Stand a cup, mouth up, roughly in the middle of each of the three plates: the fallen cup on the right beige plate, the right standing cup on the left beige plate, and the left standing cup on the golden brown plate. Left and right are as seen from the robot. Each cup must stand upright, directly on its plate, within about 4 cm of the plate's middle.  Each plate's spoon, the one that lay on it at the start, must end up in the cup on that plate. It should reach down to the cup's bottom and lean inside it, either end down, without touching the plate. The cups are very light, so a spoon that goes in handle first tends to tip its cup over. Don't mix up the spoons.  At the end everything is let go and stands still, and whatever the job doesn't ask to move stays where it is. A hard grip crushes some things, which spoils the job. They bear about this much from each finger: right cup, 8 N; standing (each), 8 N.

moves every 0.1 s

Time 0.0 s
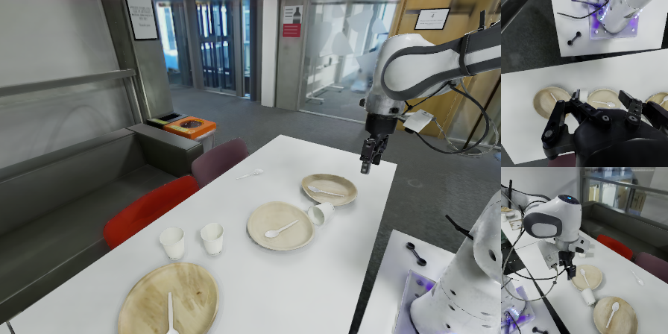C531 R588594397501599489431492428088e641499301

R498505504500495500500
R496510507501490500500
R493520514501482500500
R491528520502476500500
R489536525503470500500
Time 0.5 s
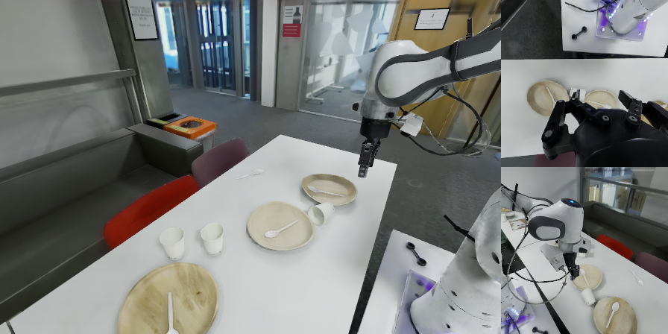C531 R586598398501599489442492419088e641498304

R488540529503466500500
R488543530503464500500
R488543531503463500500
R488544531503463501500
R488544531503462501500
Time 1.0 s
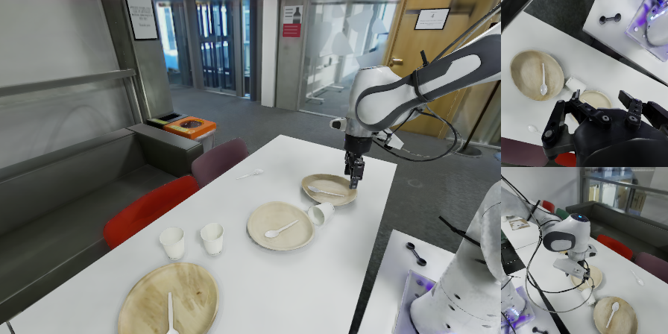C531 R580614408503600494486495401088e632494320

R489544531503462501500
R489543531503462501500
R488543531502463501500
R487543532502463501500
R487542533502463501500
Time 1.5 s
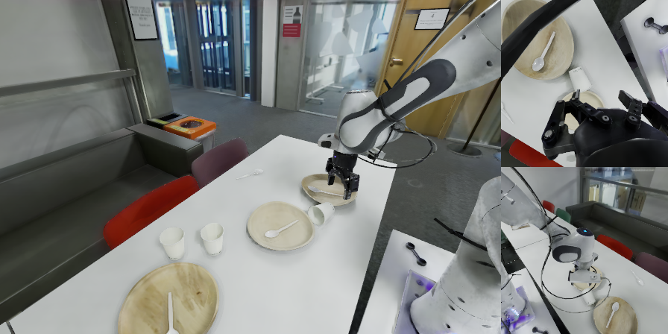C531 R576630415502600497534497406088e619493333

R487543534502464501500
R489538532502468501500
R491534531502472500500
R493527527503477500500
R494521523502482500500
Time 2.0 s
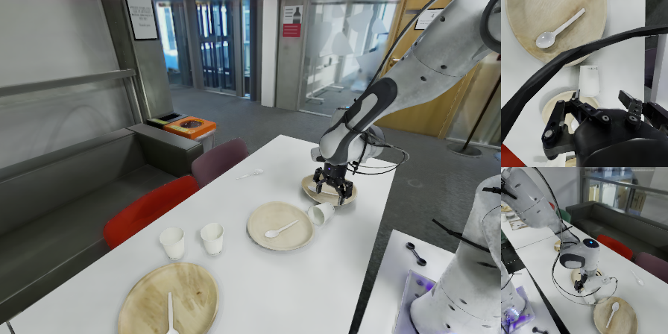C531 R572643422501600498565498424088e602497343

R494513518502488500500
R496506514502493501500
R497501512502496501500
R498499510502498501500
R498498510
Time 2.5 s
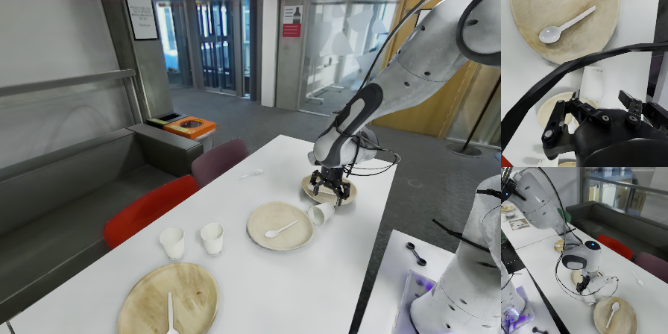C531 R572645423501600499571498429088e597498346

R498498509
R499499508
R500500505
R500501503
hold
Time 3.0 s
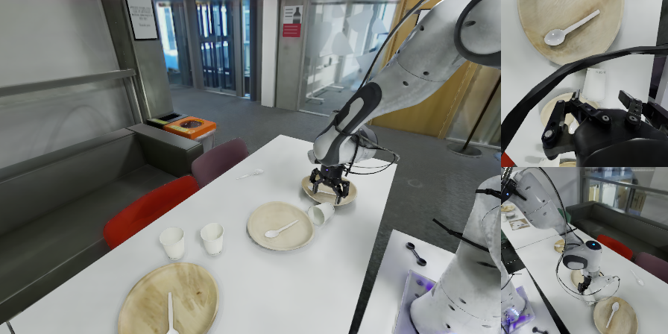C531 R571645425500600500571500430088e597498346

hold
hold
hold
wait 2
R501514500500504501500
R501529500500507501500
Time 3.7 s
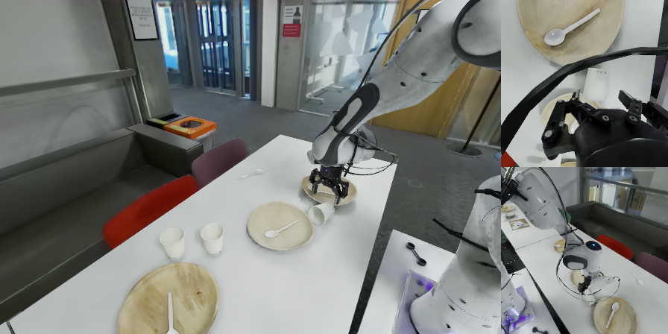C531 R571645426500600500570500429088e596499347

R503546499500507500500
R504559499500506498500
R504556500500504497500
R503549502500502497500
R501531505500500498487
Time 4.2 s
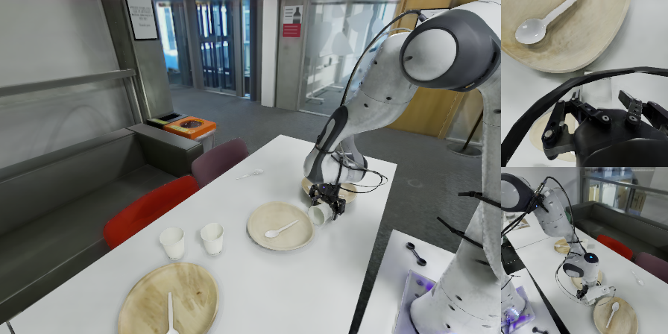C531 R572664424500600500564500423087e584507357

R499515506500500500487
R498504506500499501490
R498498505
R498496503
R498496501
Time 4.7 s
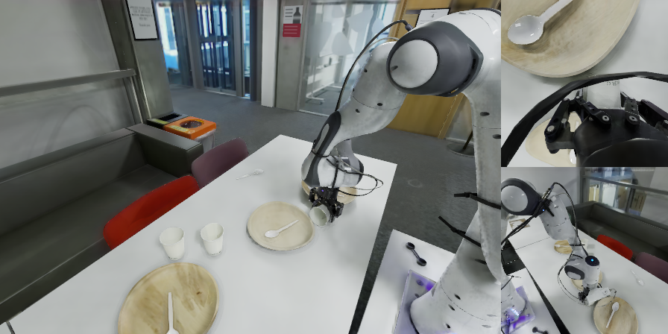C531 R572667425500600500565500424075e582510360

R498497500
R499497499
R499497499
R500497499
R500497498500507500500
R500498498500514500500
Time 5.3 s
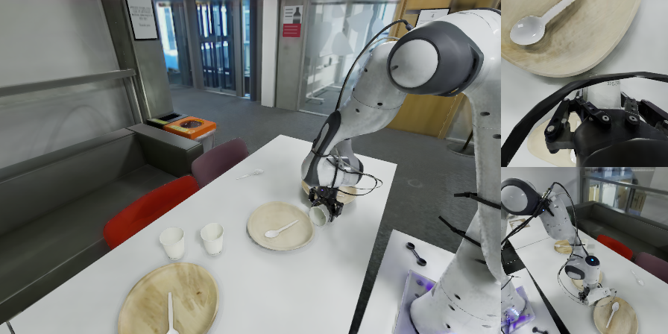C531 R572667426500600500563500423075e582510360

R500498498500522500500
R500498498500526500500
R500498498499529499500
R500498498499529499500
R499499497499530499500
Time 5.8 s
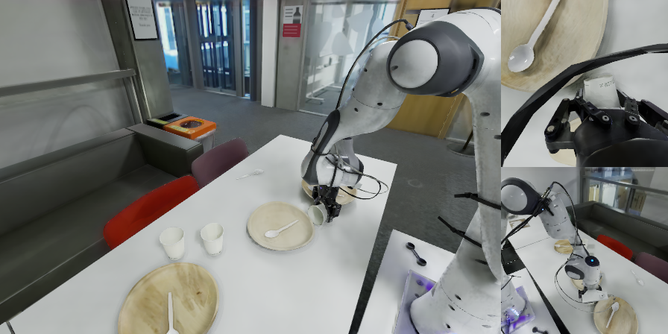C531 R572666426499600501536501407075e582510359

R498500496499530499500
R499501496499530499500
R500501497498530498500
R501502497498530498500
R501502497498530498500
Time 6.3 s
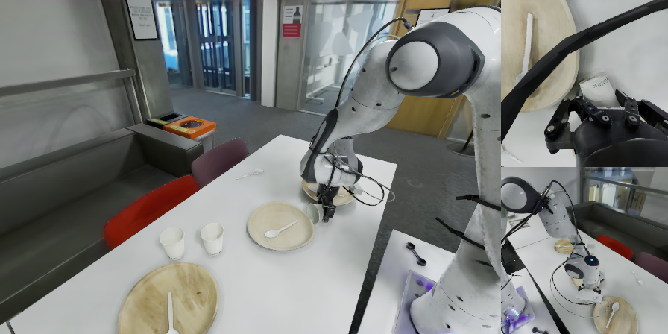C531 R571665426498600501501501400075e580510358

R501503498499530498500
R501504498499530498500
R501504499499530498500
R502505498498530497500
R502505499498530497500
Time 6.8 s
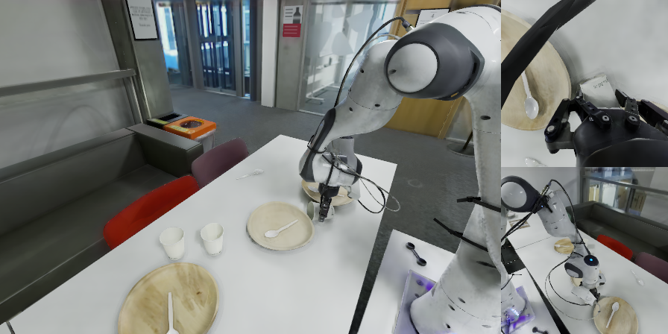C531 R571665425498600501466500406075e579510356

R502505499498530497500
R501505500499530497500
R501505501499530497500
R501505501499530497500
R502505501499530497500
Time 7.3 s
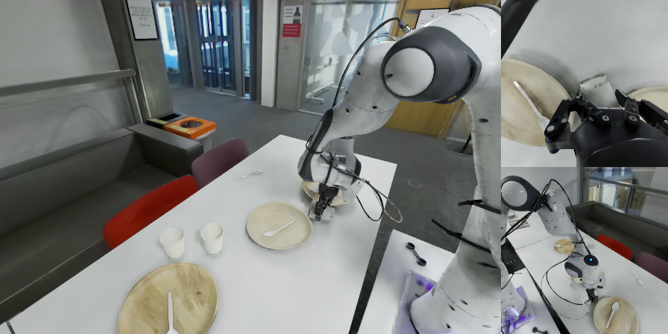C531 R571665425498600501435499424075e577510355

R502505502499530497500
R502505502499530497500
R501504502499527498500
R501504502499525498500
R501504502499517497500
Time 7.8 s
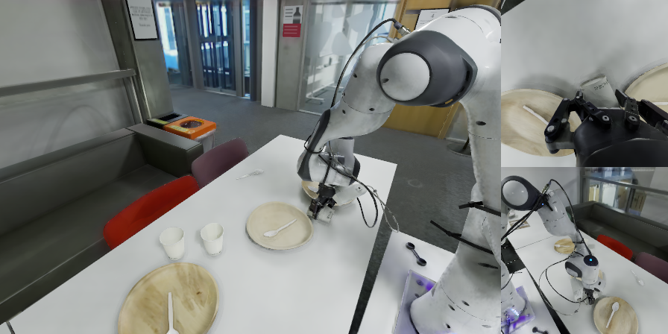C531 R571665425497600501414498449075e575511354

R502504502499511497500
R502504502499506497514
R502504501499504497514
R502504501499503497510
R502504502499503497500
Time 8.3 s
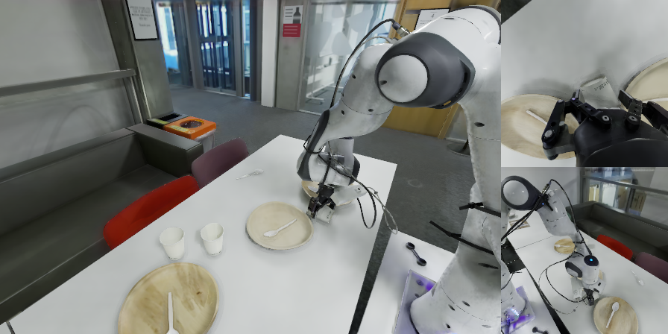C531 R571665425498600500411498455088e574512354

R501504502500502497500
R501503501
R501502501
hold
hold
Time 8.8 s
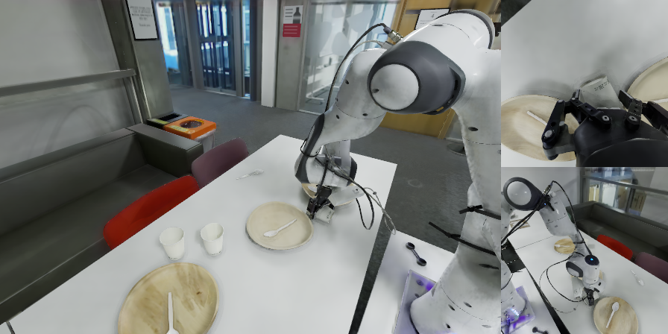C531 R571667426501600500410501456088e571513353

hold
hold
R500499499
R499499498
R499499498
R499499498
R499499498
R499499499
R499499499
R499499499
R499499499
R499499499
R499499499
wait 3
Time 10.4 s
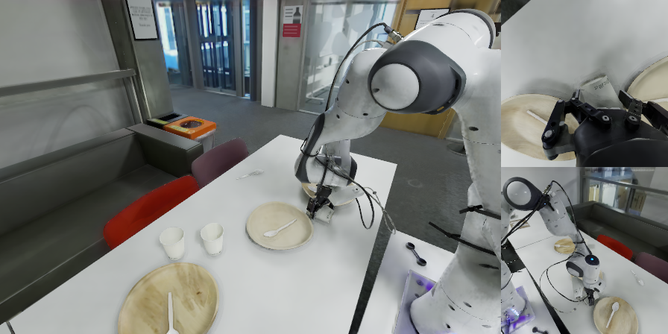C531 R571666426501600500410501456088e571513353

R502499499
R502500499
R501500498
R501500498
hold
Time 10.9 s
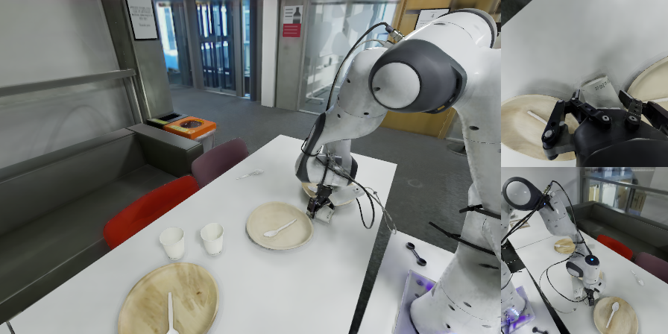C531 R571666426500600500410500456088e572513353

hold
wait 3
R500489500
R500479500
R500461500
R499448498
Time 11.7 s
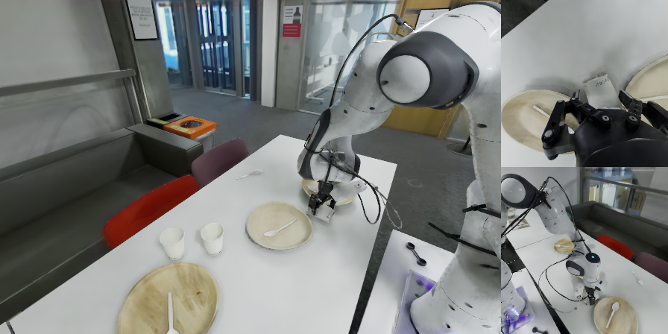C531 R572661427502600500411502454088e575510351

R497447496497500501500
R495451493494498500500
R493457495488494496460
R491460500484490492460
R486467509484489490460
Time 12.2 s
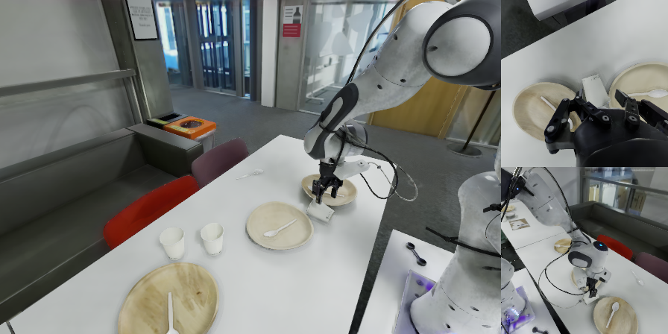C531 R572645424504599489414498448075e586502345

R483474518486489488460
R481489524487488486460
R482503528487487484460
R481519530486484481460
R481531532484482479464
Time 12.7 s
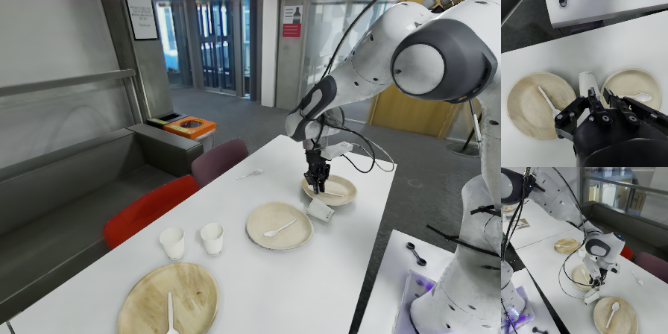C531 R565637427519594471423496436022e577509350

R482535530485483479474
R482535528487485481483
R484530525490487484493
R485523523492489487500
R488515518494492491500
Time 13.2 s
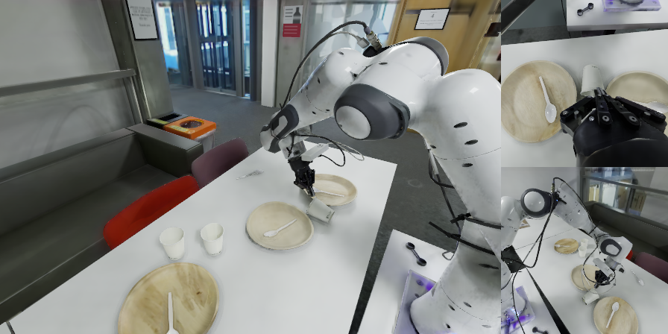C531 R561646433541583463433499426000e562526359

R490510514496495495500
R492507510498496497500
R492505507499497498500
R492505505499497498500
R492506504499498499500
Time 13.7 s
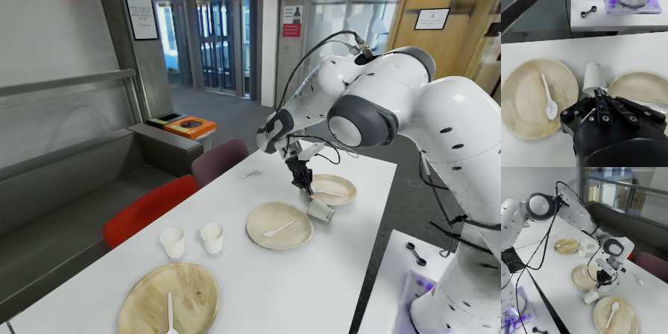C531 R560646435544582462435500424000e560530361

R493507504
R495506503
R497504502
R498502501
hold
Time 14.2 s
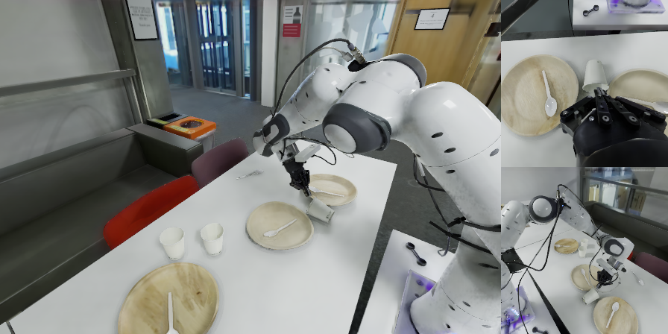C531 R559648436546580463437501423000e558533362

R499498499
R498498499
R498499498
R499499498
R499499498
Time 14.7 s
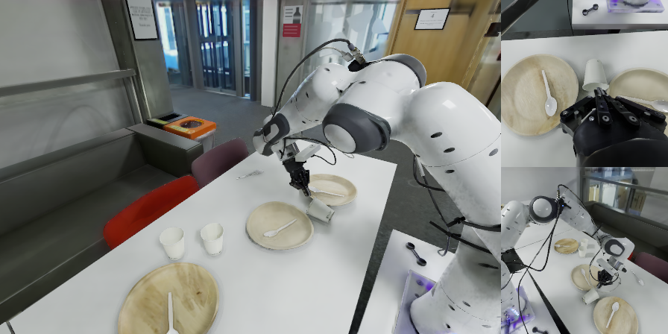C531 R559648437545581462436500423000e558533363

R500498498
R500498498
R500498498
R506511493500499500500
R513524488
R514526488
R516532487
R517534488
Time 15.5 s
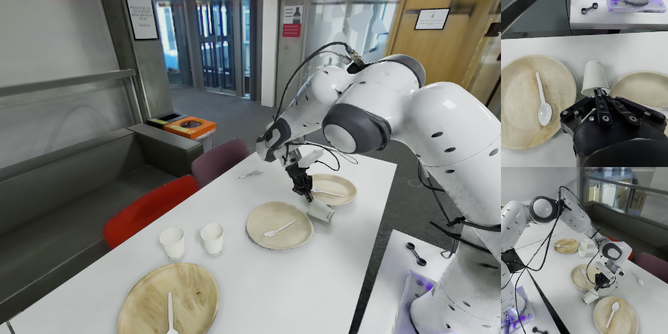C531 R561653433545580461436499423000e558533362

R514518491
R512502494
R512489494
R514480492503498501500
R520477488503498500500
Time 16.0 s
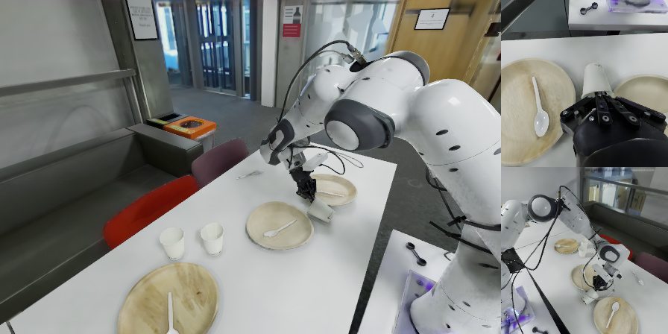C531 R565654430544580460435498424000e559531361

R523477485503497500500
R526481482503497500500
R527484480503497499500
R529490478503497499500
R529494478503497499500
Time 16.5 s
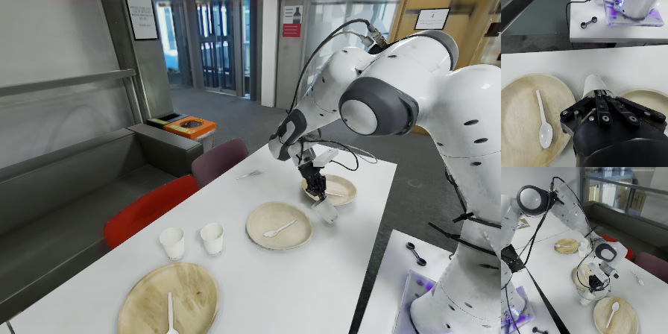C531 R573647424545580460435498424000e564522357

R529499478503497500500
R530502478503498500500
R529505479503498500500
R529508479503497500500
R519495488503497500500
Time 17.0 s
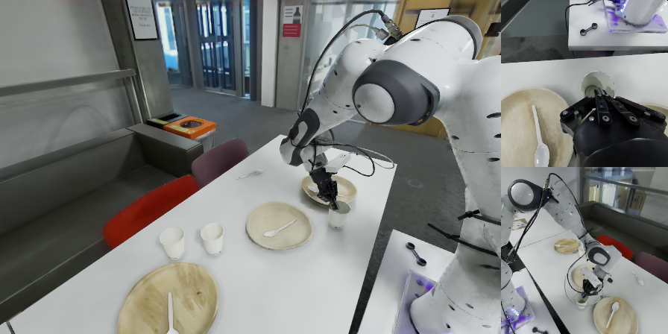C531 R582648417544580459435497424000e568517354

R509482495503497499500
R498463505504497500500
R492449508503498500500
R494457505
R497470504
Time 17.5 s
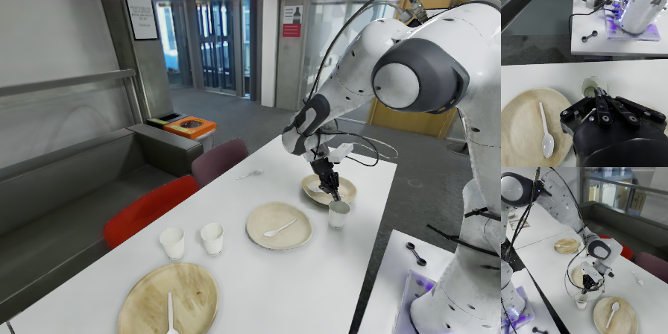C531 R580637418543581461437496422000e573511350

R502485502503500497500
R505494501502500496500
R506498500502500495500
R505499500502500495500
R504500500502500496500
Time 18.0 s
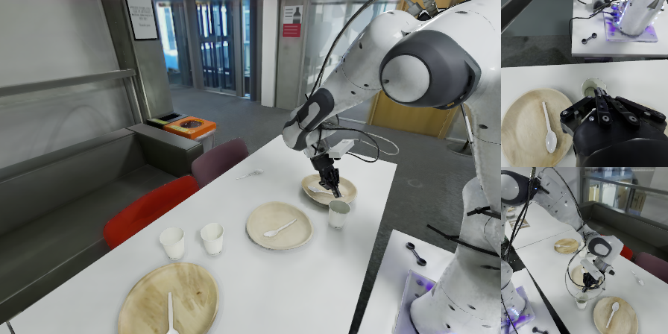C531 R580635418544581462437498423001e575509350

R503500500502500497500
R503501500
R503501500
R502502501
R501502501
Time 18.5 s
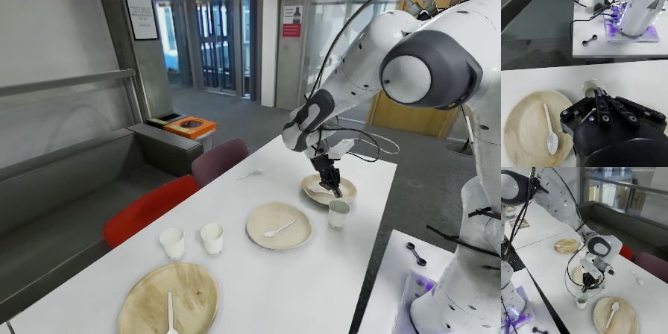C531 R581634418546581462436500423000e574509349

R500502502
R500502502
R499502502
R499502502
R499501502
R501503511503497504530
R503504519505495507530
R508504531508492513526
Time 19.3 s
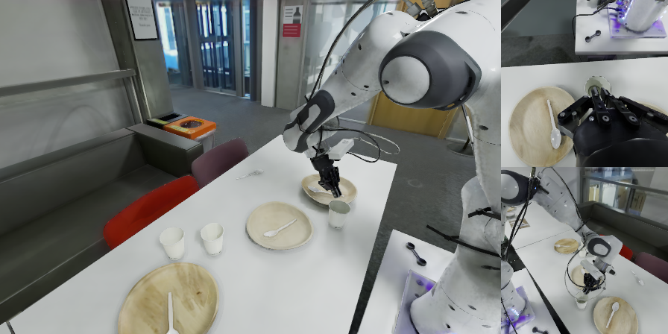C531 R581635421545582466438502422013e574509349

R512503539509490517517
R516501548511488522508
R517499553512486526500
R515501555512485530500
R512504554512485532500
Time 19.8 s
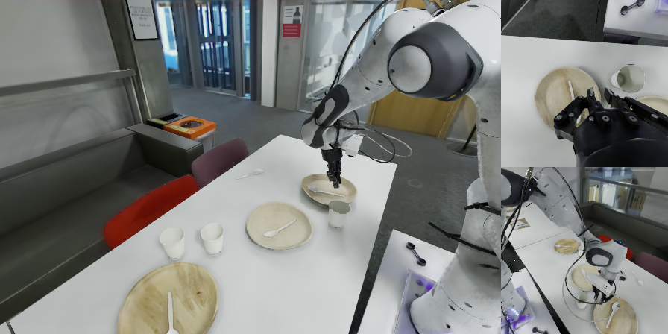C531 R588638443526596488452503412030e581507354

R508513549511485532500
R507521545511485530500
R504525537509487526500
R503527531508488522500
R501526526506490517500
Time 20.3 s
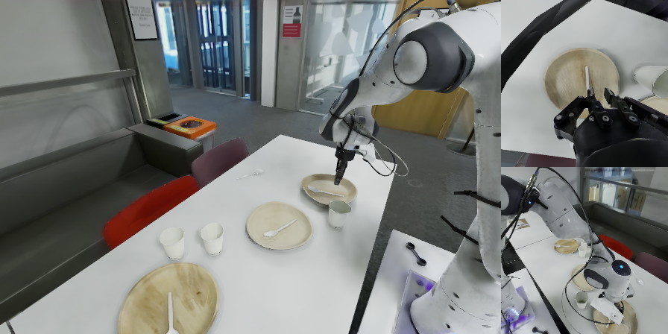C531 R593646457494600502465499406030e590509364

R499523524505491514500
R496514520504494510500
R494507516503496507500
R493502512502497504500
R492499510502498503500
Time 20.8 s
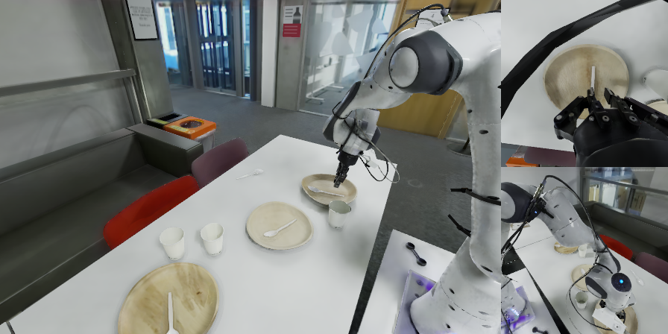C531 R593651460486599503470499405030e592512369

R493499509502498503500
R494499509502498503500
R497499507502499503500
R499500505
R500501503
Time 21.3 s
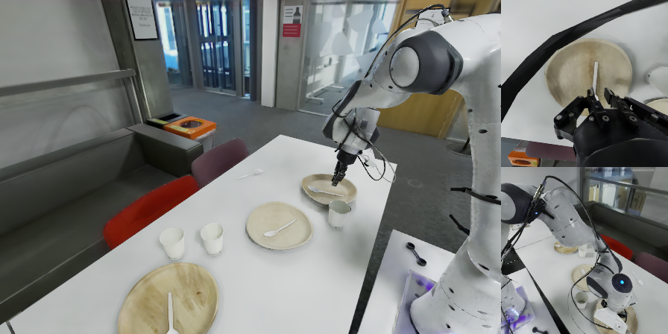C531 R592651462483598505471500404030e593512370

hold
hold
hold
hold
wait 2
R502511498
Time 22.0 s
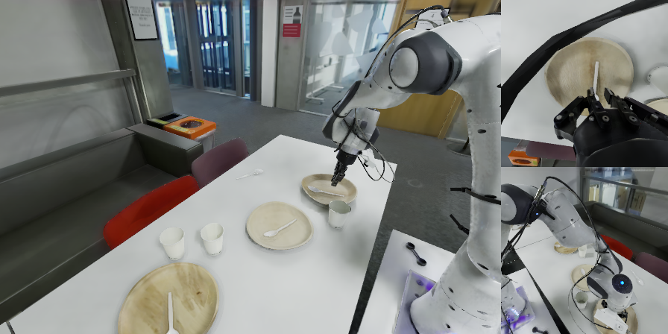C531 R592651463483598505471500404030e593513371

R504521498
R504524497
R504526498
R503523499
R501520501
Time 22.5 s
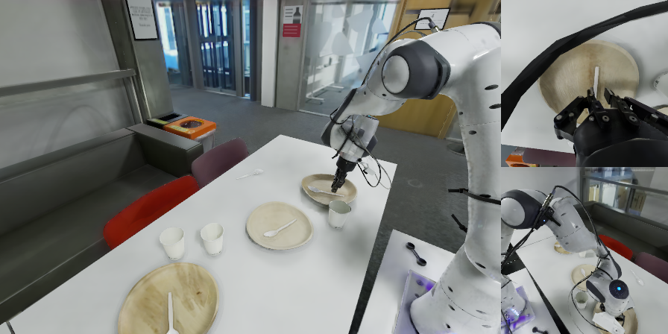C531 R593660461483598505471500404030e592516374

R500515502
R500512503
R500510503
R500509503
R500507502
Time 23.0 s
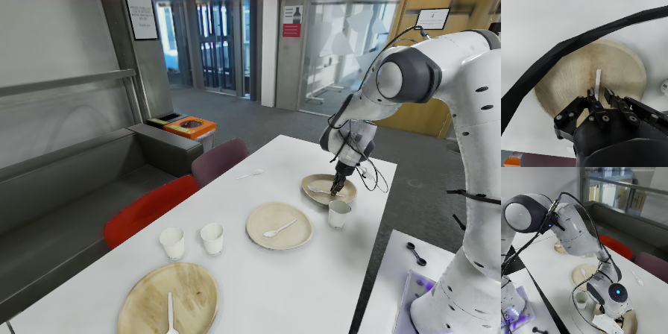C531 R593664462483598505471500404030e591519377

R501508502
R500508502
R500506502
R500503502
R500502501
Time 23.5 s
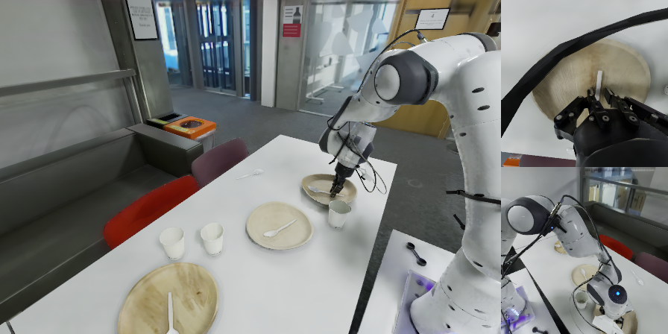C531 R593666462483598505471500404030e591520378

R501502501
hold
hold
hold
hold
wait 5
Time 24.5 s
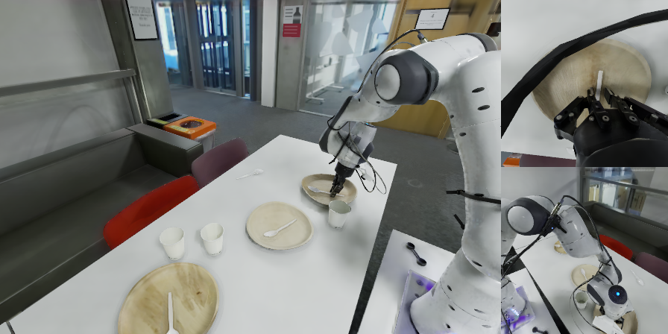C531 R593666462483598505471500404030e592520378

R501501500499500499470
R501500500499500499470
R501500499499500499474
R501500498499500499483
R501500498499500499492
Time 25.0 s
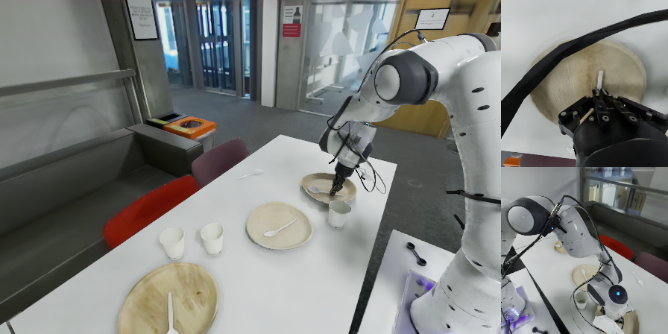C531 R593666463483598506471500404008e592520378

R501500498499500499493
R501500498499500499493
R501500498
R501500498
R501500498
R501500498
R501500498
R501500498
R501500498
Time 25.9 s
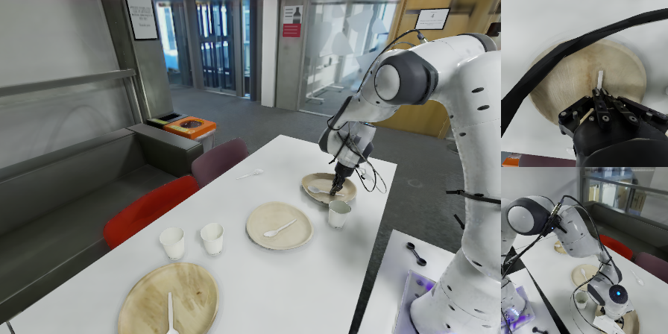C531 R593666463483598505472500404008e591520378

R500500498
R500500498
R500500498
R500500498
R500500498
R500488498
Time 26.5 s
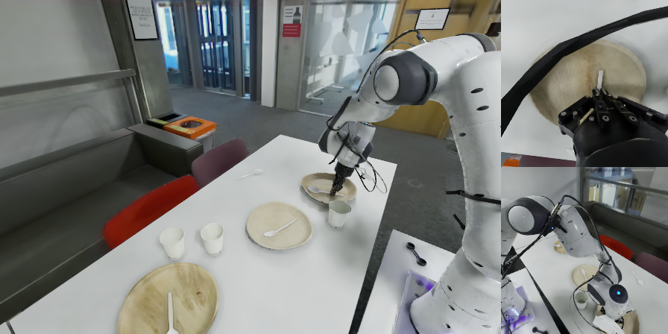C531 R593666462484599505471500404008e591520378

R500476498
R499459496498498494493
R496443495497496489493
R491427488496493482493
R488419480495492477493
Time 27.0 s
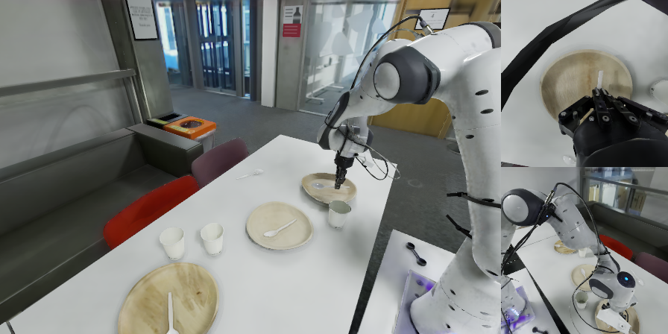C531 R597657462499600500476499403008e588517373

R488419470495491474493
R489423463495491473493
R492431455496491473493
R494437449496491473493
R495446442497491473493
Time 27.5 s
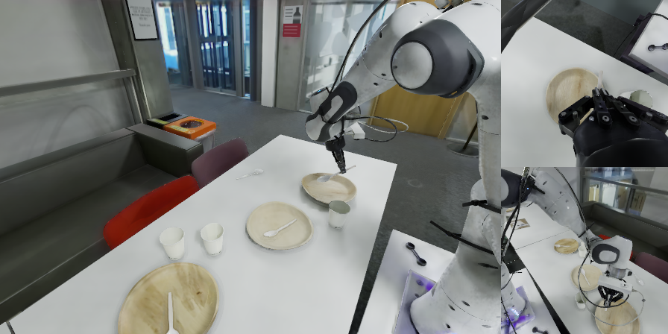C531 R595629452542591496489501401008e583507354

R494452437497490474493
R494464432498490475493
R494473428498490475493
R495484433498491479493
R496492439499492482493
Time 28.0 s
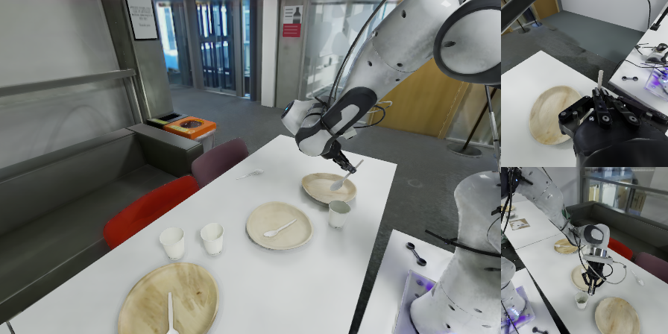C531 R594614429577563503503501400008e586501341

R497497451499494487493
R498499459499495491493
R498500472498497496493
R498500481497498501493
R498500487497499503493
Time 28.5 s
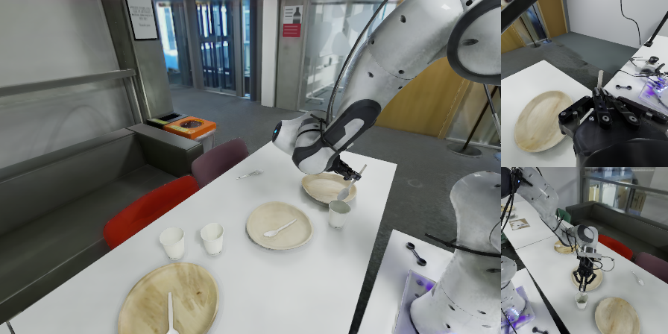C531 R594614420586551508508502400008e585500338

R498500489497500504493
R498500489497500504493
R498500489497500504493
R497500490498500505493
R497500493498500504493
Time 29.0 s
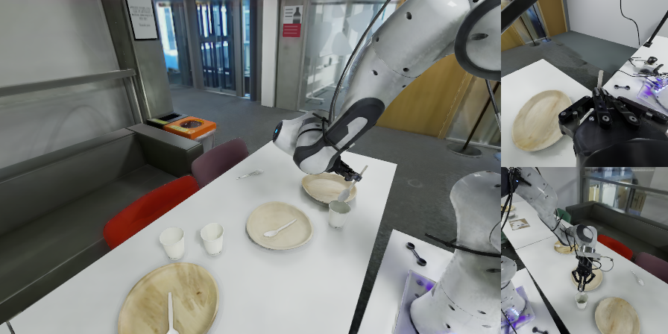C531 R594614418585552508509501400008e586500338

R498500496499500503493
hold
hold
R501501501
R501501502
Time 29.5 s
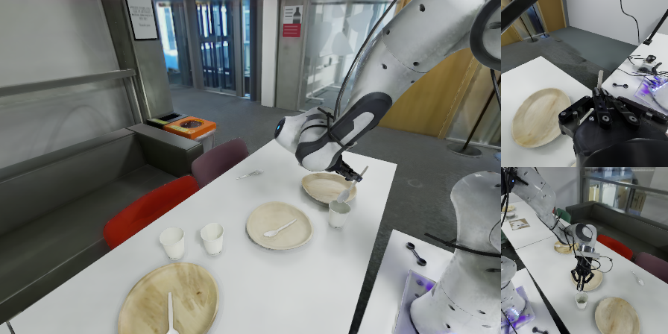C531 R594614417583555507508500400008e590498338

hold
R500501502
R500501502
R500501502
R500501502
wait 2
R499500502
R499500502
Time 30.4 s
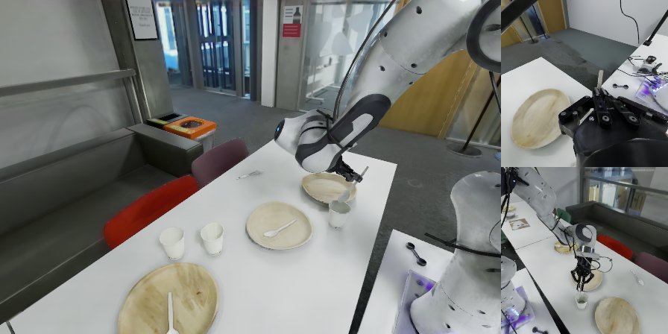C531 R594614417584554507508500400008e589499338

R498500502
R498500502
R498499502
R498515502
R498530502
R500533501
R502540498
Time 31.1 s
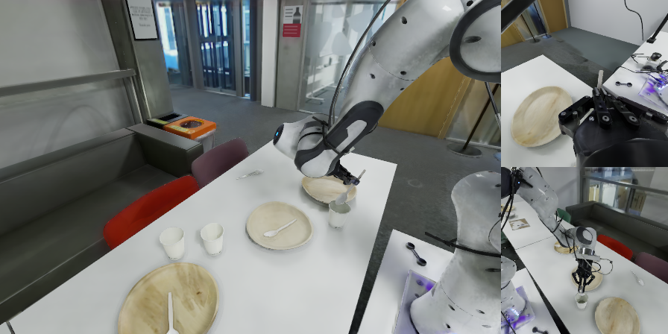C531 R593619419583554509510501400008e584501339

R502542496
R502540496
R502536496
R502529496
R501524496
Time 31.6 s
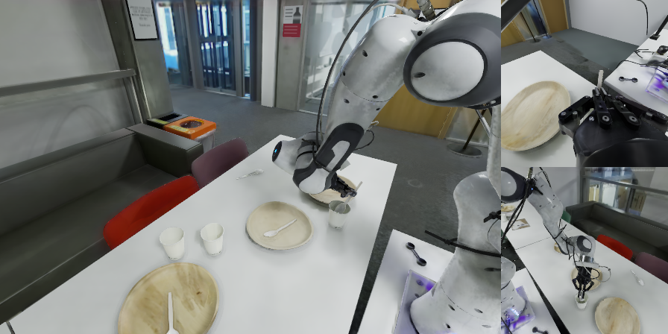C531 R594630418584553509510500401008e574506340

R500519497499502502493
R499516497499503502493
R498514497500503502493
R498513498500502502493
R498513499
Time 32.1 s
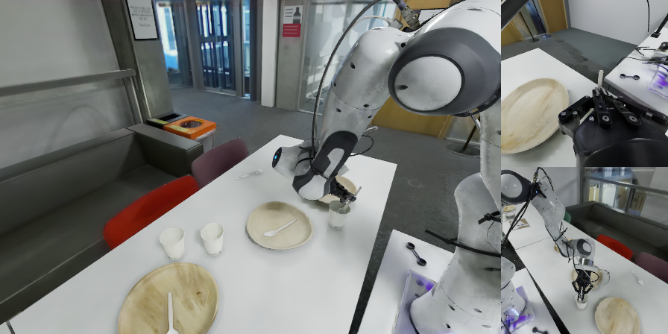C531 R594636418585553508510500400008e570509341

R498513499500502502493
R498510499500502502493
R498507499500502502493
R498504499500502502493
R497503498500502503493
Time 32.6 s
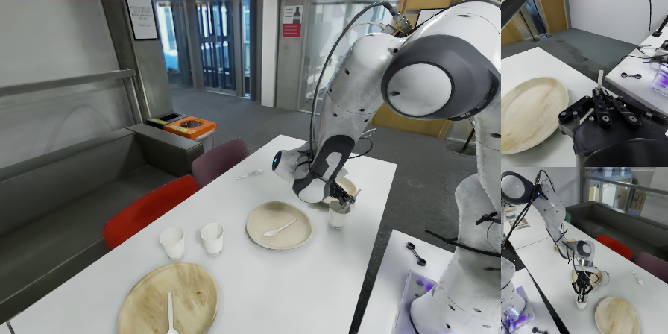C531 R594638418585553509510500401008e568511342

R497503498500502503493
R498502498500502502493
R499501499
hold
hold
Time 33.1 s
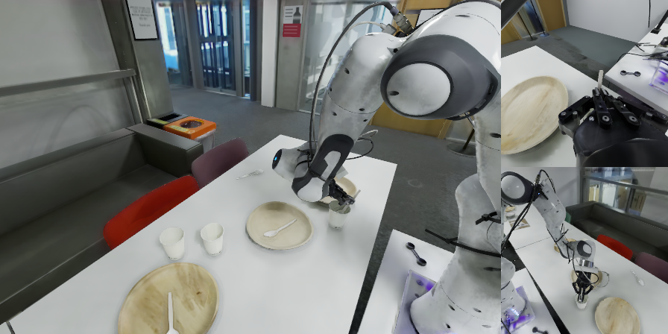C531 R594639418584554507508500400008e569511342

hold
hold
R500500499499500500522
R500500499499500500522
R500500500499500500521
R500499500499500500512
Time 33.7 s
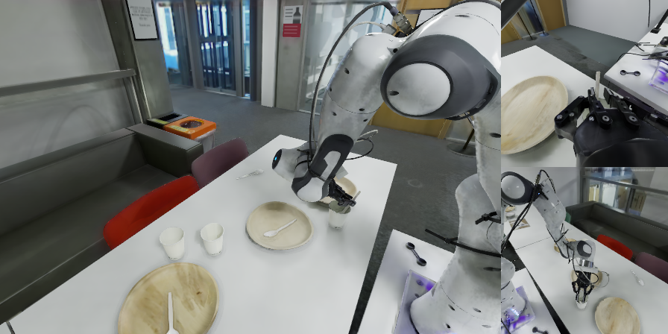C531 R594639418584554507508500400029e569511342

hold
hold
hold
hold
hold
hold
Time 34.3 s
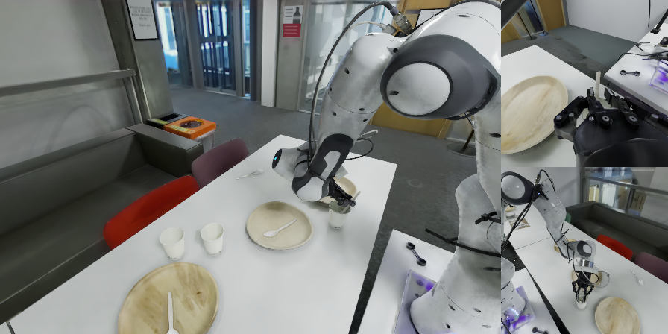C531 R594639418584555507508500400031e569511342

hold
hold
R491493499500500500540
R481486498500500500540
R469483496500498499540
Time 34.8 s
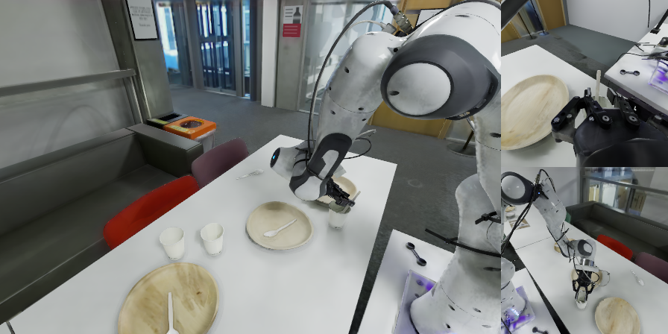C531 R591638418583555507508499400047e568511342

R461481493501496498540
R456489489501494498536
R455497486501493497527
R461510486501492496518
R467519488502493495509
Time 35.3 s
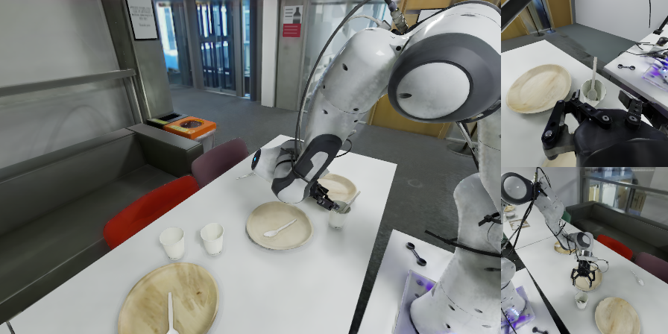C531 R576636415582555512516498401088e567511339

R479530493503493495500
R487537498504494494500
R496539503504494495500
R502538506504495496500
R504527507504496498500
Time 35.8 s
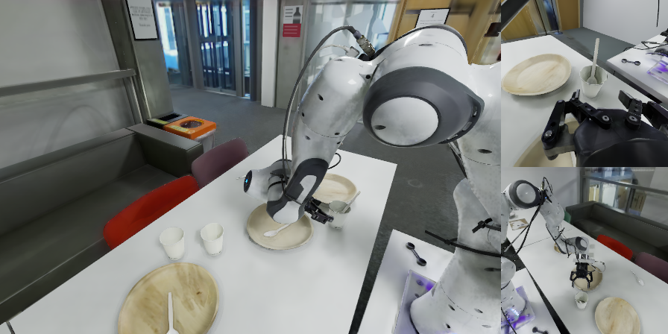C531 R571648412584551519524496403088e558519338

R502516507504498499500
R500507506504499500500
R498503505504499501500
R498502505504499501500
R499503504504499501500
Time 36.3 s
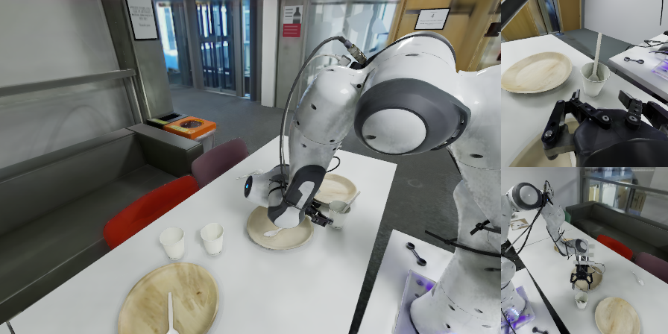C531 R571651413584551520525497403088e556521338

R500502504503499500500
R501501503
R502501503
R501500502
hold
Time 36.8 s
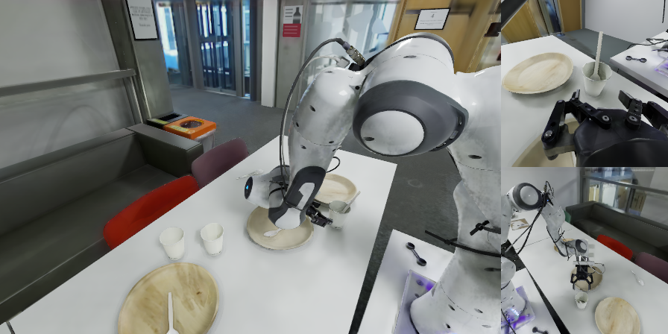C531 R571651413584550522526499403088e556522339

hold
hold
hold
R512505504
R524512508
R537519510
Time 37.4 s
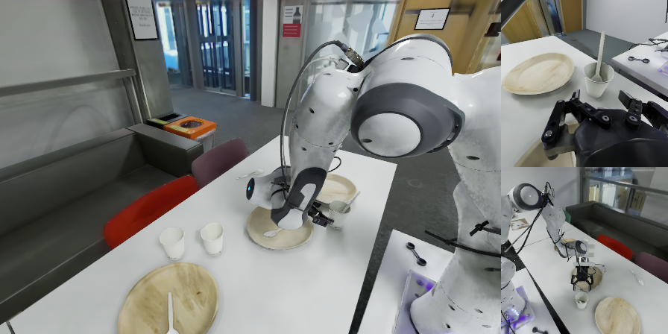C531 R574652415584550523527500404088e555523339

R544524510
R536520507
R530517505
R525514504
R517510502500501501482
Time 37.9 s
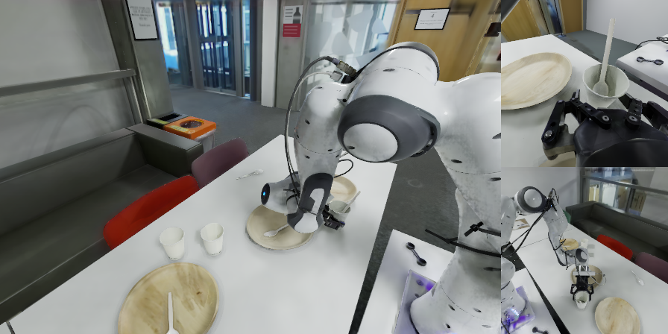C531 R586659418584549523527500404087e553526342

R511506501500501501482
R506503500500501501485
R504502499500501501495
R503501499
R504501499
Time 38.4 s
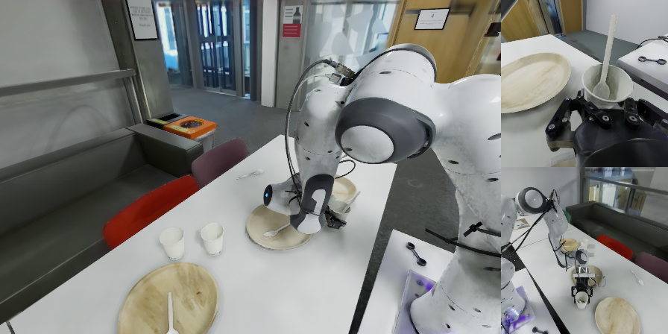C531 R587660419584549523527500404070e553527343

R503501499
R502500499
hold
R499500498
R498500498
R498493498
R498487498
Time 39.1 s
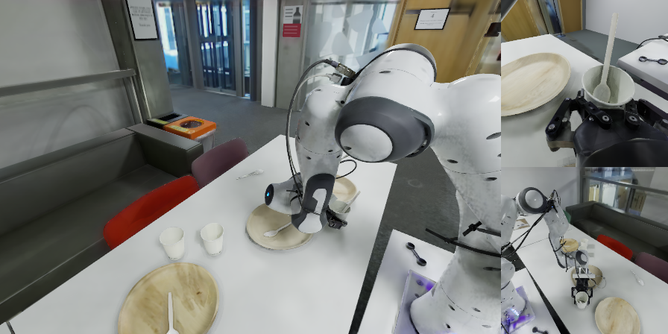C531 R588660419584549523526500403070e554526343

R499479498
R500473497
R502461498
R502452498
R502443503
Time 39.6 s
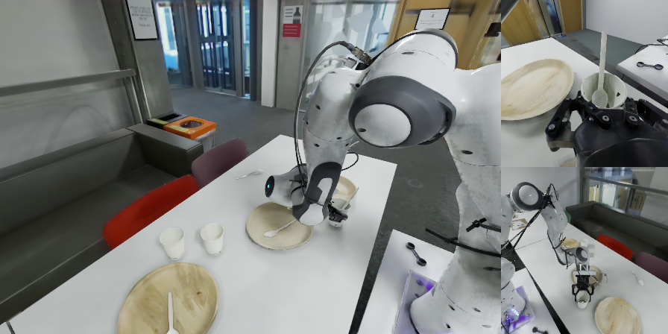C531 R588652420583550524526502403070e559520343

R502437508
R502451505
R502468500497500499500
R503483495496500499500
R503491493497499497500
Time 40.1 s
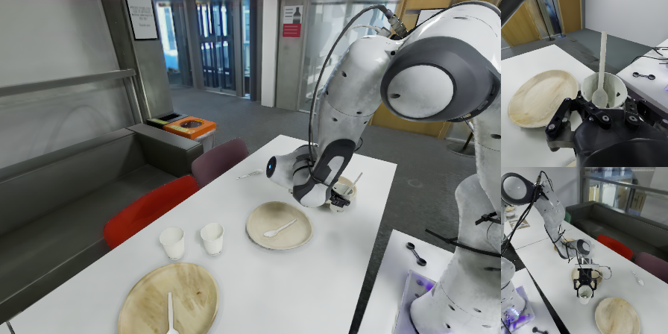C531 R588639423583551523525502403070e567511341

R502494495498499497500
R500496498
R499498500
R500499502
R500500502
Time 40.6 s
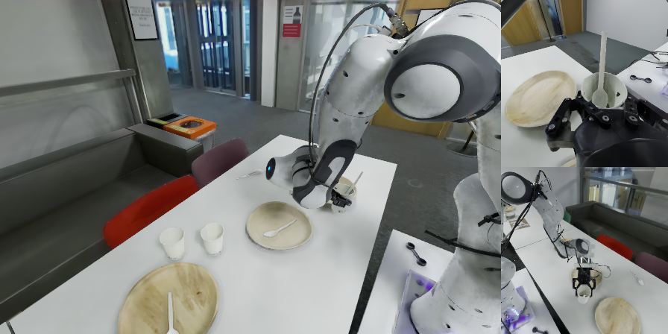C531 R588638422584550523526500404070e568511340

R500500502
hold
hold
R498501501
R498501501
R498501501
R499501501
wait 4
R501501508
R502501517
R504501529
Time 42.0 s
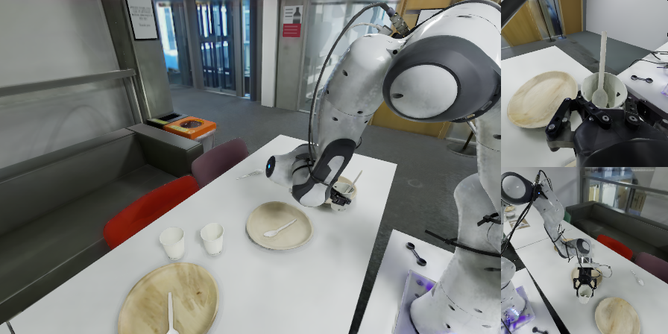C531 R588637423584550523526500403070e568511341

R506502538
R508505551
R509508561
R509511571500499499500
R509514576
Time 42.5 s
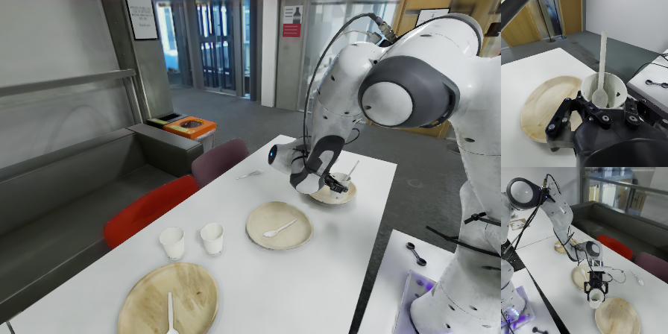C531 R592636442584550521525500403070e564517349

R508518576501498498500
R506521574501498498500
R503523564
R501523556
R499521546
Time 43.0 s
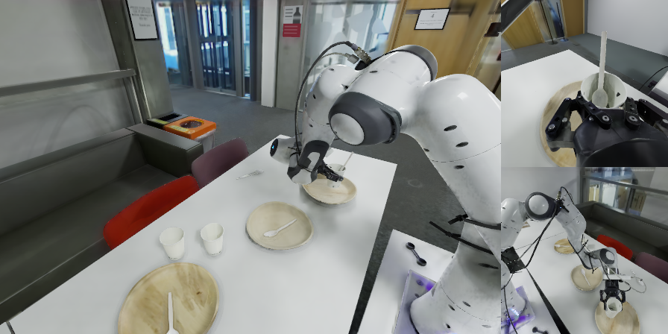C531 R596640463585548522525500403070e560529361

R498518539
R497514527
R496511518
R496508510
R496507506
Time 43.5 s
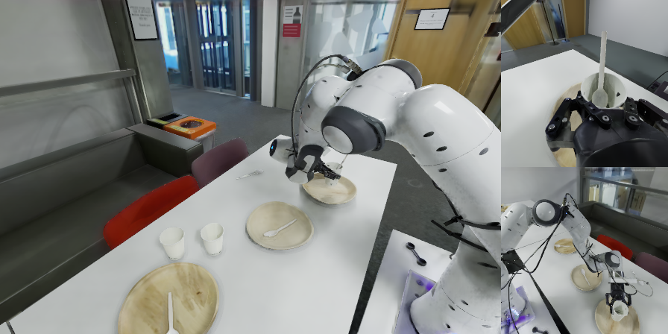C531 R596643471585547522525500403070e559536366

R496506505
R497505504
R498505504
R499504503
R500503502
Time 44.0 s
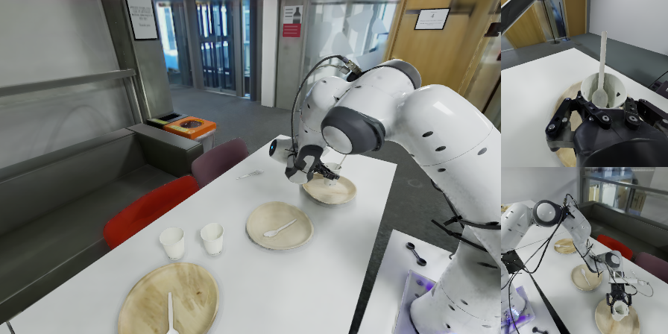C531 R595644472585548523526500403070e559536367

R500502501
hold
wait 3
R500506499
R499514499500500499500
R499521499
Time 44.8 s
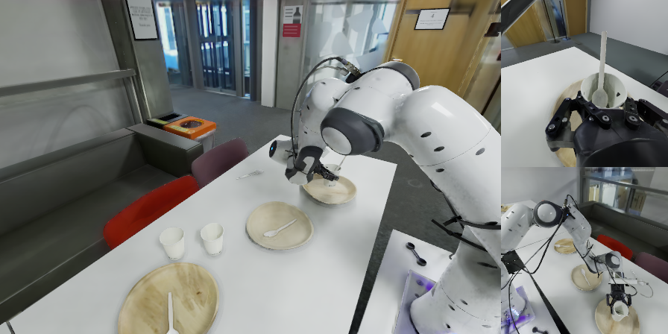C531 R595646472584548523526499404070e559538367

R500523500
R501522501
R501518502
R501511502
R500508502
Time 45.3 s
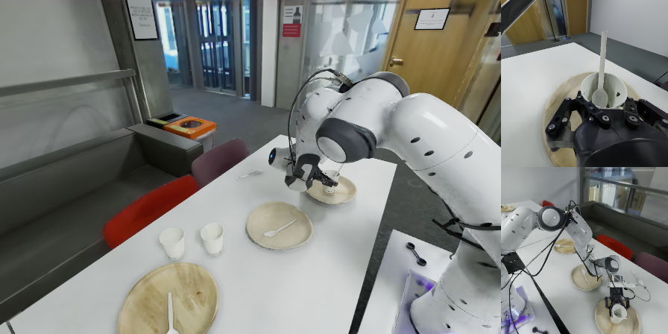C531 R595653472585548523527497404070e558542369

R500507502
R499508501
R500510501
R500509501
R500506500503501500519
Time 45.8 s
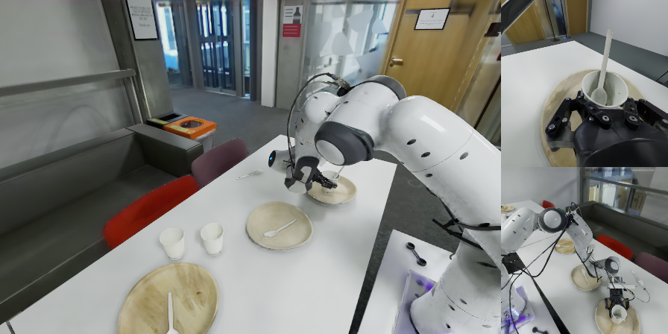C531 R595656472585548523527497404070e557544370

R500503500503501500519
R500501500503501500515
R500500500503501500506
hold
hold
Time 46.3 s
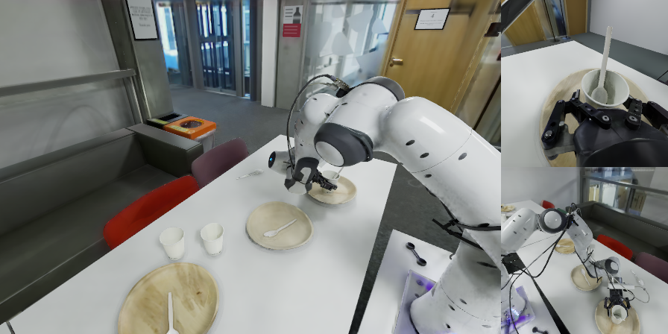C531 R595657472585548523527499404088e557545370

hold
hold
hold
hold
hold
R490493497
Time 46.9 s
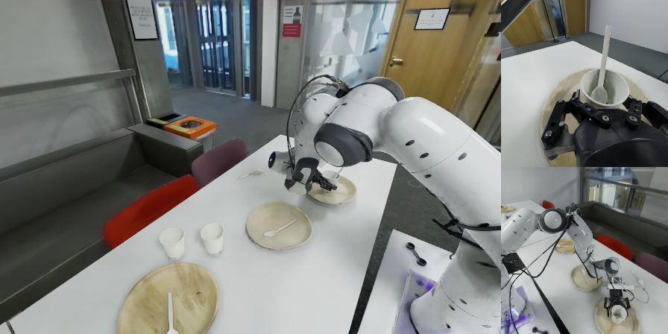C531 R595657472585548523526500403088e557545370

R480487495
R466480490499499502500
R457473484498500503500
R452471471495498512460
R451472461492496520460
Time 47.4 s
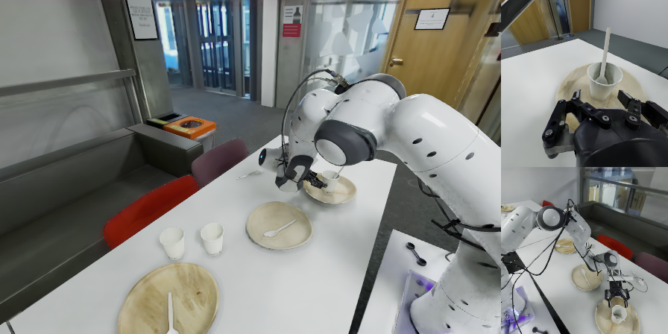C531 R581653471581552527530503405080e557541366

R453475448488494527460
R456479438485492532460
R458485430483491534465
R460489424482490535475
R462494421481489535485
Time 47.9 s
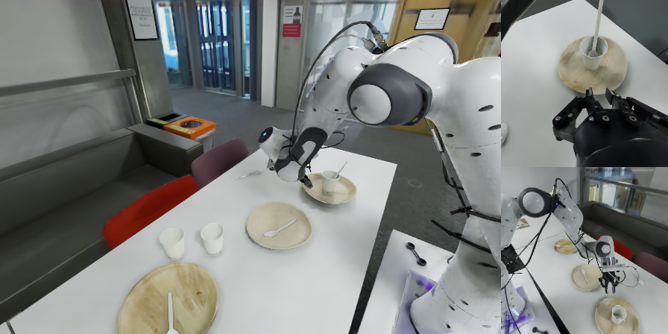C531 R561649455554580525539503408033e568520359

R464496421480488534494
R466498422480488533500
R466499424480487532500
R467500426481487531500
R468501429482487530500
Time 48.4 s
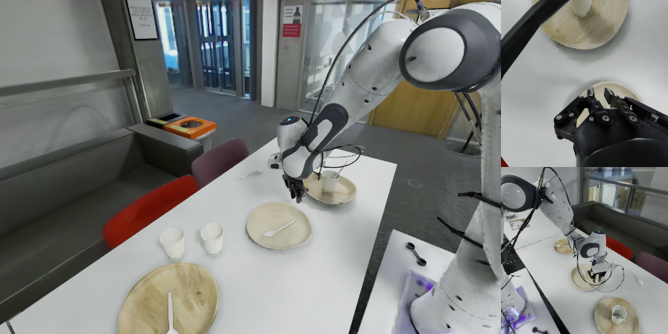C531 R544651431514599507550499413030e583507355

R473501438484489526500
R478500448487490522500
R485499459490491517500
R489498467492492514500
R496498477495494509500
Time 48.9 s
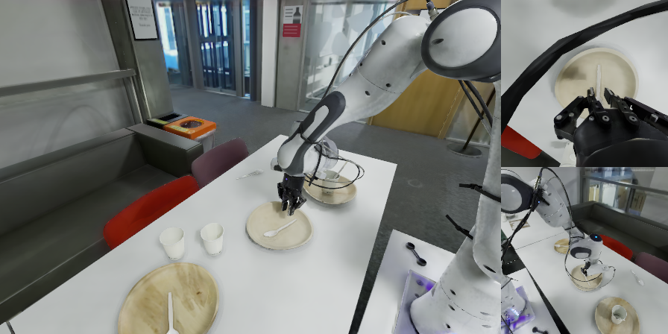C531 R533652416489599491557499418030e588505355

R502497484498496505500
R505497488499497503500
R506497489500497502500
R506496490500497502500
R507496490500497501500
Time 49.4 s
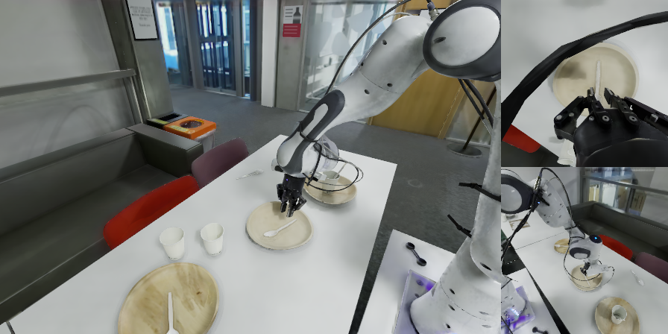C531 R533652414487599490559499419030e589505355

R506496492
R505497494
R502498497
hold
hold
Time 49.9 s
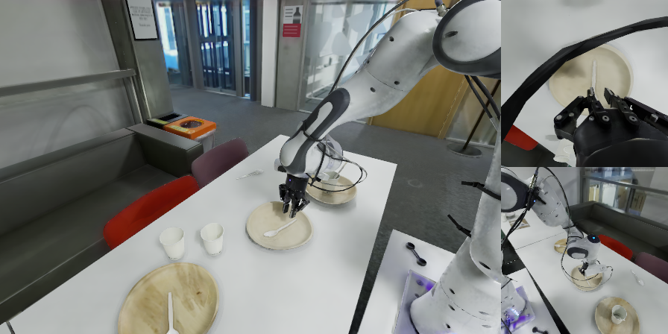C531 R535651412486599490560500420030e590503353

R499501501
R499502502
R499502501
R499502501
R499502501
R499502501
R499502501
R499502501
R501513505
R502523507
R502525507
R500528506
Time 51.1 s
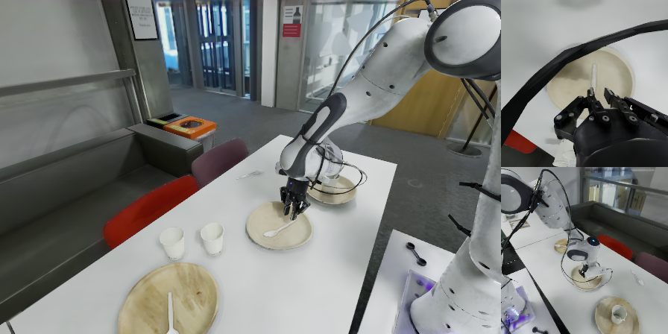C531 R536654413487599490560500420030e589505355

R498525506
R496522506
R495517506
R495515505
R495513505
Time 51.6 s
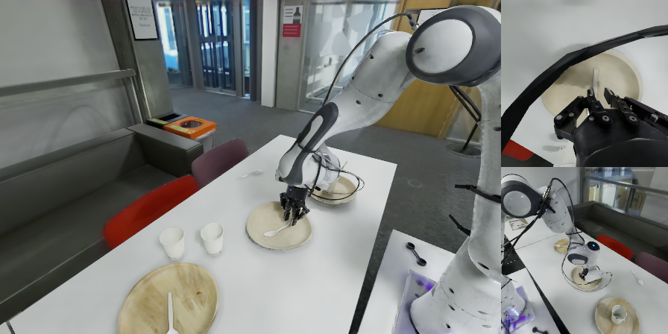C531 R536662413487599490560500420030e586509360

R495512504
R496510504
R496510504
R496510505
R496508505
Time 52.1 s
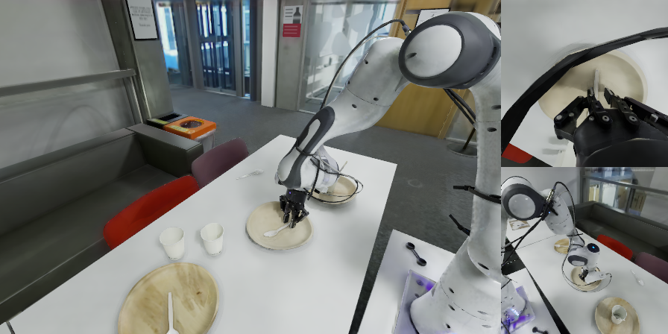C531 R536665413487599490560500420030e585510362

R496506505
R496504504
R496503504
R497502503
R498502502
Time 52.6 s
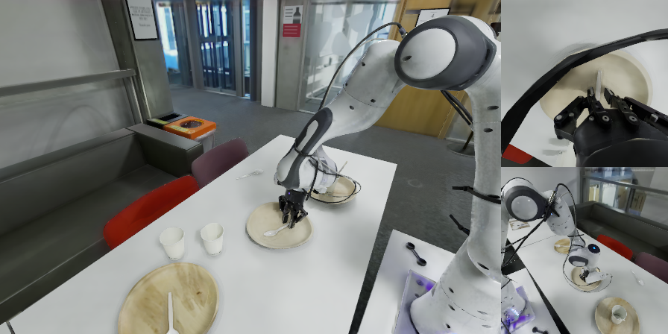C531 R535666414487599490560500420030e584511363

hold
hold
hold
hold
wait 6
R501501499500499500470
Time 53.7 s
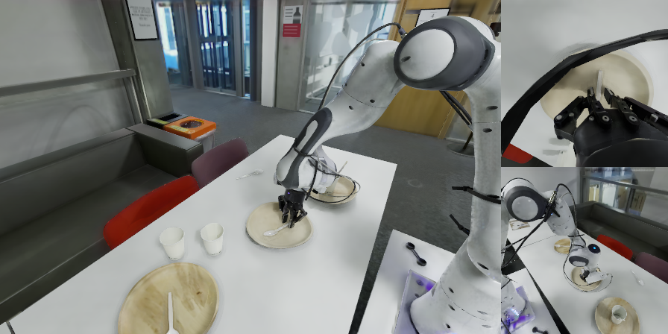C531 R535666415486599490560500420029e584512364

R501500499500499500470
R501501498499499500473
R501501498499500500483
R502501498499500500492
R502501498499500500492
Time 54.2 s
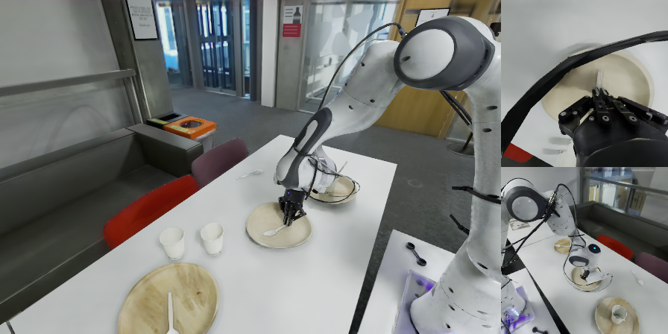C531 R535666415486598490560500420009e584512364

R502501498499500500492
R502500498
R502500498
R502500498
R502500498
R501500498
R501500498
R501500498
R501500498
R501500498
R501500498
R501488498
R501476498
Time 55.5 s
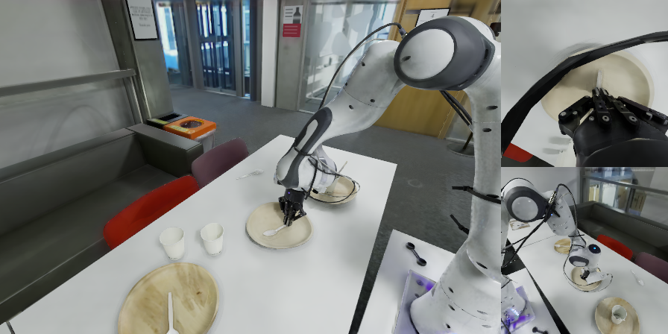C531 R535666414486598489560500420008e585511363

R498459498504499495492
R495442500509497490492
R482426497515496484492
R469416490519496480492
R454413483523496478492
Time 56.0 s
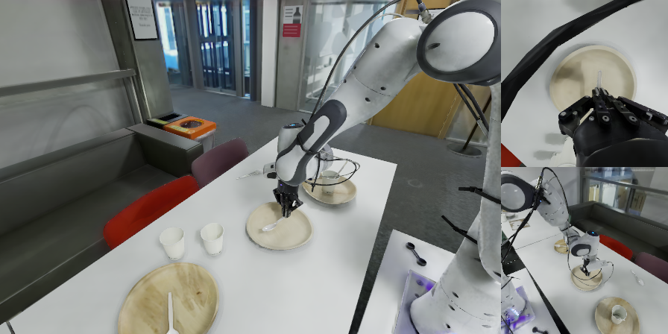C531 R531651413505600499566496425008e584505352

R445416482526496477492
R438423484528496478492
R433430488529496478492
R428439490530496478492
R422446491530495479492
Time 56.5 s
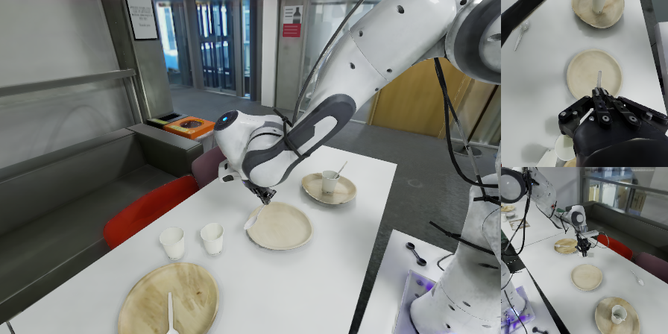C531 R511626402534589529573495431008e579504339

R416457490530495480492
R412465490531495480492
R417475492529496483492
R422481494526497487492
R434486497522498491492
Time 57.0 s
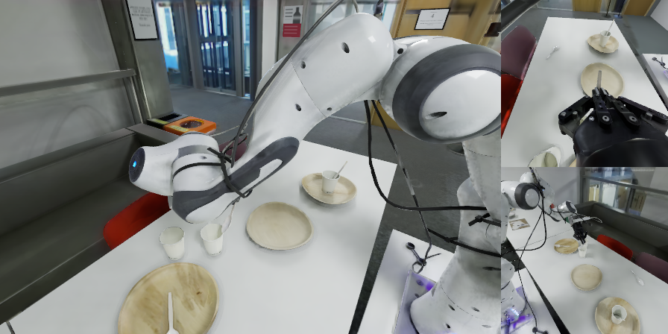C531 R489618395551567554577493437008e558518333

R444485500519499494492
R459483503515499499492
R470481505512500502492
R478478505509500503492
R483476505508500504492
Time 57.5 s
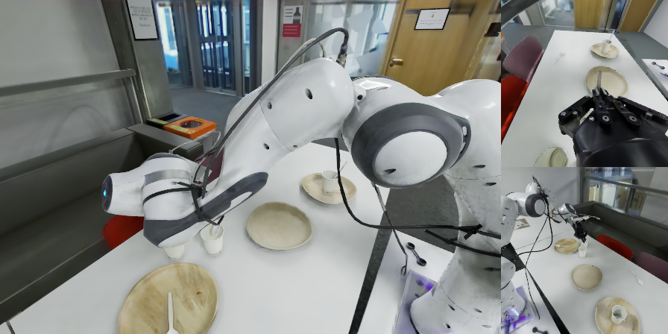C531 R479620395555556561577493437008e547531331

R484476503507499504492
R485478502507499504492
R488482500506499503492
R493489498504499503492
R498495499502500502492
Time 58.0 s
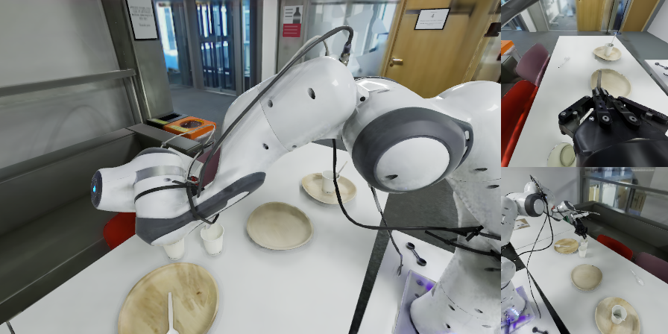C531 R475614395553555565578499438008e547532330

hold
R503500502
R503501502
R502501500
R502501499
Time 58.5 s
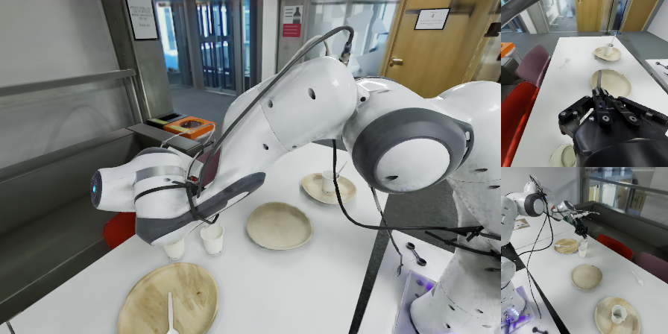C531 R474614396553554565578500437008e547532330

R501501499
R502501499
R502501499
R502501499
hold
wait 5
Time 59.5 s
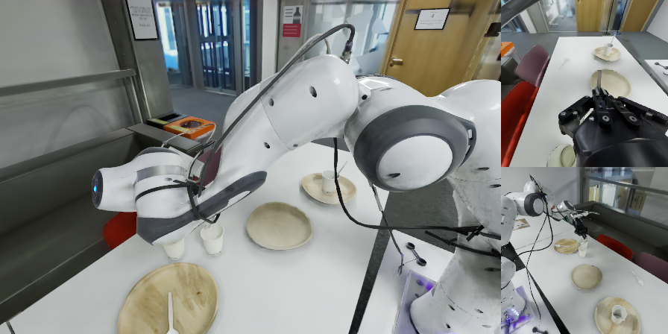C531 R475614395553554565578499437008e547531330

R499502500
R498502500
R498502500
hold
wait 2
R500516500
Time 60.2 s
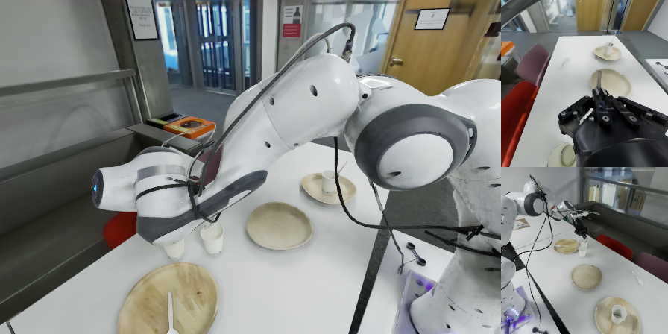C531 R475614395553555565578500437008e547531330

R500531500
R500534501
R500540501
R498540501
R498537501
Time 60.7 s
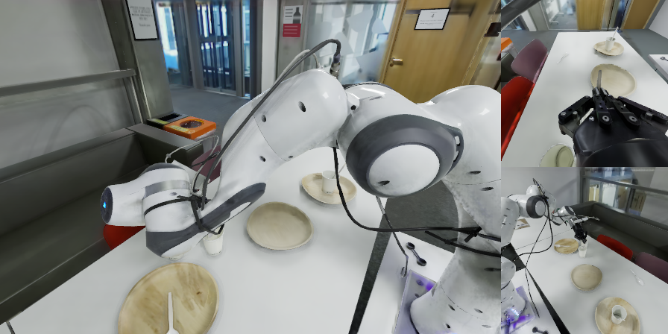C531 R476626395552555565578500438008e545534330

R497533501
R497526501
R496521501
R495517502
R495515502
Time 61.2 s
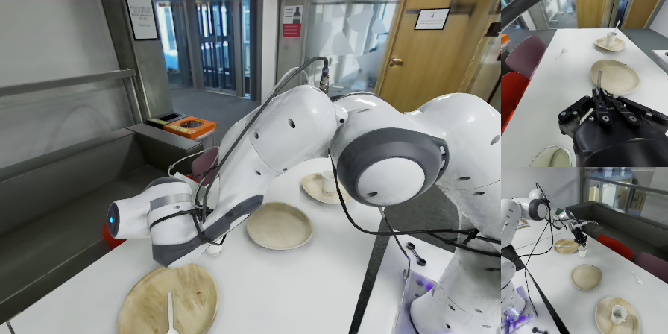C531 R476634395552555565578500438008e543538331

R495514502
R495514502
R494514501
R494514501
R494511501
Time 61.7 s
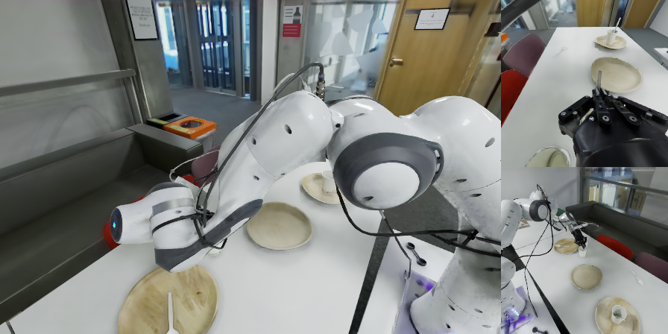C531 R477637395552555565578500438008e543540331

R494508502
R493506502
R493505502
R493504502
R494504502
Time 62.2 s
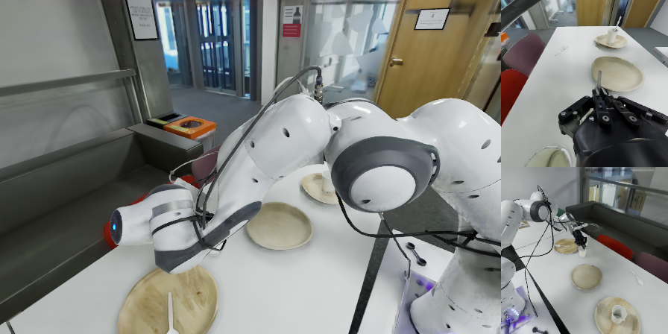C531 R476639395552555565578500438008e542541331

R496503502
R498501501
hold
R502499499
R502499499
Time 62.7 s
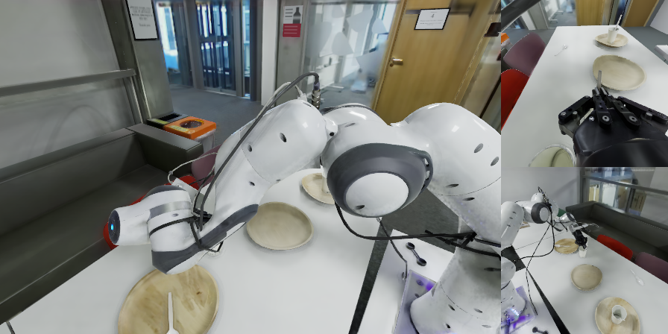C531 R474640395552555565578501437008e541543331

R502499499
R502499499
R502499499
R502499500
R502499500
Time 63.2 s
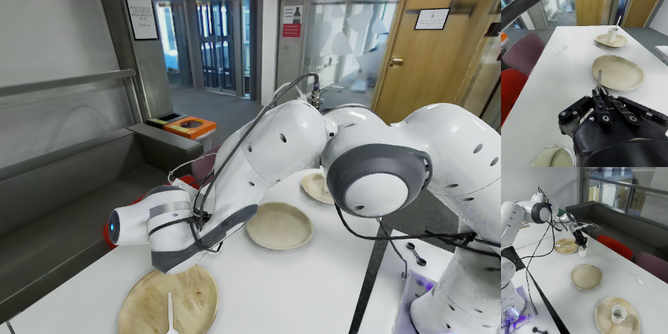C531 R475640395553555565578500437008e541543331

hold
hold
hold
R501499500501500500522
R501499500501500500522
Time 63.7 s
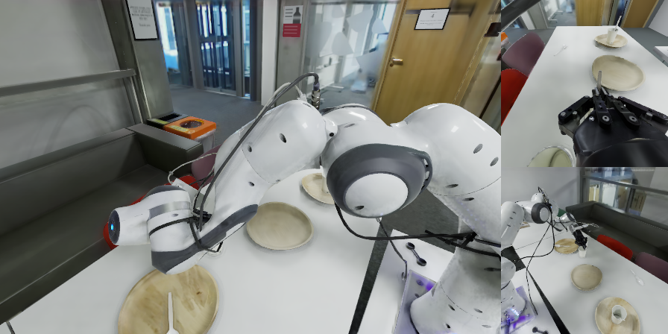C531 R475640395553555565578499437014e541543331

R501499500501500500521
R500499500501500500512
hold
hold
hold
hold
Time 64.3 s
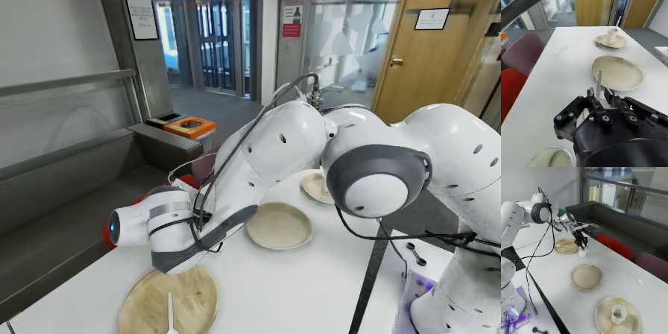C531 R475640395553555565578499437031e541543331

hold
hold
hold
hold
R494493493500500500540
R488487485500500500540
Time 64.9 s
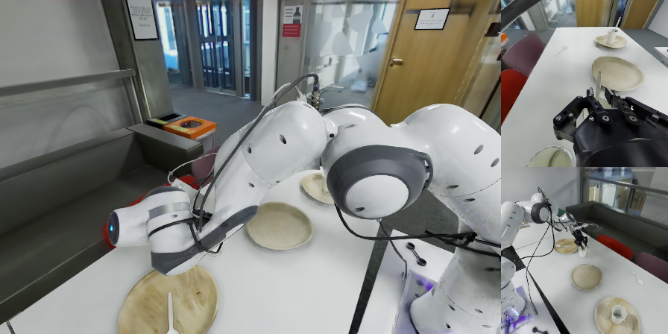C531 R475639395553554565578500437038e541543330

R483484478500494500540
R479483473500488500540
R483489468500481499536
R488493466501476499527
R496504464500471499518
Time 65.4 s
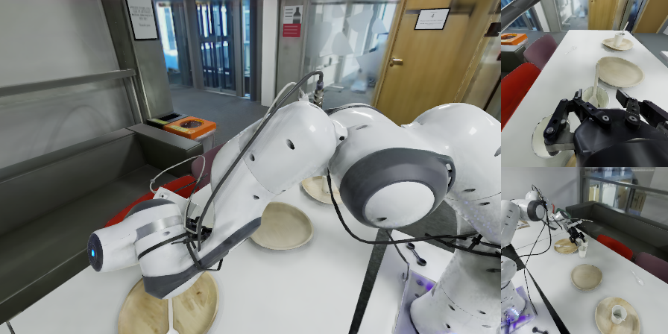C531 R468636384542552575587501451084e542540324

R503512463500469499509
R508521469499469500500
R511527474499470500500
R511528485499473500500
R509528492499475501500
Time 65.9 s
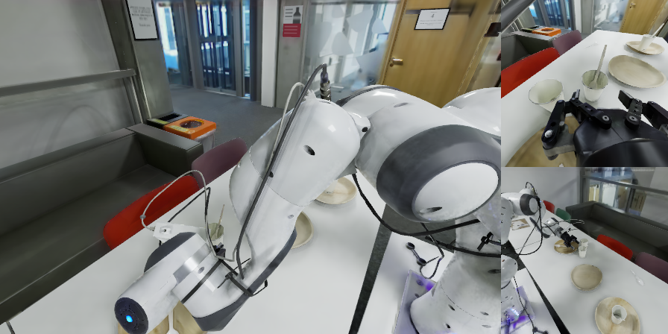C531 R467646375515548586599499484088e546533319

R506523498498479501500
R504518502498483501500
R503508501497488501500
R502502499497492502500
R501497496497495502500
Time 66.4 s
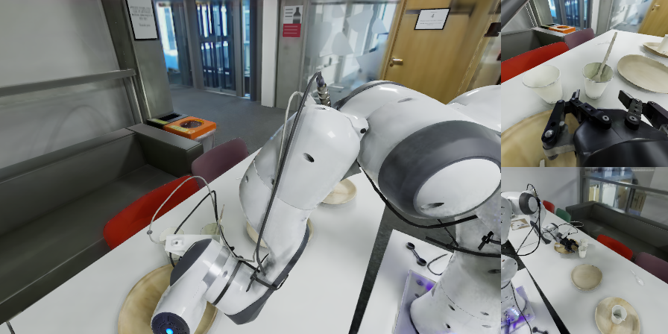C531 R469652376502548588600498499088e547531319

R500496495497496502500
R500496495497497502500
R500497495497497502500
R501498496497498502500
R502498498
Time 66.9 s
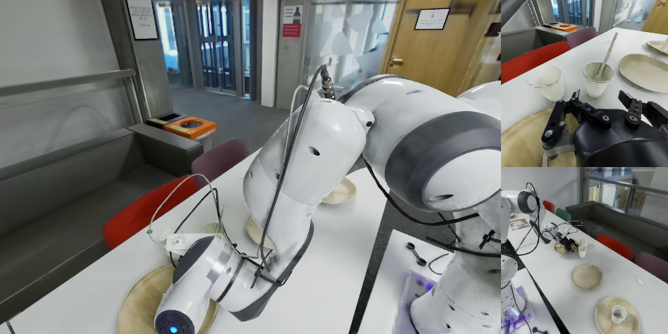C531 R468651375499549587600500501088e548529319

hold
hold
R500502501
R499502501
R498502501
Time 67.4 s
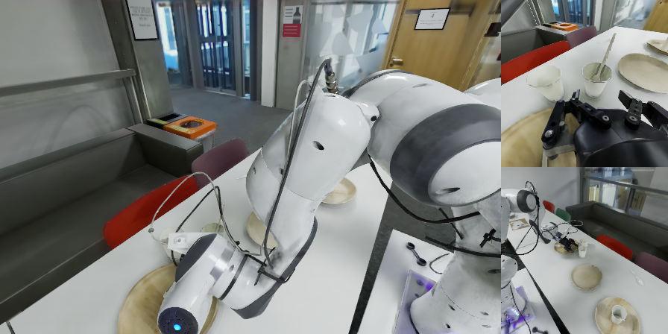C531 R469651375498550586600500502088e549528319

R498502501
R498502500
R498502499
R498502499
R498502499
R498502500
R498501501
R498501501
R498508513
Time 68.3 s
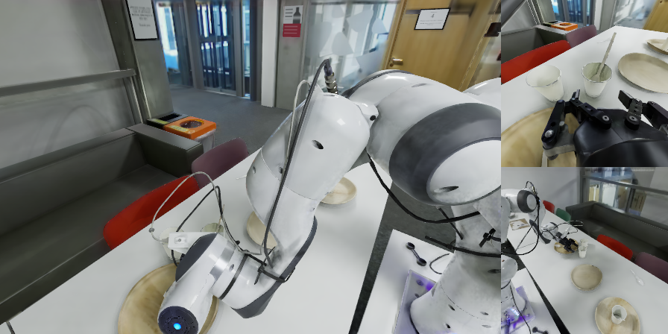C531 R469651375498551586600500502088e549528320

R498515525
R498522536
R497527543
R497522534
R495518527
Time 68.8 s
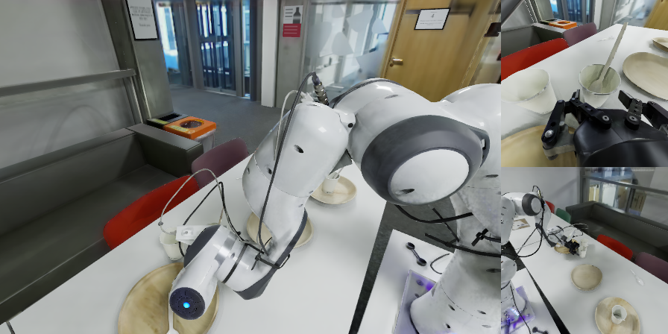C531 R470658387499551586600499501088e546532325

R494514521
R493509513501499500482
R494505508501499500482
R495503504501499500485
R496501502501499500495
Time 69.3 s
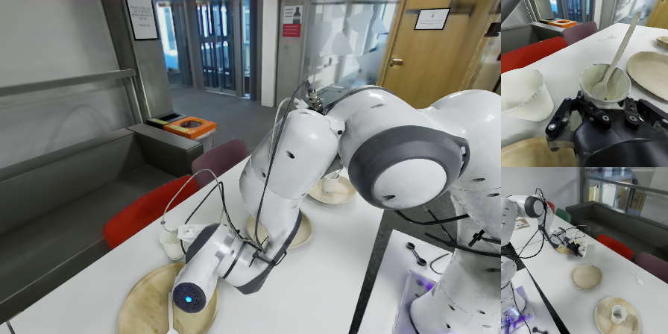C531 R469661391499551586600499501069e544535327

R496500502
R496500502
R497500502
R498500501
hold
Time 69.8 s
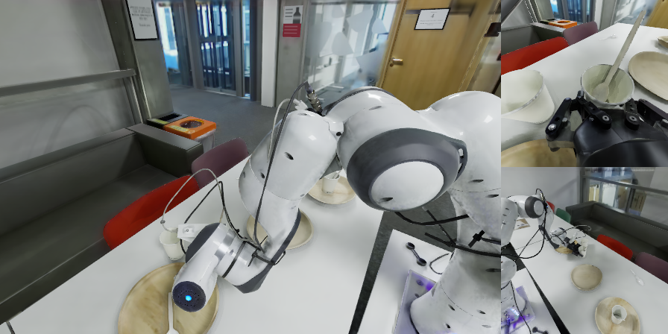C531 R469661392499551586600500502070e544536326

R499499498
R500499498
R500493499
R501487500
R502480501
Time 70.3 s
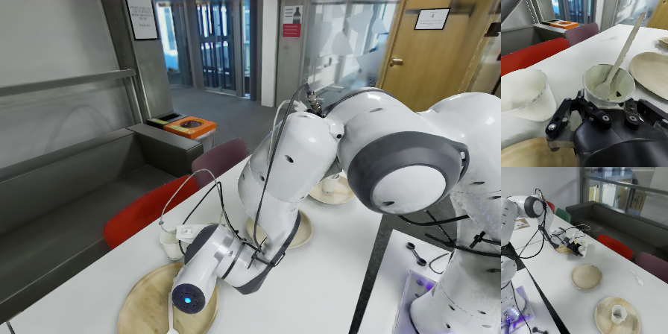C531 R468660391498550587600500502070e544535326

R503473500
R505462500
R508453499
R518443501
R529437502
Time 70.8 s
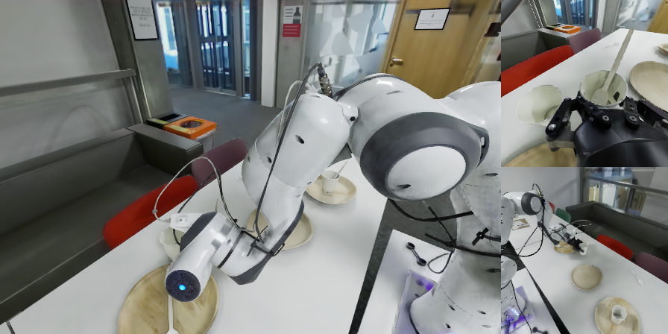C531 R464649393496549587600502504070e548530326

R531450501499502498500
R529466499499502498500
R525482497499502497500
R521492496499502497500
R518495497499502497500
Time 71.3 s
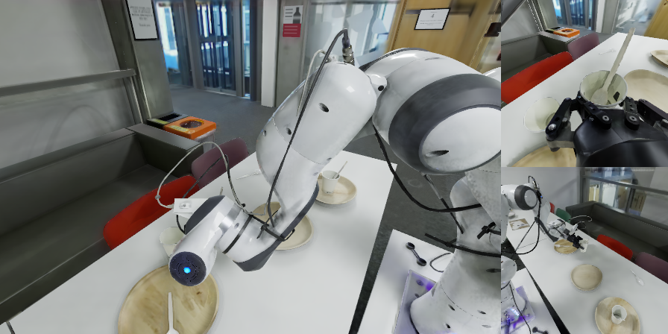C531 R468639393496550587600502504070e553522326

R516495497500502497500
R513493497
R509493497
R505495497
R503498498
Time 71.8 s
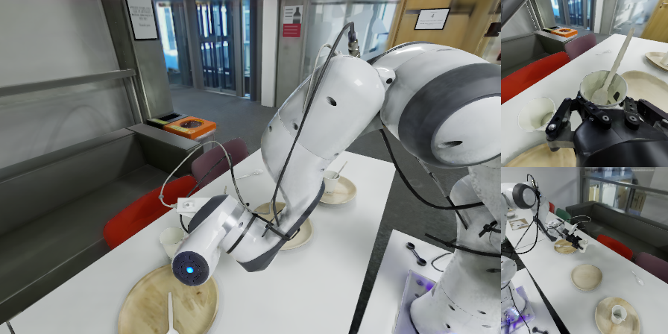C531 R472638392498550587600500502070e555520326

hold
R500502501
R499502502
R498502502
R498502502
R498502501
R498502501
R498502501
R498502501
R505501504500502501500
R513501507500504501500
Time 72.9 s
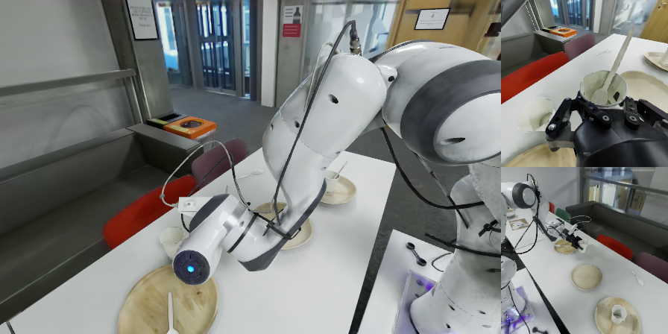C531 R473638393499550587600499502070e555520326

R525500511500507501500
R535499513500509501500
R548495517501512501500
R558490520501515502500
R567486522501517502500
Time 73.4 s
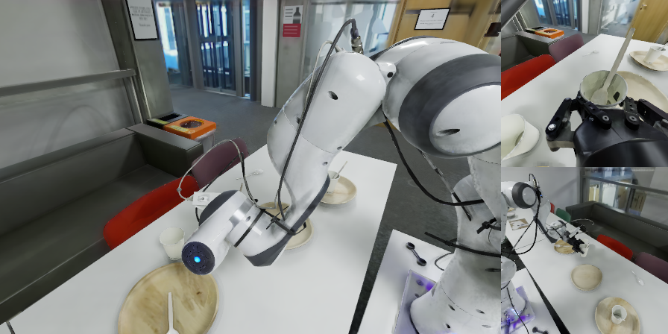C531 R486639400512549586599497488070e557518328

R573484524501518502500
R575487524501518503500
R575491524501518503500
R571500521501517503500
R566507519501517503500
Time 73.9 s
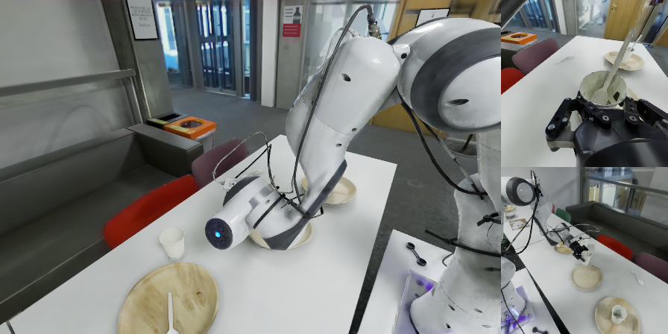C531 R512637410531548582594497466070e563513332

R555513515501515503500
R546517513502513502500
R535517510502511502500
R527518508502509502500
R517514506502506502500
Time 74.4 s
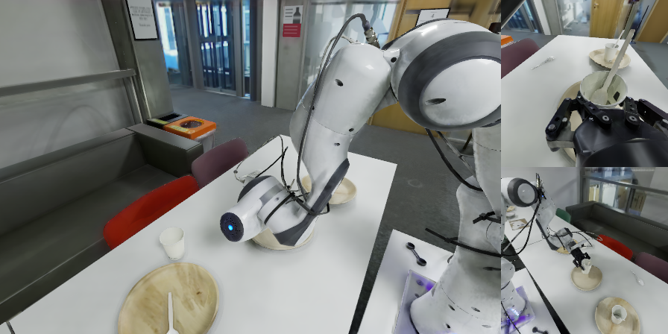C531 R527643414543548576588497452070e563514335

R509509504502504502500
R504505503502502503500
R501502502502501503500
R500501503502501503500
R500501503502501503500
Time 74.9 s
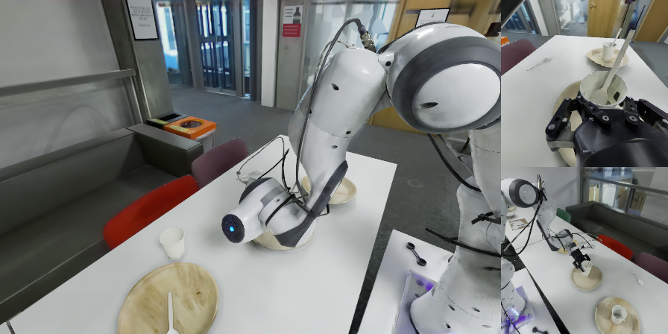C531 R529644414544548576587498451070e562515336

R500501502
R499502501
R498502500
R498502499
R498501500
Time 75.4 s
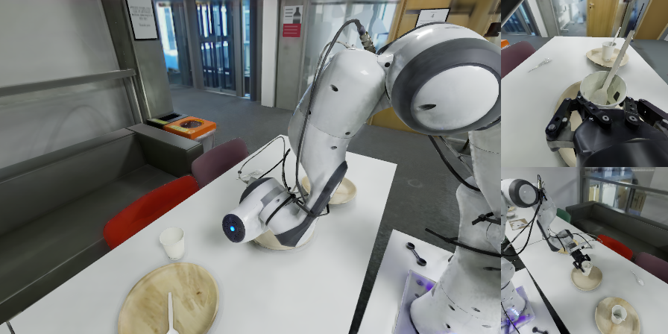C531 R529644415544548576586500450070e561515335

hold
hold
hold
hold
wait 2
R501507500
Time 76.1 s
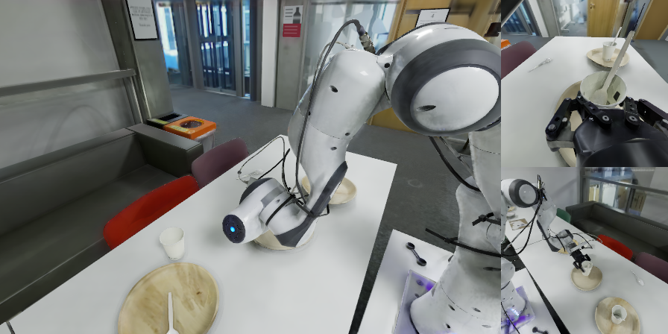C531 R528644415544548576587500450070e561515335

R502515500
R502522500
R502525500
R500524501
R498519502
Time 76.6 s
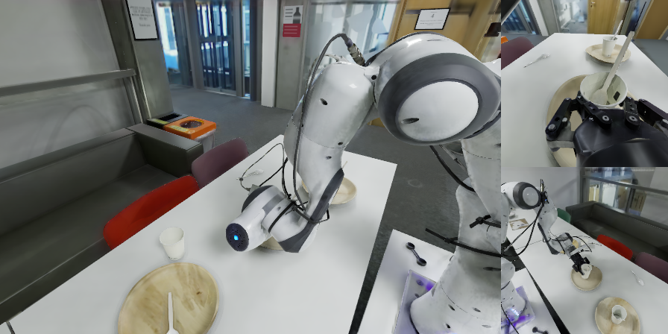C531 R530651414544548576587500450070e558518336

R495515503
R494512504
R494511504
R495511503
R496509503
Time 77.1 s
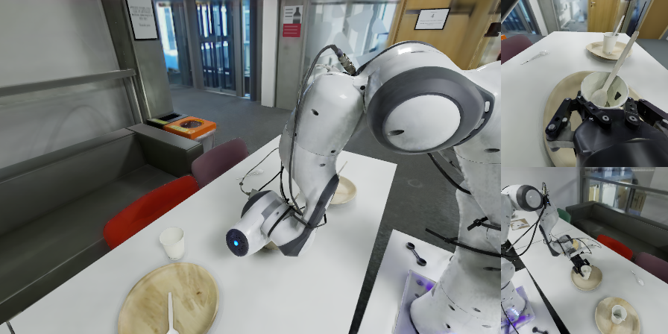C531 R530655414544548576587500450070e556521336

R498507502500500500519
R499504501500500500519
R499503501500500500515
R498502501500501500506
R498502501
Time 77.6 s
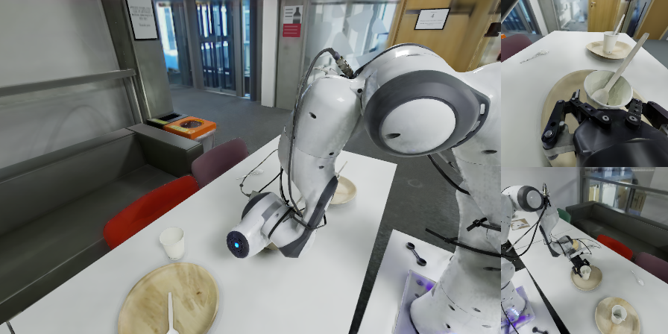C531 R530656414544547577587500451088e555522336

R498501501
R498501501
R498501501
R499502500
R500502500
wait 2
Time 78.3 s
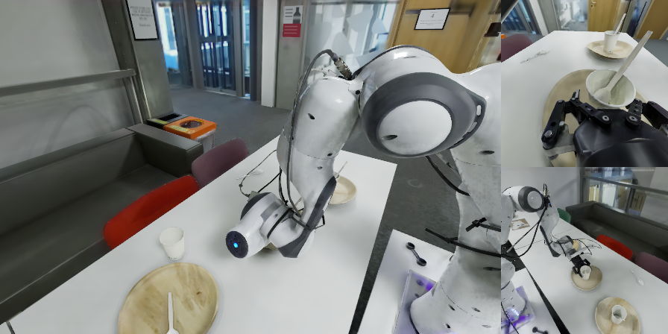C531 R530657415544547577587500451088e554523337

hold
R501499499
R501498499
R501498499
R501498499
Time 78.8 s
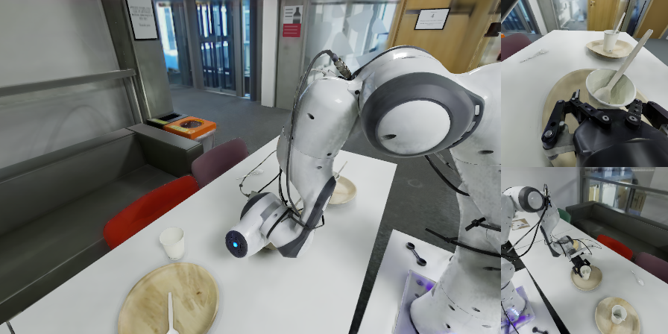C531 R530657415544548576587500450088e554523337

R496492490
R490486481
R482479469498498501500
R476471460496496502500
R466469453489491505460
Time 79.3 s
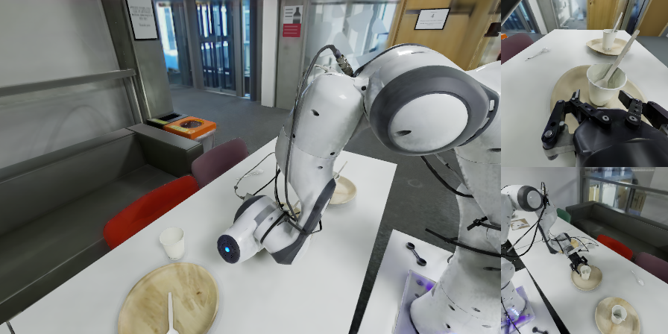C531 R525655408544549576586501450088e555521335

R461470449482487508460
R457475447476483509460
R456480446472481510460
R455485446470480510465
R455489447469479509475
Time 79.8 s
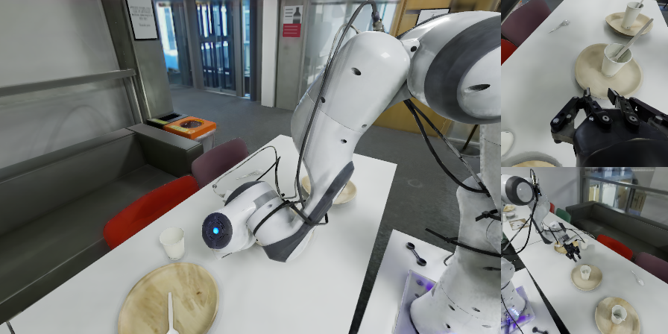C531 R503648387522574564594500467041e565511332

R453493448468479508485
R452496449468479507494
R449498450469479505500
R444499451470478505500
R440501452470478504500
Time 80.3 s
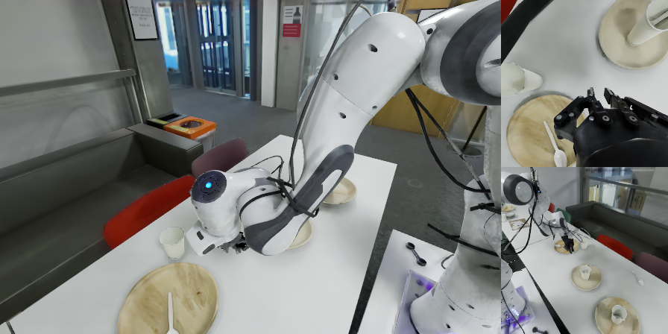C531 R486647369506593535599498487030e570508335

R437505453470478503500
R435510454470478501500
R433514455470478500500
R435516456470479498500
R435516455470479497500
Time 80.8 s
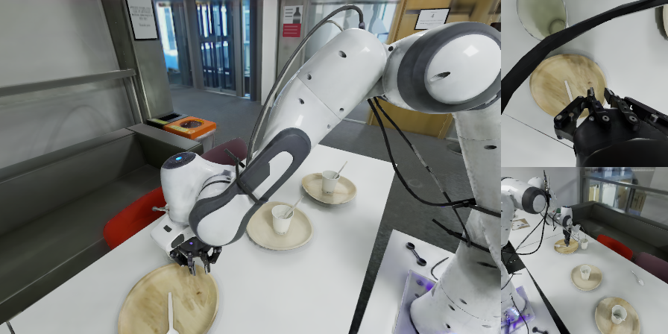C531 R464646348502600494599499514030e562518345

R442515460474481496500
R447515465477483496500
R457514472482487497500
R464513477485489497500
R476511486490492499500
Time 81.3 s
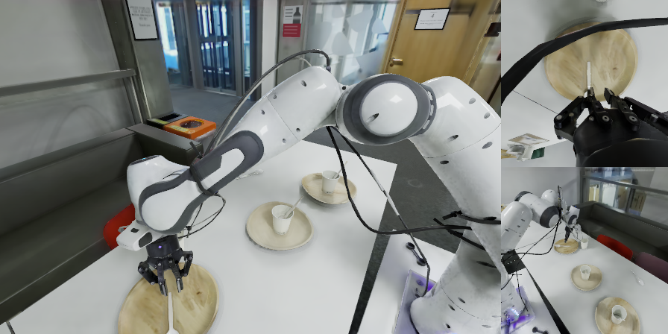C531 R449649337510595470596499528030e551534352

R484509491495494500500
R491507494498495500500
R495505495499496500500
R497504495500496500500
R498504495500496500500
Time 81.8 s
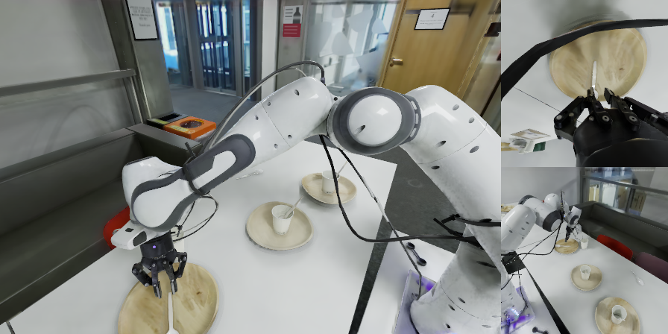C531 R446649337511594467595500530030e549539353

R499505496500496500500
R499505498
R500504501
R500502503
R500500503
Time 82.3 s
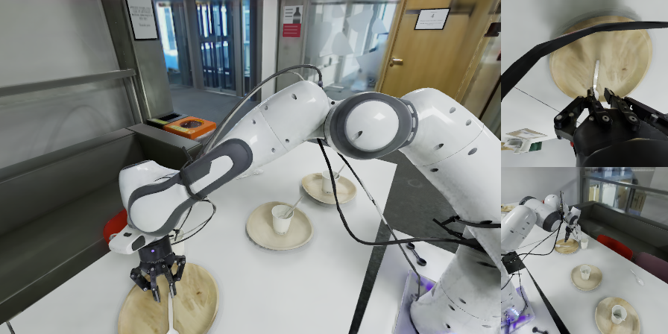C531 R446651335512594467594500534030e548541352

R501499502
hold
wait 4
R501511499
R501521499
R501524499
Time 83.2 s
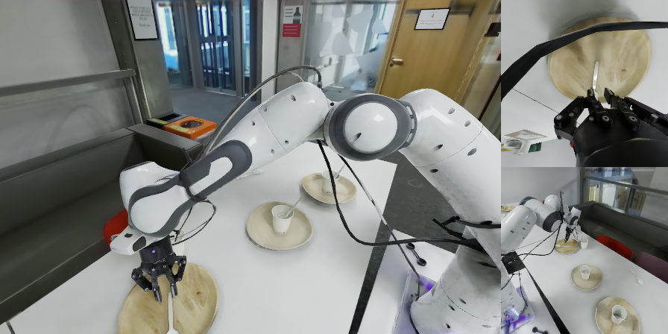C531 R446653335513594467594499534030e547542352

R499527499
R496526500
R493523501
R492519502501500503500
R491516502501500503500
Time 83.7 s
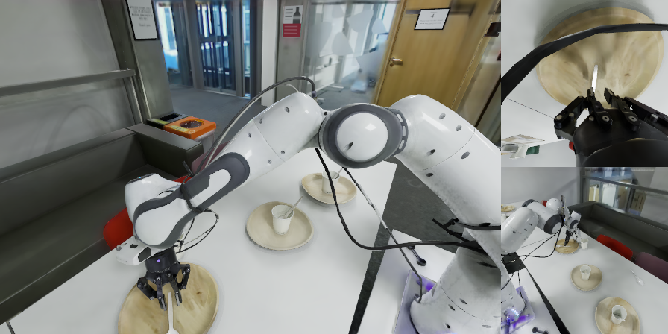C531 R448660335514593466594498534030e546545352

R491514502502500503500
R491514502502500503500
R491513503502500503500
R491513503502500503500
R492513503502500503500
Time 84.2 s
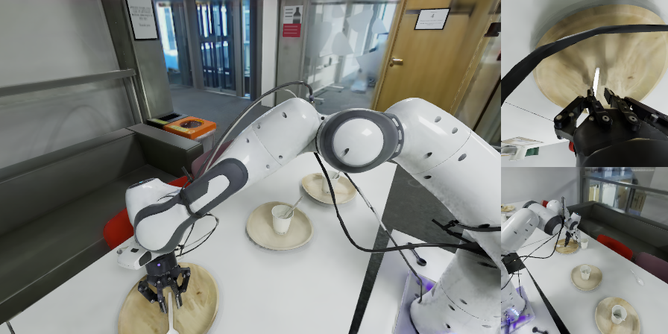C531 R448663335514593466594498534030e545547352

R492511503502500503500
R492509503502500503500
R492507503502500503500
R492506504502500503500
R492506504502500503500
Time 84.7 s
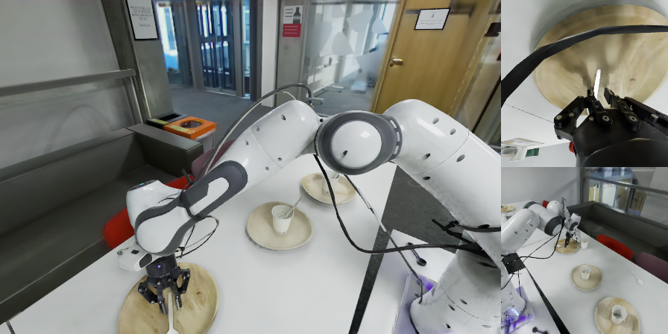C531 R447665335514593467594498534030e545548352

R494505503
R496504501
R498502500
hold
hold
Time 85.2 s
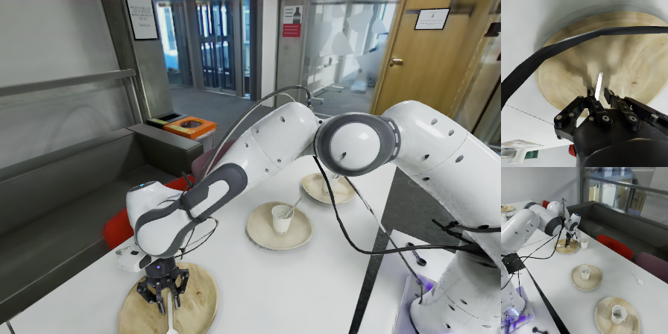C531 R446666336512594468594500534030e544549352

hold
R500500499499500500470
R500499499499500500470
R501499499499500500473
R502500500500500499483
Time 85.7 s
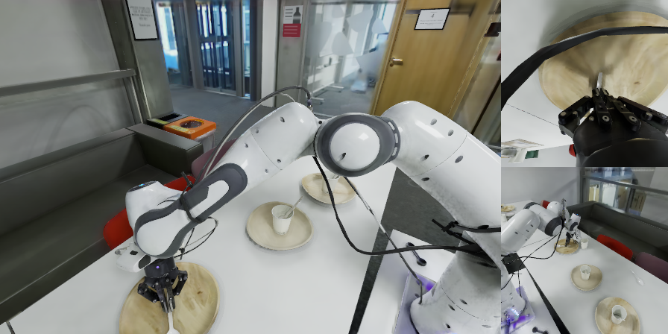C531 R445666335511594468594500534009e544549352

R502500500500500499492
R502500500500500499492
R502499500500500499492
R502499500
R502500500
R502499500
R502499500
R502499500
R502499500
R502499500
R502500500
hold
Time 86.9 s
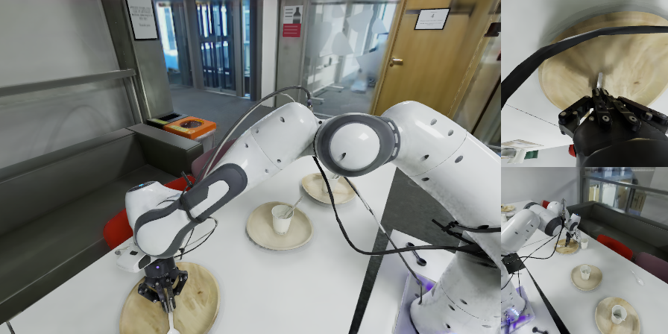C531 R445666335512594468594500534009e544549352

hold
hold
R501488500
R501475500
R499462505505502502492
R498450511510503504492
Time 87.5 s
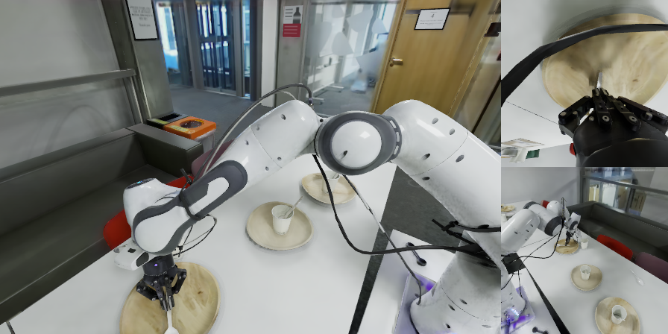C531 R444662336511594469594499533009e545547351

R498439525519504507492
R500433535527505509492
R501432545533506510492
R502434550535506511492
R502437554536507511492
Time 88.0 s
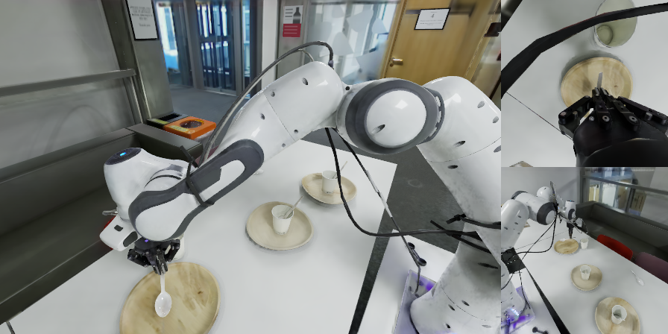C531 R440643349503600497596498528009e550533346

R502439557535507511492
R501443559535507510492
R499445559534507510492
R497450560533506510492
R496454560532506509492
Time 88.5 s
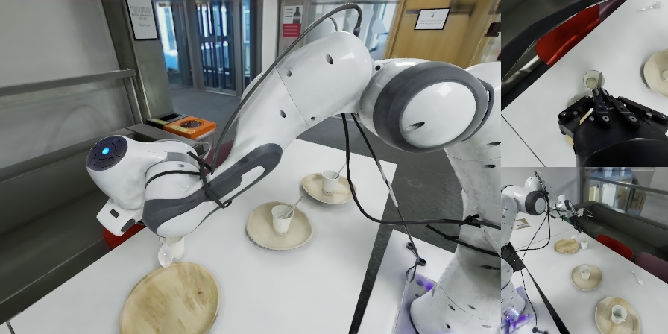C531 R437623374494588547598498517009e553524336

R497464555528505507492
R496472549524505506492
R496480539519504504492
R494487531515504503492
R494492519510502503492
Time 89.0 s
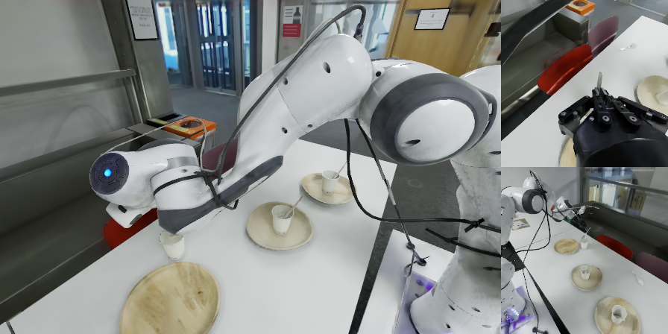C531 R437615391493571570599498512009e552525333

R494494510506501502492
R495494504503501502492
R496493501
R497492501
R498493501
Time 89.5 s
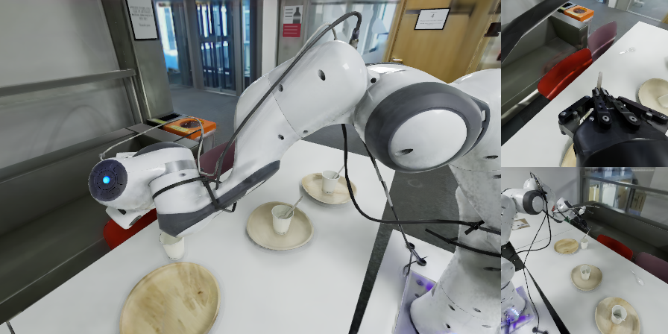C531 R435615393493568573599499511009e550527332

R499494500
R500497499
hold
hold
hold
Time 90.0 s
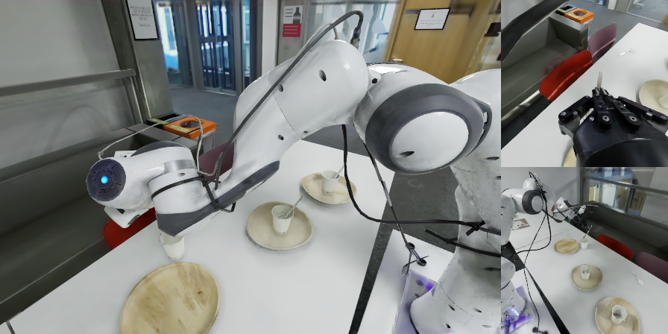C531 R435614393492567574599500511009e550527331

hold
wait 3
R501515499
R501529500
R501533500
R500541500
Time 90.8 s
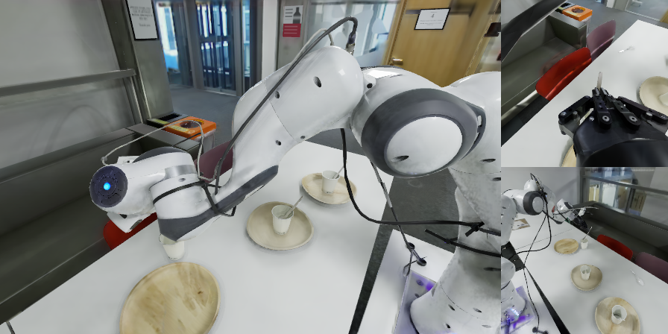C531 R436619393494568573600499509009e549528331

R497542500
R496539501
R495534501
R494526502501497501492
R493520502501497501492
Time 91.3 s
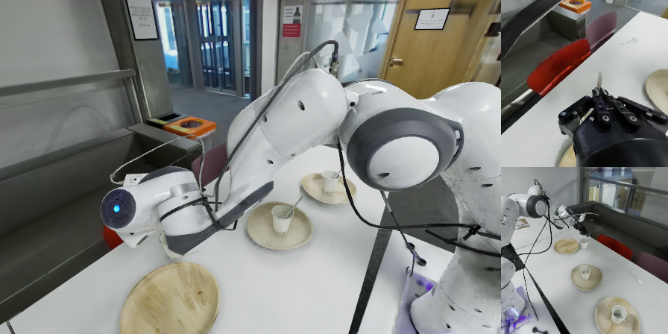C531 R437632392495569572600498508009e546533332

R492516502501497502492
R492514503502497502492
R492513503502497502492
R492513503502497502492
R492514502501497502492
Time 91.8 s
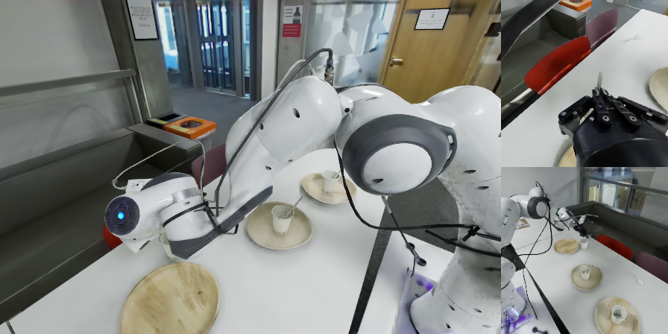C531 R437636392495569572600499509008e545535332

R492513502501497501492
R492510502502498501492
R491507503502498501492
R491505503502498502492
R491504503502498502492
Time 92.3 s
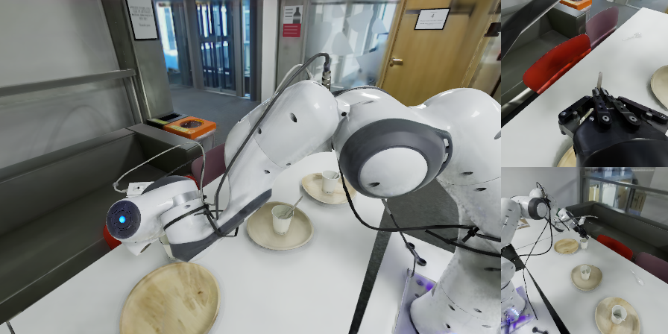C531 R437638392495569572600498509009e545536332

R491503503502497502492
R491503503502497501492
R493504502
R495504502
R496502501
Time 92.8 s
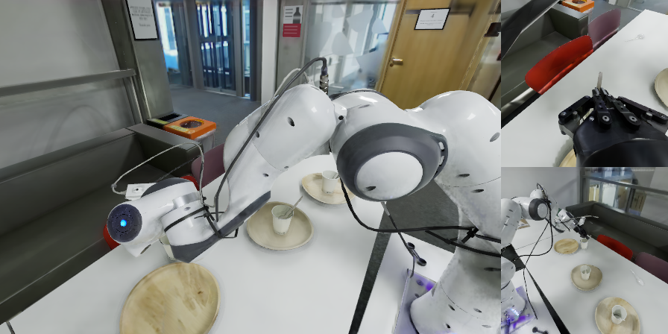C531 R436639393493568573599499511008e544537332

R498500501
hold
hold
hold
hold
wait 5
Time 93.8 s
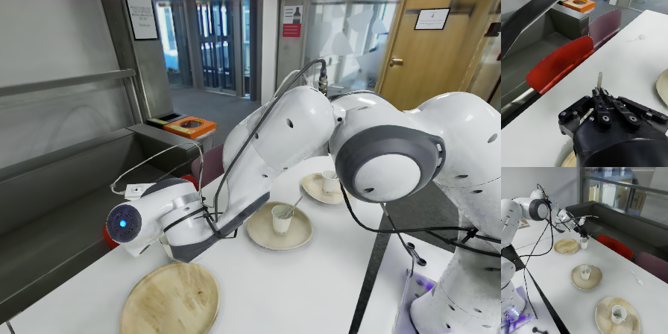C531 R435639393492568573599500511008e544538332

R502500499499500500522
R502500499499500500522
R502500499499500500521
R502500499499500500518
R502500499499500500509
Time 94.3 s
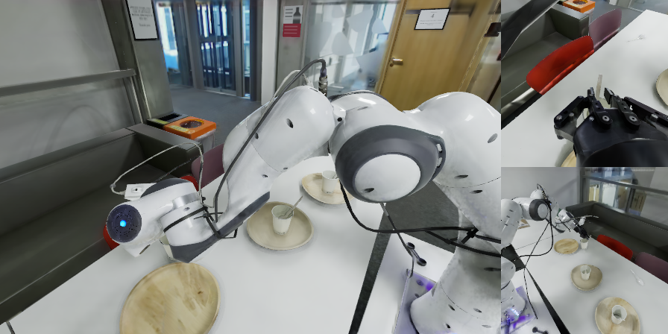C531 R435639393492568573599500511030e544538332

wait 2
R502500500
R502500499
R502500499
R502500499
R502499499
R502491490500500500540
R503483481500500500540
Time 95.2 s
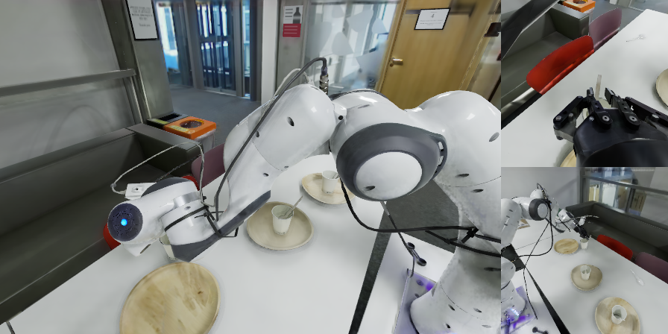C531 R435638392492568572599500511038e544537332

R504479470502500500540
R506478463505501500540
R509488458509502500537
R510499456511502500527
R510514459513502500519
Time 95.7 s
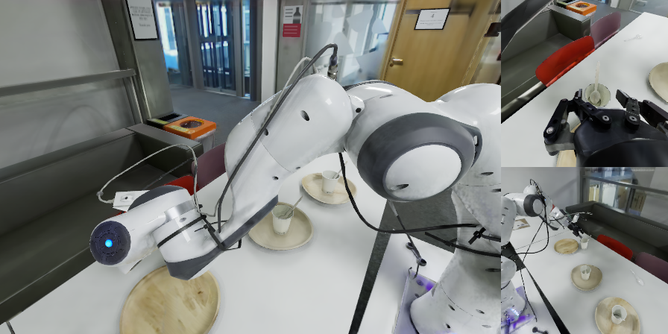C531 R436635377490566575599500513083e546533326

R509524465514502501509
R505532479515502501500
R501538490515502502500
R497537503514502502500
R493534511513502502500
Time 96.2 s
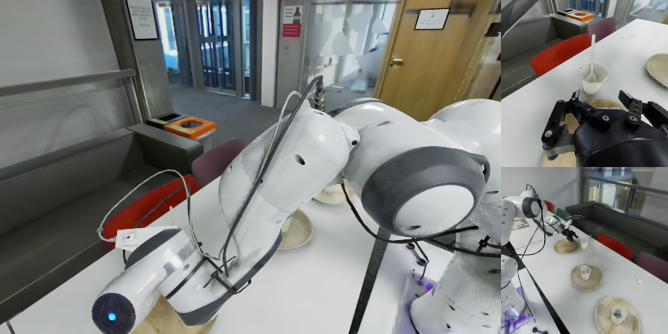C531 R441646368491559581599499512088e543538318

R488519512511501502500
R486507510509501502500
R485498506508501503500
R486494504507501503500
R487494503507501502500
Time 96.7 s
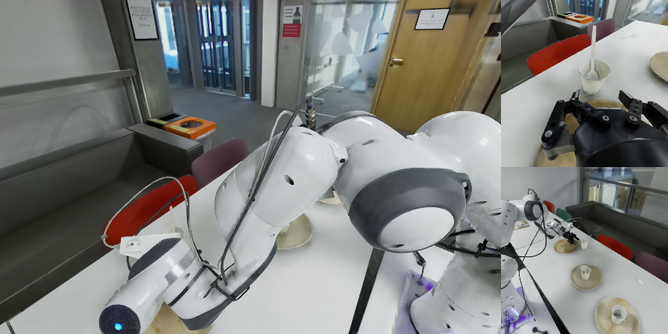C531 R440652370491556583599499511088e541543318

R489496503507500502500
R490498501506500502500
R491499500504500502500
R493499500
R495498501
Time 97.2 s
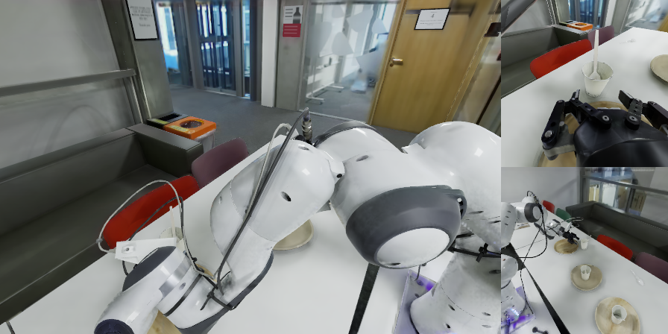C531 R438652370491550586599500511088e539547316

R498497502
R500498502
R502499501
R502500500
R503500500
R503500500
R503500500
R503500500
R503500500
R503500500
R503500499
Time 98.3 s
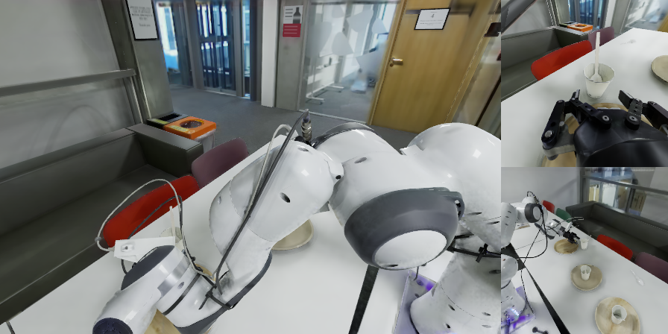C531 R437651371491549586599500511088e539547316

R502500499
R502500499
R501499499
hold
hold
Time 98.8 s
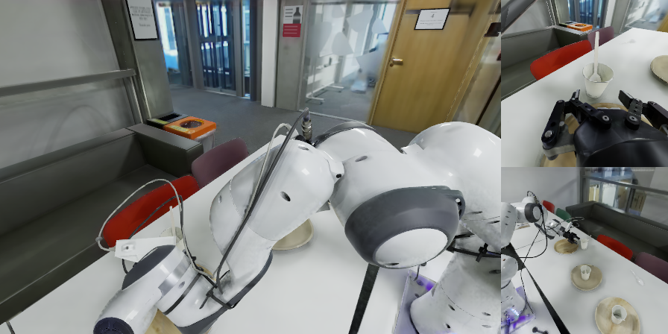C531 R438651371491550586599500511088e539547316

hold
hold
hold
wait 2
R499508512
R499515523
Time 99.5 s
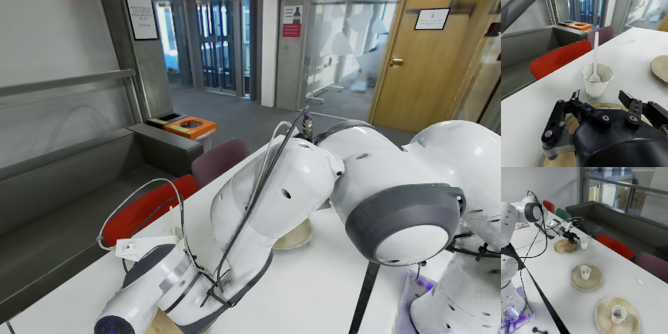C531 R438651372491550586599500511088e539546317

R497522535
R495527543
R494523533
R490521527
R487517521
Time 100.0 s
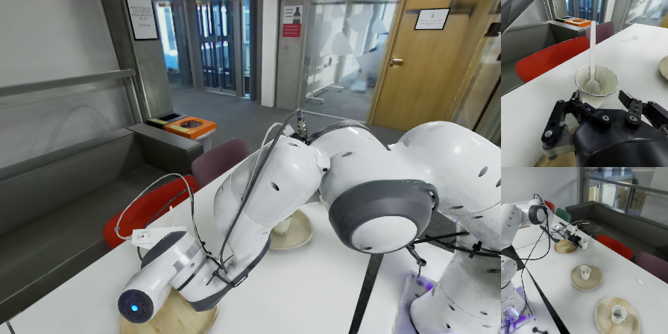C531 R440658384492552585599499510088e538549323

R485512513502499501482
R486509509502499501482
R486506505502499501485
R487505503502499500495
R488504503
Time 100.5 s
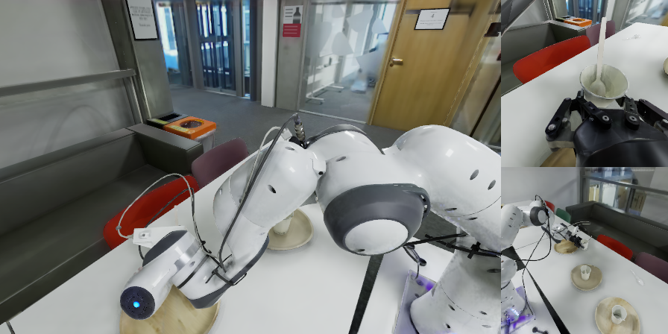C531 R439659386492552585599500510070e538551324

R489505503
R490504503
R492502502
R494499500
R496497499
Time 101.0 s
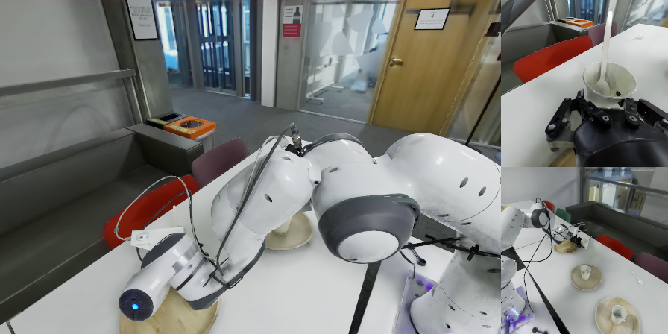C531 R437661387491551586599499511070e537555324

R499496498
R501491498
R503486498
R504480499
R506474500
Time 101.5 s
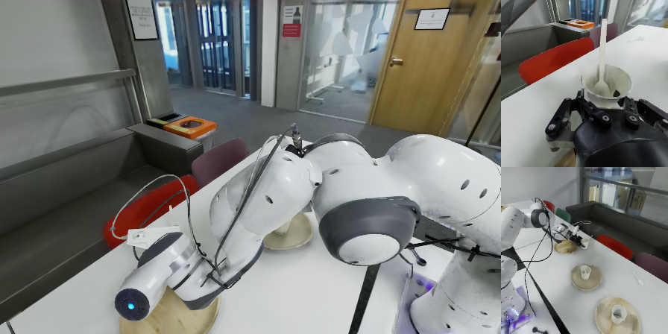C531 R435659387490550586599500512070e537555323

R507463499
R510454498
R515445491
R520440484
R522454484
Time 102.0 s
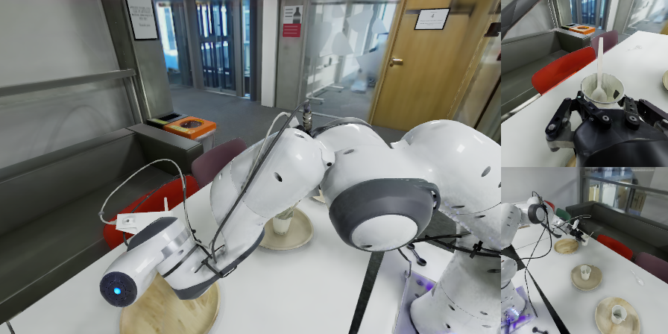C531 R432643386489550586599501512070e539547322

R523471487
R523487492
R523497497
R521499499
R518499498
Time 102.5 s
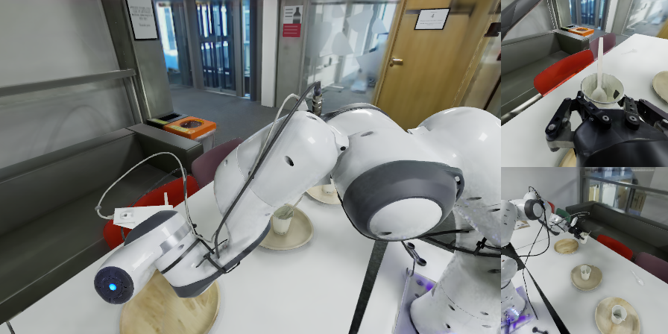C531 R434638384490550586599500512070e541541321

R514499498
R510501498
R505502499
R502503501
R499503502
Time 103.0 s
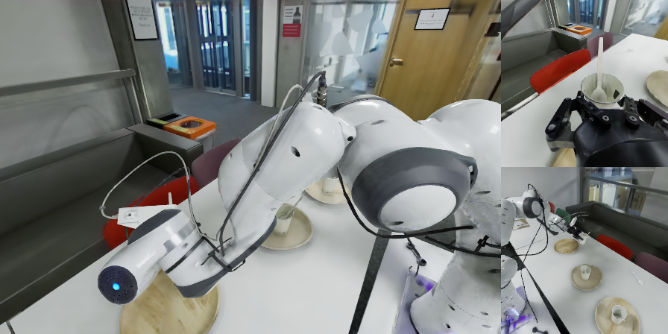C531 R438638383491551586599499511070e543538321

R498502502
R497501502
R496501502
R496501501
R496500501
R496500501
R496500501
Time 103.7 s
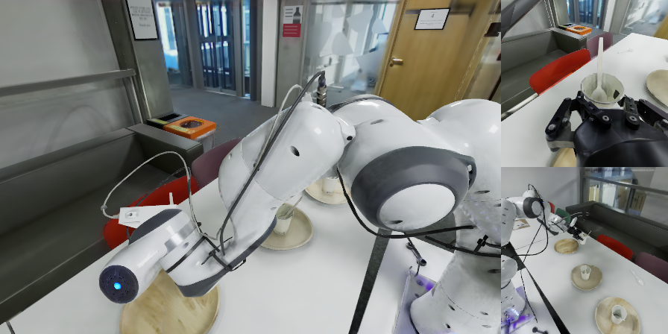C531 R438638383492551586599499510070e543538321

R496501501
R496501500
R497501500
R497501500
R498502501
R498502501
R498502501
R499502500
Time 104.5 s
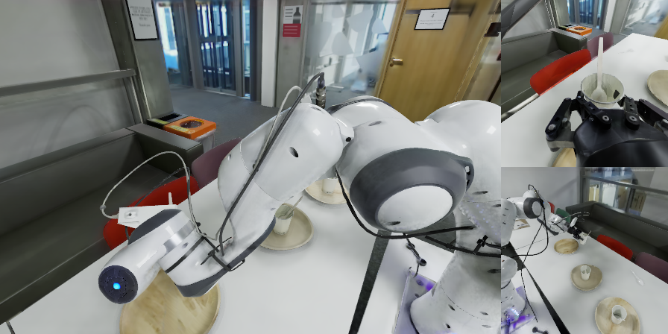C531 R438638383491551586599499511070e543539321

hold
hold
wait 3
R501499491501500500500
R502499483
R505498471
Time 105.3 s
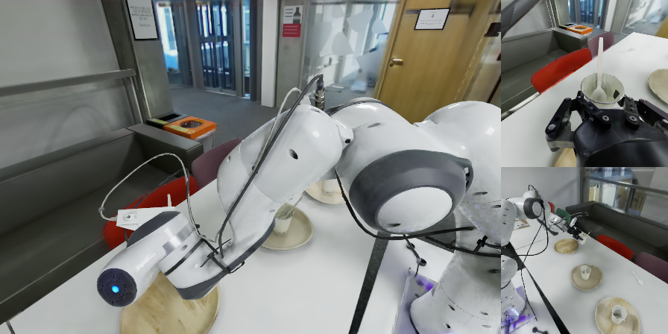C531 R437639381491551585599500511070e542539320

R509497461
R514499448503501501500
R520501438
R524504433
R527506432
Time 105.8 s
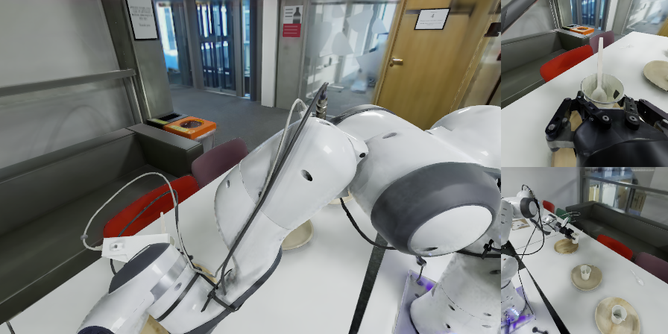C531 R438640360488549586599501513070e543539313

R526506441502502499500
R525507451501502499500
R523507463501503499500
R521508472501503499500
R517506485501503499500
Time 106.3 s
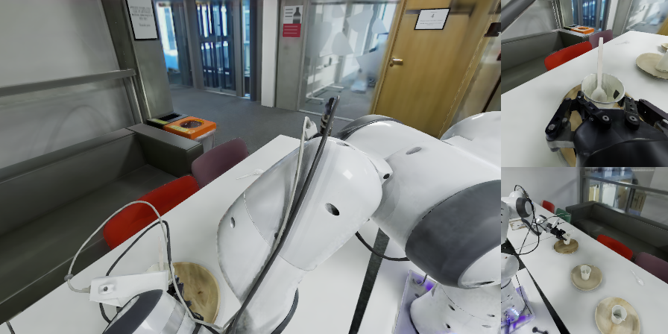C531 R442643342488548587599501514070e544539305

R514503493500503499500
R513501499500503499500
R512499500500503499500
R512499500500503499500
R512499500500503499500
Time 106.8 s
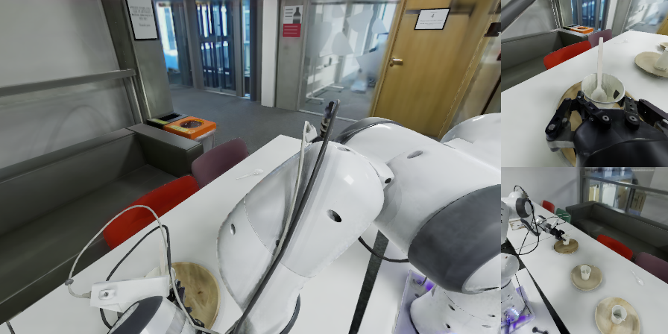C531 R443644341489548587599501513070e544540304

R510499500
R508498500
R505497500
R503496500
R502496500
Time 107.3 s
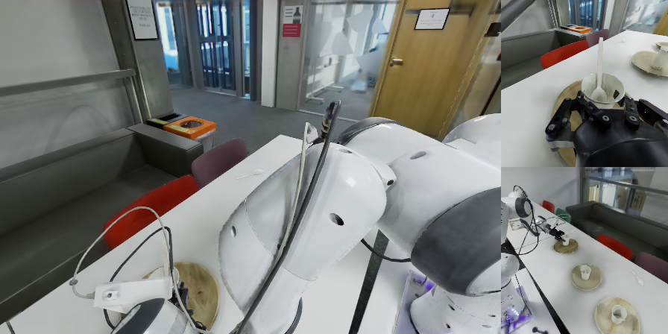C531 R445645341490548587599500511070e544540304

R501496500
R501497500
hold
hold
hold
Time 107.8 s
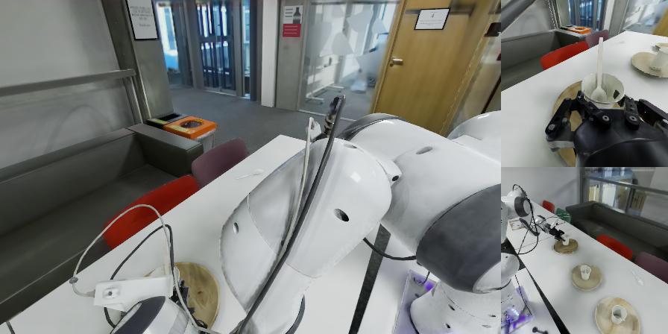C531 R446643341490548587599500511070e545538304

R499502500
R499502500
R498502500
R498501500
R498501500
R498501500
R499509500
R501517500
R501524500
R499527499
R497527499
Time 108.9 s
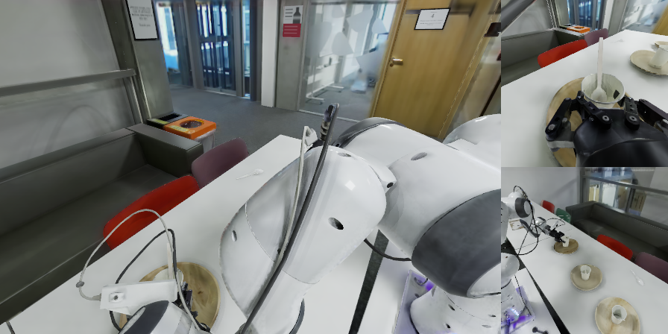C531 R448648342491548588599500510070e544540304

R495523499
R493518499
R491515499
R489514499
R489514499
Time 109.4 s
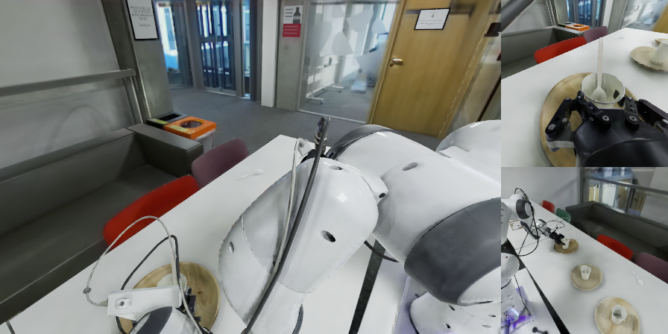C531 R449652342492548587600499510070e543542303

R488515499
R488514499
R488512499500499501518
R489510499500499501518
R489508500500499501515
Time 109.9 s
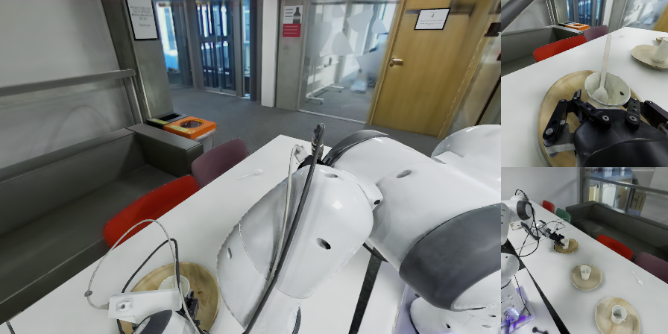C531 R449655341492548587600499510082e543544303

R489507500500499501506
R489507500
R490507500
R491507500
R493505500
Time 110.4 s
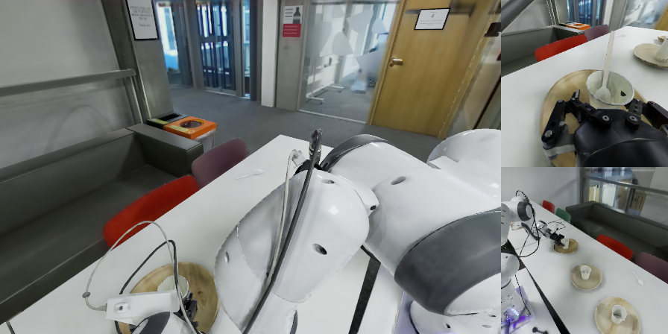C531 R448656341491548587599500510088e542546303

R495503500
R497500500
hold
R500498501
R501498501
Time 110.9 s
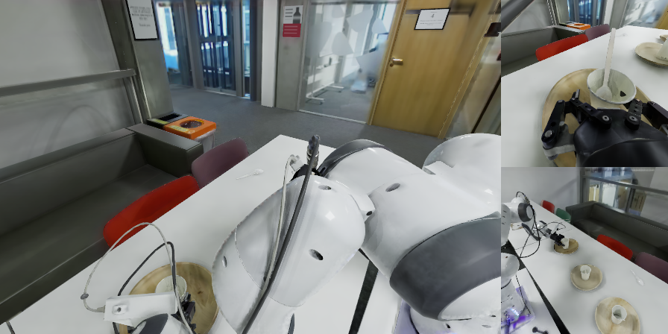C531 R446657341491548587599501510088e541547303

R501498501
R501498501
R502499501
R502499501
R502499501
R502499501
R504493490
R505488480
R507477465
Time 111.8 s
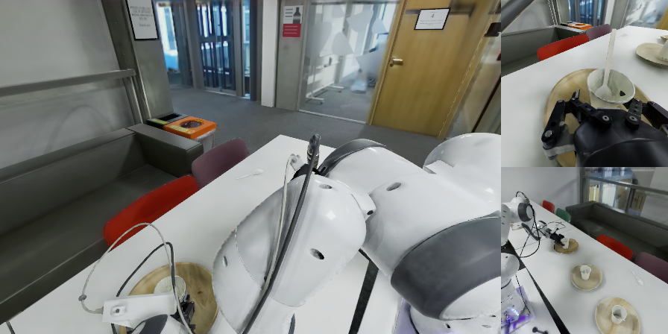C531 R445656339490548587599500511088e542547302

R509468453
R512455451
R515447453
R515440466501503498500
R515435478500503498500
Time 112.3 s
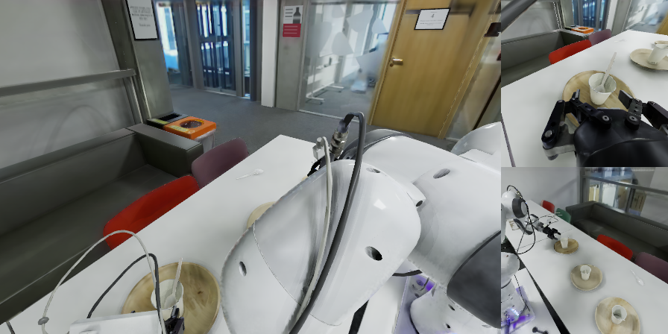C531 R445640323487547587599501514088e546540298

R515453490500503498500
R516472496499503498500
R517490499500503498500
R517499499500503497500
R515502499500503497500
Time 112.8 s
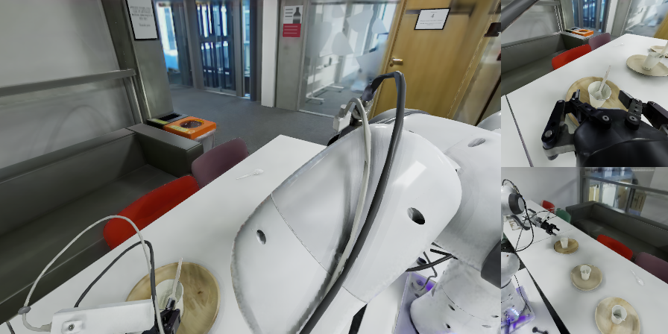C531 R446631322488548587599501514088e549534298

R514500498500503498500
R511498497500503499500
R507497497
R504496498
R502497499
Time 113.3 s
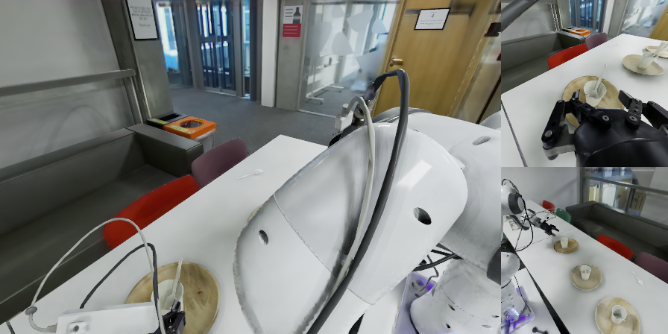C531 R449631322491548587599499511088e549534298

hold
hold
hold
hold
hold
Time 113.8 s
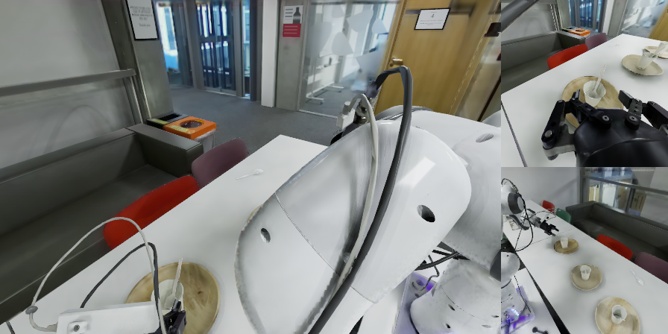C531 R449630322491548587599499511088e550533298

hold
hold
hold
hold
hold
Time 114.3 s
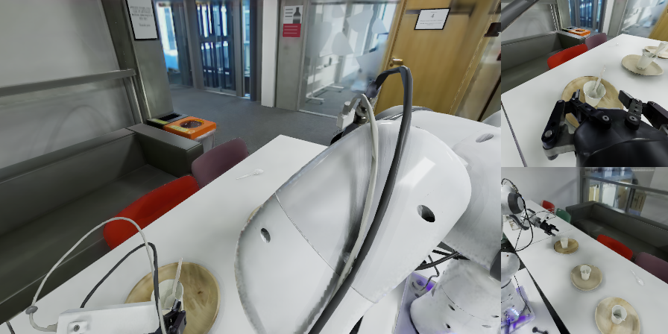C531 R449630322491548587599499511088e550533298

hold
hold
hold
hold
hold
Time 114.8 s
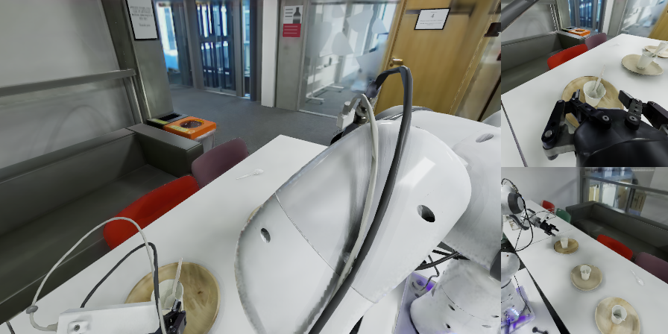C531 R449630322491548587599500511088e550533298

done
